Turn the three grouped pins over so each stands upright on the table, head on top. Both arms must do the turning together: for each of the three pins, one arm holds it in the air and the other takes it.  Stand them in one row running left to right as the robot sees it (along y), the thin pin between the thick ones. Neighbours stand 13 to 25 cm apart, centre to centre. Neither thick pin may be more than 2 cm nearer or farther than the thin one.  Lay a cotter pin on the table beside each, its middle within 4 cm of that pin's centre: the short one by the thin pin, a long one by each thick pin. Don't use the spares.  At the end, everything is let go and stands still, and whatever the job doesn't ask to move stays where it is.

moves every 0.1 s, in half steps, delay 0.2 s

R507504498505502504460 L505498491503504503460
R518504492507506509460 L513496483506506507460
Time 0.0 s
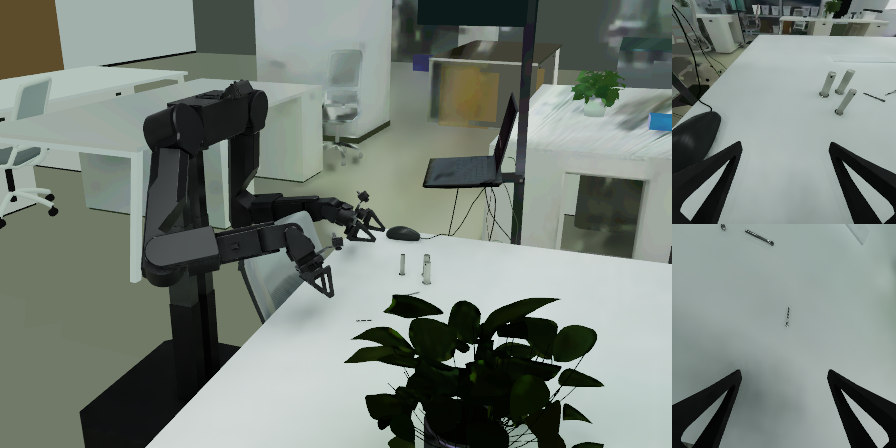C520 R495682633552583481519467408099e399645609 L534683742586539467465499406099e426677793

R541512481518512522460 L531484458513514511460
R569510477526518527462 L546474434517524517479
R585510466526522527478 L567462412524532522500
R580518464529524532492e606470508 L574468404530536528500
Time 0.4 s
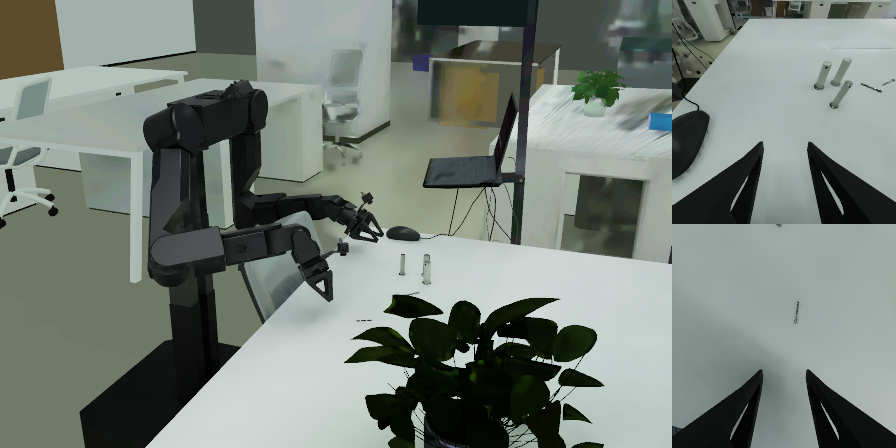C520 R497686634540591488520479404042e404645610 L535683736579549464458501409047e433677791

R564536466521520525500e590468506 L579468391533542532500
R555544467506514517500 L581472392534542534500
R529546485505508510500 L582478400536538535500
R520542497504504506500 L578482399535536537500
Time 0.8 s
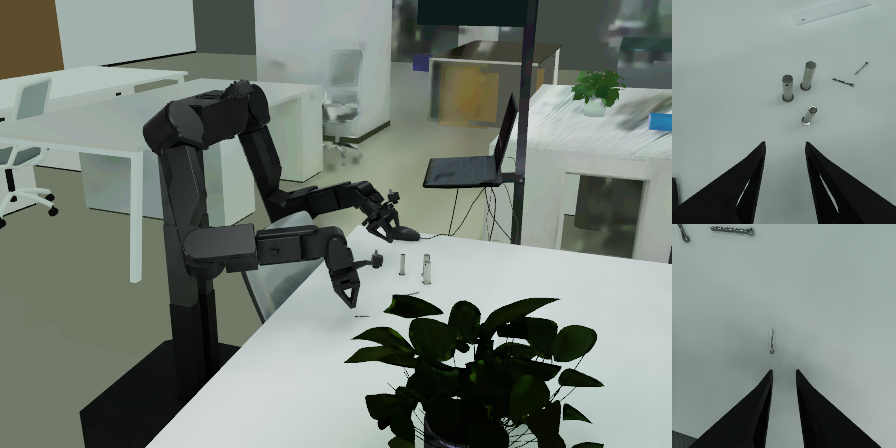C520 R511689629524597500511498401026e421641612 L547677715554572457433506426045e463670783

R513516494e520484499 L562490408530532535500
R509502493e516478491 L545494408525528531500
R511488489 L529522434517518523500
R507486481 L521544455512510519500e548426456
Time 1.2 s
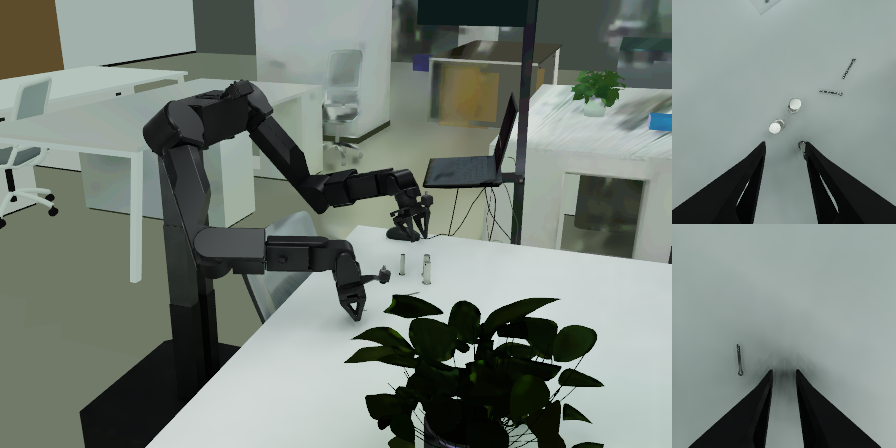C520 R513698630520598504510502400026e426641614 L561670698528589465416505447045e492651769

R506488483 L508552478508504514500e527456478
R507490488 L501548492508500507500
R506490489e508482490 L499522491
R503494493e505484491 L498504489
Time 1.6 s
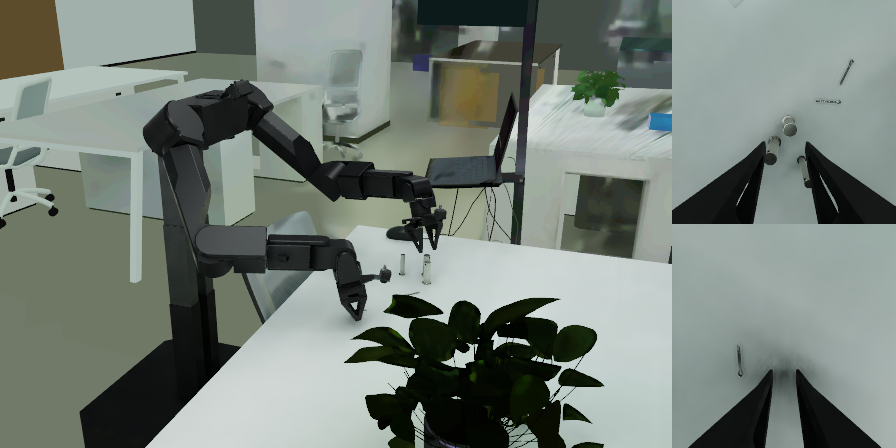C520 R514697630520598503510501400026e427640613 L565677690517593469412500453045e502639761

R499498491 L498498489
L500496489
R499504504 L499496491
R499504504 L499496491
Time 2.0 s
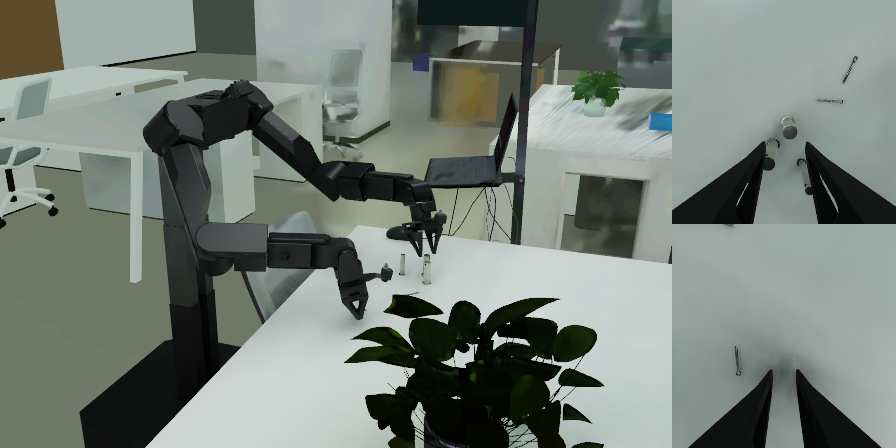C520 R515696628521598503509501400026e428638612 L565679690516594469412499453045e502638761

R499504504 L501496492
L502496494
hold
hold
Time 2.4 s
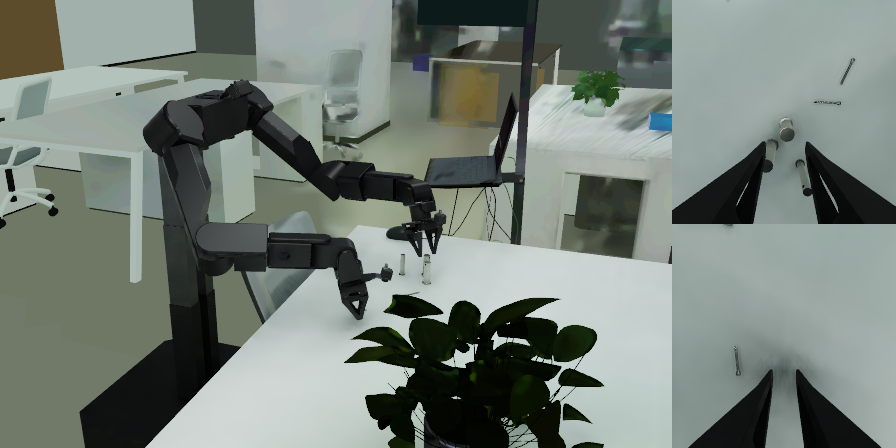C520 R515696628521598502509501400026e428638612 L564678689516594469412499453045e502638760

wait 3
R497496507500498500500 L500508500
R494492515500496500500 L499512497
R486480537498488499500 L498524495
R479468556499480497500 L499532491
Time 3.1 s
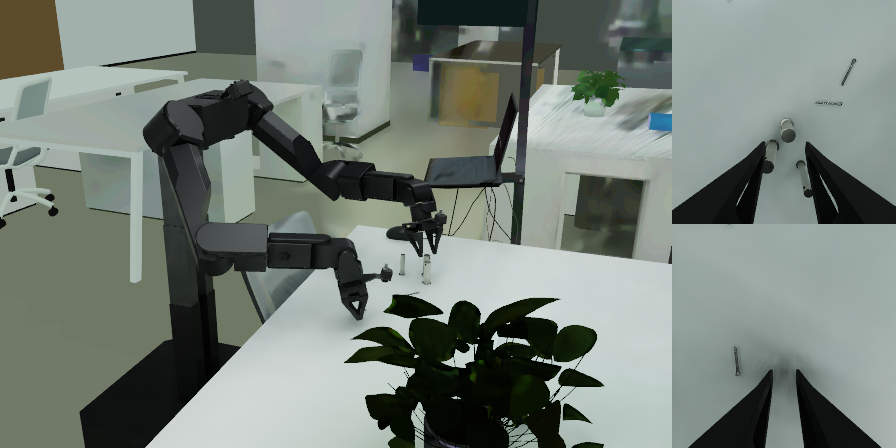C520 R514696628520598502508501400026e428638612 L565679689516594469412500453045e502638759

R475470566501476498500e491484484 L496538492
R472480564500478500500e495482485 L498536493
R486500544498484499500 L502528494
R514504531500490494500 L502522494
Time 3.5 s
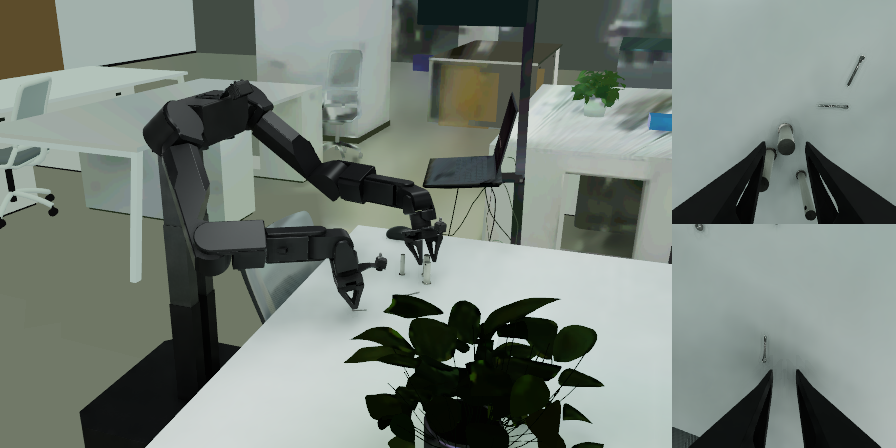C520 R510693637519598504518501402026e427637611 L565685687516594469412500453045e502637758

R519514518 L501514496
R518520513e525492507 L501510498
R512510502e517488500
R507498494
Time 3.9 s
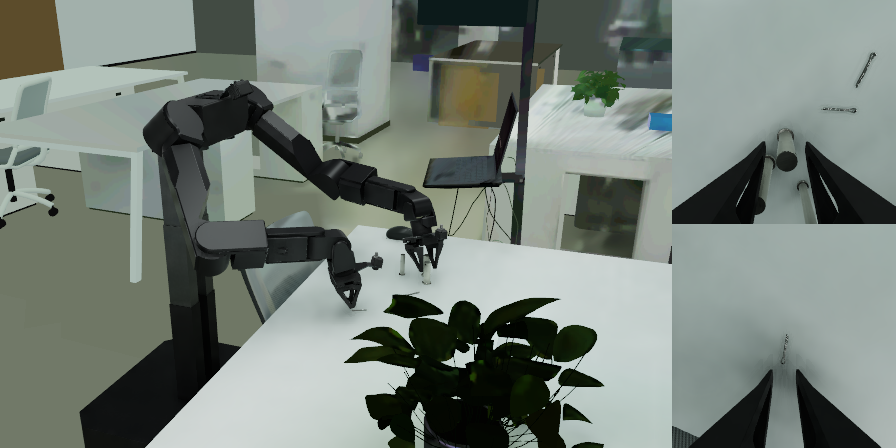C520 R510696643520598506524501403026e427637611 L565689686516594469412499452045e503636756

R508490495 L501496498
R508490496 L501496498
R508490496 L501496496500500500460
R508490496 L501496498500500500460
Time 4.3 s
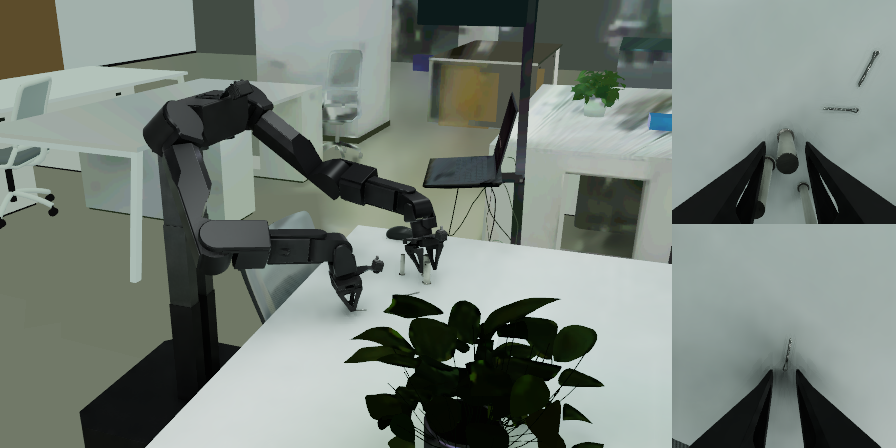C520 R510698643519598505525500403026e429636612 L565690686516594469412499452045e503635756

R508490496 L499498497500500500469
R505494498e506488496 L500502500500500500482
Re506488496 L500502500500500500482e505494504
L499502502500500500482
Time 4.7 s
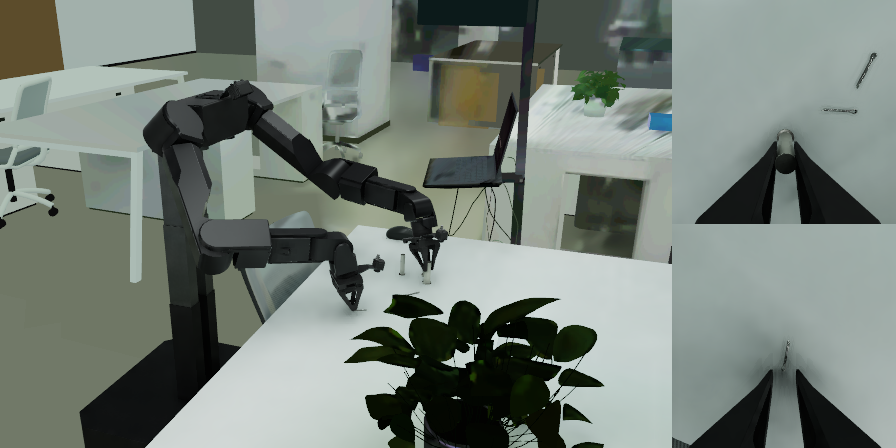C520 R511696643520598505524500403026e430635612 L565689686516594469412499453019e503635756

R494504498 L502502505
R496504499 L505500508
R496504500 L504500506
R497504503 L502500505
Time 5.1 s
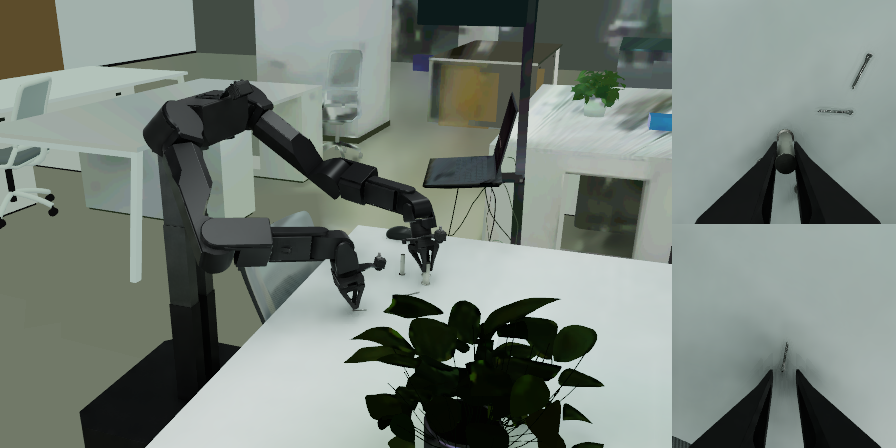C520 R512696643520598505524500403026e430634611 L564689685516594469411500454019e503634755

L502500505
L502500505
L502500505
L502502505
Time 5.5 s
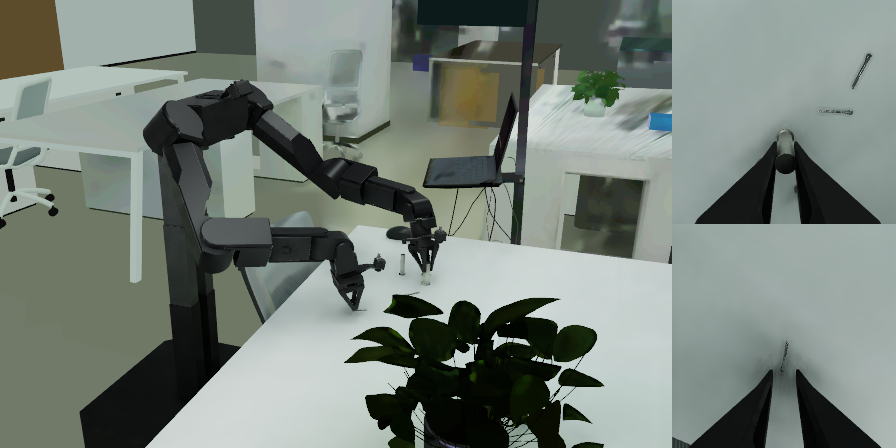C520 R511696643520598505524500403026e430634611 L564689685515594469411499454019e503634755

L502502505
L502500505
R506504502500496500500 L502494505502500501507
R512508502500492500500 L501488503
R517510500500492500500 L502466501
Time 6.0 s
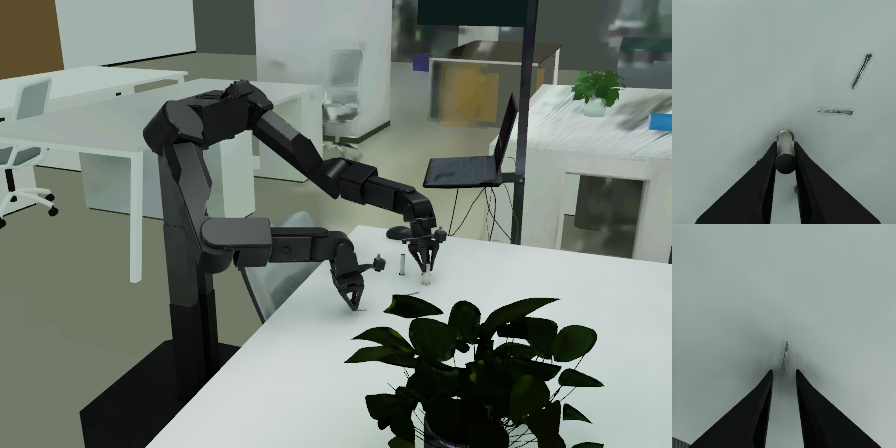C520 R511696643520598505525500403026e430634611 L565689685515594469411499454019e503634756

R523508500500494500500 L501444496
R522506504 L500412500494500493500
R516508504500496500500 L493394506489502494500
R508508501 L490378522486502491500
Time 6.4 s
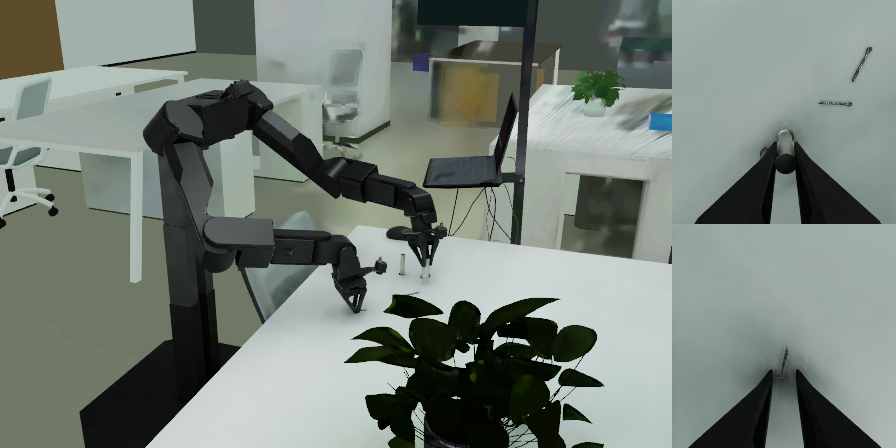C520 R513699643519598506530500404026e432634612 L564684688514595474412500453019e503635758

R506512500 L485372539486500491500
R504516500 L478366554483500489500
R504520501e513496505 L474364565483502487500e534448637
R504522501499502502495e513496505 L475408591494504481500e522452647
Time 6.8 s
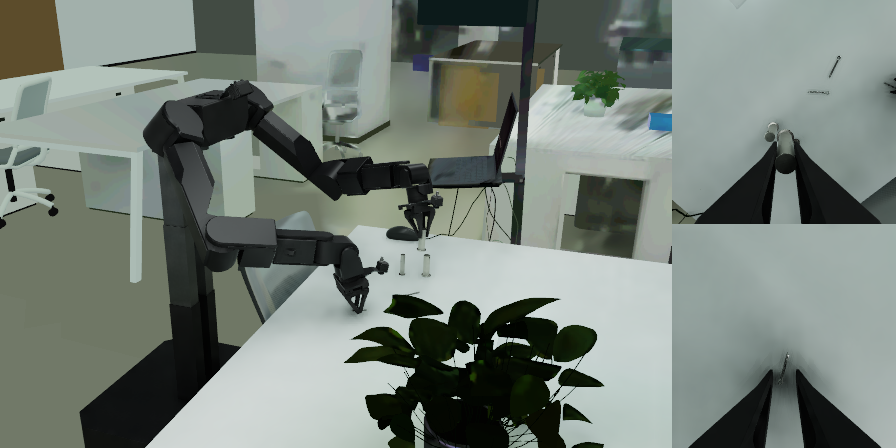C520 R514699643520598507532500405026e433633612 L561663694513594467412496453019e503638768

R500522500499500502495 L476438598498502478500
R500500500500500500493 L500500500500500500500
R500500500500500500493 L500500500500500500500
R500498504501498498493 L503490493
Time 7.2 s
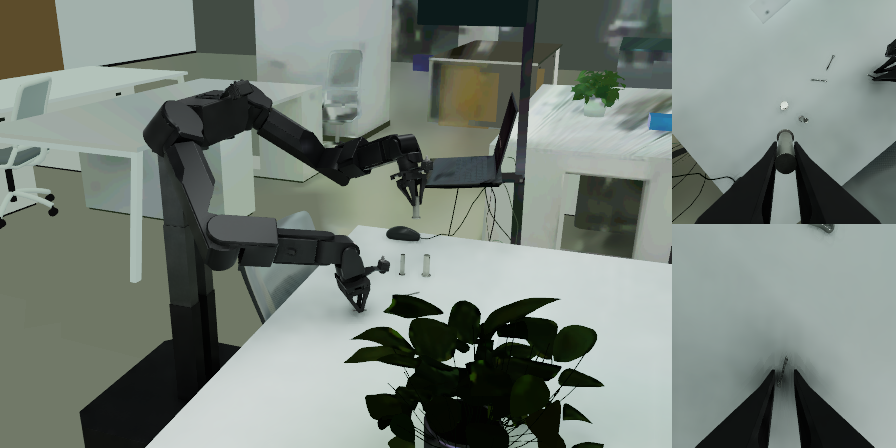C520 R515699643521598508532501405021e434632612 L558649712521591464413500451019e505632790

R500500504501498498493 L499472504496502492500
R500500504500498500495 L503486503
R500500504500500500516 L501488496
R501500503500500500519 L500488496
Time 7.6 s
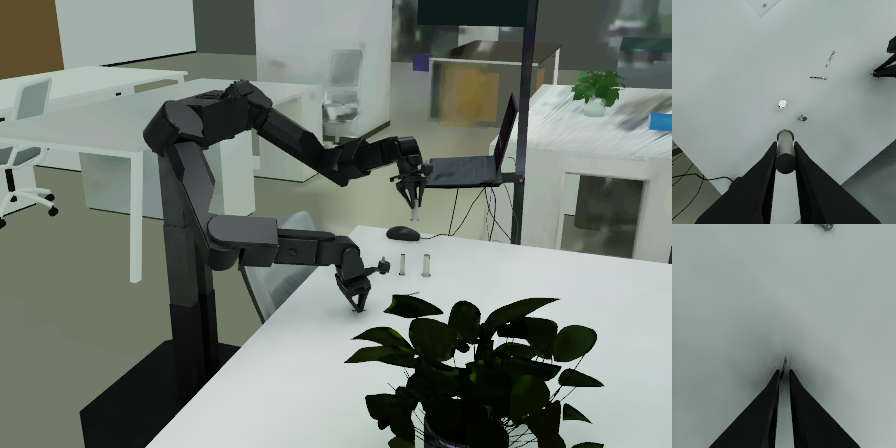C520 R515699643521598508532501405009e434632612 L558650711519592465413499451019e505632790

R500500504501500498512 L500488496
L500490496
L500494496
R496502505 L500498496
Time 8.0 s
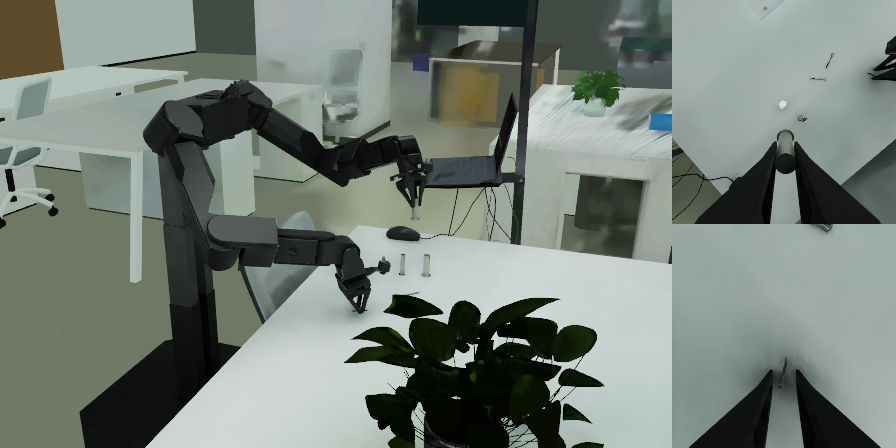C520 R515698643521597508531501405026e434633612 L558649711520591464413499451019e505632790

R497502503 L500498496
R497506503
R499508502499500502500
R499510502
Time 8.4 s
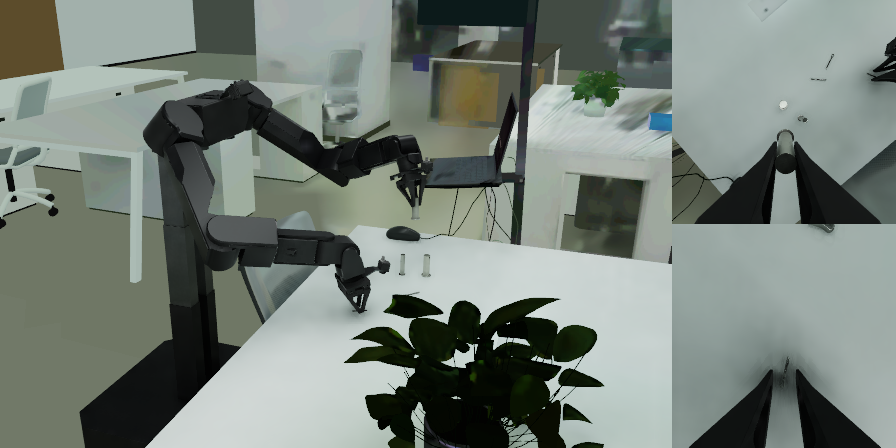C520 R515699643521597508532501405026e434633612 L558649712520591464413499451019e505632790

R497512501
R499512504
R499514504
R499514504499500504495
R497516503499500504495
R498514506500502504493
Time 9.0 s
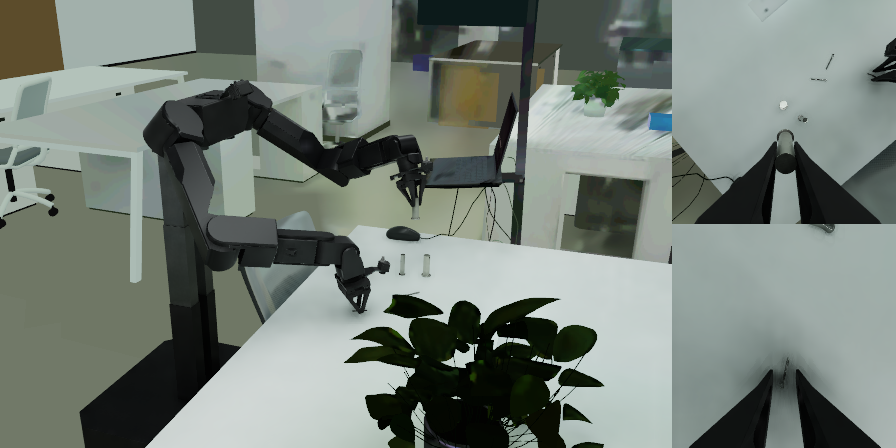C520 R515699643522597507532500405025e434633612 L558649712520591464413500451019e505632790

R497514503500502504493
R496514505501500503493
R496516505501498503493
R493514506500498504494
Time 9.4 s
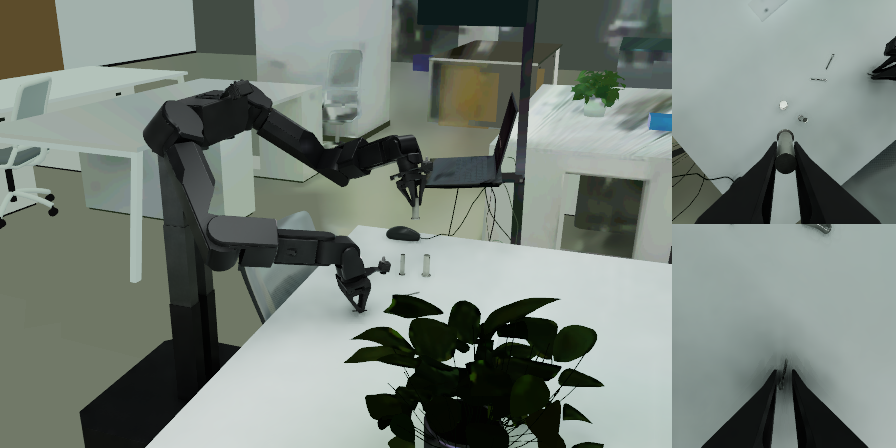C520 R516699643522597507531500405016e434633613 L558649712520591464413500451019e505632790

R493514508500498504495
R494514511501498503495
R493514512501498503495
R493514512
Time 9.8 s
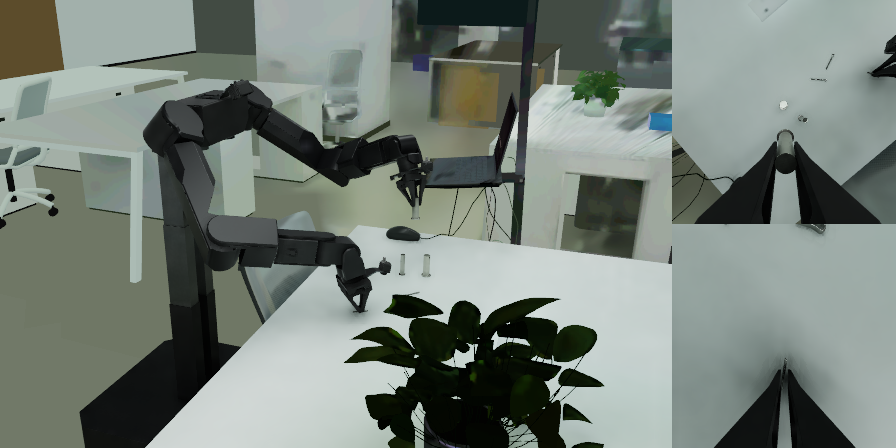C520 R516699642522597506530499405005e434633612 L558649712520591464413500451019e505632790

R491514512
R491514512
R491514512
R492514510
R492502510 L500486500
R491490512 L499474502
R492472505501492503500 L495454502e521450525
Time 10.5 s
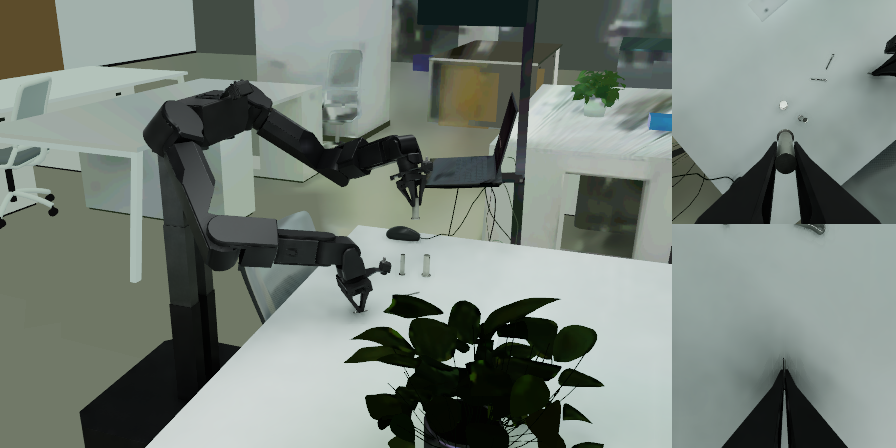C520 R516699642522597506531499405002e434633612 L558649712520591464413500451019e505631790

R495456496500486500500 L494450515499500497500e520442537
R498454471500474496506 L488494538498500493500
R501456445498462493500 L475542548496504492500
R505458425496460494500 L459588557494504498500
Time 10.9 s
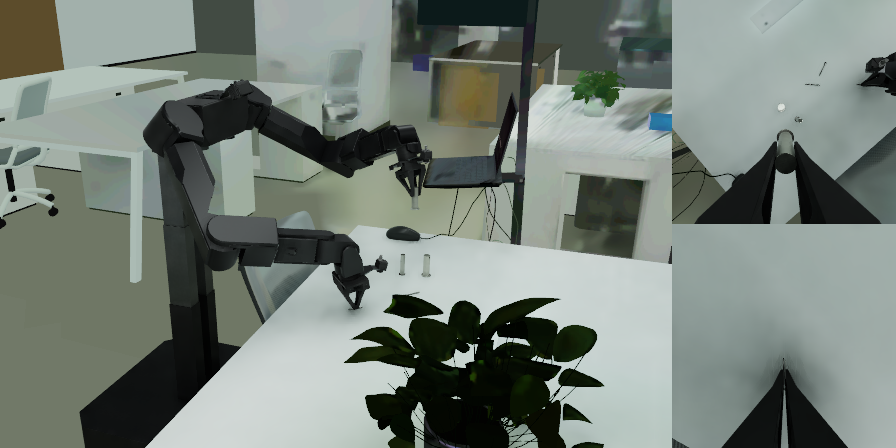C520 R512698646517598510540503409002e434632612 L557640711522589460413499451019e507626795

R506464417495462496500 L455606562494502500500e452522593
R506482427495474496500 L470572551e467498575
R509496437493486495500 L480542542504502500500
R510506457494496498500 L488520510
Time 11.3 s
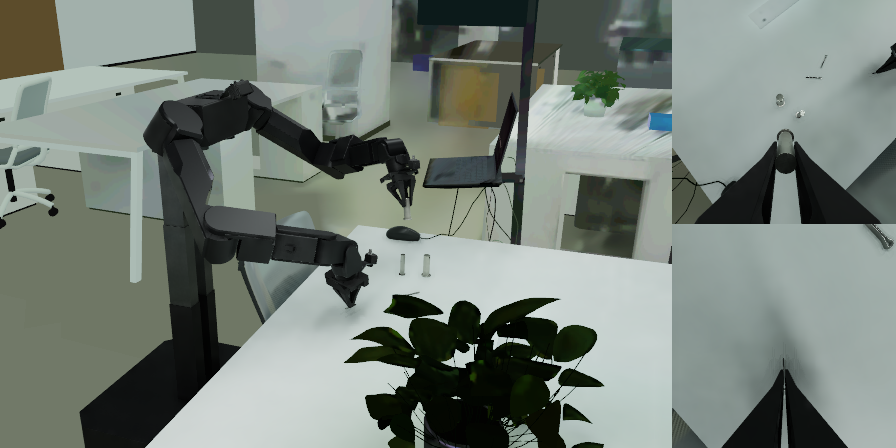C520 R510695640514597518569503427002e433625608 L552653720525586455412500452019e501630807

R513506466494504498500 L485516501
R519494473496504494523 L489516500e501488509
R516486485498504495523 L494512500e505482510
R515486482497504497516 L493512506
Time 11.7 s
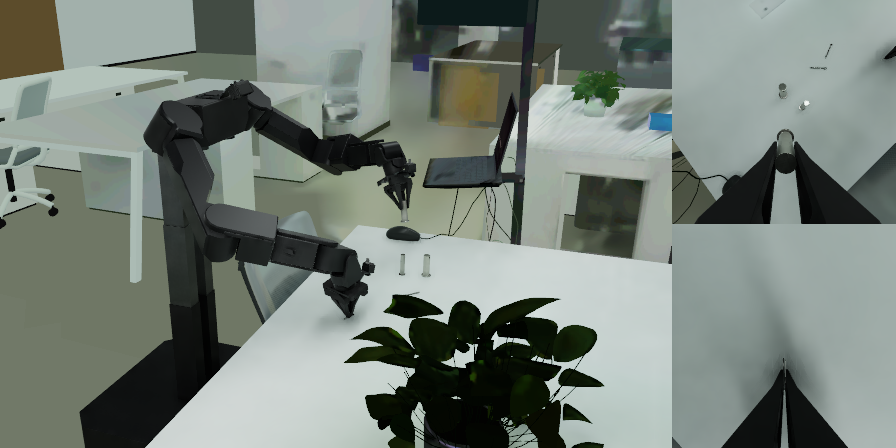C520 R509699635512598517572503431005e434624607 L551655723526585454412501453019e499628812

R500500500500500500500 L500500500500500500500
R500500500 L500500500
hold
R501500496
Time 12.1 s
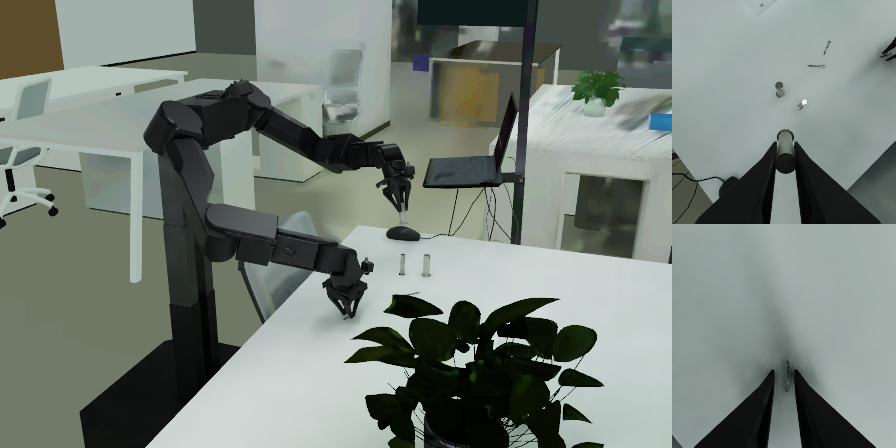C520 R508699636512598517574503433023e434624607 L550657723525586455411501454019e500627813

R501500496
R501500496
R503500497
R501500496
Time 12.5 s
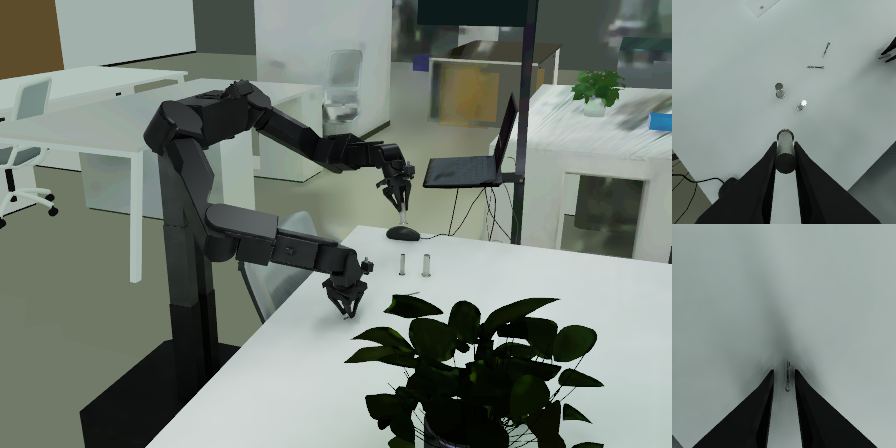C520 R508699636512598517574503433023e434624607 L550656722525585454411501454019e500627813

R501500496
R501500496
R503500497
R501500496
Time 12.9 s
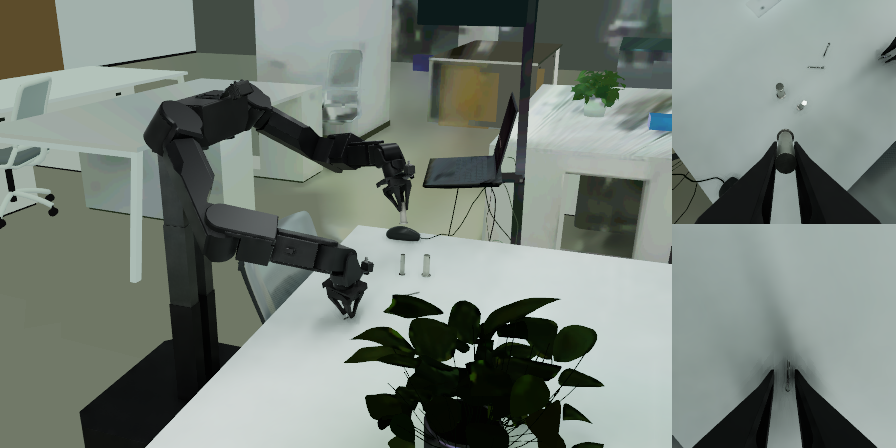C520 R508699636512598517574503433023e434624607 L550656723525585454412501453019e500627813

R501500496
R501488496 L500486500
R501478496 L500472500
R513464505499504497500 L502458501
R526450510500506494500 L502454501500500500500
R553448529505512487500 L501496503502500501500e509478505
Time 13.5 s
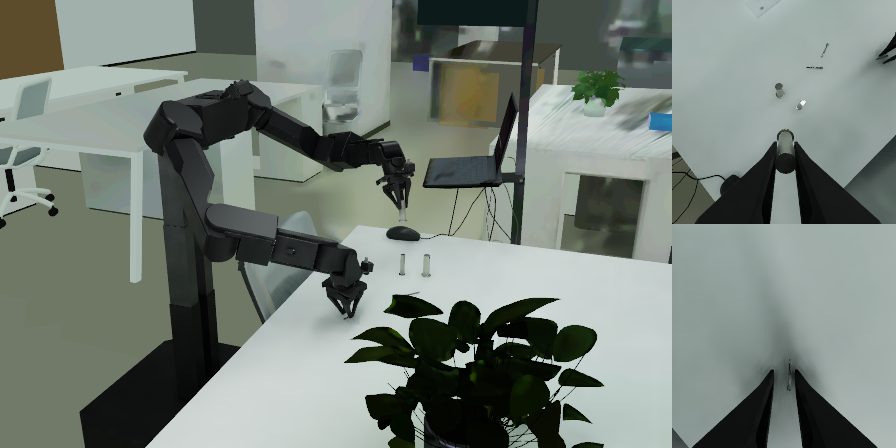C520 R507699636510598517573504432024e434624608 L549654723524586455411500454019e501625813

R576456541504518482500 L501536503502500501500e502490507
R603456566508522479500 L496560511507500505500
R616458578510526480500 L497556507504498506500
R620458573508530479500 L501542509504496506500
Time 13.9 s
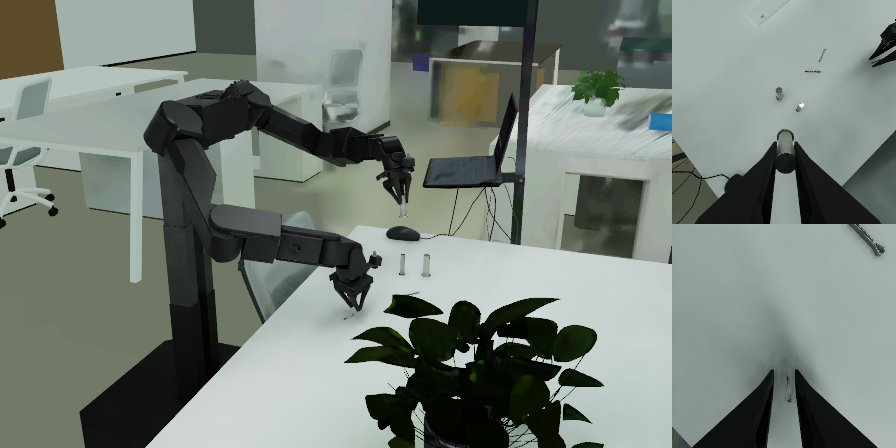C520 R515696643516597518566503425024e438625611 L549652722524585454411501454019e502622814

R619460558506532479500 L502528507503498503500
R606460542505528481500 L503520503
R593462531504524484500 L504518506e502494501
R574484513502518488500 L504518506e504492501
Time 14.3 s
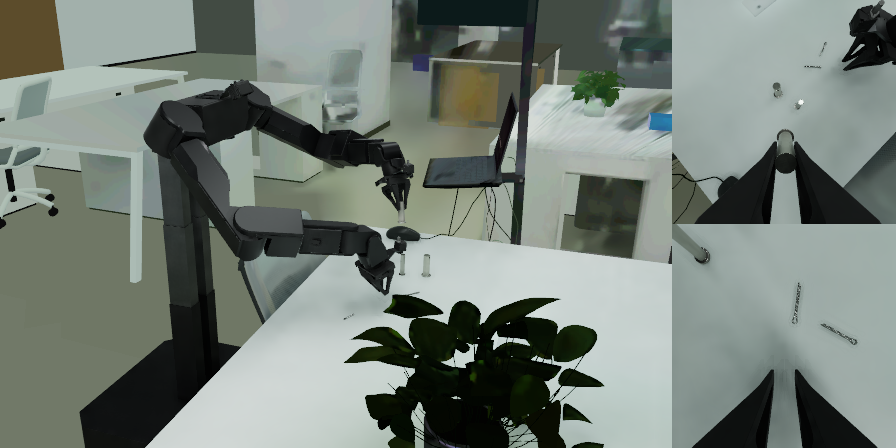C520 R534693661530593520552501414024e449630623 L549655722523586454411500454019e501623814

R562504500501512492500 L505516510506496502500
R543512482497510497500 L509502505
R534506472494508498500 L504500500
R526490471495506496500
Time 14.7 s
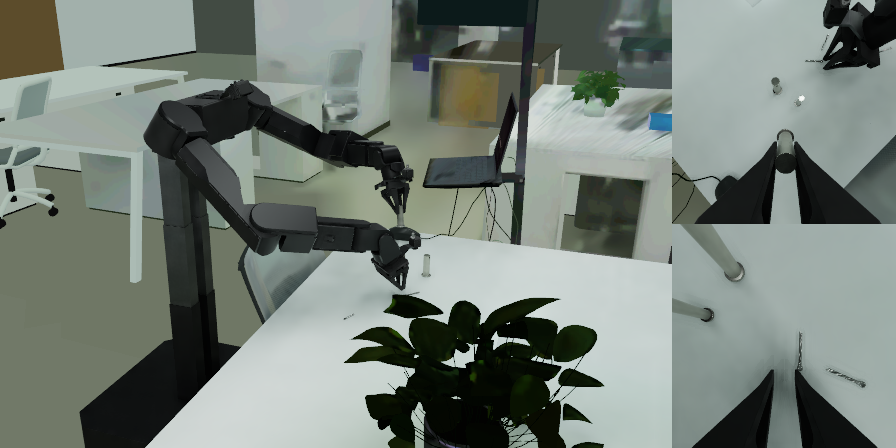C520 R545695670536591520545502410024e457632632 L548659723522587456411500454019e502622814

R523480472497504497500
R520476475498504495500
R520476475498504495500
R517476478498504495500
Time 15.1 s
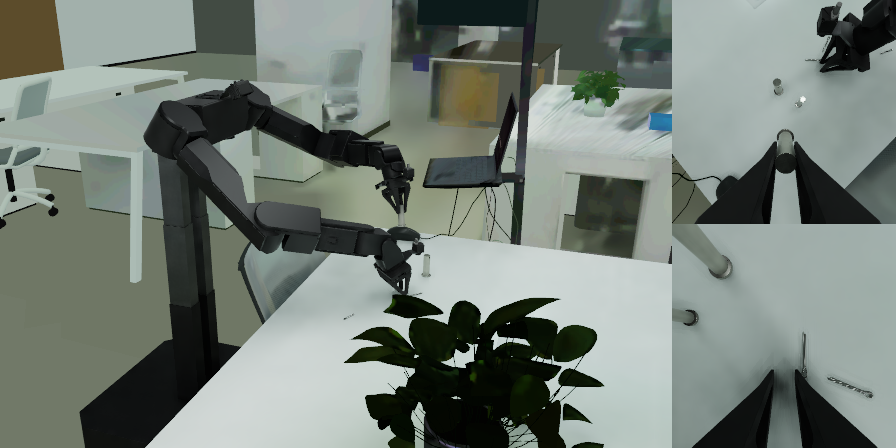C520 R547698669536591519544502410024e459632635 L549658723523587456411500454019e502622814

R517476478
R516478480
R511482487
R504494489
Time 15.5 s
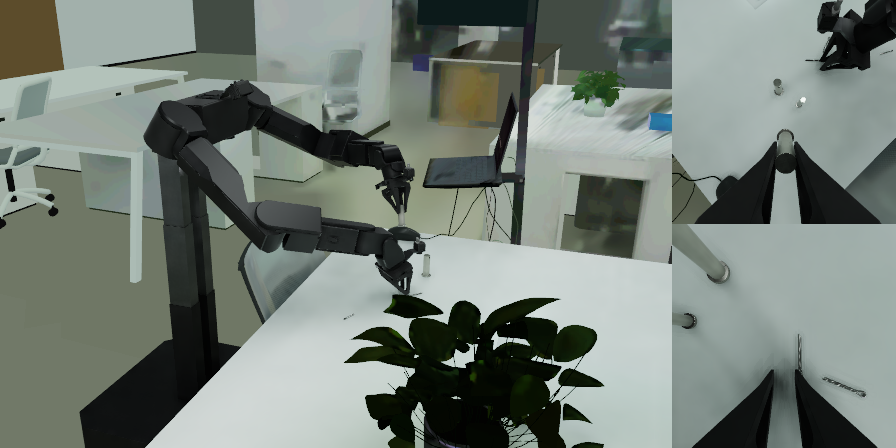C520 R548697668537591518543501410024e459631635 L549658723523587456411500454019e502622814

R501500492
R498502493
R500500496
hold
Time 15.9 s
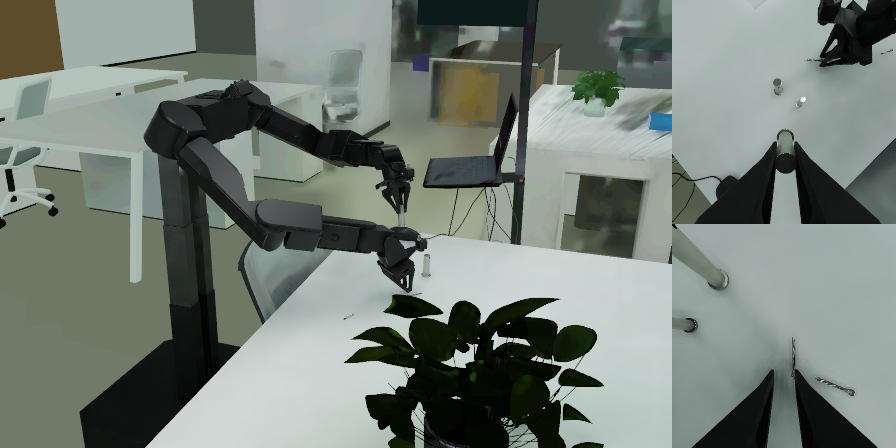C520 R549695667538591518543500410024e460630634 L549658723523587456411500454019e502622814

hold
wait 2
R506500500
R511502500
R520504497
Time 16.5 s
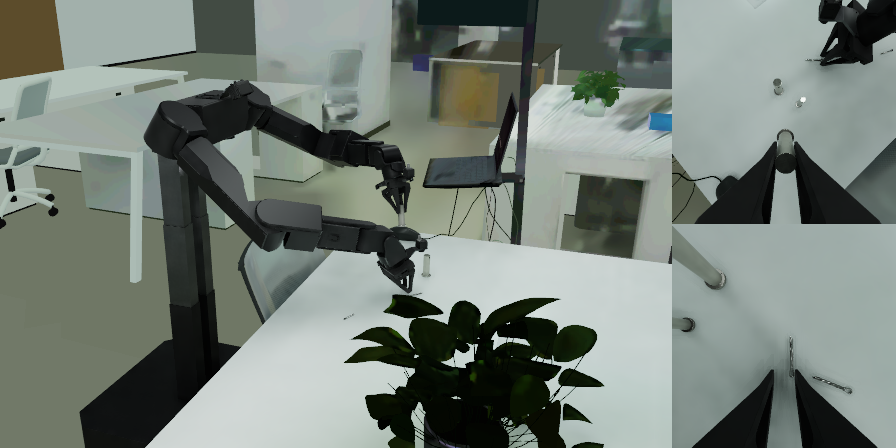C520 R549695666539591518542500409024e460630634 L549658723523587456411500454019e502622814

R528504504
R527504508
R518508504
R506514500
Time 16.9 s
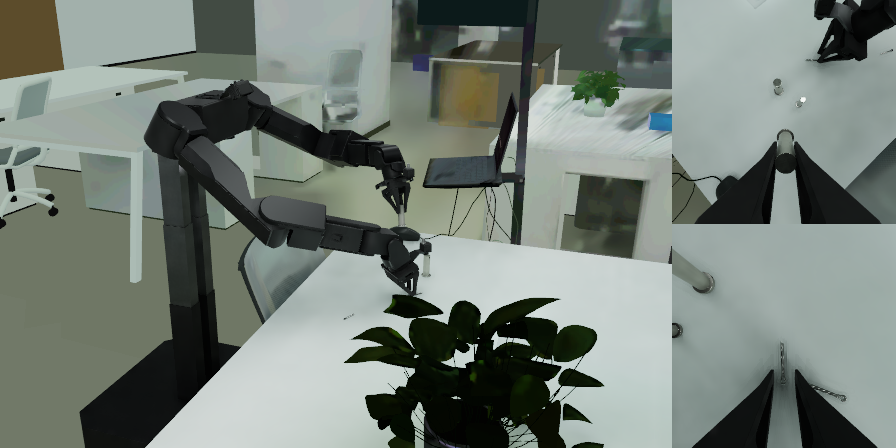C520 R552696665539590518542500409024e462628637 L549658723523587456411500454019e502622814

R502516501
R502512507
R502512511
R500516511
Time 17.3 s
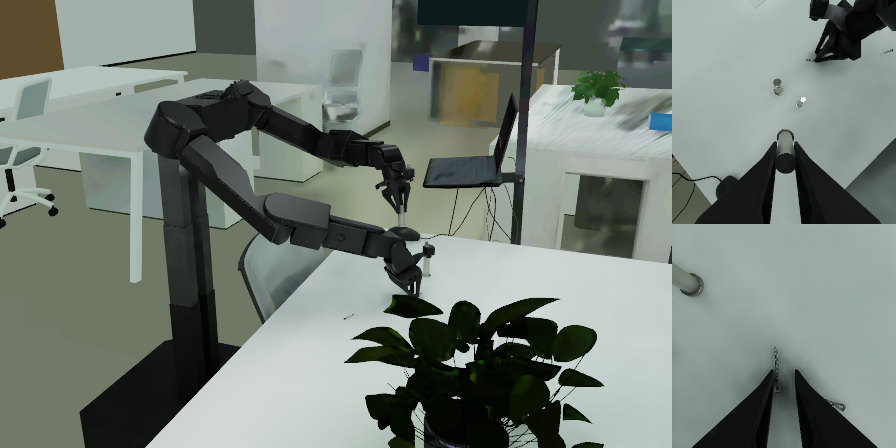C520 R554698664539590517541500409024e464627639 L549658723523587456411500454019e502622814

R498520512
R495520513499498504495
R495518513499498504495
R494516511499498504493
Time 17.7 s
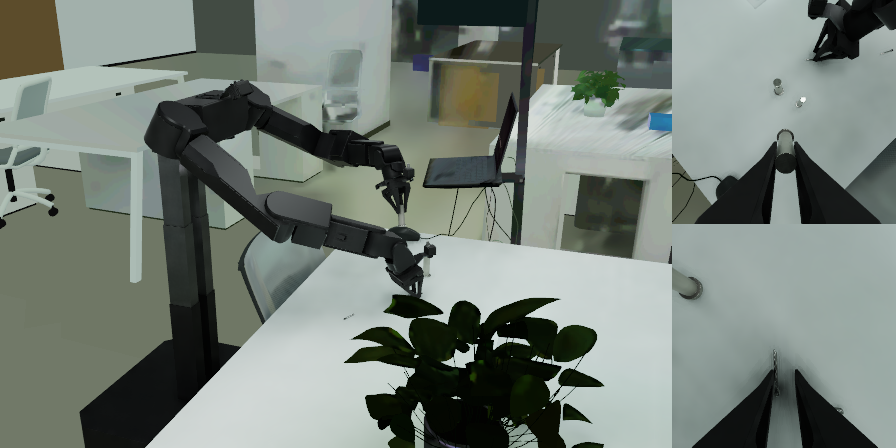C520 R555698664540590518541499409023e465627640 L549658723523587456411500454019e502622814

R493518508499498504493
R493516508499498504493
R493516506499500504494
R492518505499500504495
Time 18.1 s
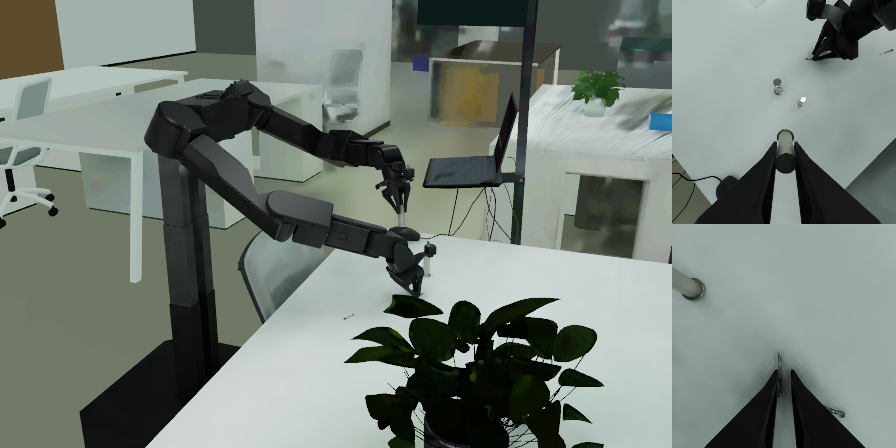C520 R555698665540590518542500409013e466626641 L549658723523587456411500454019e502622814

R492516505499500502495
R491516507499500502495
R490516509
R489516511
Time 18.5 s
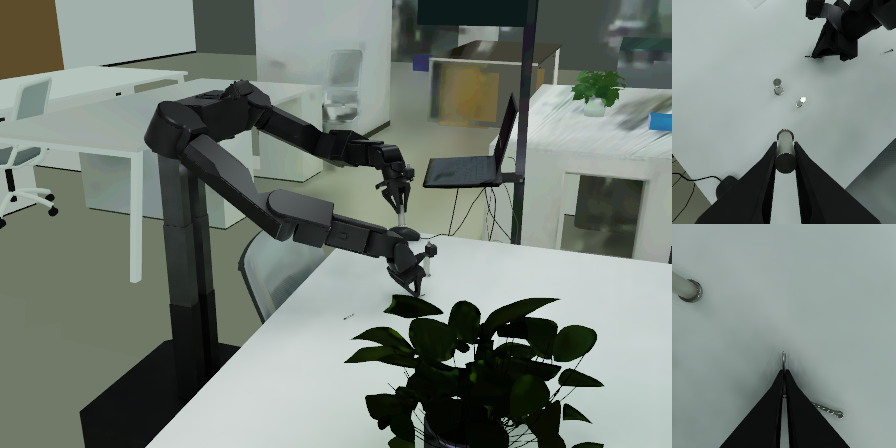C520 R556698664540590517541499409003e466626641 L549658723523587456411500454019e502622814

R488516510
R489516511
R489516511501496503506
R489516511
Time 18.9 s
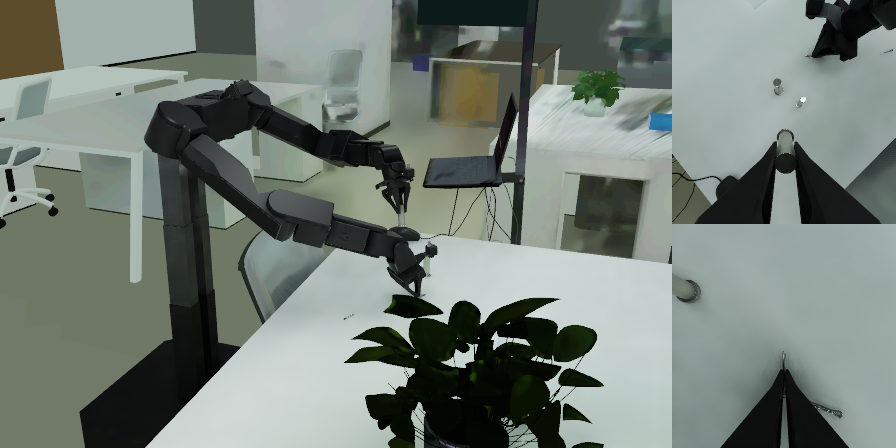C520 R556698664540590517541499409002e466626641 L549658723523587456411500454019e502622814

R488516508
R488506508
R489496511
R481478512501496503500
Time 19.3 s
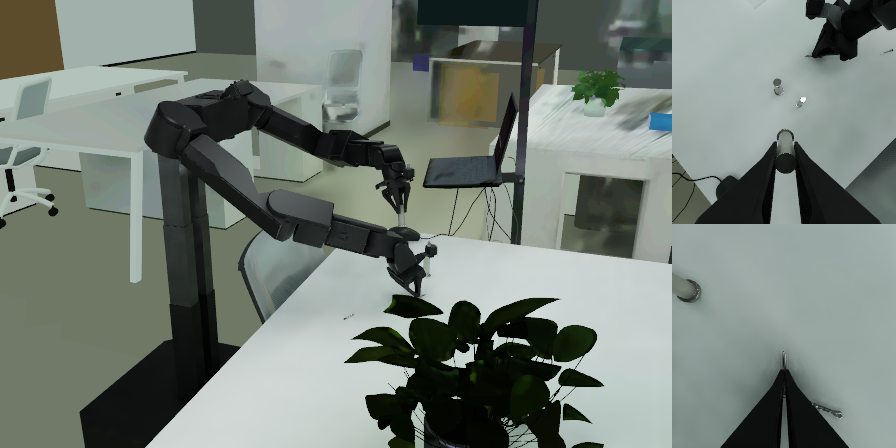C520 R556698664540590517541499409003e466626641 L549658723523587456411500454019e502622814

R476462512502492501500
R455462517505484498500
R441472527506478496500
R408484536507468498500
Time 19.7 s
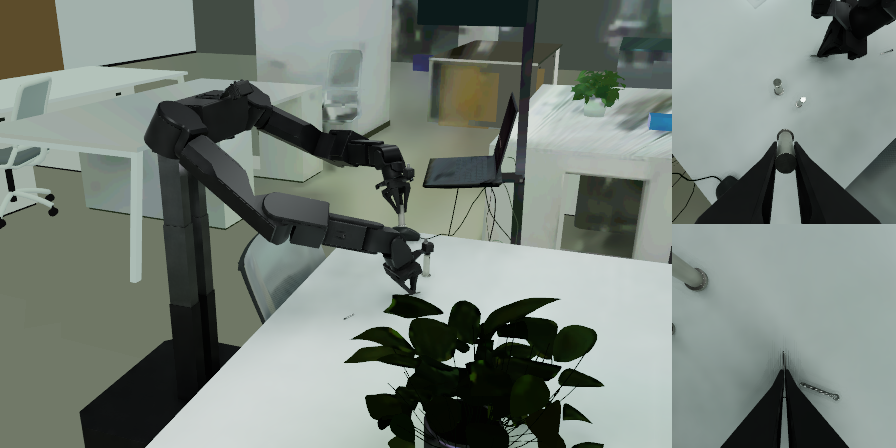C520 R552695663537592515544497410003e462627636 L549658723523587456411500454019e502622814

R385488538506462500500
R392484537505464498500
R406482535503466497500
R434496535505474498500
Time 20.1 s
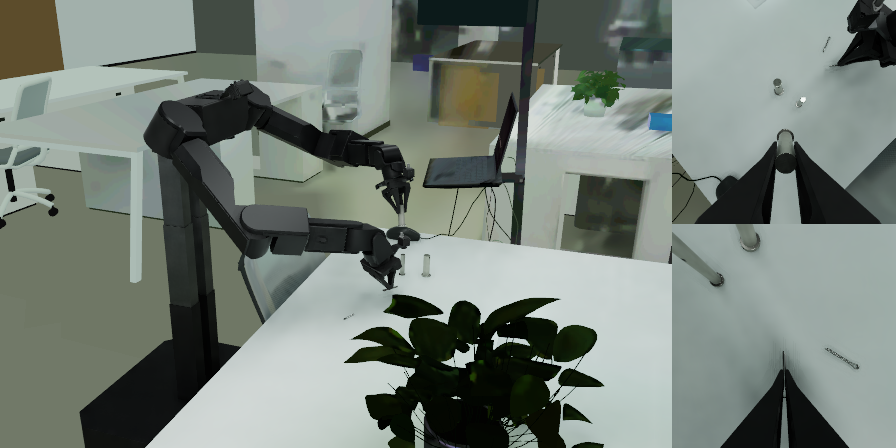C520 R535693665533592523559499419003e451630624 L549658723523587456411500454019e502622814

R453510529505482498500
R472524517504492501500
R481528510
R492516505500498500522
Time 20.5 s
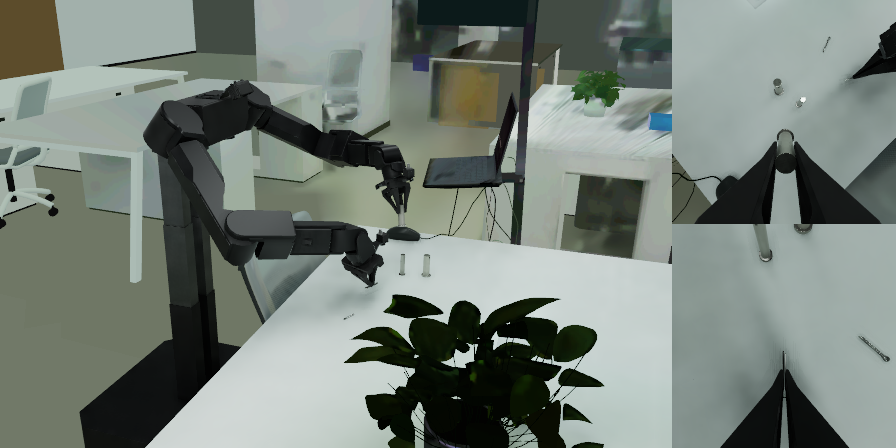C520 R524693669530591529570499428003e443632618 L549658723523587456411500454019e502622814

R495508502500500500522
R495506502502500501515
R495506507
R494506504
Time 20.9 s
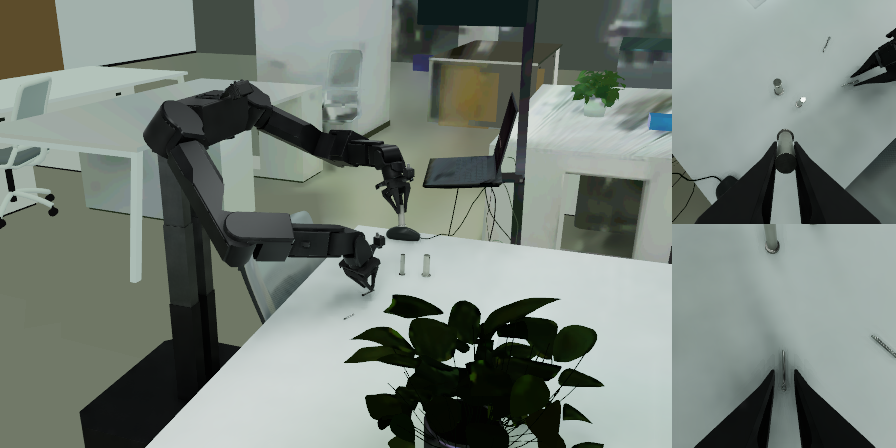C520 R523695670531591529571499429023e443633618 L549658723523587456411500454019e502622814

R495506502
R495504502
hold
hold
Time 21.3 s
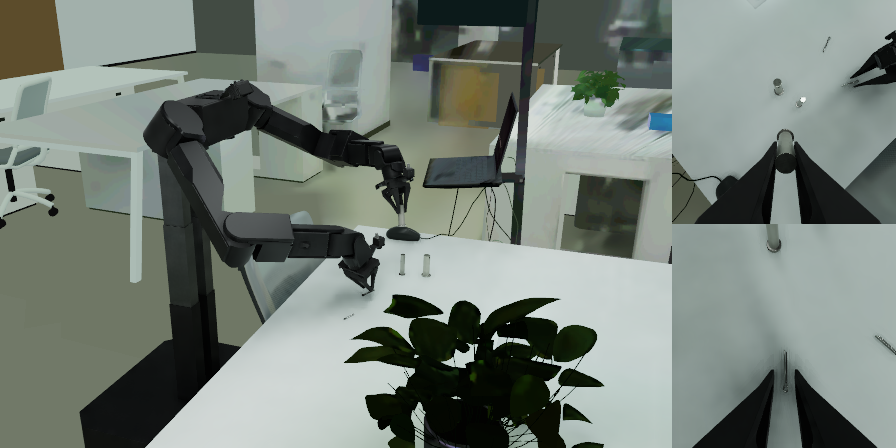C520 R522696670530591530571500429023e442633619 L549658723523587456411500454019e502622814

hold
R502488501
R502478501
R518474492500510500500
R536468484501518498500
R567466470501534496540
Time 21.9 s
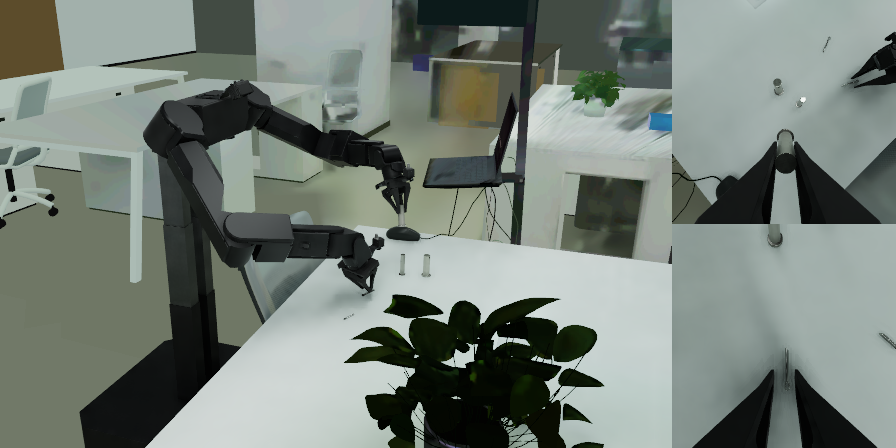C520 R522696670529591529570500428023e443633619 L549658723523587456411500454019e502622814

R591466457500546496540
R617462445500558496529
R626458436500564496509
R614464440500558496500
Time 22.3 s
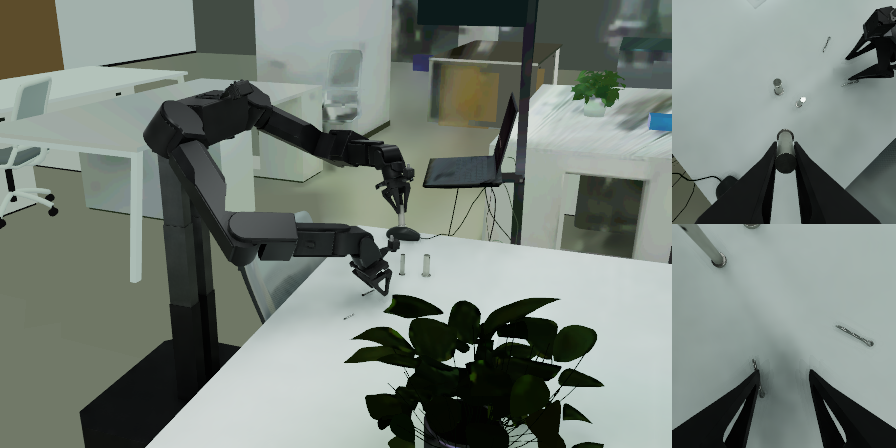C520 R533694663535592520548500412060e446633622 L549658723523587456411500454019e502622814

R597470447500548496500
R565496458499534497500
R544514467498522499500
R523522479497512501500
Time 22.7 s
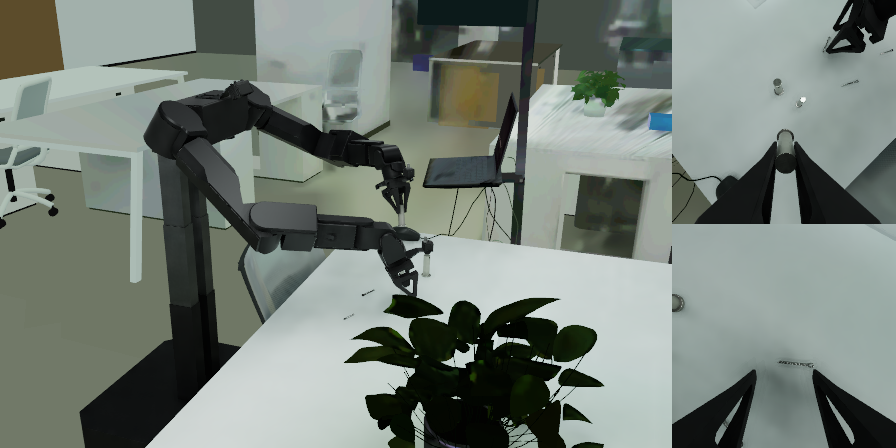C520 R551691654542591506514500401065e457630631 L549658723523587456411500454019e502622814

R514518486
R512498492
R512486496
R513482499
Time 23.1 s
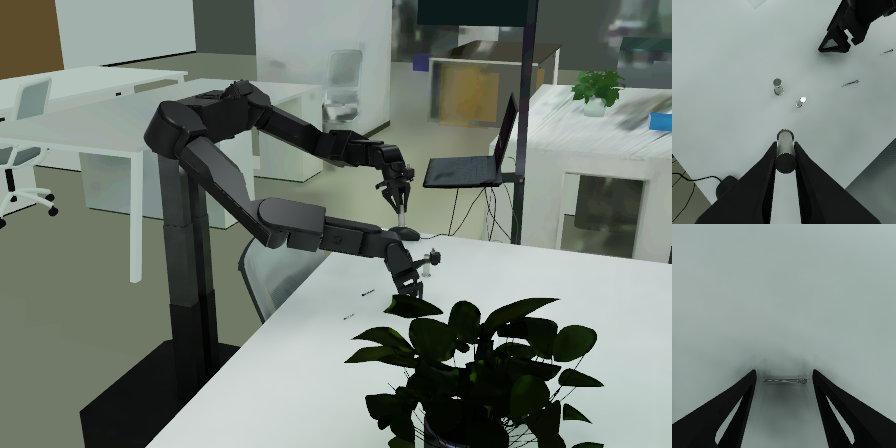C520 R554697651541591503506500400065e461630636 L549658723523587456411500454019e502622814

R513482499
R513482499
R513480500
R513482500
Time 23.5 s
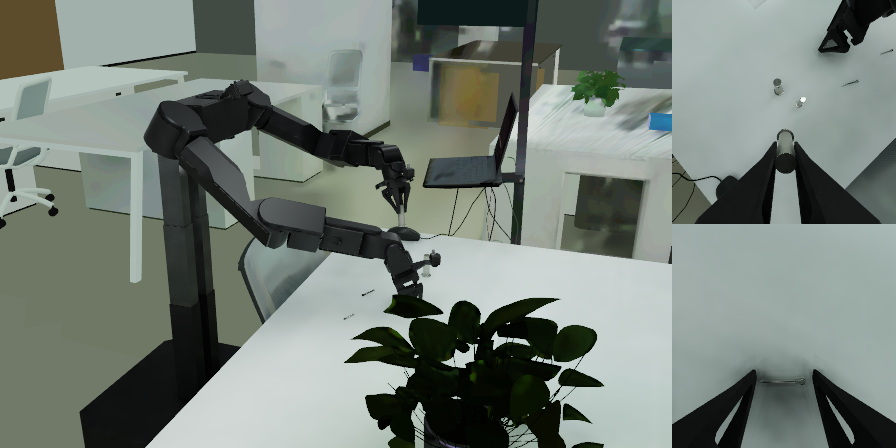C520 R554697650541591502506500400065e461630637 L549658723523587456411500454019e502622814

R511486500
R504494501
hold
hold
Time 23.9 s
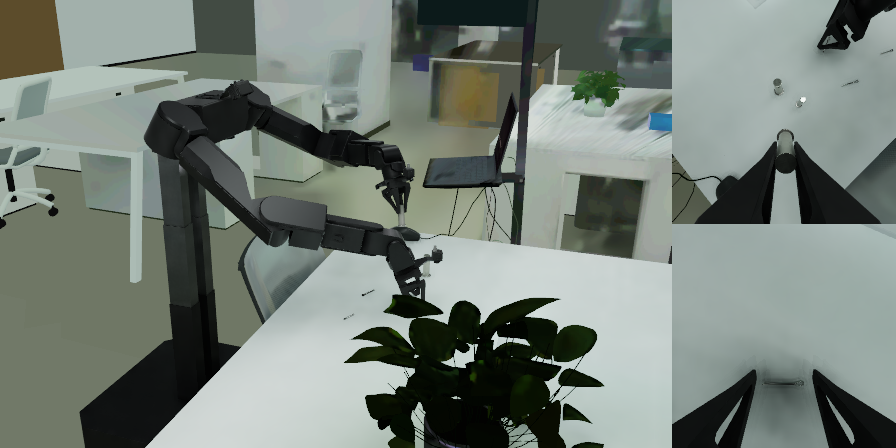C520 R556695650542591502506499400065e462629637 L549658723523587456411500454019e502622814

hold
R496506499500500500460
R496510500502500501460
R494514500502500501470
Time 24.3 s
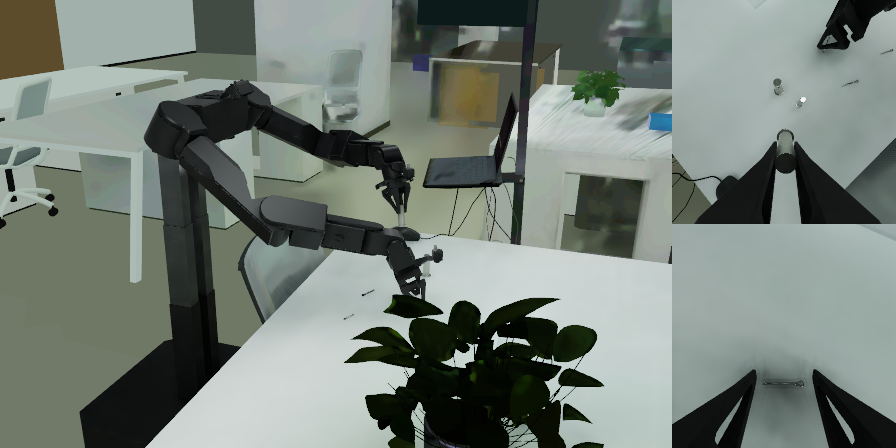C520 R556695651542591502506499400058e462629637 L549658723523587456411500454019e502622814

R492520499502500501491
R492522499
R490524498
R489528500
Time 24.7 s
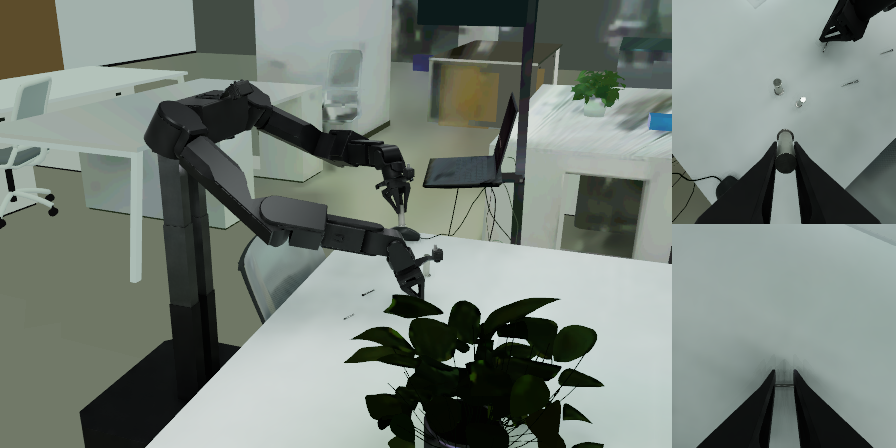C520 R557695651544590503507499400021e462629637 L549658723523587456411500454019e502622814

R490528503
R490530505
R488530504
R488526504
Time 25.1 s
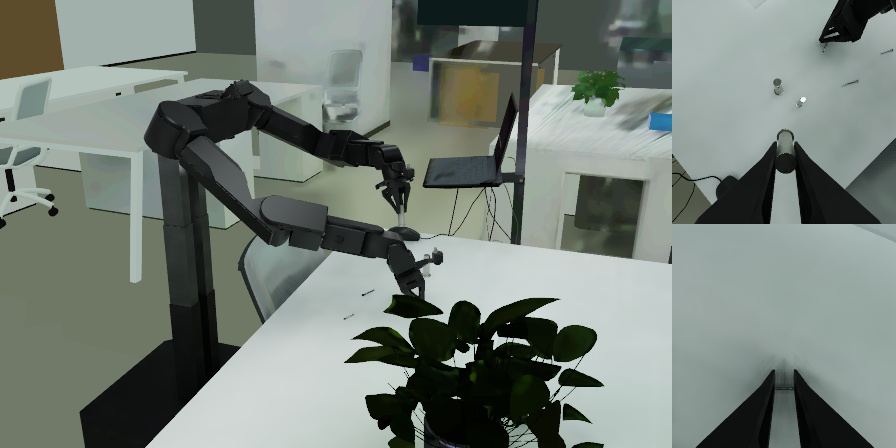C520 R557696650544590503507500400021e462629637 L549658723523587456411500454019e502622814

R488524504
R487522506
R487522506
R489520507
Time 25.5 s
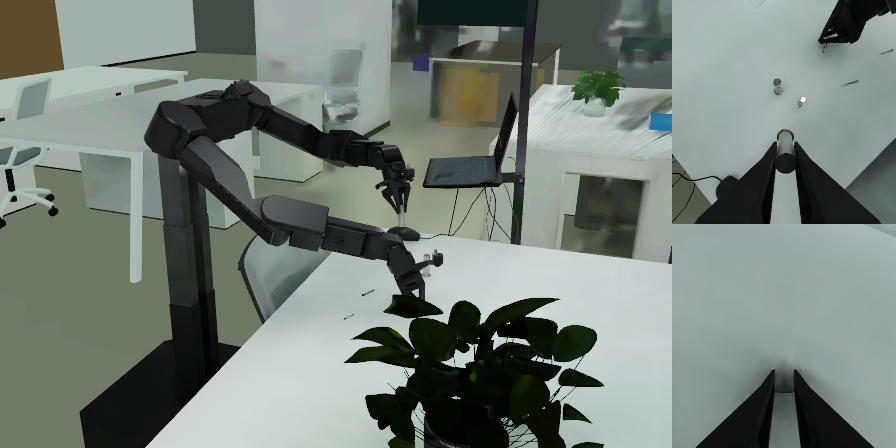C520 R557697649544590503506500400021e463629638 L549658723523587456411500454019e502622814

R489520507
R489518507
R492512504
R492512504
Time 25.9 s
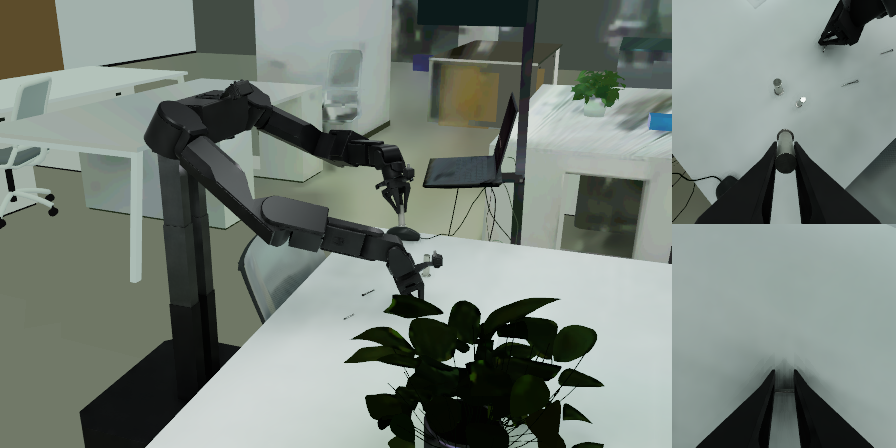C520 R556698650543590503506500400021e462629638 L549658723523587456411500454019e502622814

R492512504
R492512504
R492512504
R492512504
R492512504
R492512504
R492512504
R492512504
R486510503
R482508504499498502500
R464510504501492503500
R453510500501490503500
R436510493499488502500
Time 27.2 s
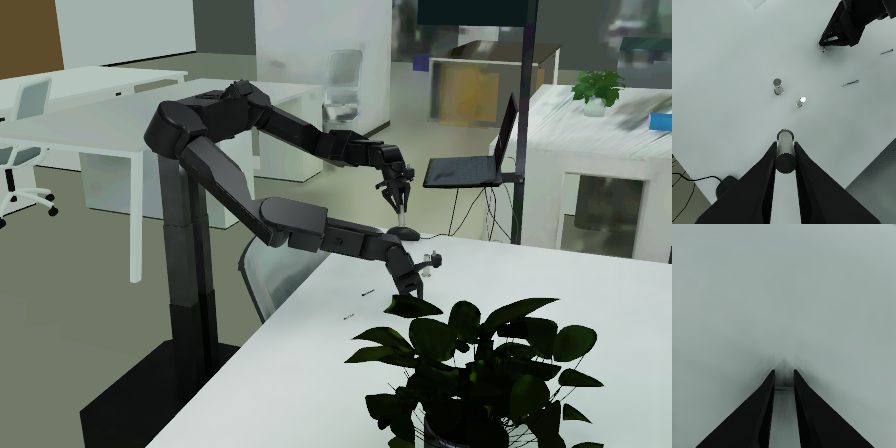C520 R555698650543590503507500400021e461630637 L549658723523587456411500454019e502622814

R426510493500488500500
R420510491500486500500
R417510493499484502500
R418508491499484502500
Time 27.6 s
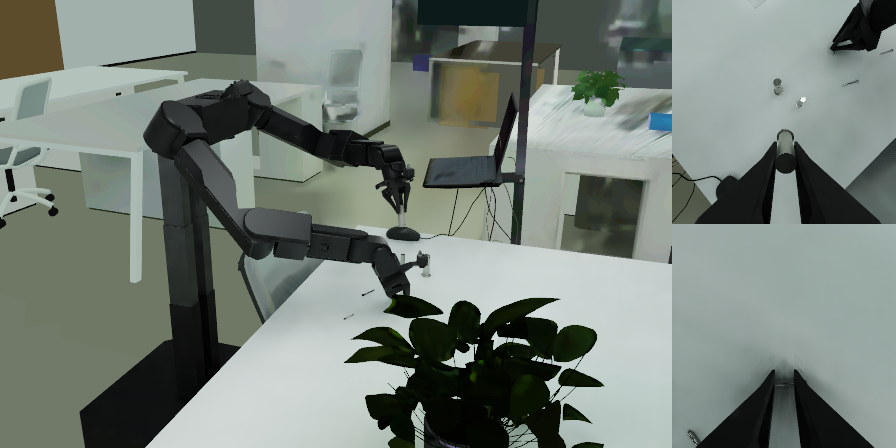C520 R545698649543590506514500401021e451634628 L549658723523587456411500454019e502622814

R418510486499484502500
R416510486501484503500
R418510484501486503500
R427510483500490504500
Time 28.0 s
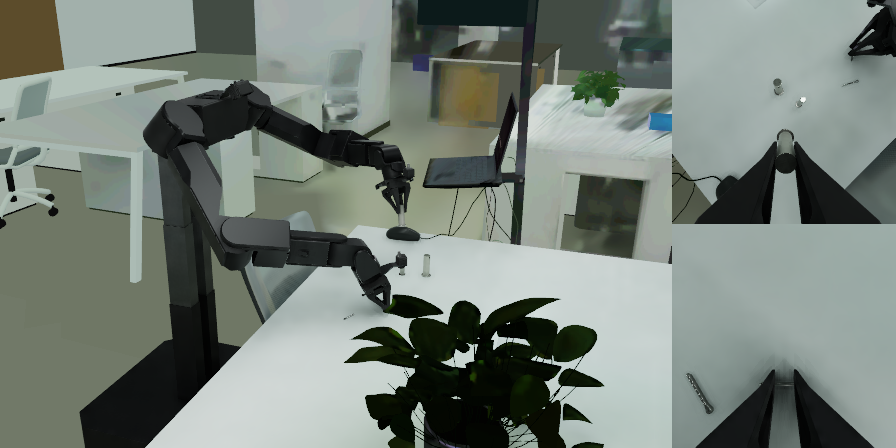C520 R532698647543590510524499403021e439636619 L549658723523587456411500454019e502622814

R437510487500490504500
R455508496501492503500
R462510494
R478508500
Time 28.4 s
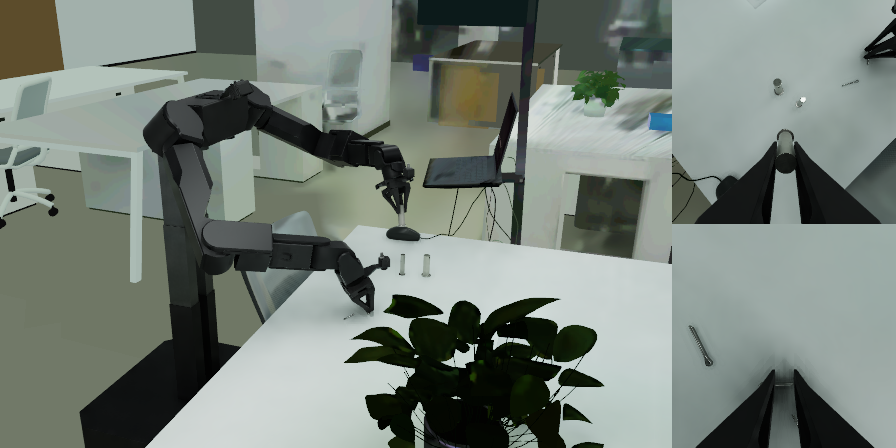C520 R522698644542590512531499405021e430636613 L549658723523587456411500454019e502622814

R486506503
R492498504
R496488505
R496478505501498503540
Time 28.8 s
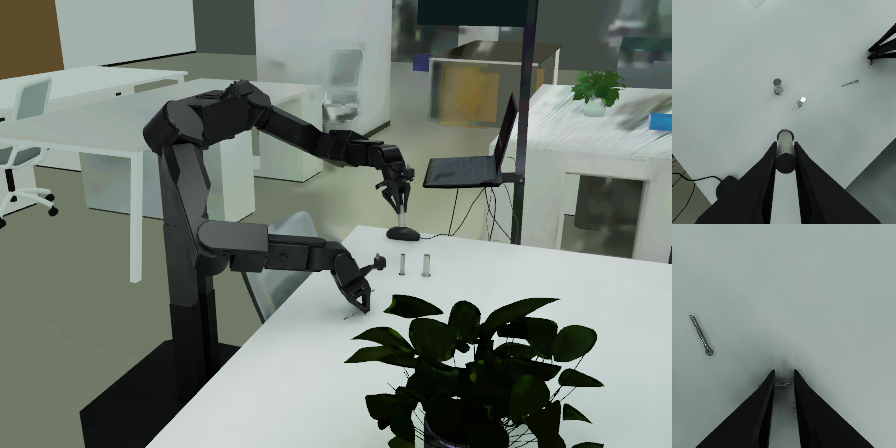C520 R520698643542590513532499405021e428636611 L549658723523587456411500454019e502622814

R499470504500498500540
R503470503501498496534
R504476501501498496514
R503482497501500498505
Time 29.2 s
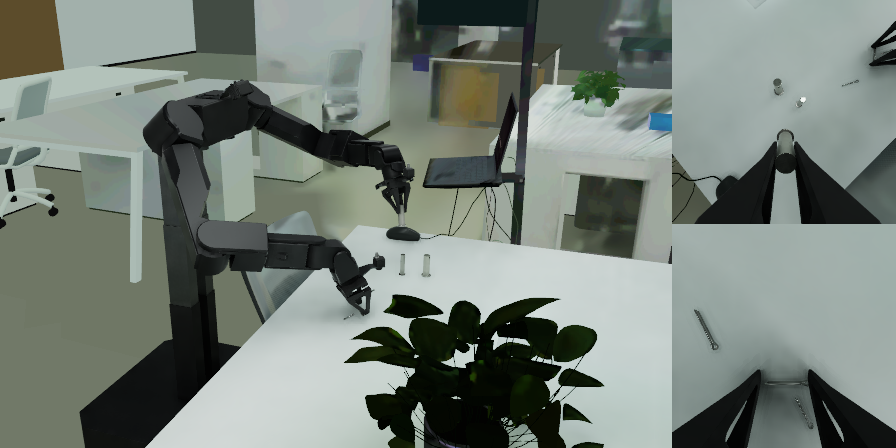C520 R518698644539591513532500405058e428636611 L549658723523587456411500454019e502622814

R505482498
R507480498
R507480498
R508482496
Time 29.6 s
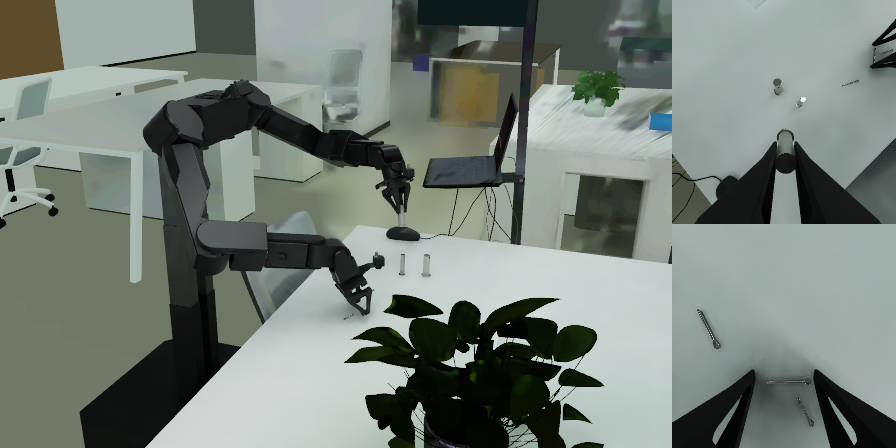C520 R517697644538591513532500405067e428635611 L549658723523587456411500454019e502622814

R508486496
R504492500
hold
hold
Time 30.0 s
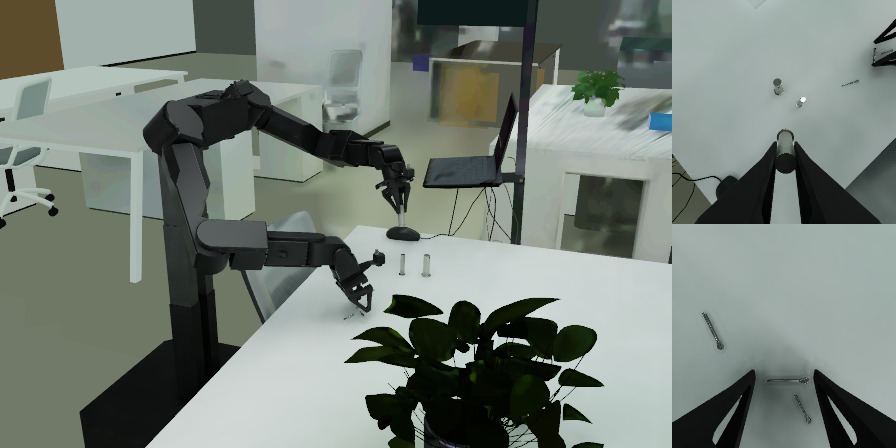C520 R518696644539591513532500405067e428635610 L549658723523587456411500454019e502622814

hold
hold
R499498497500494500460
R499496497497490501460
R499494487495478502473
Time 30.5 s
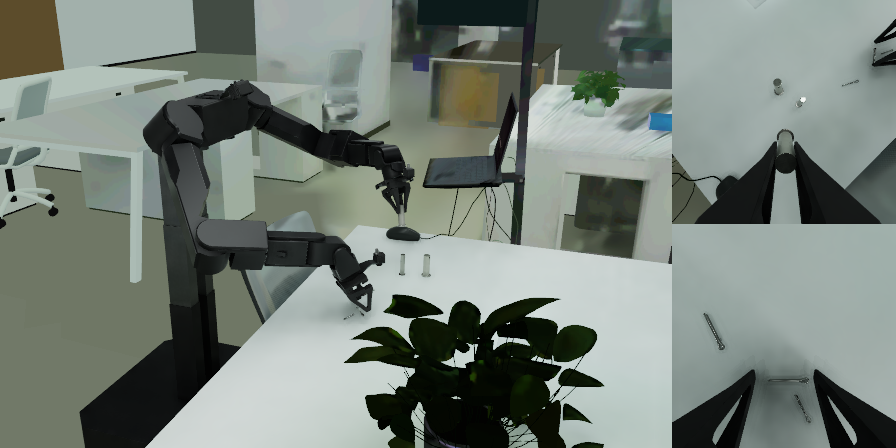C520 R518695645539591514533500406061e428634610 L549658723523587456411500454019e502622814

R496496483492464505494
R496496466488454508500
R495496456487446512500
R497494452485444511500
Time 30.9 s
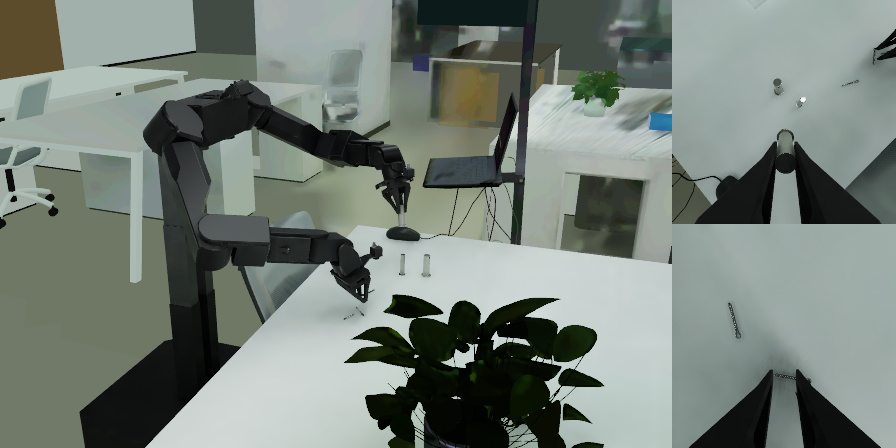C520 R517692646534592521555499417026e430629608 L549658723523587456411500454019e502622814

R499496452483444511500
R496498458483444511500
R500498470485444511500
R503498475488454510500
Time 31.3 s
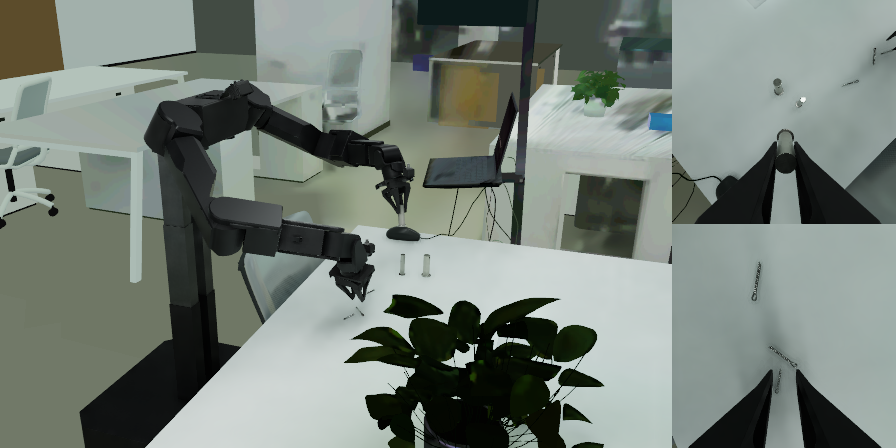C520 R514689640517595525587497450026e438618607 L549658723523587456411500454019e502622814

R503500480490464509500
R502522494493476506500
R504540508496488505500
R501546515498496506500
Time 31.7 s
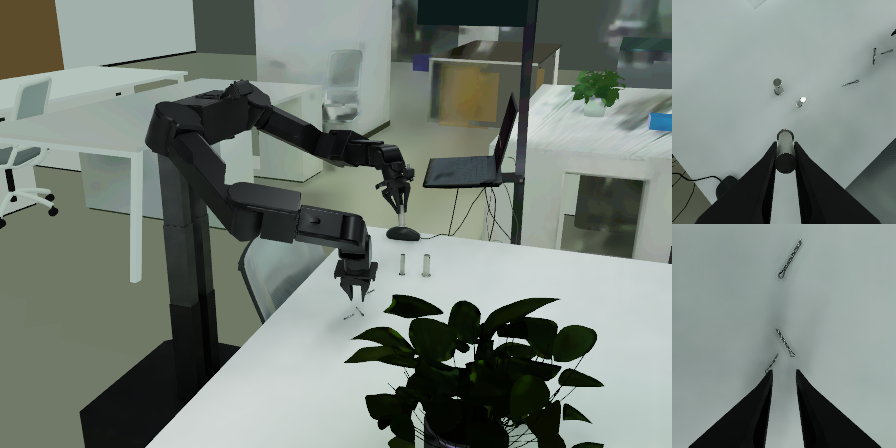C520 R514688636505597522598499482026e448611611 L549658723523587456411500454019e502622814

R496542516
R493532506
R487530500
R485528499
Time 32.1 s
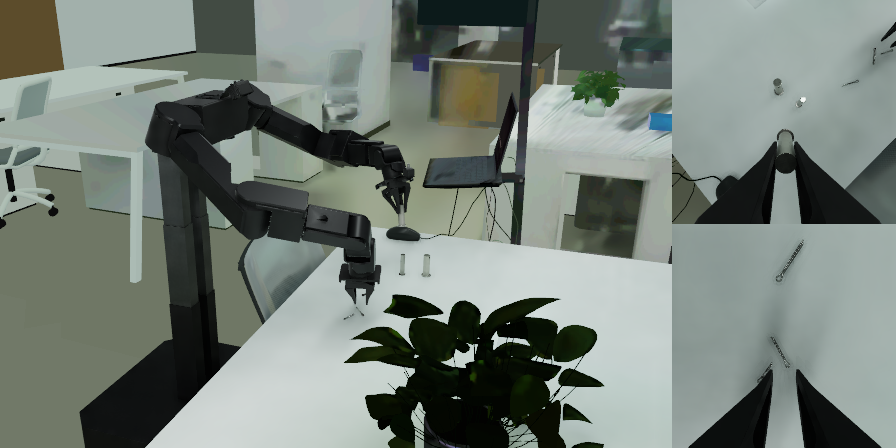C520 R516691638505598521599499486026e451612615 L549658723523587456411500454019e502622814

R487526501
R487526501
R486526503
R489522502
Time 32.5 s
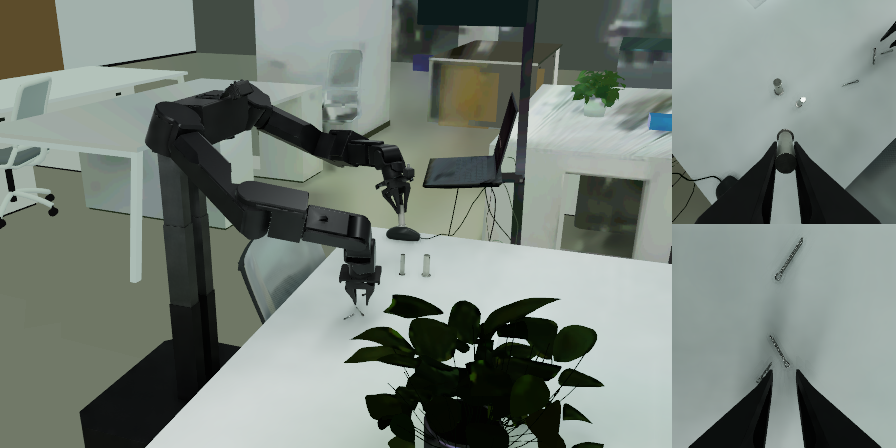C520 R516692638504598521599499485026e452612615 L549658723523587456411500454019e502622814

R496510500e504496501
hold
R501496496
R508490501
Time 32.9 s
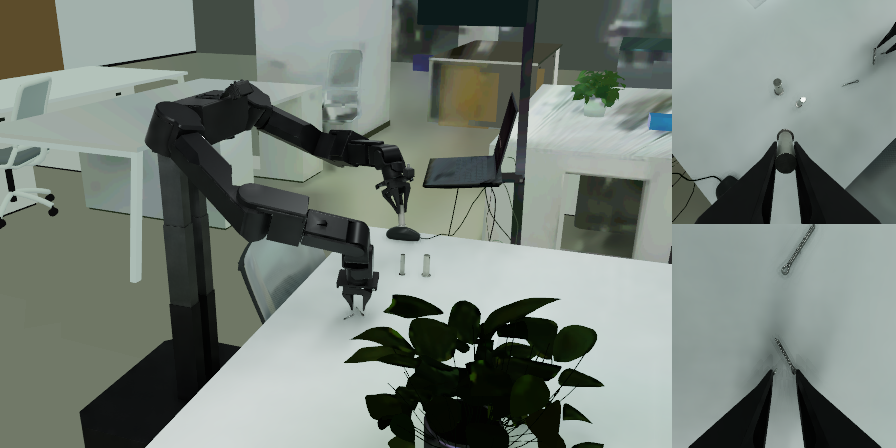C520 R514696638502598520599502485026e452613616 L549658723523587456411500454019e502622814

R507490503
R507490503
R506492500
R504494500
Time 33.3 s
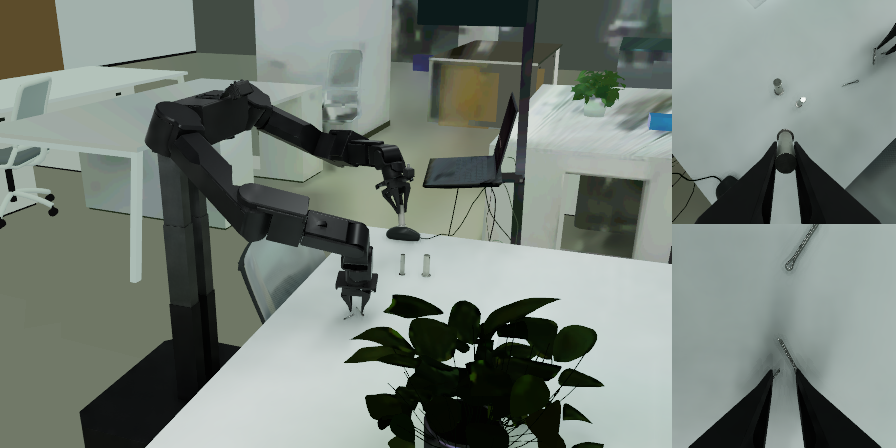C520 R513696638501598520599502485026e452613616 L549658723523587456411500454019e502622814

hold
hold
hold
hold
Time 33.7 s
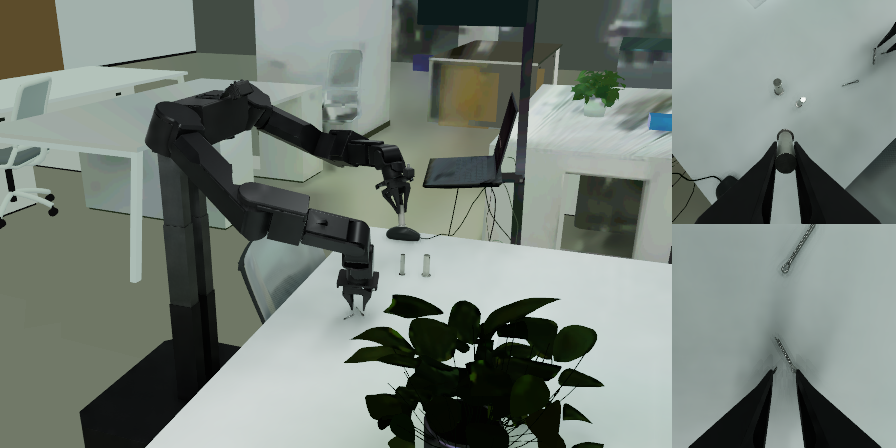C520 R514695638502598520599501485026e452613616 L549658723523587456411500454019e502622814

R502504507500494500500
R501508513500490500500
R504512512496488499500
R505512515498488499500
R503512510497490501500
R504512508497494501500
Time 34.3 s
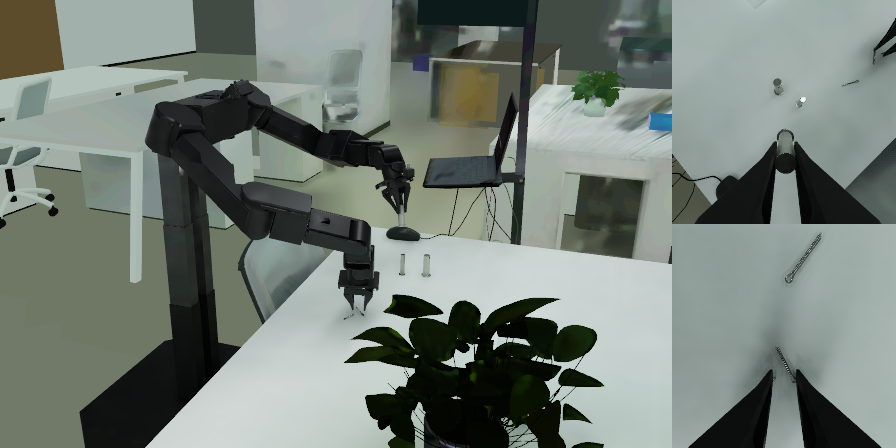C520 R515697641501598522600501491026e454613617 L549658723523587456411500454019e502622814

R503512497
R499514491e509490505
R498516489e509492505
R495516490
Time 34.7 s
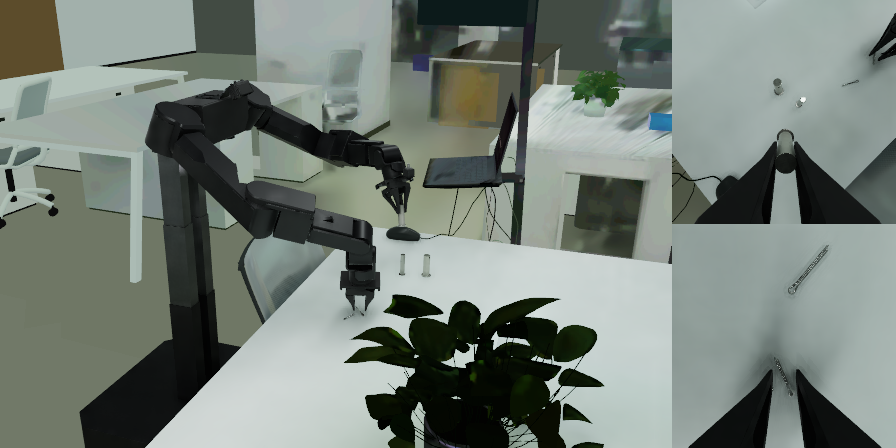C520 R516698643501597523600500494026e456613619 L549658723523587456411500454019e502622814

R494516493497500501495
R496516494496500500495
R494516493495500502493
R491514495497500503493
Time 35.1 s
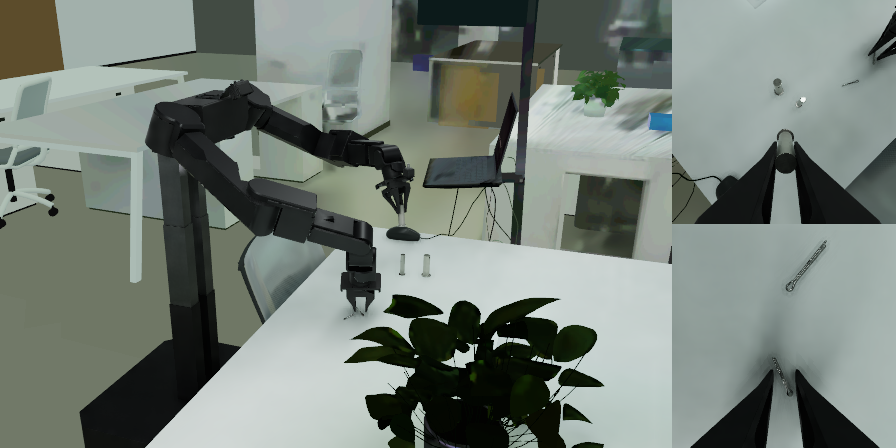C520 R516699643502597523600500494023e457611620 L549658723523587456411500454019e502622814

R491514495497500503493
R491514495497500503493
R491512495497500503494
R491512495499500504495
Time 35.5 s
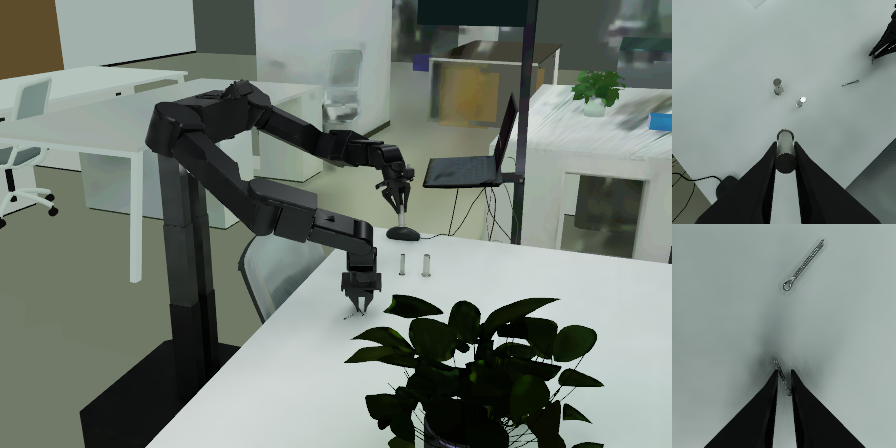C520 R517699643502597522600499494014e457611620 L549658723523587456411500454019e502622814

R489512496499500504495
R489512496499500504495
R486512497
R487512500
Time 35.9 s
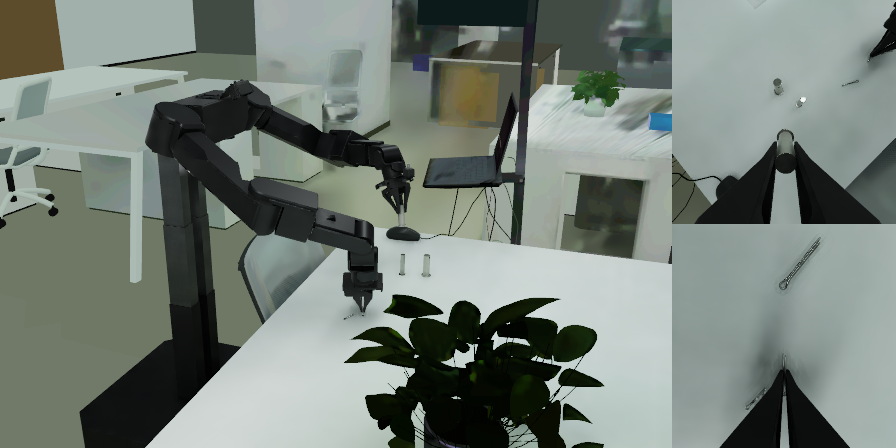C520 R517699643503598521600499494003e458611620 L549658723523587456411500454019e502622814

R488512498
R487512500501500503506
R486512497
R487512500
R487500500
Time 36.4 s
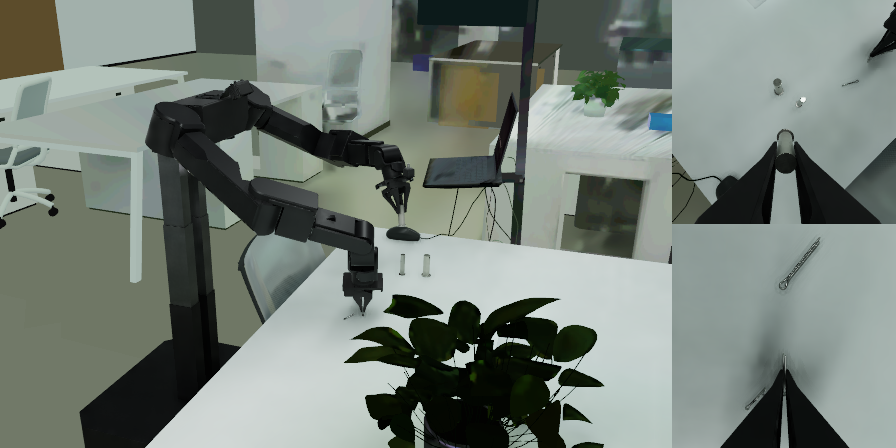C520 R517699643503598522600499494003e457611620 L549658723523587456411500454019e502622814

R487490500
R485472490499502502500
R489456483
R487456465506508496500
R485466449507514494500
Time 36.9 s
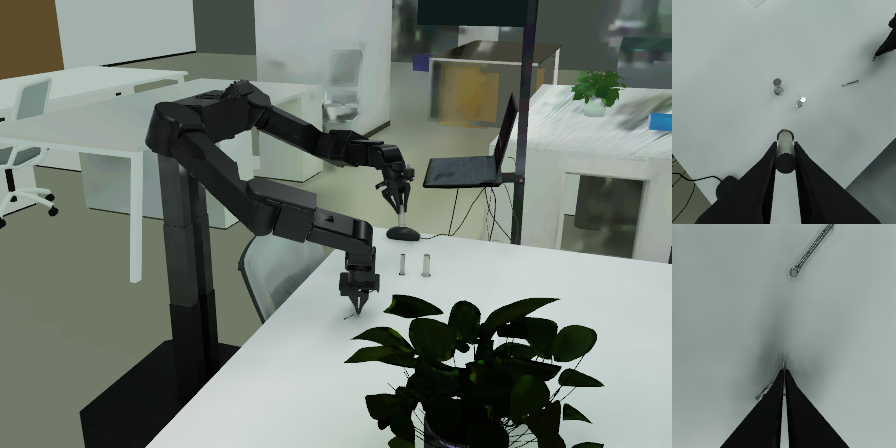C520 R514698640499598518600502493003e455611618 L549658723523587456411500454019e502622814

R472472415502522494500
R463476394502526494500e438472443
R457478388504528495500e435472446
R452480384501528496500
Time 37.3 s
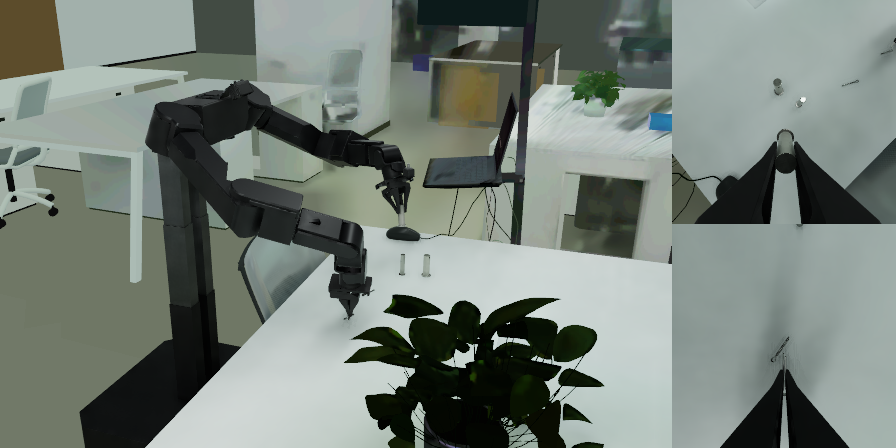C520 R508694626502598519598502481003e447608610 L549658723523587456411500454019e502622814

R467474400502526494500
R474478409500524494500
R488492436500518494500
R496504454500512494500
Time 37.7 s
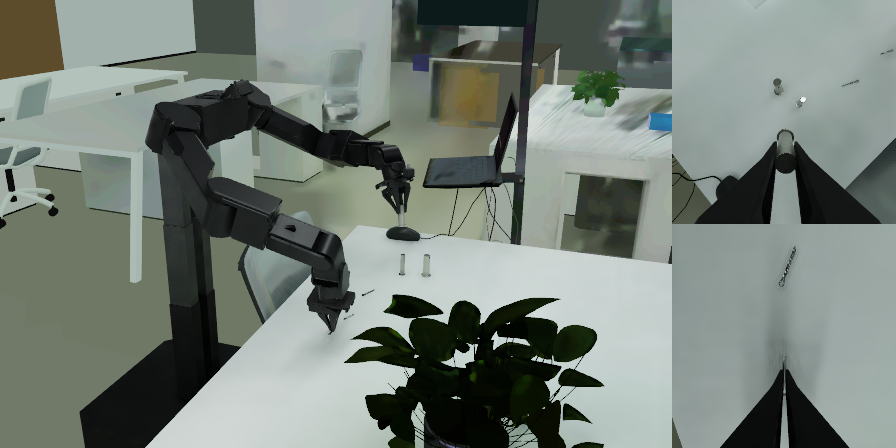C520 R497694606504598519594503465003e437605602 L549658723523587456411500454019e502622814

R504512478501506496500
R503520493
R506516502501502498522
R507506509501500498522
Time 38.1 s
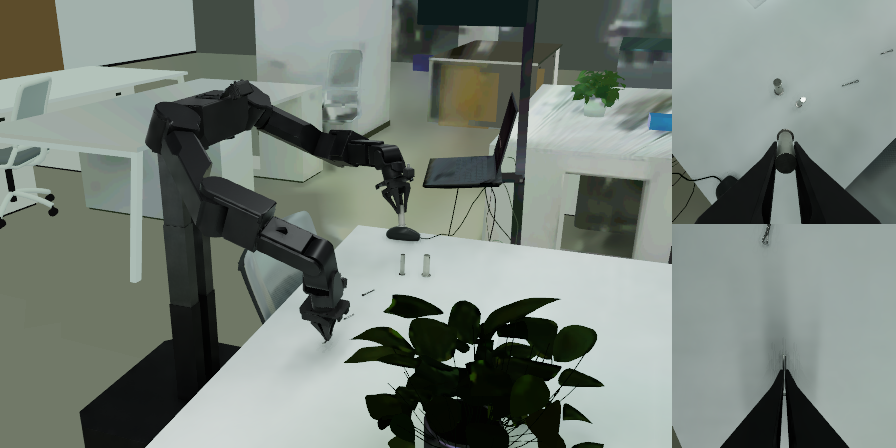C520 R495695597508598519591501458003e434605601 L549658723523587456411500454019e502622814

R509496505501500496514
R511494506
R511494506
R511494506
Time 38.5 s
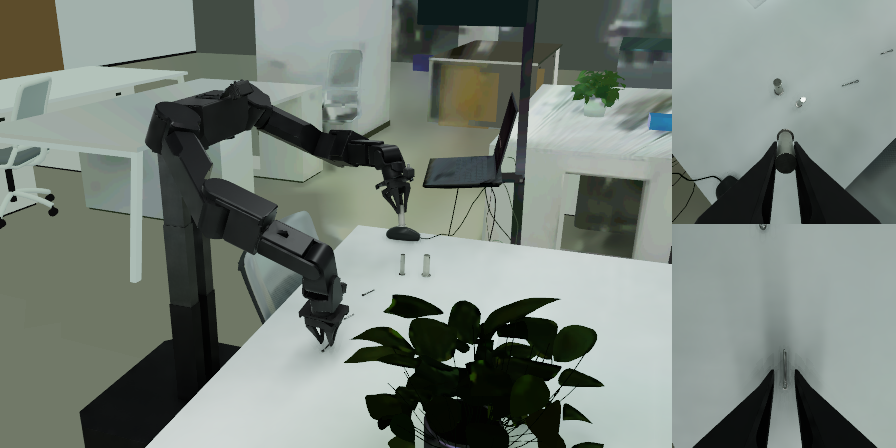C520 R494697597507598518591501458023e435606601 L549658723523587456411500454019e502622814

R507496505
R507496505
R505496504
R504498501
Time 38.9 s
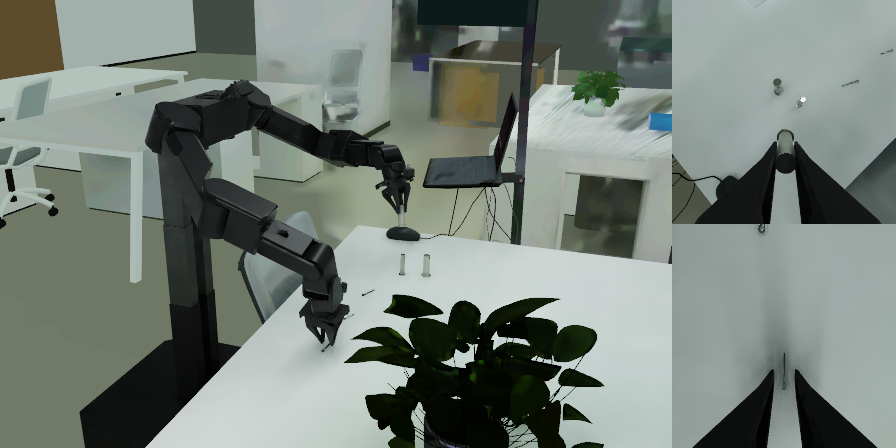C520 R495697597508598518591501458023e435606601 L549658723523587456411500454019e502622814

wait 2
R502486501 L496494492493502502490
R500476500 L492488486488504504490
R504466512508500496500 L478478466471510508490
R506464513511500493500 L473464452455514511490
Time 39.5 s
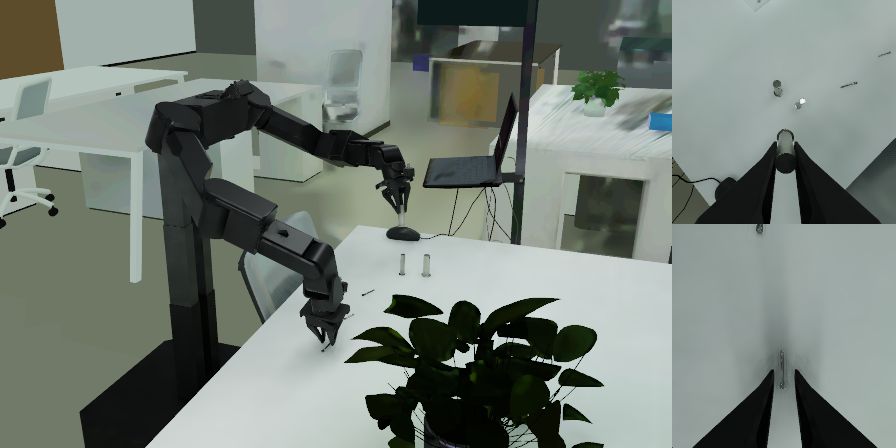C520 R495696598508598518590501457023e435606601 L548658722522586454411498454019e501622814

R514448526525500486500 L463456439442518517490
R519434546538500478500 L455454426435520520490
R524412560552502470529 L457452420432520522490
R524400573561504467529 L452448407430522523490
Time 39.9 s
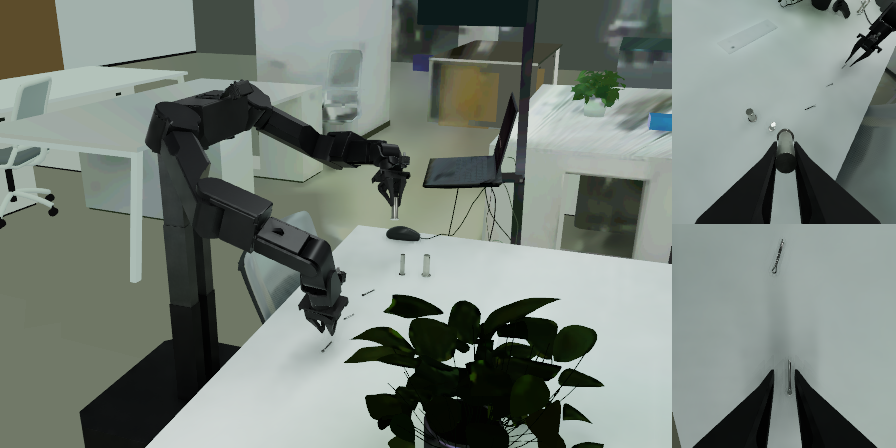C520 R496691604513594532590502457023e431605599 L542648712509566426407478470019e500626814

R521400576564504466518 L453448408430522523490
R516408583566502467500 L456448413429522525490
R506422586567500470500e472516494 L459450414431522525490e485576398
R506424586564500471500e480522497 L458452412431522525490e481574380
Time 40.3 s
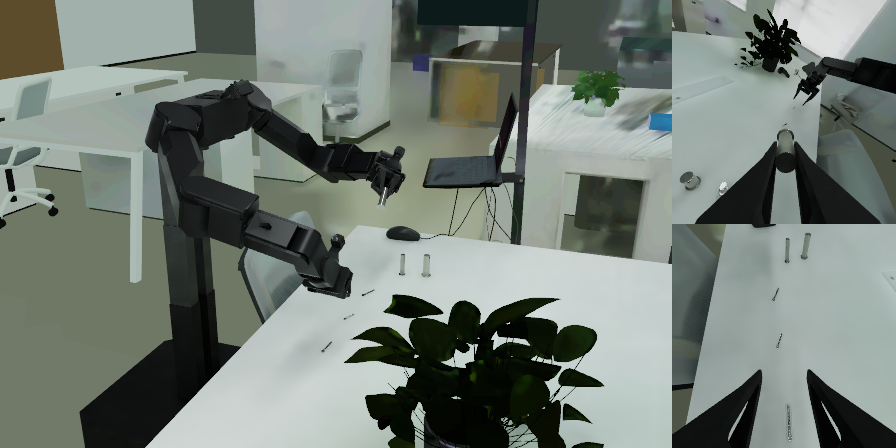C520 R502670618535565568589500454051e424604596 L532635696487522403409459503019e498636805

R507418584562500470500 L464458420438518524490
R506418588567500470500 L470468431447516521490
R505420589567500470500 L488480457464510516490
R511418592567498470500 L497492469480504514490
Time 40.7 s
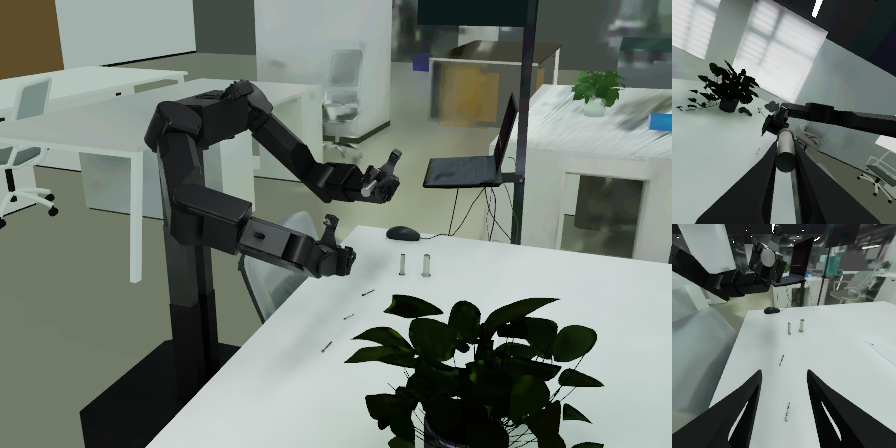C520 R506652634547516587588502452051e421609596 L523623681471475408417458537019e496646787

R508424593560496471500 L499496487490502509490
R509432584552496475500 L500494494494500504490
R506446569537496482500 L498498495
R512456560526498488500 L496498494
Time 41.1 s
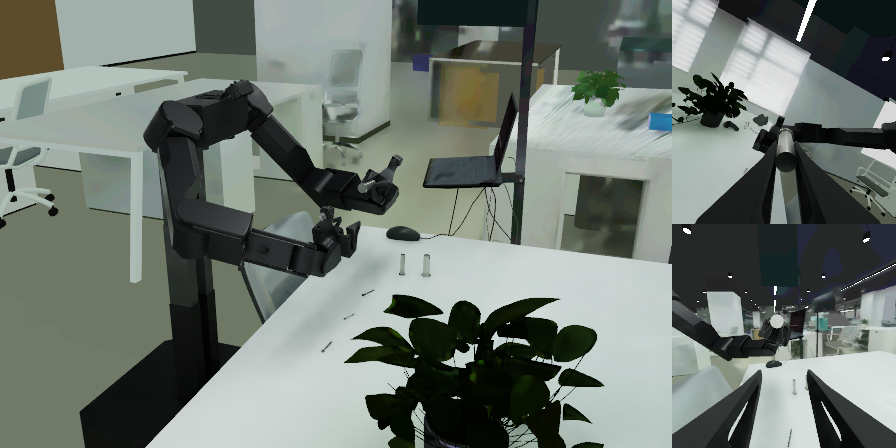C520 R509636649548468582587504451051e421619599 L522622677470463412421457545019e495649778

R510466548513496494500 L495498492
R507478539505496498500 L495498492
R505488521 L496500494
R500492513
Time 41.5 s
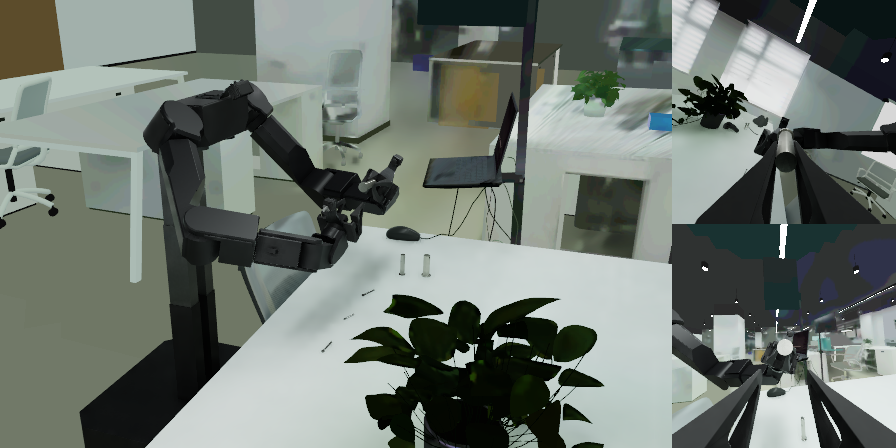C520 R512628659545452576588505452051e424624602 L522621677471462412421458545019e495649778

R499494508
R499496508
R500496506
R499496504
hold
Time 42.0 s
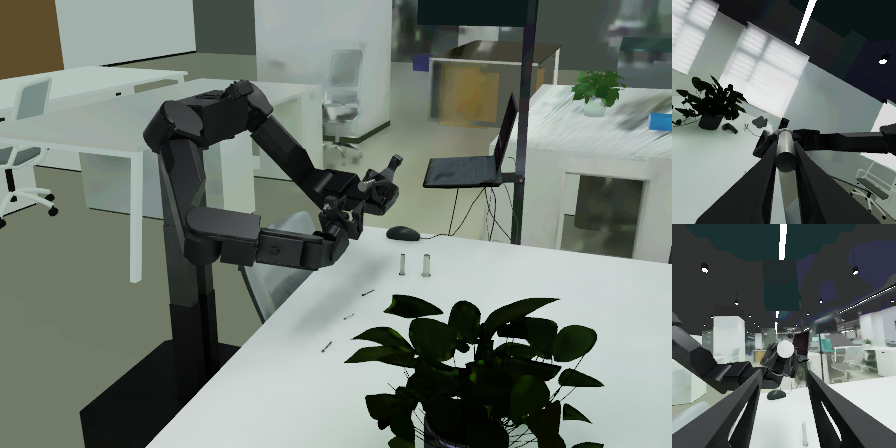C520 R512628660544452576588506452051e424624603 L522621676471461413422458545019e495649777

hold
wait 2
R504496506
R508492514
R515482527
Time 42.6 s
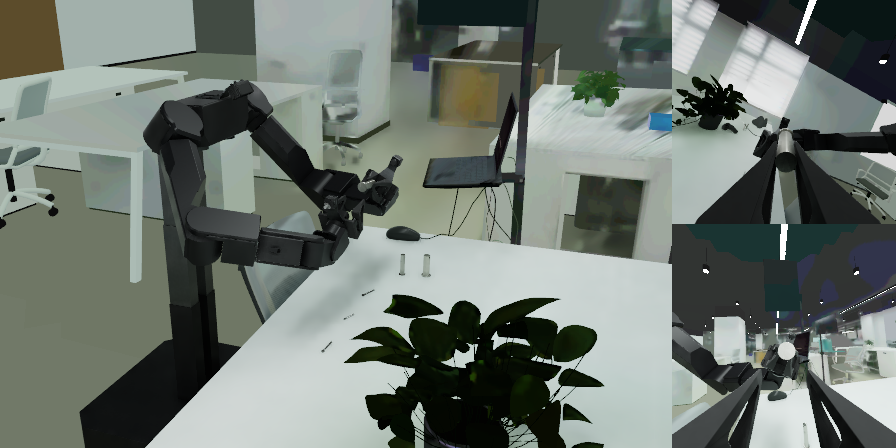C520 R512627661544451576588506453051e425624603 L522621676471461413422458546019e494649777

R523472536
R523464541
R523462541
R517470534
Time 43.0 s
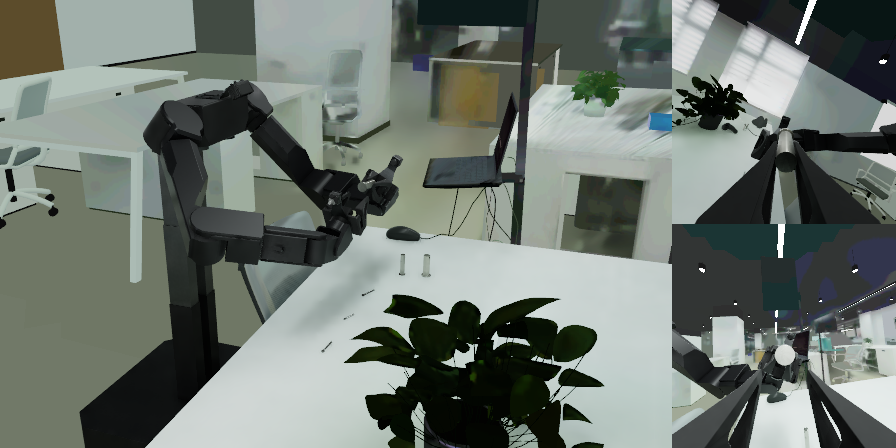C520 R515625665545452575588507452051e427625604 L522621676471461413422458546019e494649777

R515474529
R510480519
R508484512
R504490506
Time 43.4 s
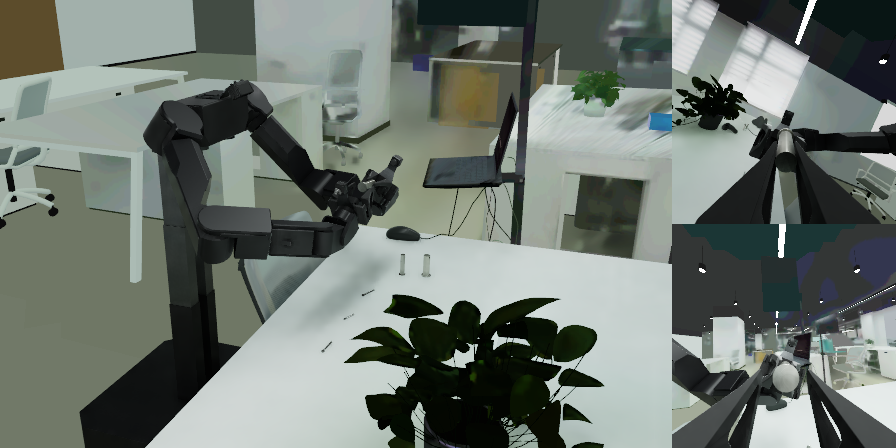C520 R519621671544452576588507453051e431624606 L522621676471461413422458546019e494649777

R503492503
R502492501
R502492501
R502492501498500499460
R502492501498500499460
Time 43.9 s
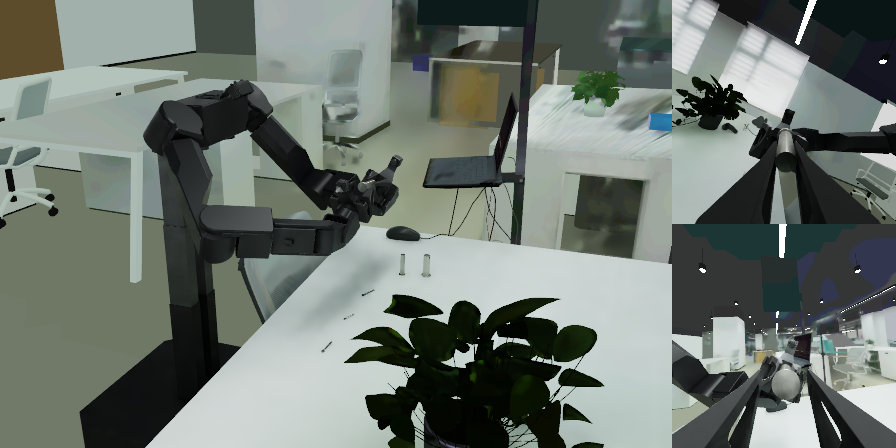C520 R519621672544452576588506453051e432624606 L522621676471461413422458546019e494649777

R502492501499500497462
R500494500501500498475
R500494500501500498476
R500496500498500499476
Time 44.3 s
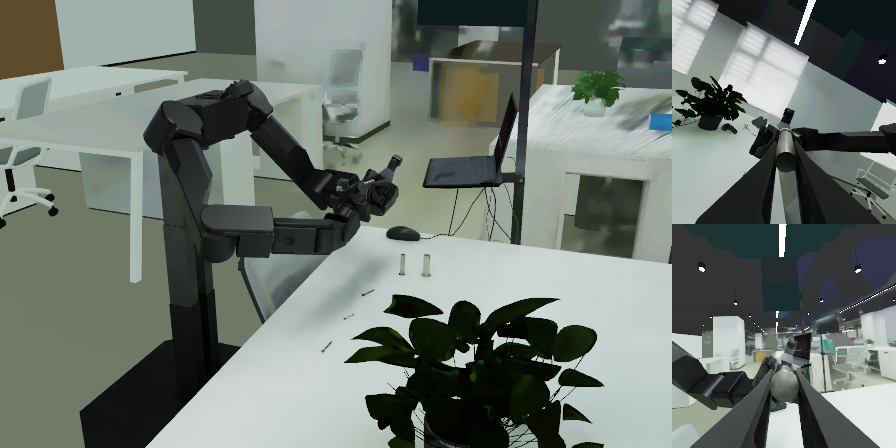C520 R520620672544452576588506453025e432624606 L522621676470461413422458546019e494649777

hold
hold
hold
hold
L498500499500500500528
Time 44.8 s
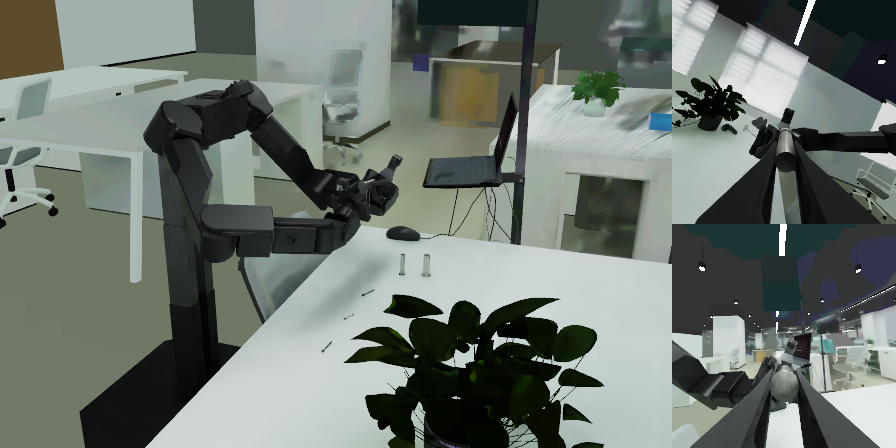C520 R520620672544452576588506453025e432624606 L522621676470460413422458546019e494649777

L498500499500500500528
L498502499500502500522
hold
R495504490 L505504508500500500495
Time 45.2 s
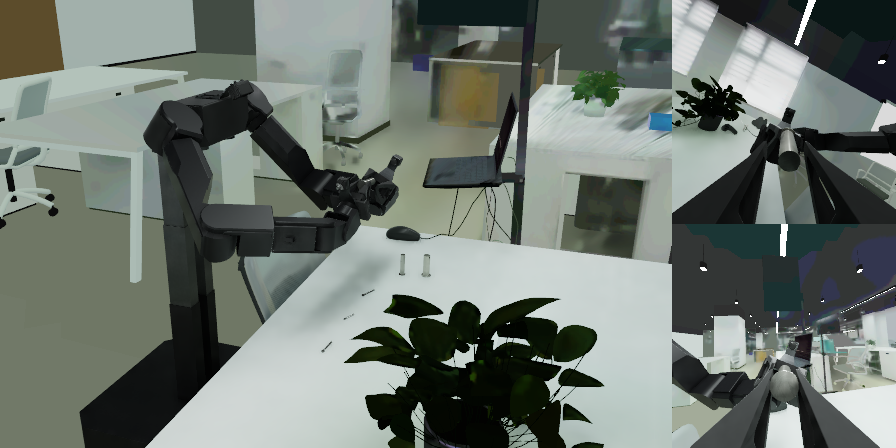C520 R519619673544452576588505453025e432623606 L522621676470460413422458546043e494649777

R493502480 L509508521500500500495
R491506478499502504490 L517518540
R493510480496504505490 L524528556
R491524490488508515490 L531542554515494501500
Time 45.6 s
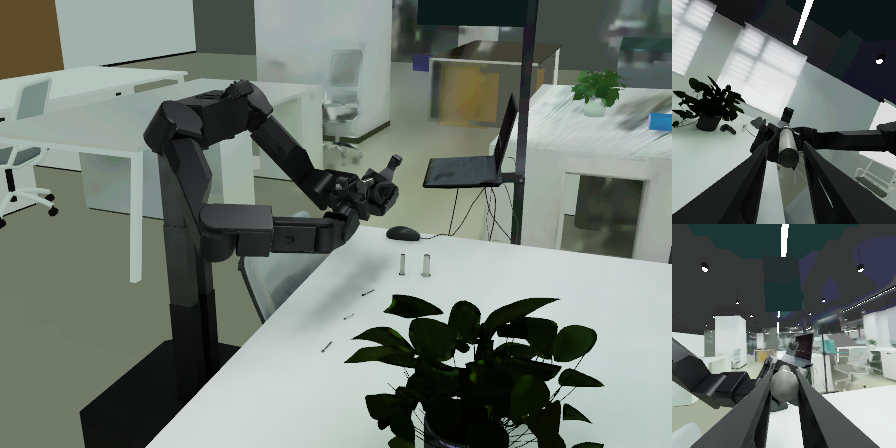C520 R518619672543453577588505453025e431623605 L521621677469459414422459548040e494649778

R489538496478510524490 L531548544524490498500
R477560498468512533490 L523546534535490492500
R475570497461518541490 L519546530545490487500
R470574501458518544490 L520548537555490484500
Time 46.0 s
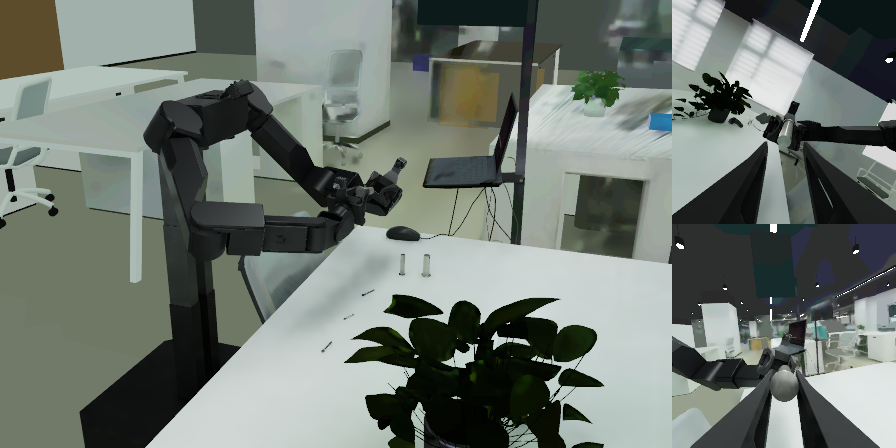C520 R518625669554469578584510446025e426620602 L527628684473468409421454540040e495648785

R466572506457516546490 L523552541563488481500
R468566511457516546490 L523550541566488478500
R468562511456516543490 L524540539563490479500
R468562511458516544490e503494499 L523540536563490479500e518458532
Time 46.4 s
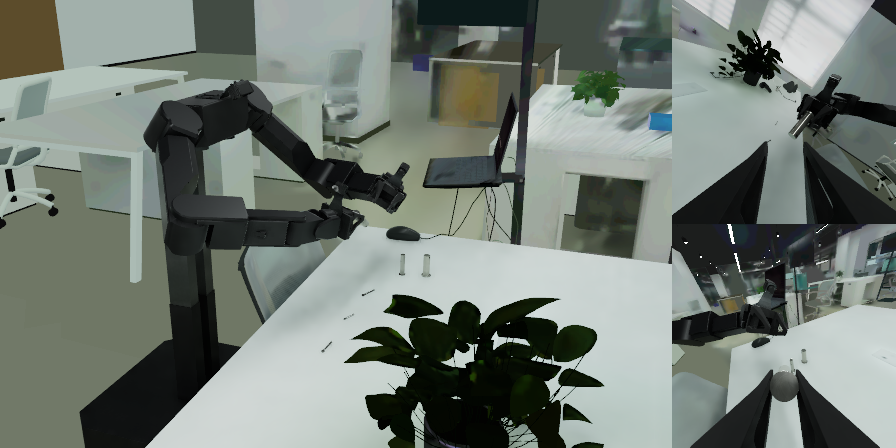C520 R515643667569517570568515429025e418614597 L532642689482510402415449511040e496643796

R470564512458516544490e519504507 L523546536563488479500e518464520
R474564514460516543490 L523544536563488481500
R477562521462512539490 L525546537565490481500
R491554524470508529490 L529542537563488481500
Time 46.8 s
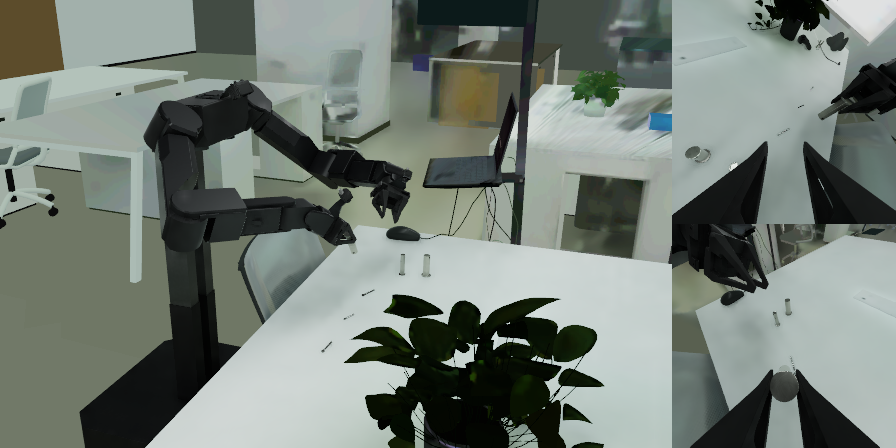C520 R510659664565562545550510414025e419612597 L538655695495556417410461479040e500636800

R500552522476506523490 L530546535562488483500
R520560520484504515490 L519540524554492486500
R536564518491504507490 L516532515545494489500
R538558501496506505490 L512536496528498493500
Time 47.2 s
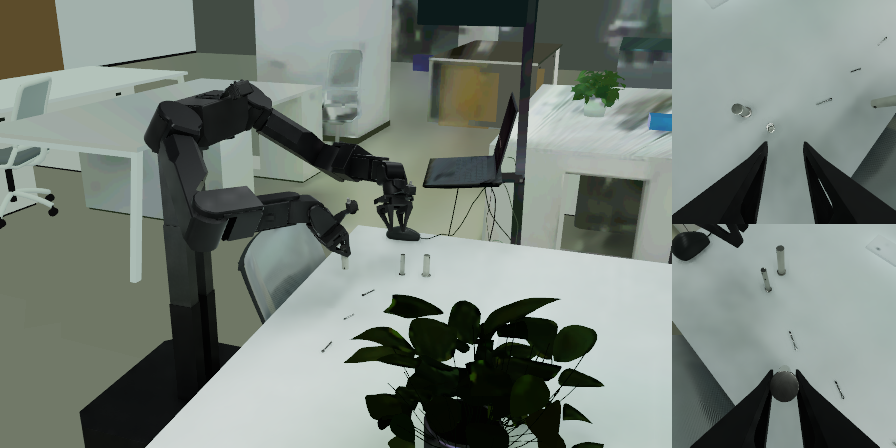C520 R507670669551581527544502410025e430614601 L544667704510587452411486457040e504630797

R526548493499506504490 L515546493518498496500
R512534490 L515546499511498498500
R501528492 L511534498
R496522499 L508518501e506490496
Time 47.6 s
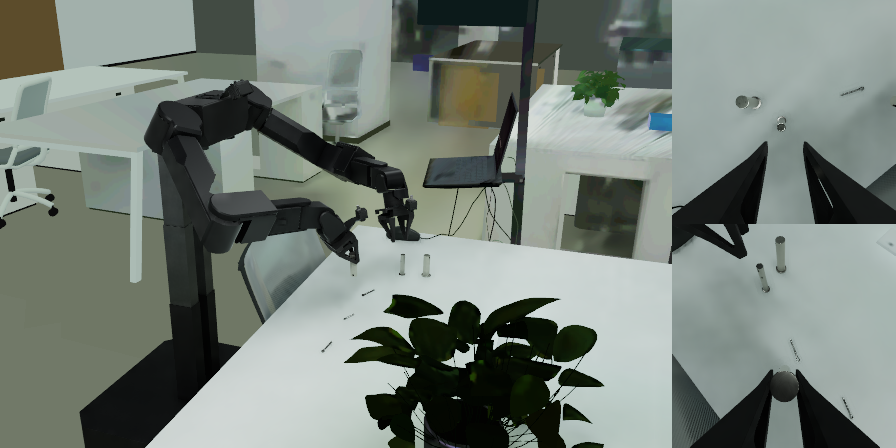C520 R514676671551582525543500410025e436617606 L546674703515594468411499454040e507628791

R496522499 L503510503e507488498
R494522498
R494522498 L507492503
R497516497 L507494505
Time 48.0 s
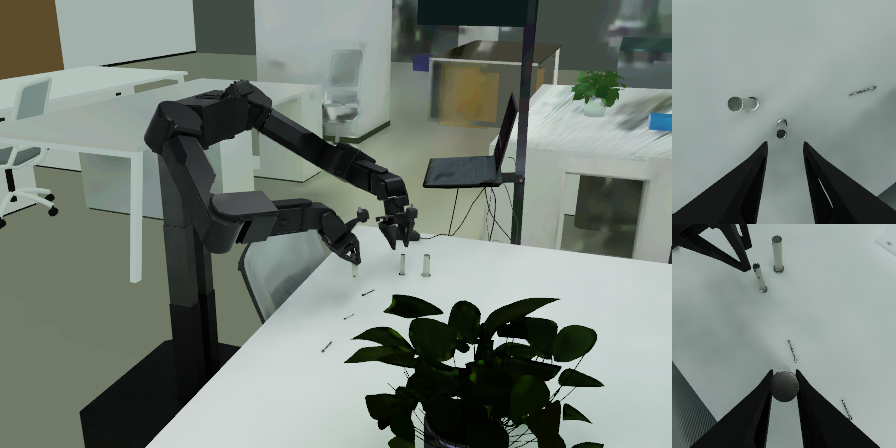C520 R514676671551582524543500410025e437617606 L547679703515594470411500454040e507628789

R501508498 L505494504
L504496506
L504500506
L503502503
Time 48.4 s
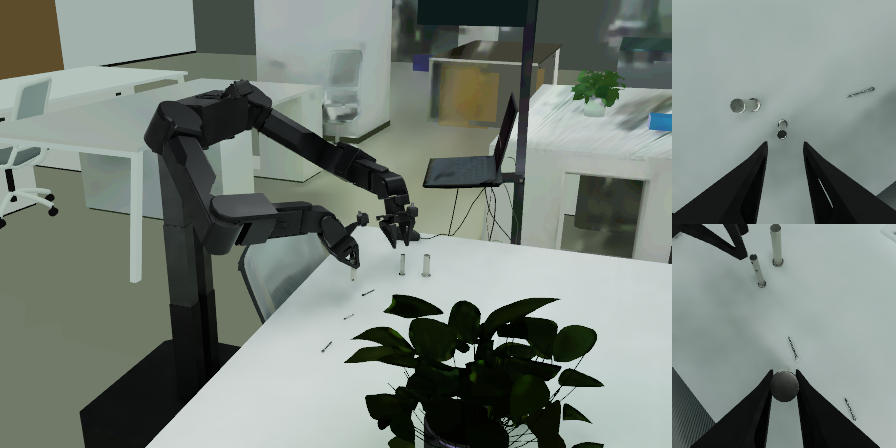C520 R513679670550583524542500409025e437618606 L547678702515594470411500454040e508628789

L501500503
hold
hold
hold
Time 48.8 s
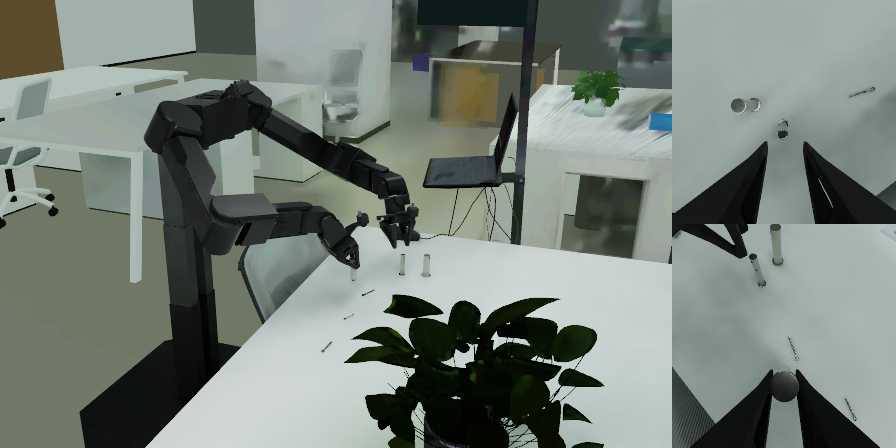C520 R513679670550583524542500409025e437618606 L547678702515594470411500454040e508627789

hold
R504504501 L501506498
R507510505 L501512498
R512520507 L504526500
R516528508 L506538500
R519530505 L504546500
R518532504 L501548492
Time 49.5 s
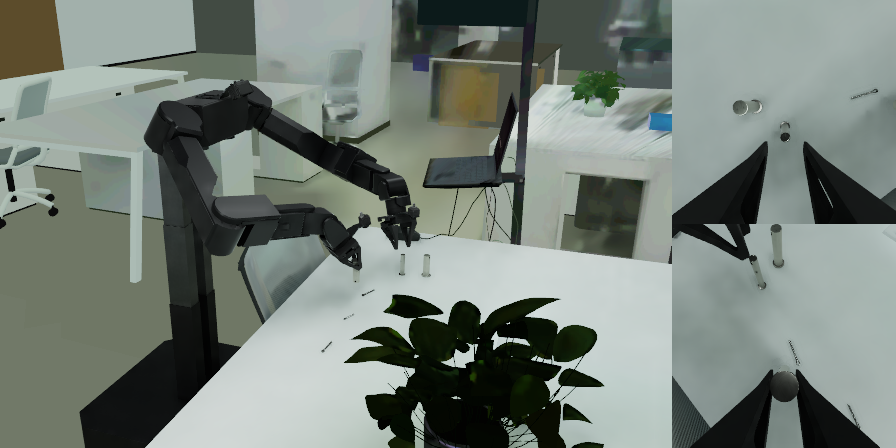C520 R515681672551583524543501410025e438620608 L549679703516594469411500453040e508627789

R516526502 L494546487
R514524503 L492542488
R510518502 L492532493
R506514500 L492526493
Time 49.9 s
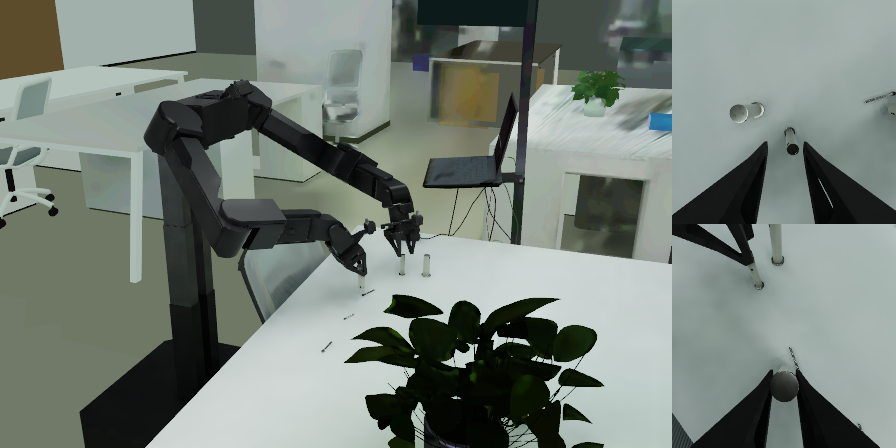C520 R519686673551583524543501410025e441622611 L551684702516594469412500453040e508628787

R503508499 L489520494
R500506500 L489518494
R500502500 L489514494
L489514494
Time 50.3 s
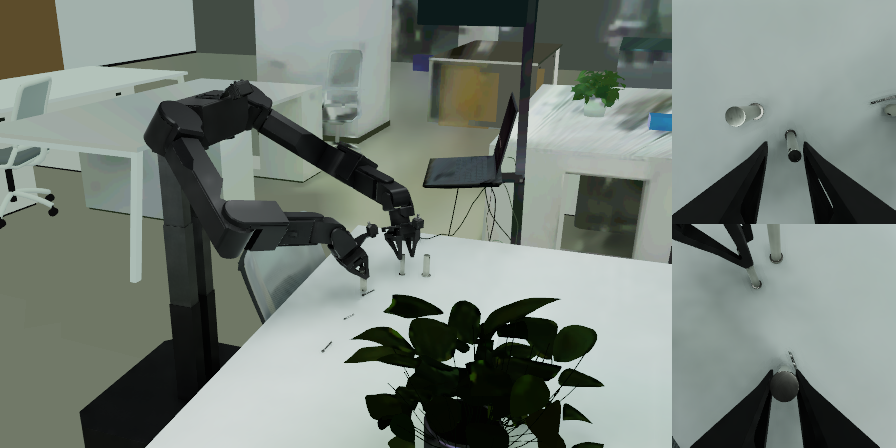C520 R520688674550583524542501409025e442623612 L551686702516594469412500453040e508629786

R498502499500500500536 L488514493500500500460
R500502500500500500536 L489514494500500500460
R498502499499500502532 L488512493499502502474
R498502499499500502512 L493506495499502502488
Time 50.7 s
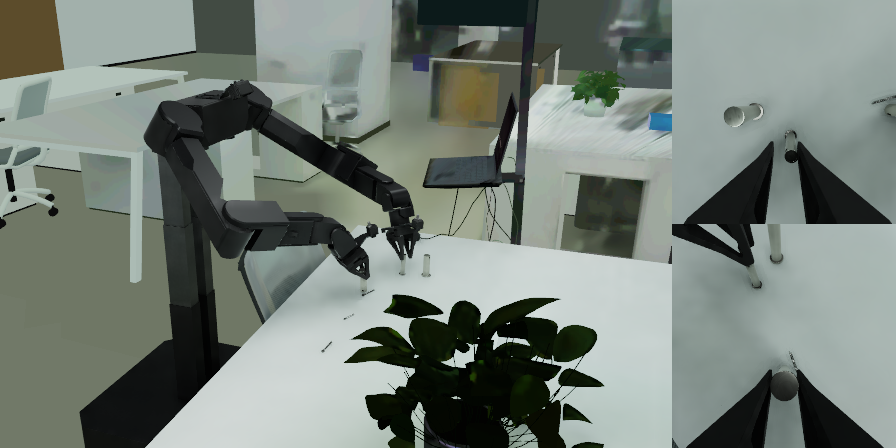C520 R520688674551583524542501409038e442623612 L551687702516594469412500453020e508629786

L494506498501500503488
L496506499499500502488
L498506499
L497506501
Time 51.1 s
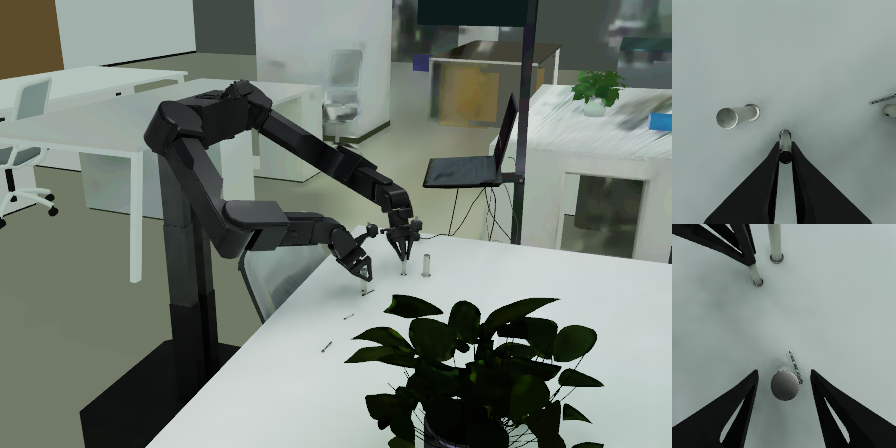C520 R520688674550583524542501409060e442623612 L550687701516594469412500453013e507630785

L499506504
L499504504
L499504502
L499504502
L499504502
L499504502
L499504502
R503488497 L499492504
R505476493 L499480502
R507458488 L496452499497502501490
R512436485 L496424492489502500490
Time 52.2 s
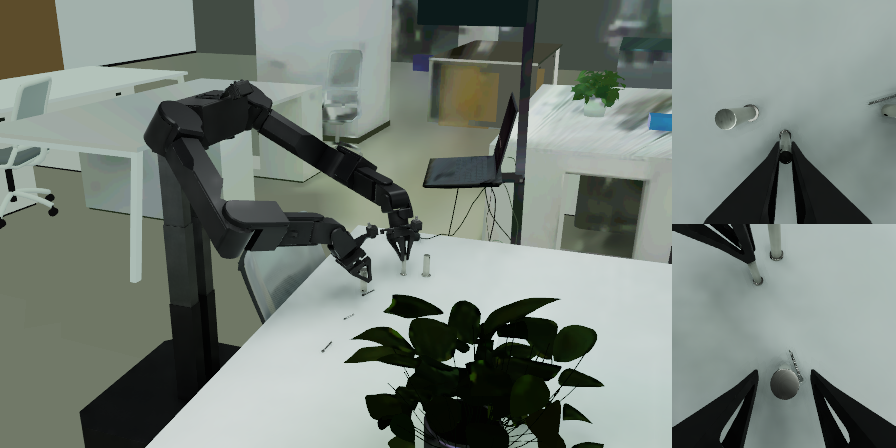C520 R520688674549584524542500409060e442623612 L550687701516594469412499453013e507630785

R511430483507496486500 L493404480473508498490
R505436487515492478500 L495394479458510499490
R487442484527488474485 L492392482445510503490
R482434480536486467485 L478394479435512508490
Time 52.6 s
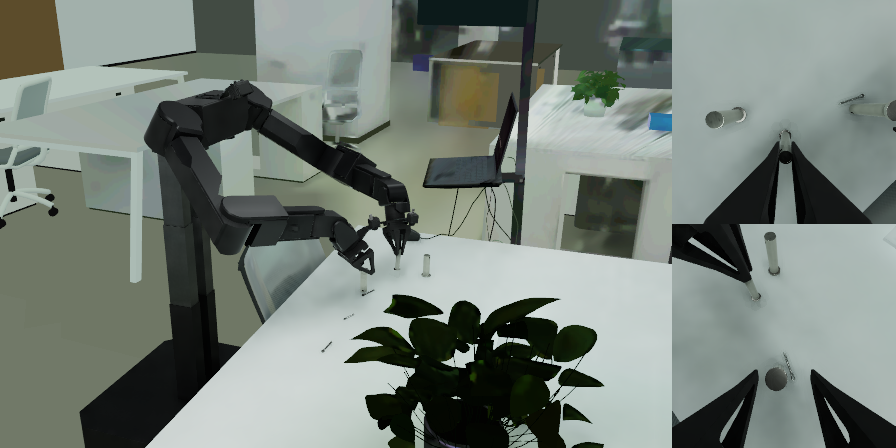C520 R522680671552581527544501410060e440619609 L545680697509591460410490457013e507630787

R474428471543484460492 L471390474431514508490
R466430470546480457500 L471384474431514508490
R471428463548482456500 L476382474429514508490
R479430454548484458500e442512485 L473384475429514508490e477536500
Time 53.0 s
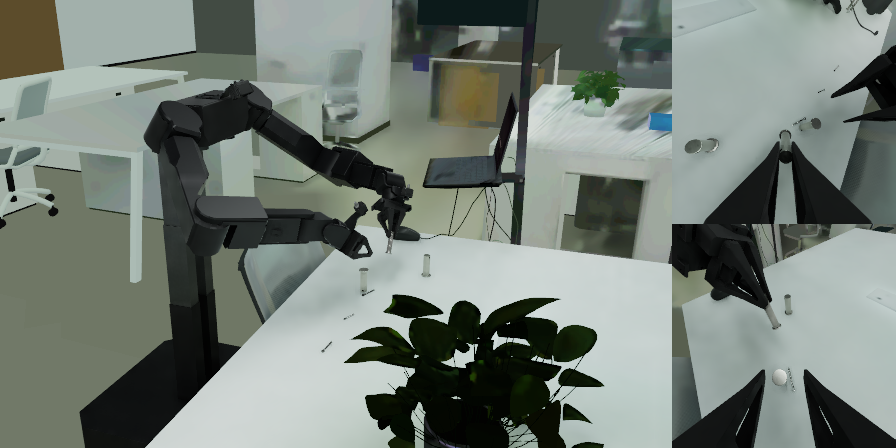C520 R519665670565553554558510420044e428617602 L538663690495564424410465476013e503634795

R484436447545486459500e458520493 L474392473432514511490e477542481
R486438446544488457500 L473392464428514516490
R485438448544488457500 L467392456429514514490
R489438451546486457500 L472394462429514512490
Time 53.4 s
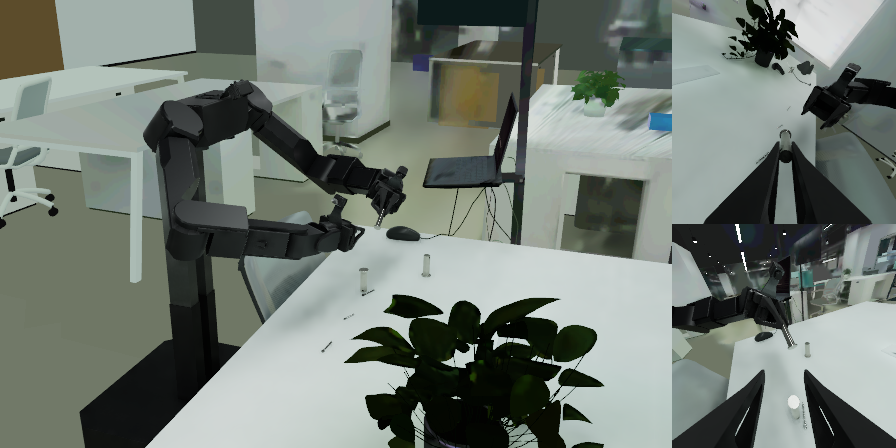C520 R513647666564505577576515437045e419619599 L530644685481519404413452508013e498642794

R492446463541486464500 L478410473441512510490
R498456471535490470500 L486424474452508510490
R502464488523494479500 L494440487466506506490
R511470504513498488500 L499454491478502502490
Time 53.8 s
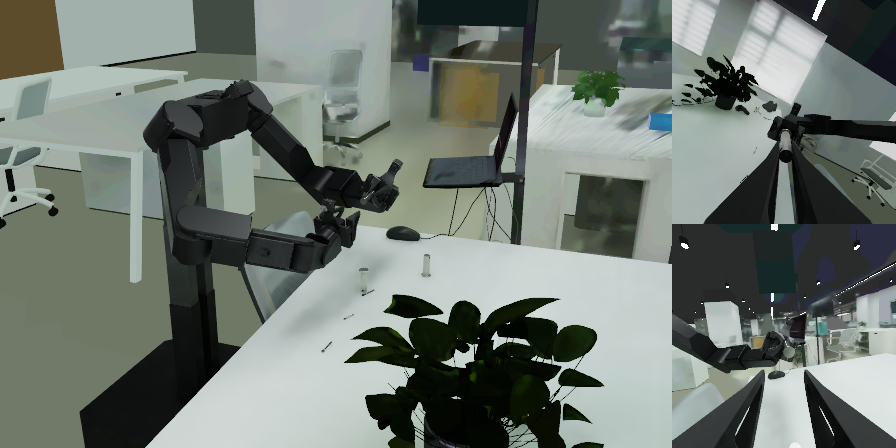C520 R510633659549462579587508451045e420623601 L523628678471474408420454538013e495648783

R509478521507498494500 L504466500490500498490
R511480523 L507472503494500498490
R505484515 L506474502495500496490
R499486508 L506474502495500496490
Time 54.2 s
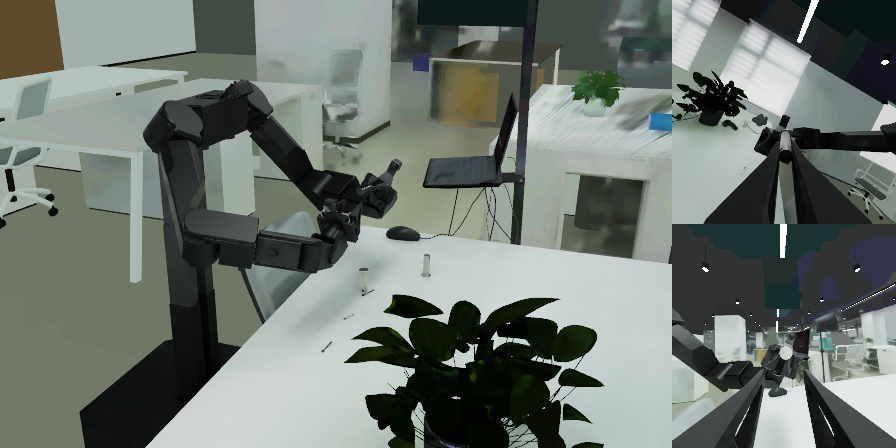C520 R512629659544453576588506453045e423626603 L521624676471462412423455545013e494650777

R498486506 L504472501496500494490
R496486505 L504472501496500494490
R496486505 L502474501
R499488504 L502478501
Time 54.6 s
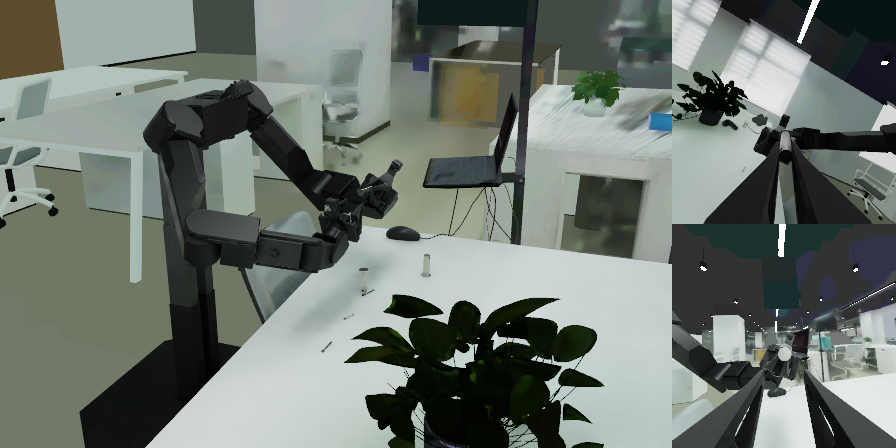C520 R512629660545453576588506452045e424626603 L522625676471462412423455545013e494650777

R501492498 L502484501
R501494498 L498492499
R501496498 L498494499
L497496501
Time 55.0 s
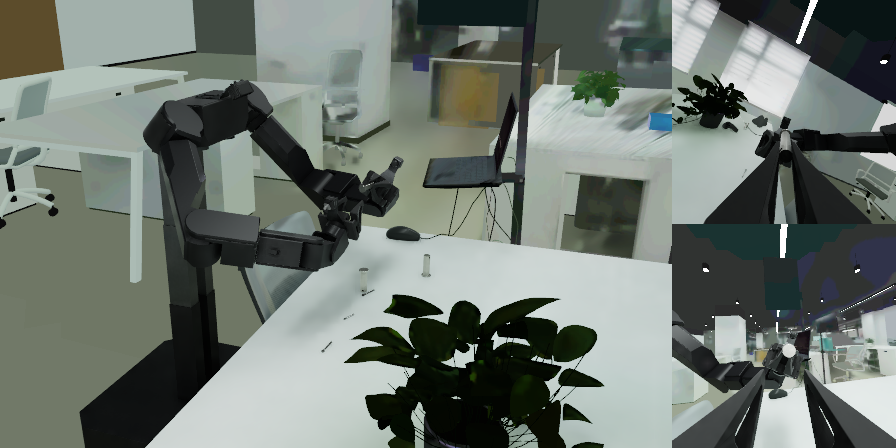C520 R512628661544452576588506453045e424626603 L522622676471461413422457545013e494649777

L497496501
hold
hold
hold
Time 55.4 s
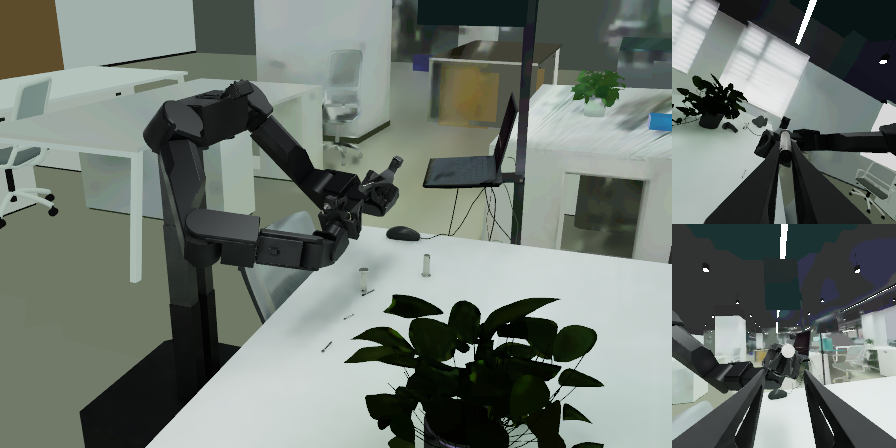C520 R512628661544452576588506453045e424626603 L522622676470461413422457546013e494649777

hold
R505496504
R507490509
R516480521
R517474534
R519472541
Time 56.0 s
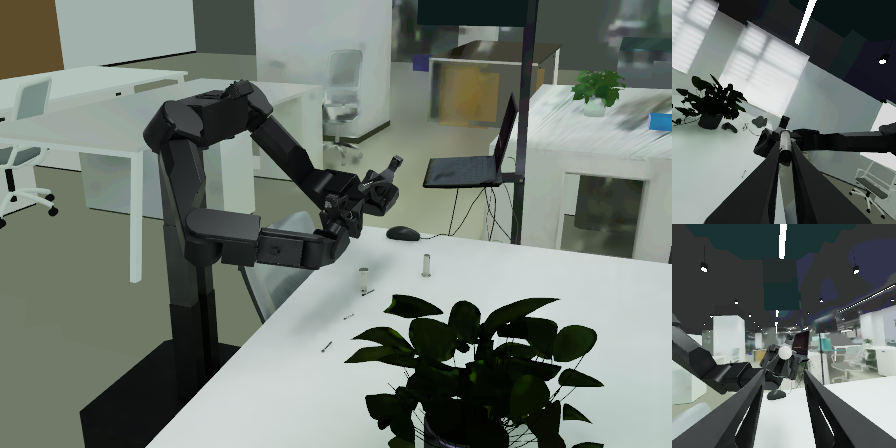C520 R513626661545452576588506452045e425625604 L522622676470461413422457546013e494649777

R516476542
R515484535
R510490531
R506496524
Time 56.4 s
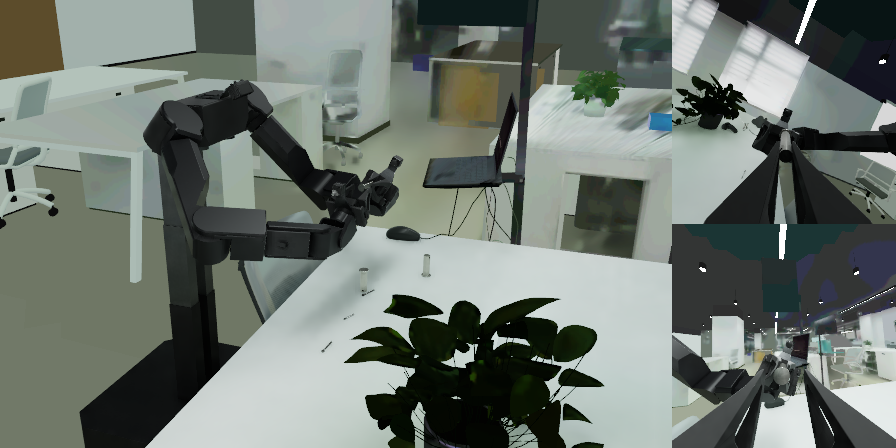C520 R517620666544452576588505452045e428625605 L522622676470461413422457546013e494649777

R504500518
R502502511
R499504508
R500504506
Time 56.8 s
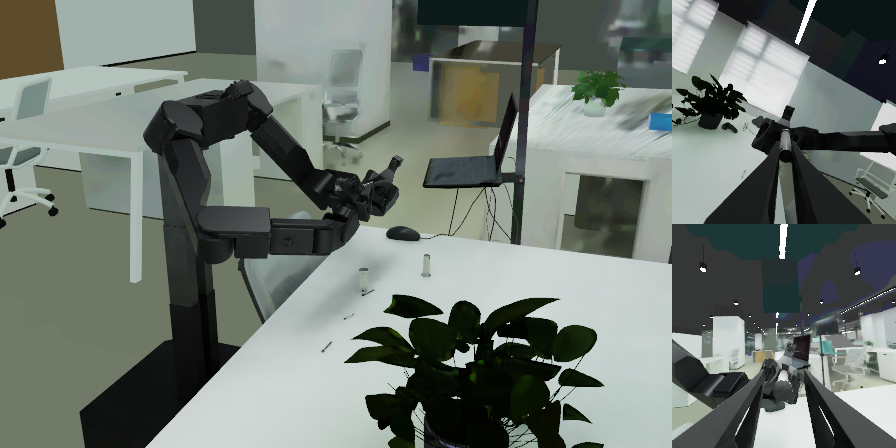C520 R519619669544452576588505452045e430625606 L522622676470461413422457546013e494649777

R498506506
R500506506499498502460
R500504506499498502460
R500502504500500500469
R501500503500500500483
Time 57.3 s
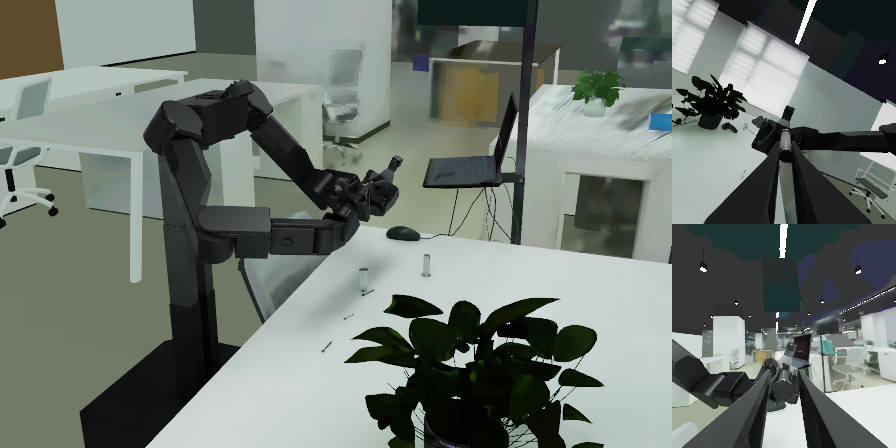C520 R519619670544452576588505453025e430624606 L522622676470461413422457546013e494649777

R499502502500500500483
R499500502500500500483
L500502500500500500528
L500502500500500500528
L500502500502500501524
L500502500501500503505
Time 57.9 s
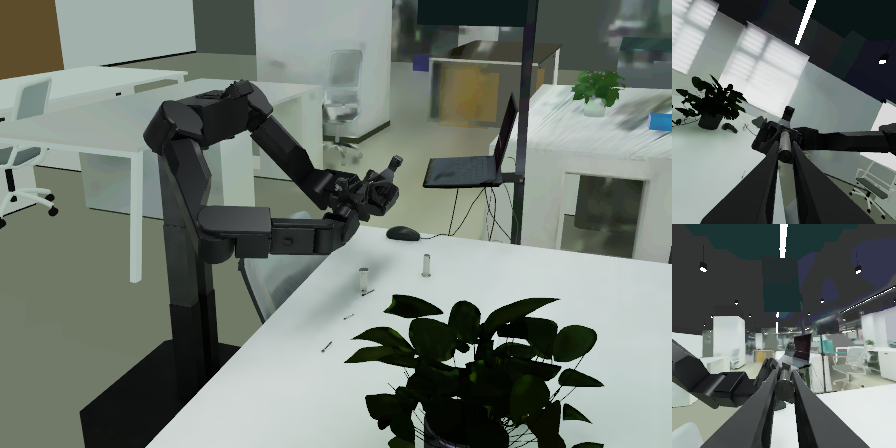C520 R519619670544452576588505453018e430624606 L522621677470461413422458546025e494649777

R493500489 L501506509500500500507
R490498481 L506512517499500502507
R489504477499502504490 L516524538501500503505
R489508472496504505490 L525538554
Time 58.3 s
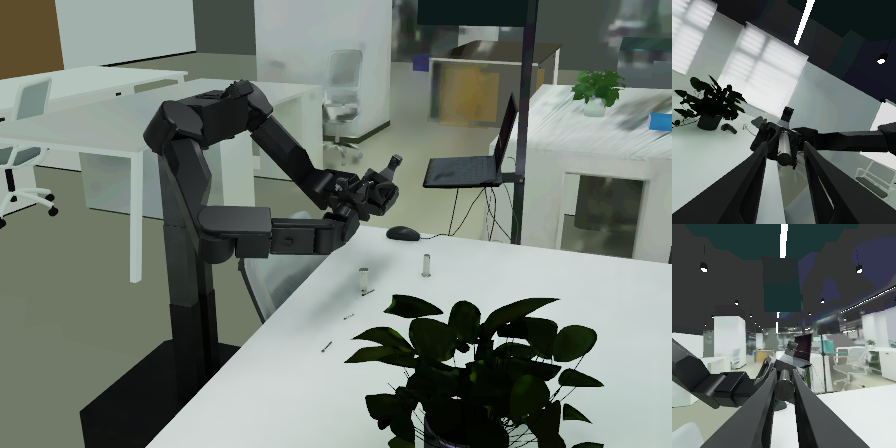C520 R518619671543452576588505453018e430624606 L521621677469460414422459547043e495649778

R484526468486508514490 L537548550516492502500
R480542467476512523490 L536556535525490501500
R466562453466516534490 L533560525536490496500
R461572445459518542490 L537568520548488492500
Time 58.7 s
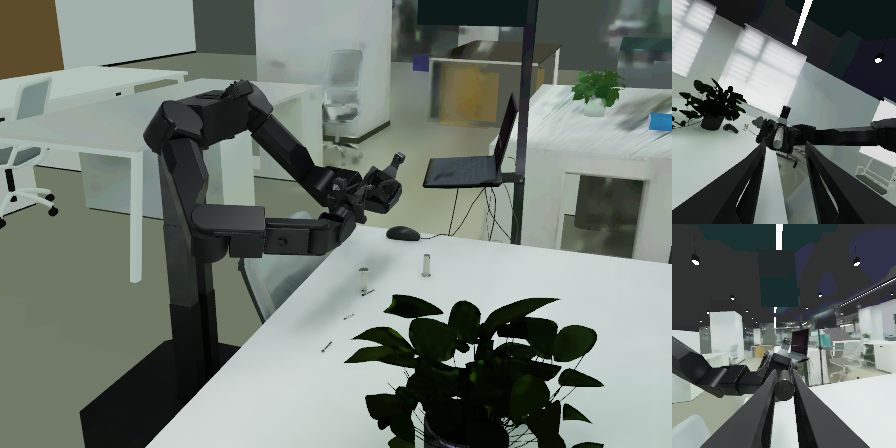C520 R517621667549460578586508450018e426622603 L525622685470462413421459545045e495647783

R451578443455520547490 L547568528560486488500
R450576445453520546490 L554562533566486484500
R451568449453518544490 L556558534566486482500
R456562447454518543490 L554564533566484482500
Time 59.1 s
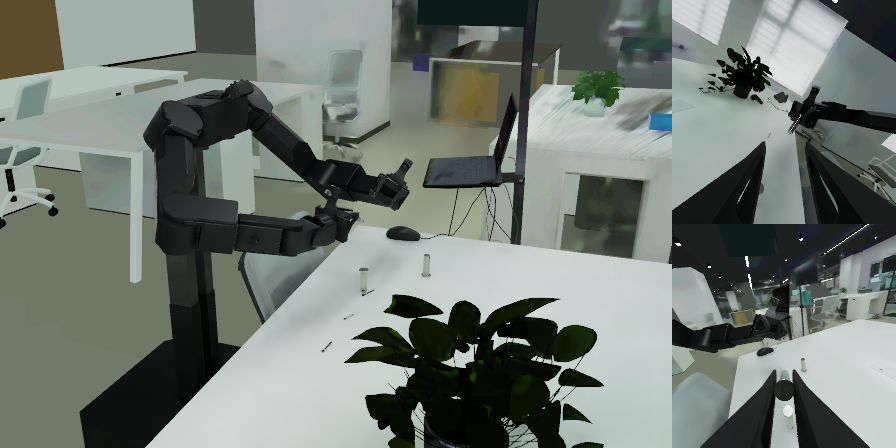C520 R511638656566504575573516434018e412613595 L534636688478497403416450521045e498643792

R456562447454518543490 L550568532566486484500
R456564445455520545490 L551566534566486484500
R459562450458520544490e481486495 L558564534568484485500
R462558454459518540490e492494499 L556562534568484485500e524466477
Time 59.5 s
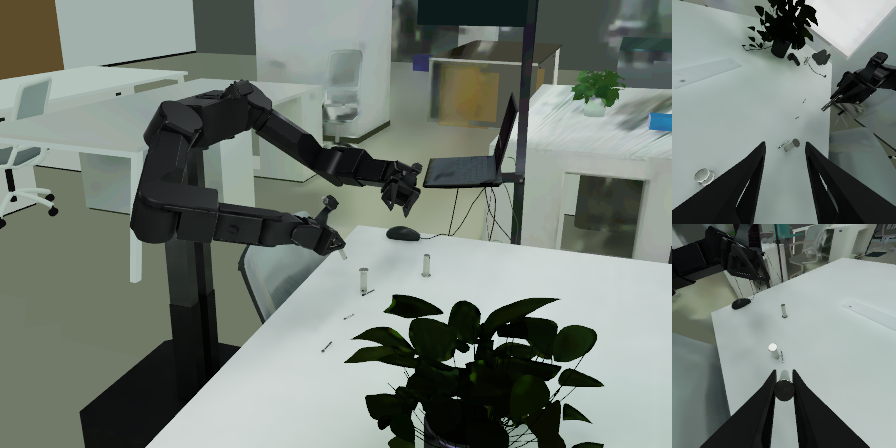C520 R503655644567551555557512419018e404605591 L545650694490544411410458489045e503633797

R474556467467512530490 L556566534568484485500e523470466
R486558475474510524490 L550566525562484489500
R509562493484506515490 L539564510554488492500
R532560512493502506490 L535556509545490493500
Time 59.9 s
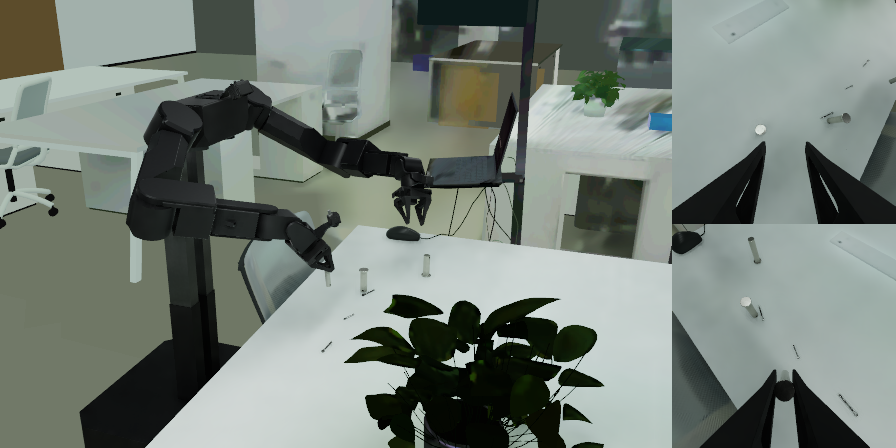C520 R496667635554579529544503410018e404604591 L558661702508581442409482463045e508625794

R533552504 L529558507532492495500
R519544488497506503490 L522564500522492500500
R505530481497506503490 L512560496512494502500
R497524480497504503490 L507548494507496503500
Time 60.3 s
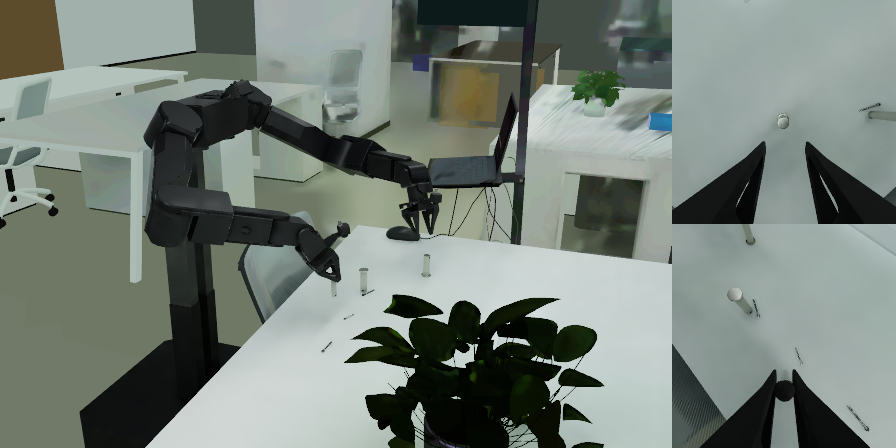C520 R501675639551582527545501411018e411608593 L564670703516593465411498455045e511621784

R494520487 L504530501
R493520489 L500522504
R493520489 L499514502
R493520489 L499514502
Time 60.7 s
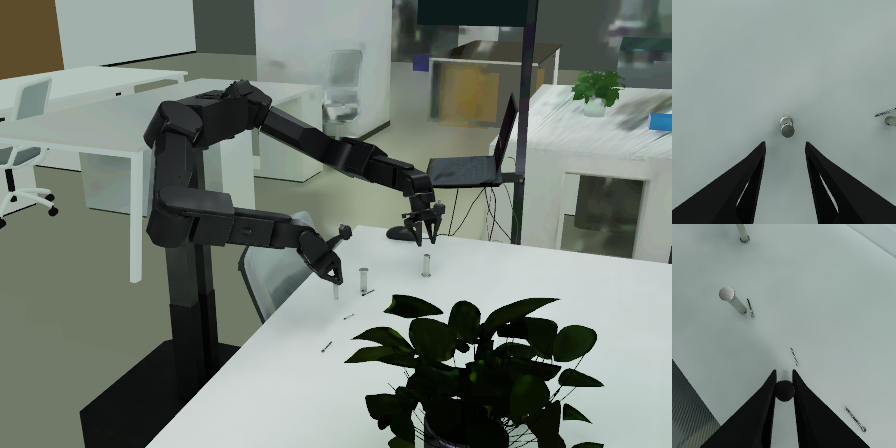C520 R502676638552582525544500410018e412609594 L566676702516594469412499453045e512622780

R495514490 L499514502
R498506495 L498510499
L498508499
L498504499
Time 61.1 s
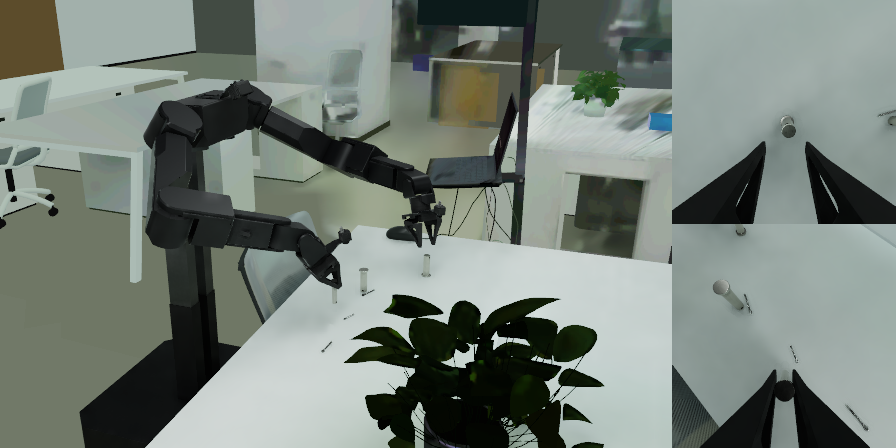C520 R501678637551583524543500410018e412609594 L566677703516594470412499453045e512622780

L499504502
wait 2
R504504501 L501508498
R507510503 L500512496
R514520509 L499524491
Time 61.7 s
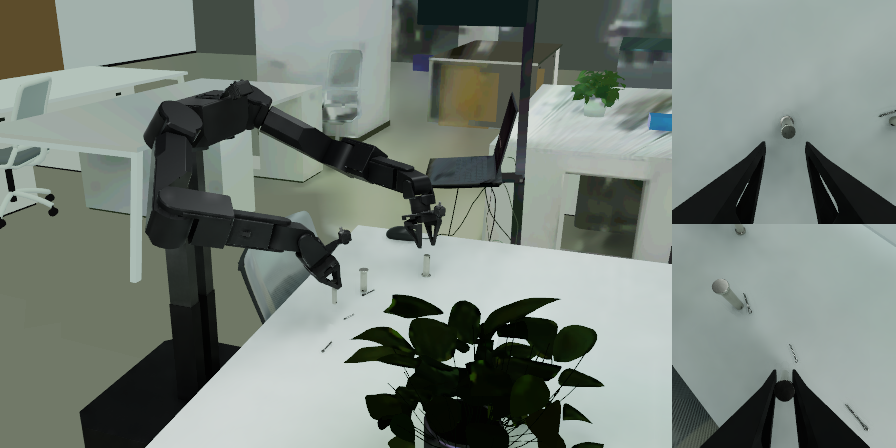C520 R501678636551583524543500410018e412609594 L566677702516594470412500453045e512622779

R517528513 L498532489
R518532513 L498542489
R518532509 L496544492
R517526506 L497540497
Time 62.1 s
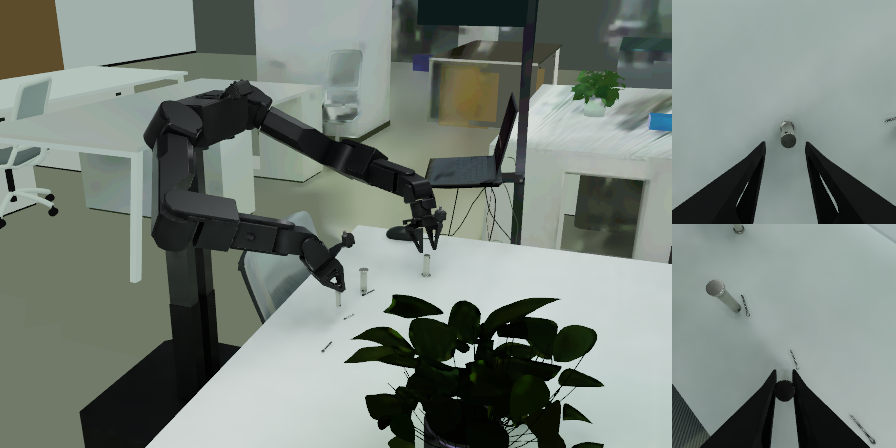C520 R504682638551582524543500410018e415612595 L567681700517594469412500453045e511622776

R513524505 L499534497
R509518504 L500524500
R507514503 L498518499
R504508501 L499510502
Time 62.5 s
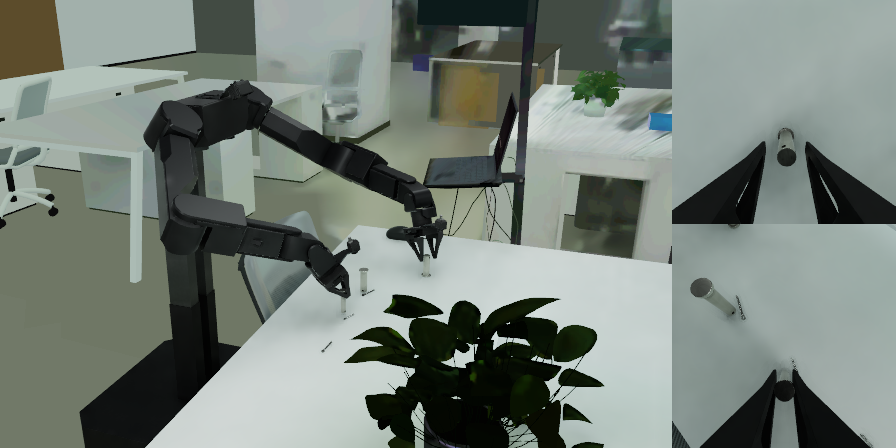C520 R507686639551583524543500410018e419614597 L567687699516594470412500453045e511623773

R501504503 L497508501
L497504501
L497504501
R499502502501500503536 L496504499497502501460
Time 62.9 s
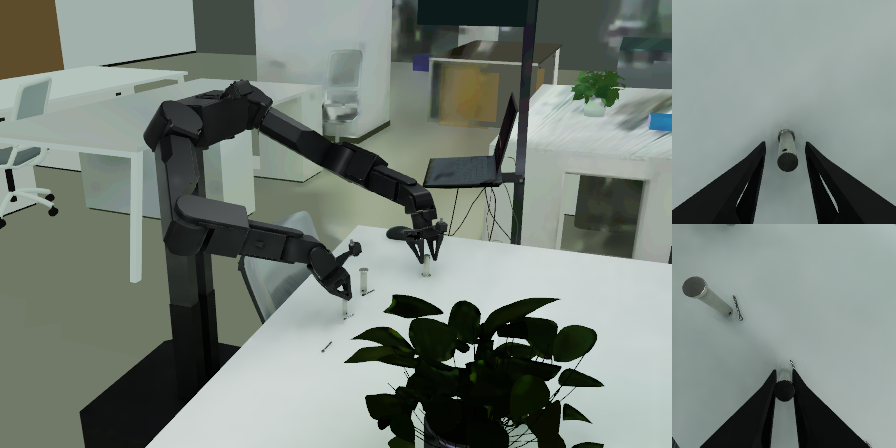C520 R508687640551583524543500409018e420615598 L567688699516594470412500452045e511623772

R499502502501500503536 L496504499498502499460
R501500503502500501531 L499504504500500500469
R502500501500500500510 L497504503499500502482
L497504501499500502482
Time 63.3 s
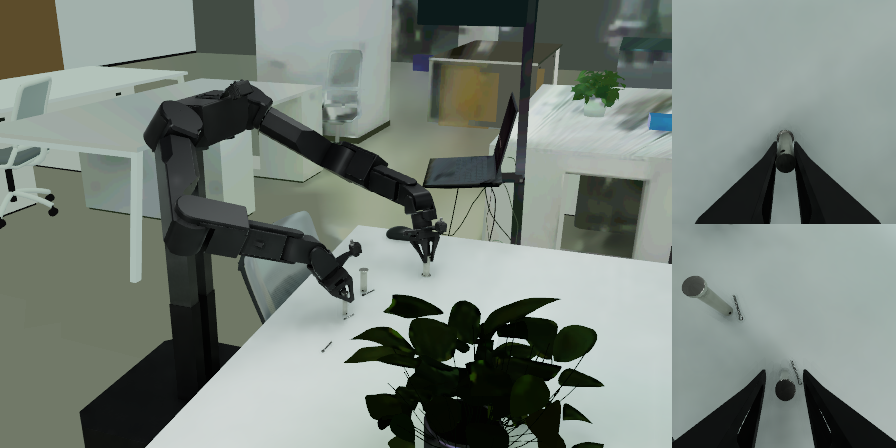C520 R508688640551583524543500410047e420615598 L567688698516594469412500453019e511623772

L497504501500500500482
L499504504
L497504501
L499504504
L499504504
L497504503
L497504501
L497504501
L497504501
L499504504
L497504501
R501488496 L497492501
R503478493 L497480501
R507458486 L495452496495502502490
R513438482 L499424497489502500490
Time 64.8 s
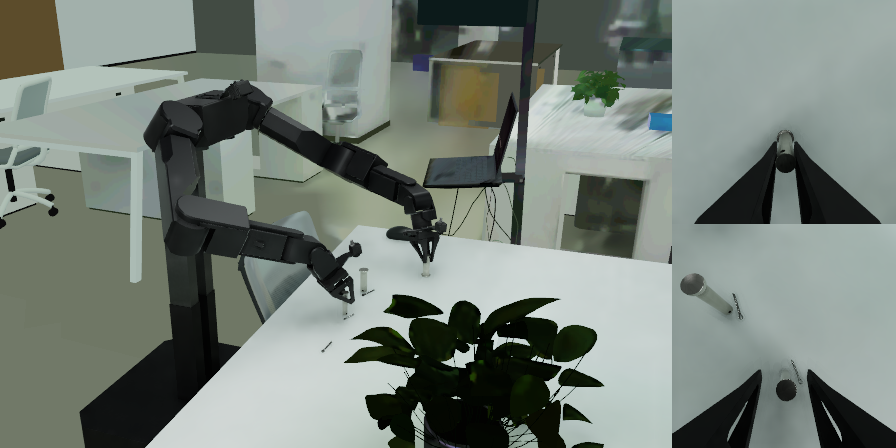C520 R507688640550584524543500410052e420615598 L566688698516594470412500453019e511624772

R515432484507498488500 L496402488472504500490
R511438498514494480500 L489392477457508501490
R501440515525488473500 L471386468441512504490
R500432523534486466500 L451390465433514509490
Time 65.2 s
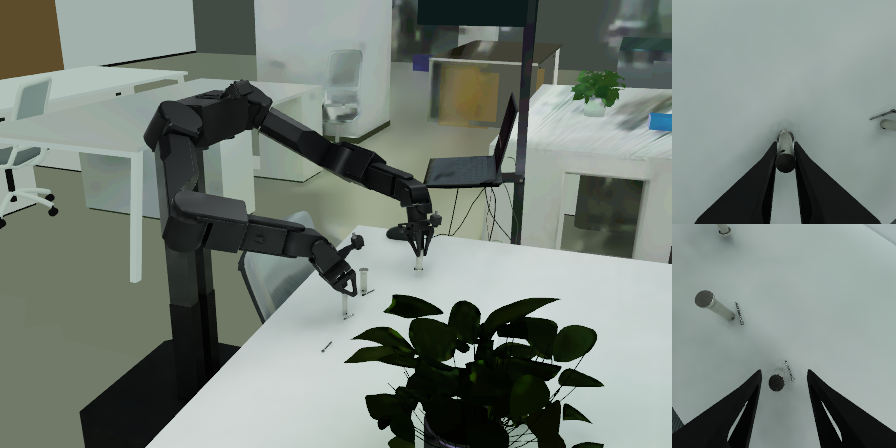C520 R509681638552581527544502410052e418612596 L561680697510592461411491456019e510625778

R496424522541484460500 L445386469430516510490
R488430526546480457500 L448378468426516509490
R491432518548482456500 L451374467426514509490e471544519
R498434506546486457500 L448376468426514509490e469548503
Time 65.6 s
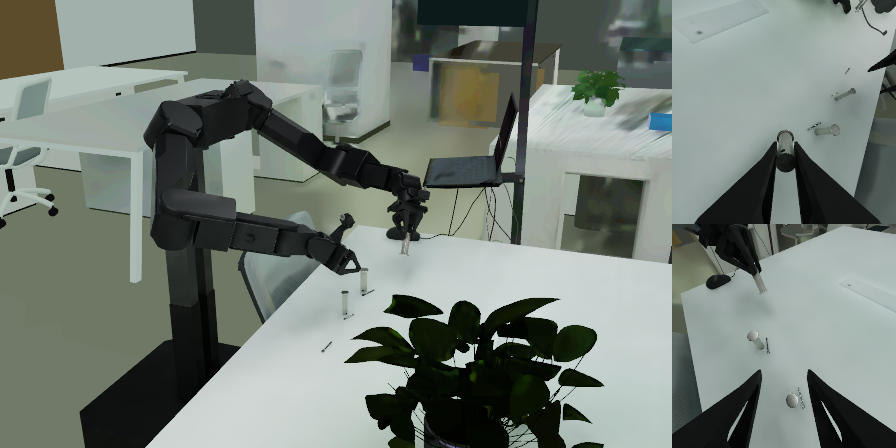C520 R511665645565553554558511420052e413611594 L549665690495565425409465476019e506632788

R500434504546486457500 L445380464425514512490
R501434513547482456500e510548519 L436378455426518511490
R504436523547482456500e524558526 L433374449424518510490
R505434521548484456500 L436376455425518512490
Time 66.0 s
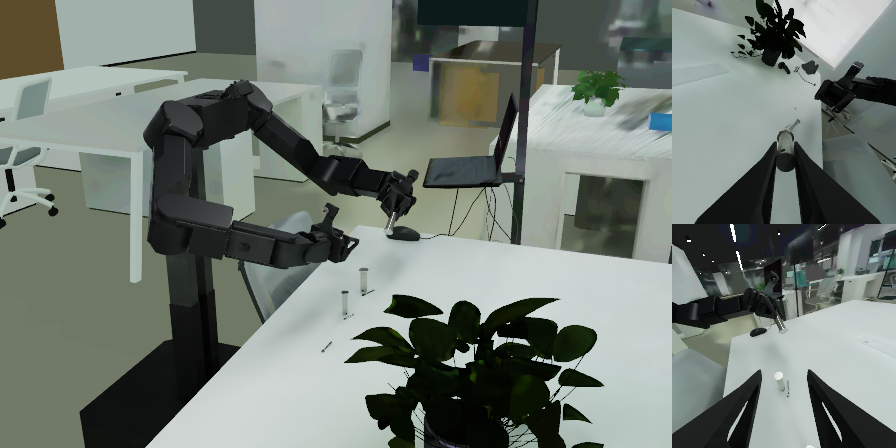C520 R509648650565506575574515435052e411615595 L538647686483521404413451505019e499642791

R503444516539484463500 L448394463436514510490
R507450511535488468500 L463410469446510508490
R511462517524494477500 L482432480461506507490
R516468525516496487500 L496452488476504506490
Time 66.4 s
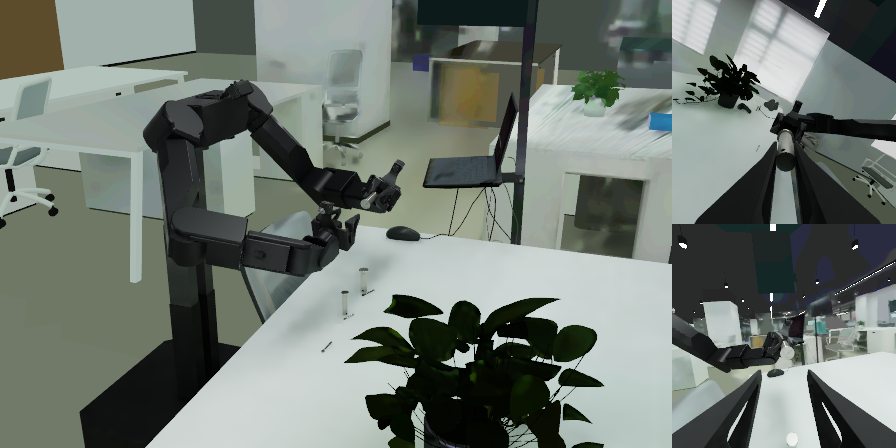C520 R509633655549463579586509450052e418624601 L523629679471475407419454537019e494650782

R512478526507498494500 L506464496487500501490
R513482522 L511472498492498499490
R505484510 L510472497
R500486506 L508474495
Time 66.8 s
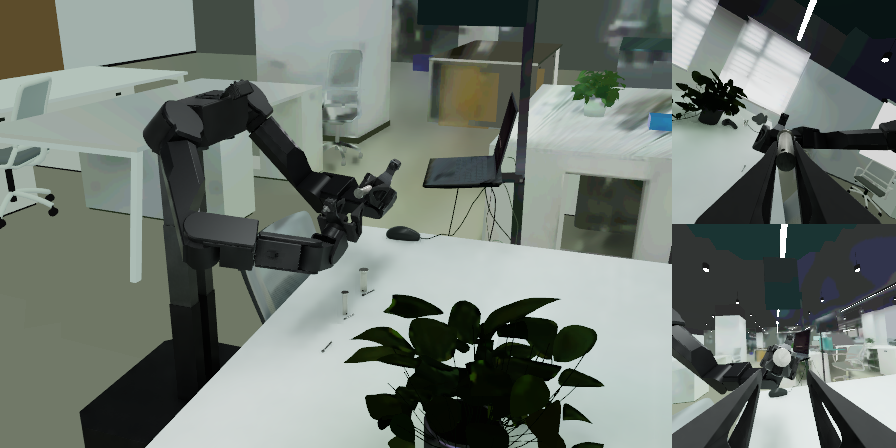C520 R512629660544453576588506453052e423628604 L521625677470463412422456545019e492652777

R498486506 L508472496
R498486506 L508472496
R496486505 L506478496
R496486505 L505482498
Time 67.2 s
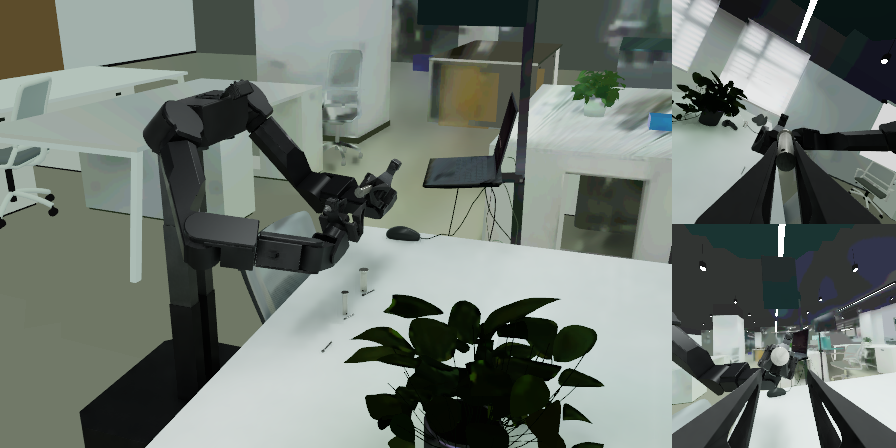C520 R513629660545453576588507452052e423628604 L521624677471462412422456545019e492652777

R496488505 L504484500
R499490502 L503492499
R500492500
R500494500
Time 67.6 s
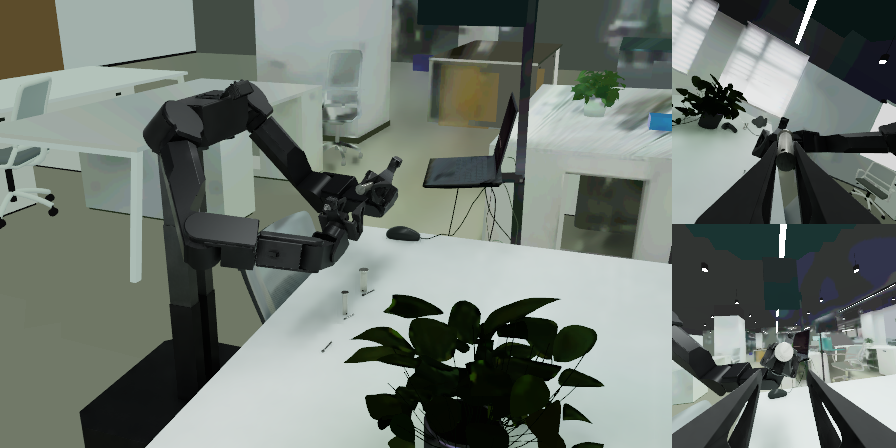C520 R512628661544452576588506453052e423628604 L522622676470461413422457546019e492651776

R500494500
hold
hold
hold
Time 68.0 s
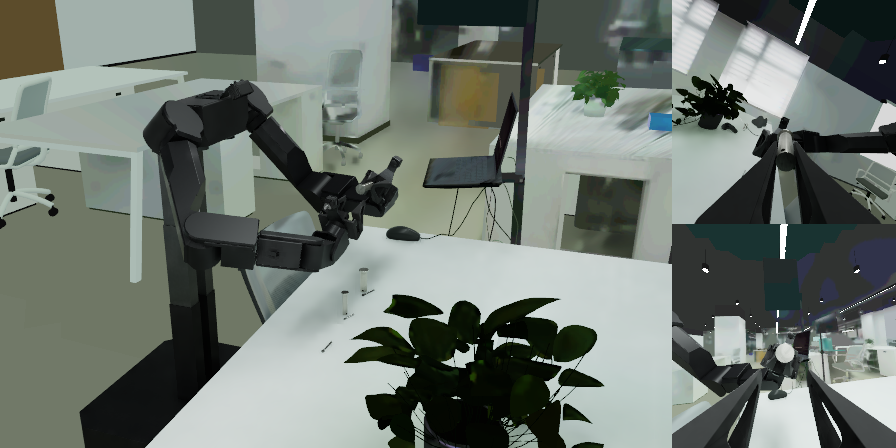C520 R512628661544452576588506453052e423628604 L522622676470461413422458546019e492651776

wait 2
R503496503
R507492511
R511484521
R515478533
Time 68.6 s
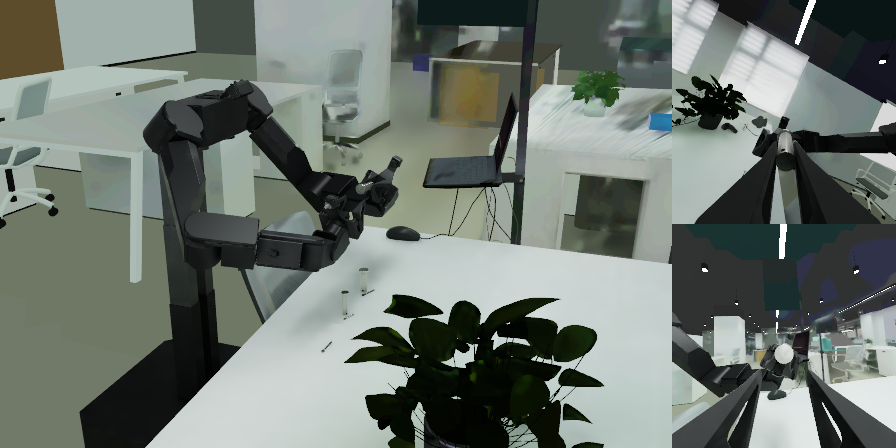C520 R513627661544452576588506452052e424628604 L522622676470461413422458546019e493651776

R517474540
R514476542
R511486534
R508492529
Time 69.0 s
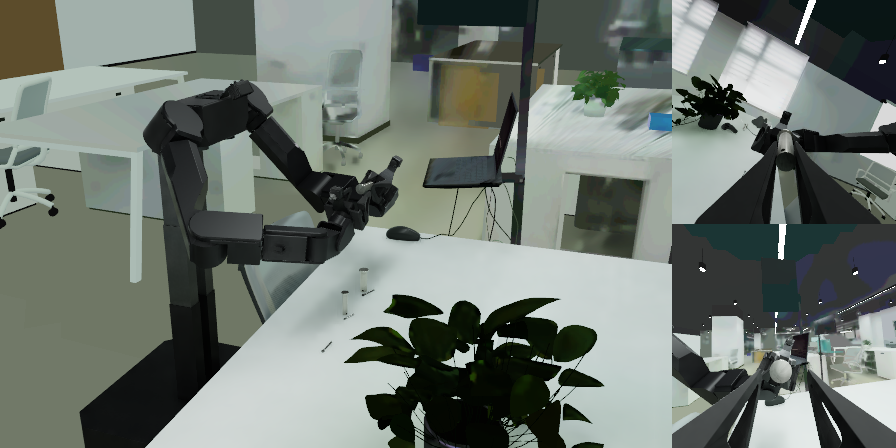C520 R516622665545452575587505451052e426627605 L522622676470461413422458546019e493651776

R507498522
R503498516
R500502511
R499504508
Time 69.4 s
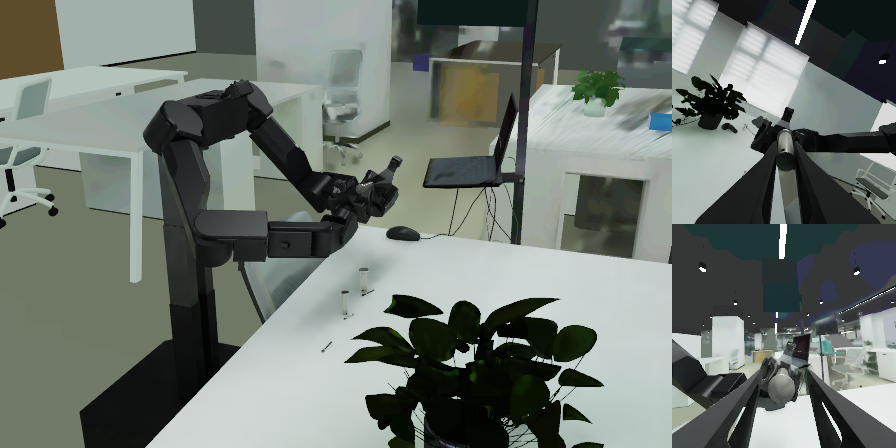C520 R518620669544452575588505452052e429627606 L522622676470461413422458546019e493651776

R500506506
R500506506
R499506508499498502460
R500504506499498502460
R501500503500498500461
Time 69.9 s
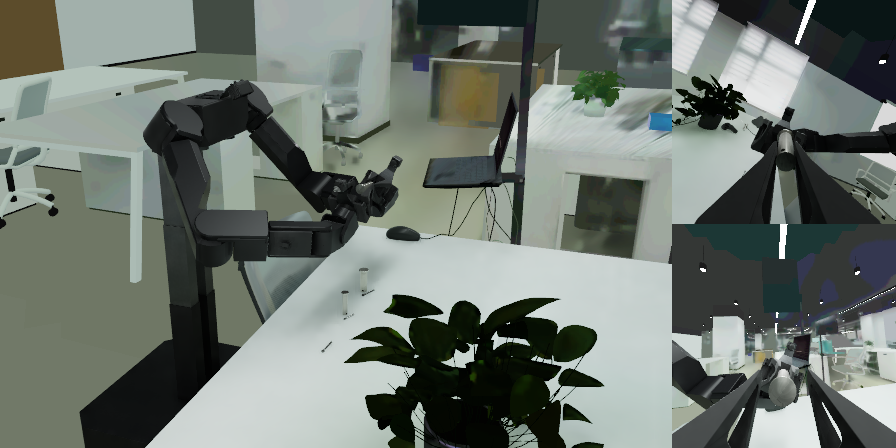C520 R518620670544452576588505452046e429627606 L522622676470461413422458546019e493651776

R502500501500500500475
R502500501500500500475
R502502501500500500475
hold
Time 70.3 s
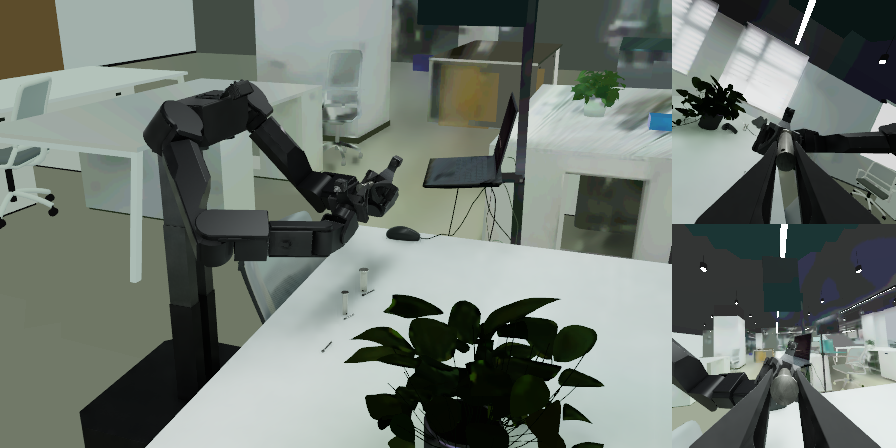C520 R518620670544452576588505453026e429627607 L522622676471461413422458546019e493651776

L499502502502502501527
L499502502502502501527
L499502502500500500524
R500500496 L501504503500500500506
R494500483 L502510511
R488498474 L507516520
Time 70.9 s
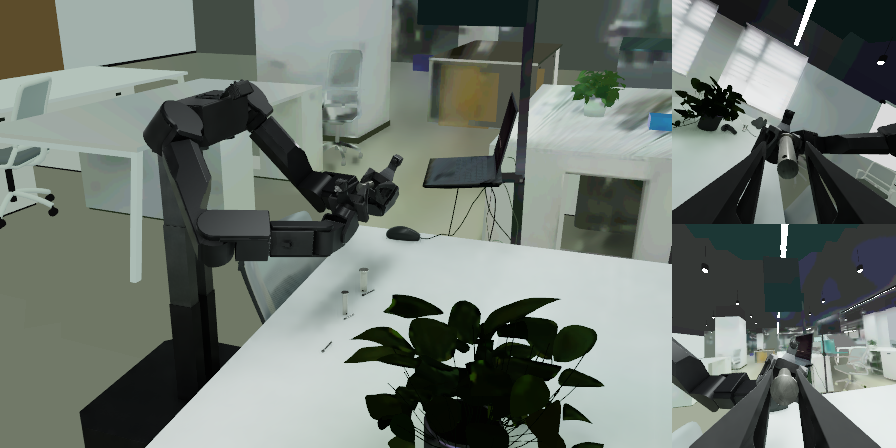C520 R518620671543452576588506454026e430627607 L522621677470460413422458546044e493651776

R487504467499504504490 L517524540
R487508465495506507490 L525536554506496502500
R477526453489512519490 L530542558514492497500
R465540444481518529490 L525542552519490494500
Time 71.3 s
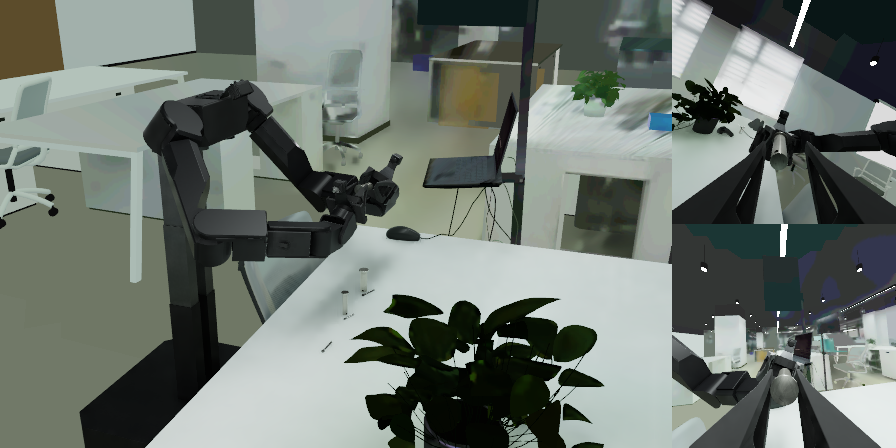C520 R517620668544454577588506453026e427626605 L522620680468458415422460549044e493651777

R442560421470524540490 L522536551530484488500
R431578410466528551490 L518530556540482479500
R422584407464528555490 L521520576547478471500
R421578409464528555490 L527520583553474467500
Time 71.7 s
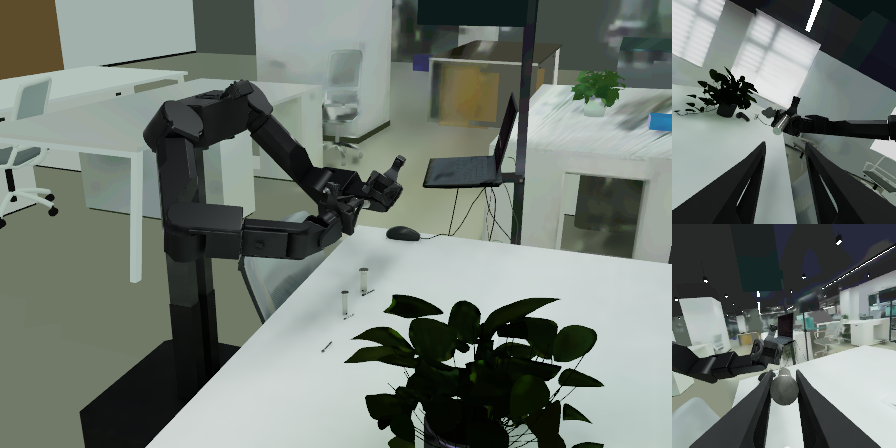C520 R513628653565479573576516437026e413618597 L527628687474475407417457535044e493649788

R423576409464528555490 L521516587554474465500
R423574409465530553490 L517520581556476465500
R426574408465530553490e429452495 L514518578553478467500
R427574411467530554490e445464499 L516516577553476467500
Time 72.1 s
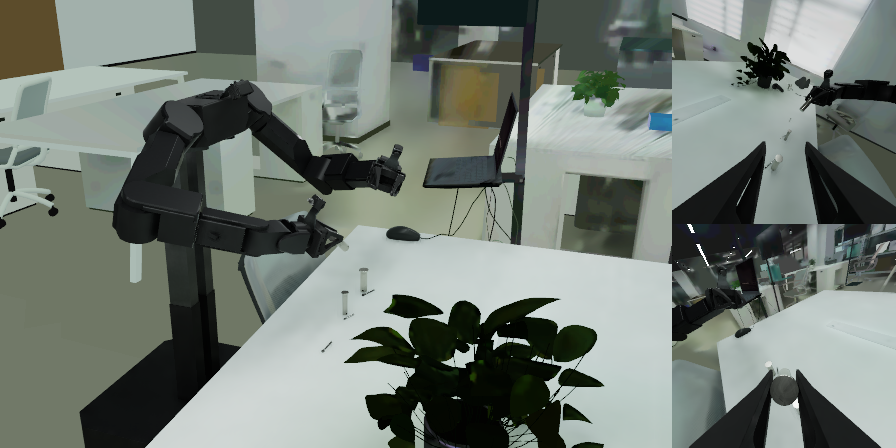C520 R500645631579527554550521416026e393604591 L534634701492518402405468502044e493643806

R432570413468530552490 L512512564545480470500
R435566412468528550490 L506506553537486475500
R450562428472524541490 L502504535525492484500
R468556443477518532490 L500502523517496489500e497492514
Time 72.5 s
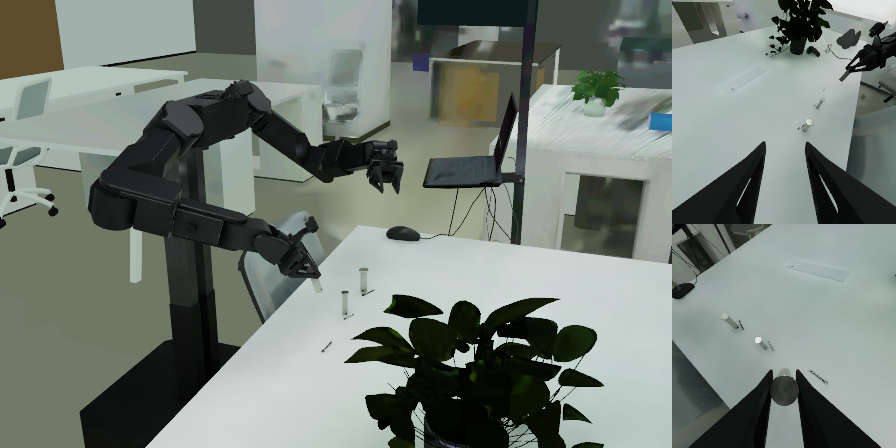C520 R487660610570568524522512403026e384597590 L539639714514550414403490478044e491636817

R502552471487510518490 L501502515511498493500e497498507
R532556484493506508490 L497498507
R537550492 L498496506
R525538490 L498496506
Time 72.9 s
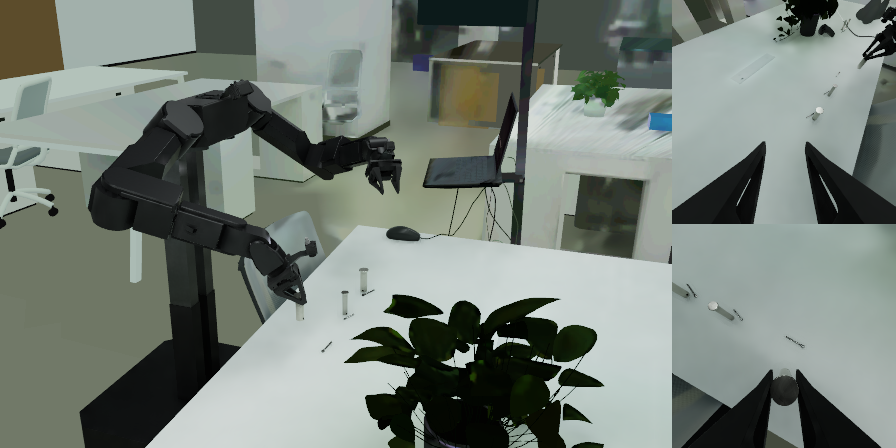C520 R483672601556582507510502401026e386598590 L540641717519557420403498475044e491635819

R510516485 L498496506
R503504482 L498496506
R499500487 L500498506
R500500489 L502500507
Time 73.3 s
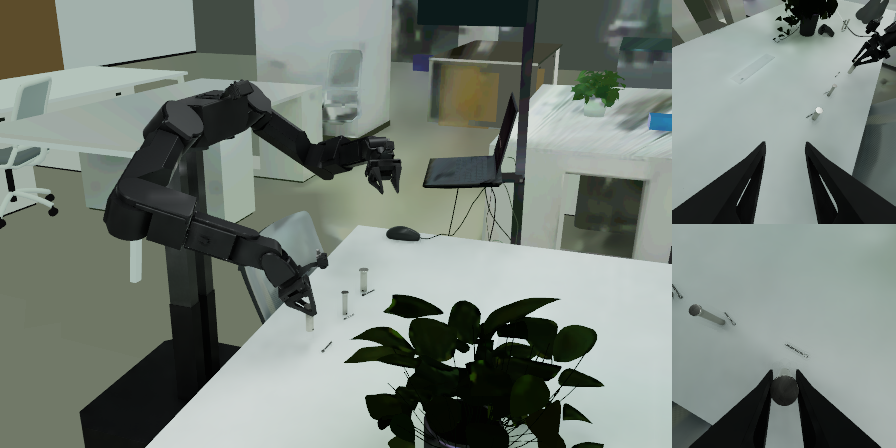C520 R487679602555583507510502400026e392603590 L539640717519557420403498475044e491635819

R499500491 L502500507
R499500491 L502500505
R498500493
R498498493
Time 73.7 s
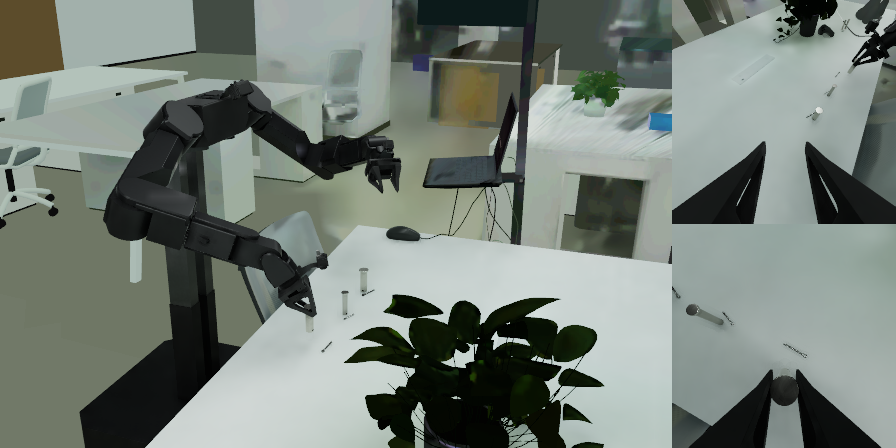C520 R487679601555583506509502400026e392603590 L539640717520557420403499475044e491634819

R500498496
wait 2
R505504498
R511512500
R520522499
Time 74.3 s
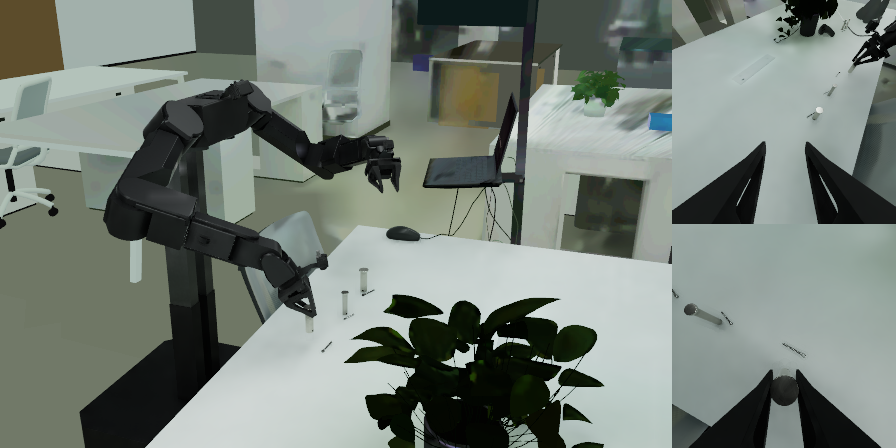C520 R487679601555583506509501400026e392603591 L539640718520557421403499475044e491634820

R525530507
R525530507
R520528503
R513520499
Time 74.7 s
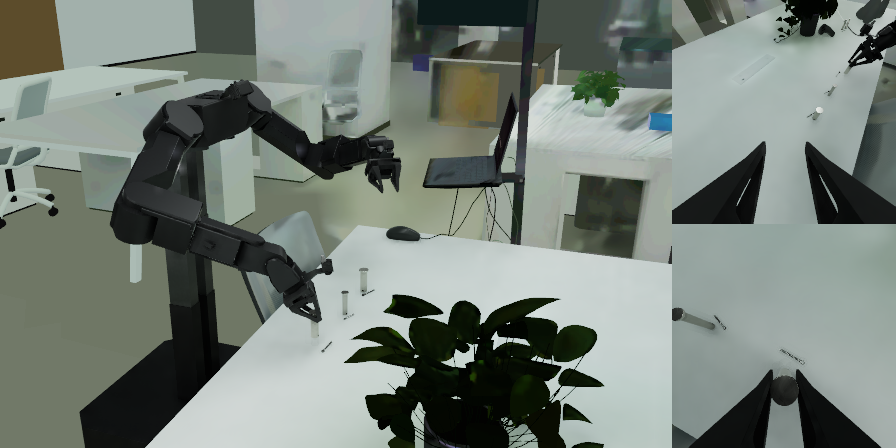C520 R490682600555583505509501400026e395606591 L539640718520557421403499475044e491634820

R511514500
R506506502
R503504503
R502500505
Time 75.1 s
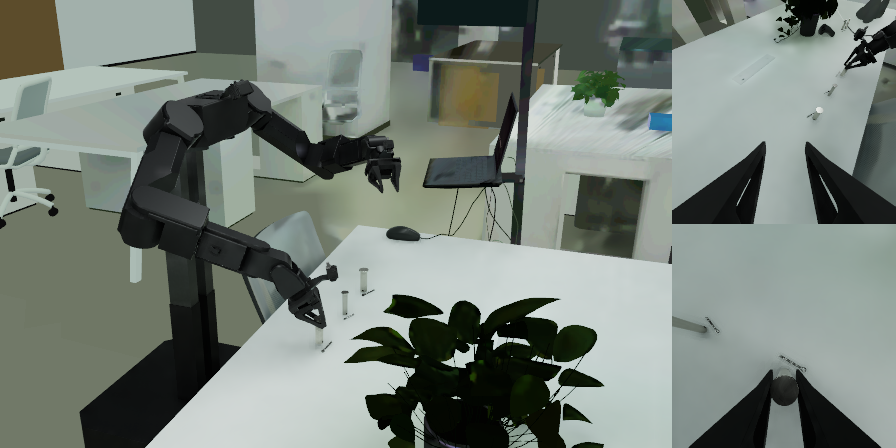C520 R493686600555583505508501400026e398608592 L539640718520557421403499475044e491634820

R502500505
R502500505
R502502505
R500502504
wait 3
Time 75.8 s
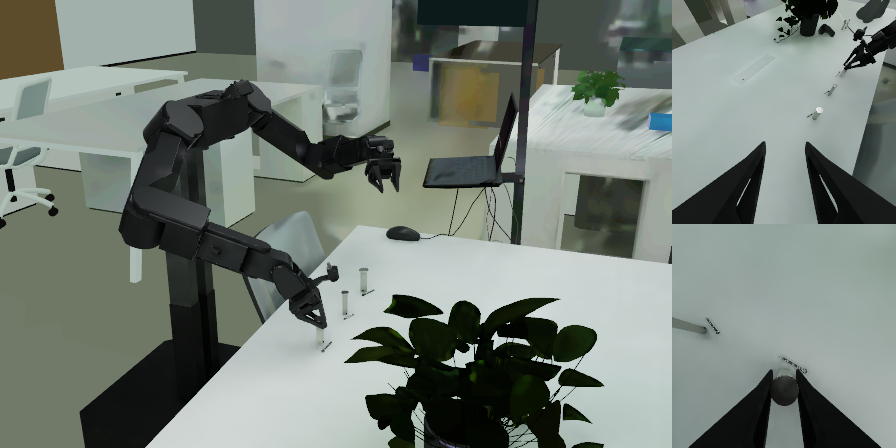C520 R493686600555583505509501400026e399609592 L539640718520557421403499475044e491634820

R500504500
R500508500
R498512499
R498514499
R496512499
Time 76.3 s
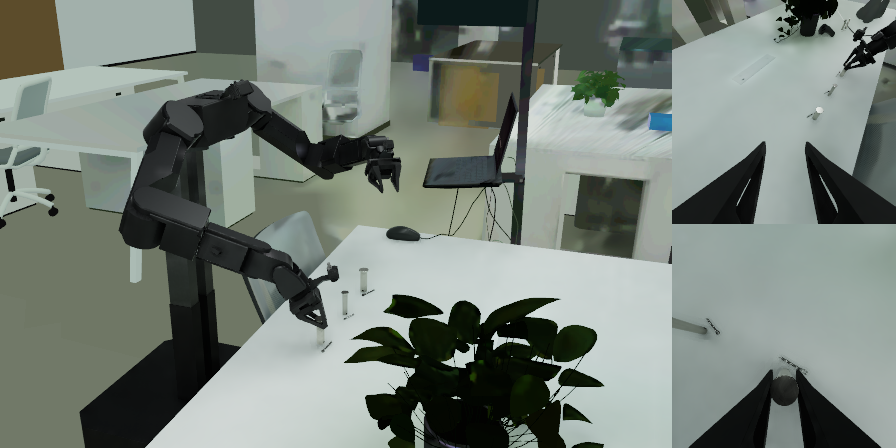C520 R493686600556583506509501400026e399609592 L539640718520557421403499475044e491634820

R494510500
R494508500499500502535
R494510500499500502535
R494508500499500502531
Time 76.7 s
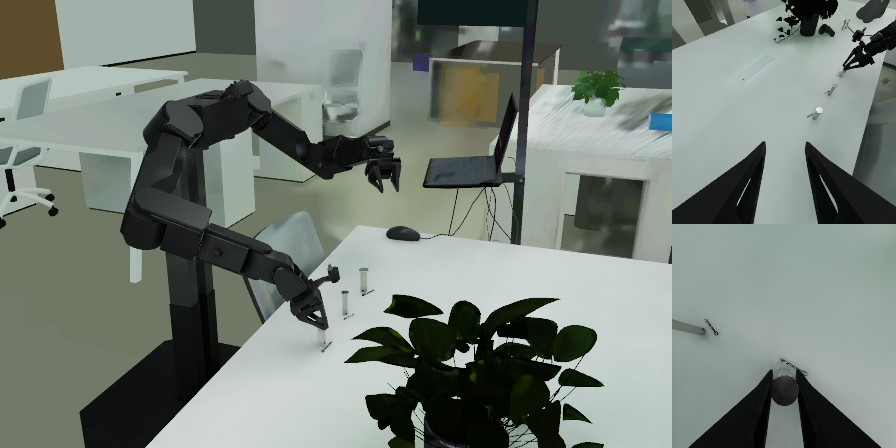C520 R494687600556583505509500400028e399609592 L539640718520557421403499475044e491634820

R496508500499500502511
R496506500
R496506500
R497506501
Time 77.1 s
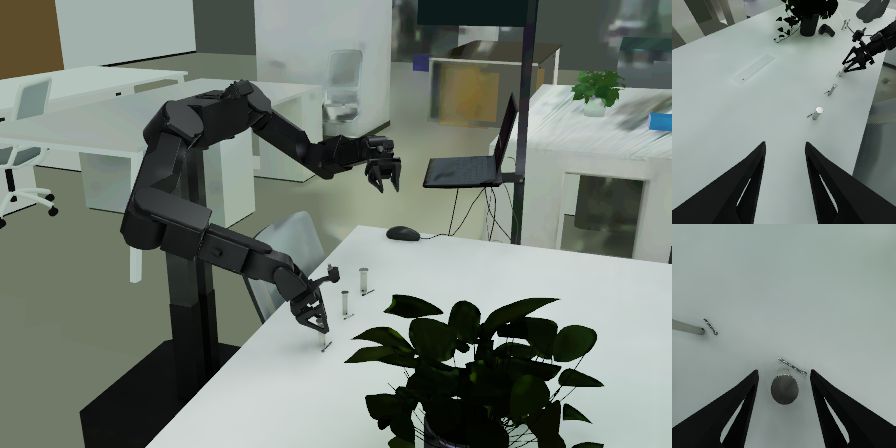C520 R494687600556583505509500400060e399609592 L539640718520557421403499475044e491634820

R497506501
R497504501
R497504501
R497504501
R497504501
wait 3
R500490496
R501478492
R501456485
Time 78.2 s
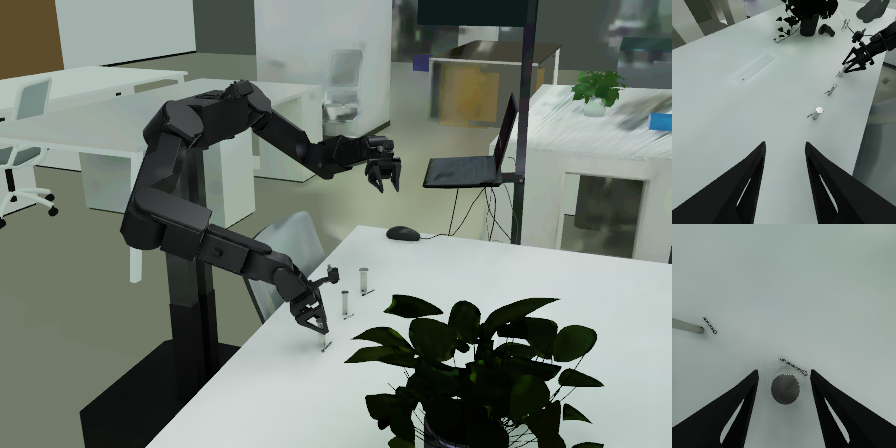C520 R493687600555583505509500400060e399609592 L539640718520557421403499475044e491634820

R503434480
R496414482500502494500
R495404496500500489500
R480408514501498492500
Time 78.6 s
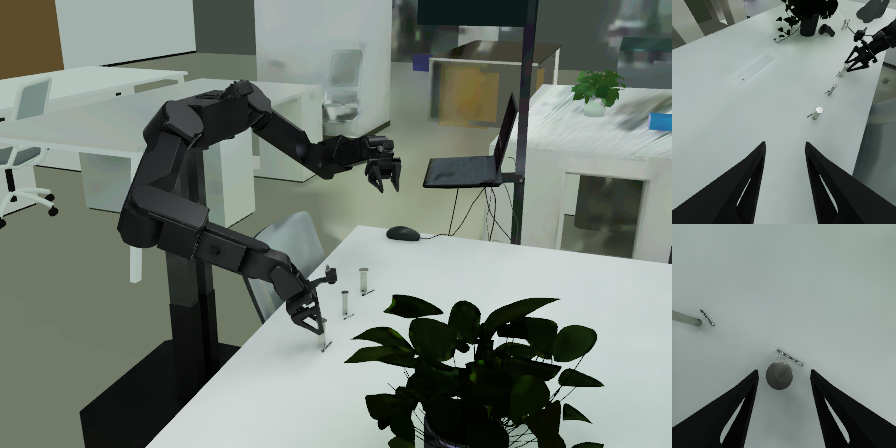C520 R491685598552585505509500400060e397607591 L539640718520557421403499475044e491634820

R471408521502496494500
R482418519500496494500
R495432513499498491500
R504456512501498492500
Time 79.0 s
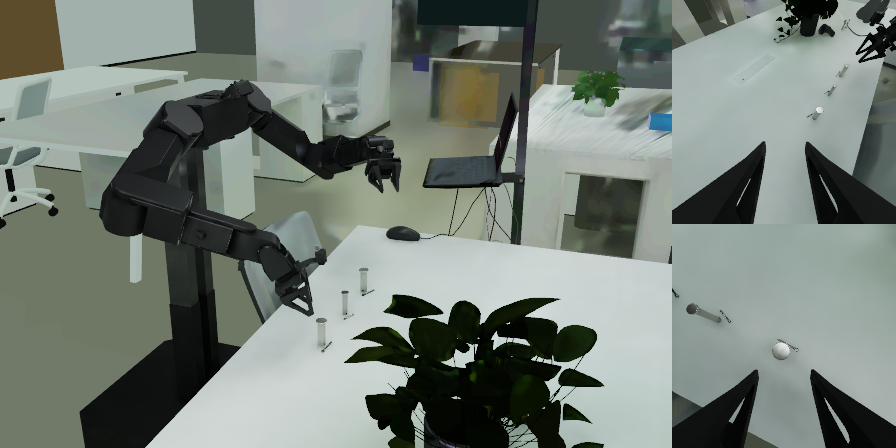C520 R484673598552585504508500400060e389600590 L539640718520557421403499475044e491634820

R508468514502496494500
R507472503
R508472501
R509472499
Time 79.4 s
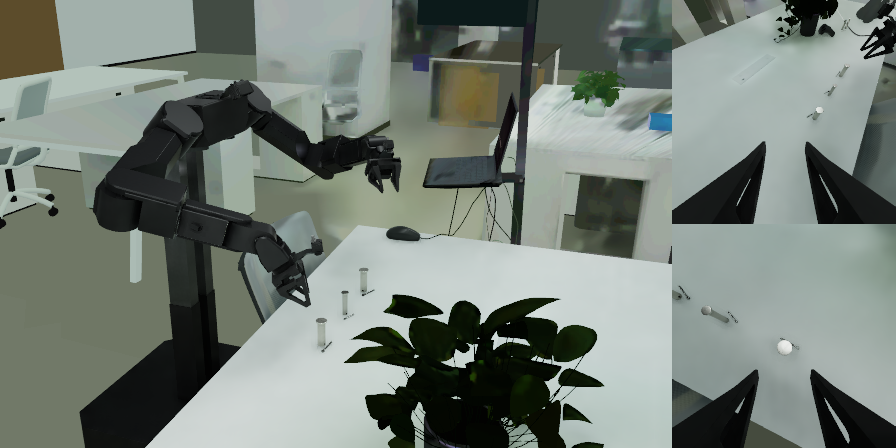C520 R483669599553585505509500400060e387597590 L539640718520557421403499475044e491634820

R509472499
R508478501
R504490506
R502496505
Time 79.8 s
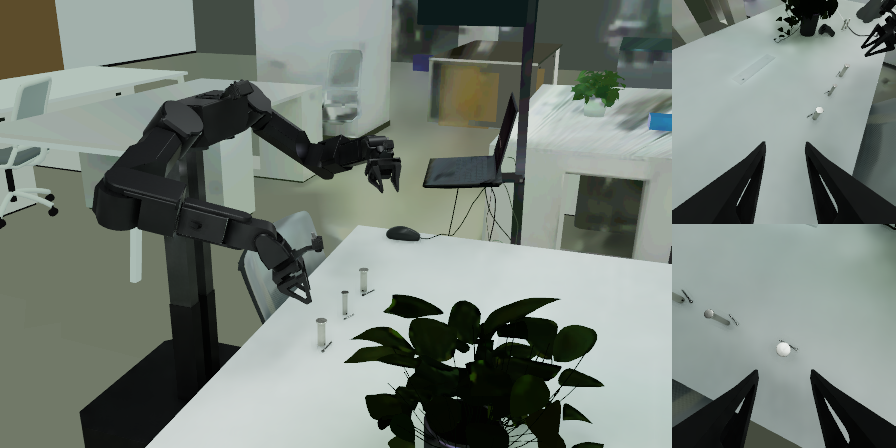C520 R484667599555584505508500400060e386597590 L539640718520557421403499475044e491634820

hold
hold
hold
hold
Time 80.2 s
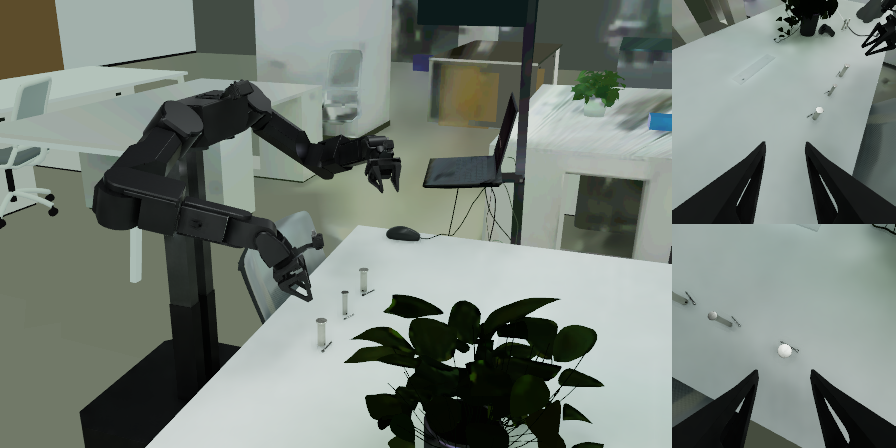C520 R485666599555583505509500400060e386596590 L539640718520557421403499475044e491634820

hold
hold
hold
hold
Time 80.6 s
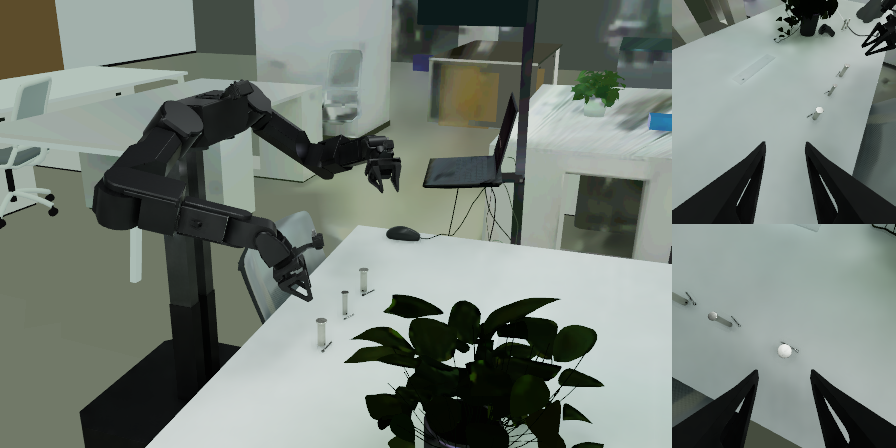C520 R485666599555583505509500400060e386596590 L539640718520557421403499475044e491634820

hold
hold
hold
hold
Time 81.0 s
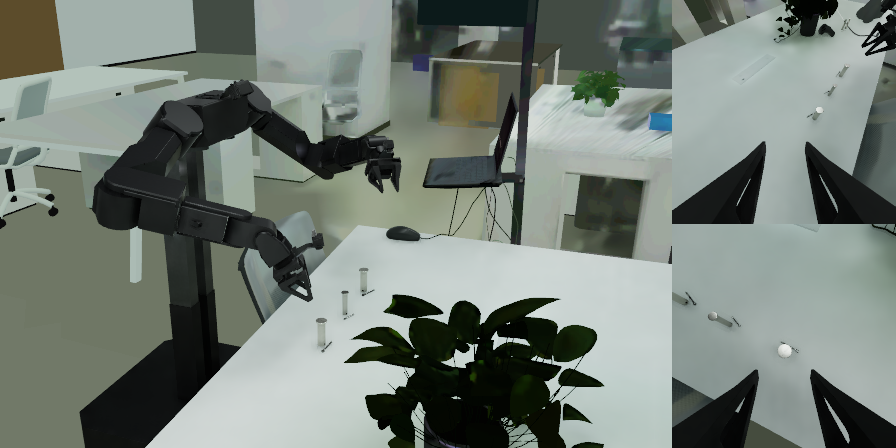C520 R485666599555583505509500400060e386596590 L539640718520557421403499475044e491634820

hold
hold
hold
hold
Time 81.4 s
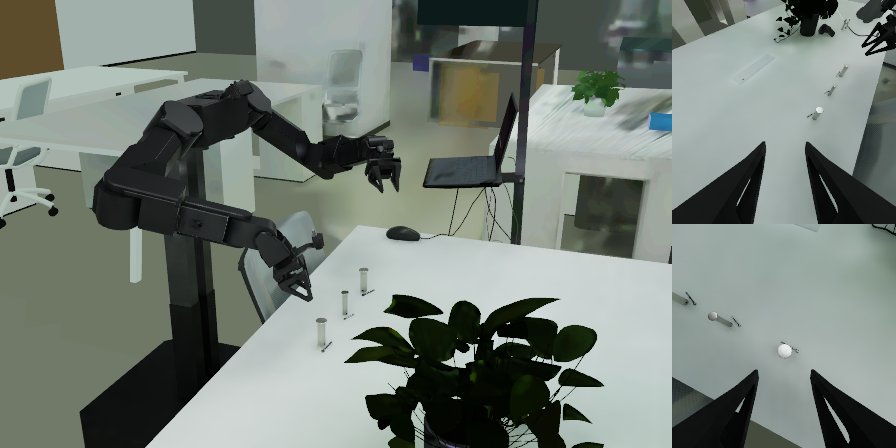C520 R485666599555583505509500400060e386596590 L539640718520557421403499475045e491634820

done
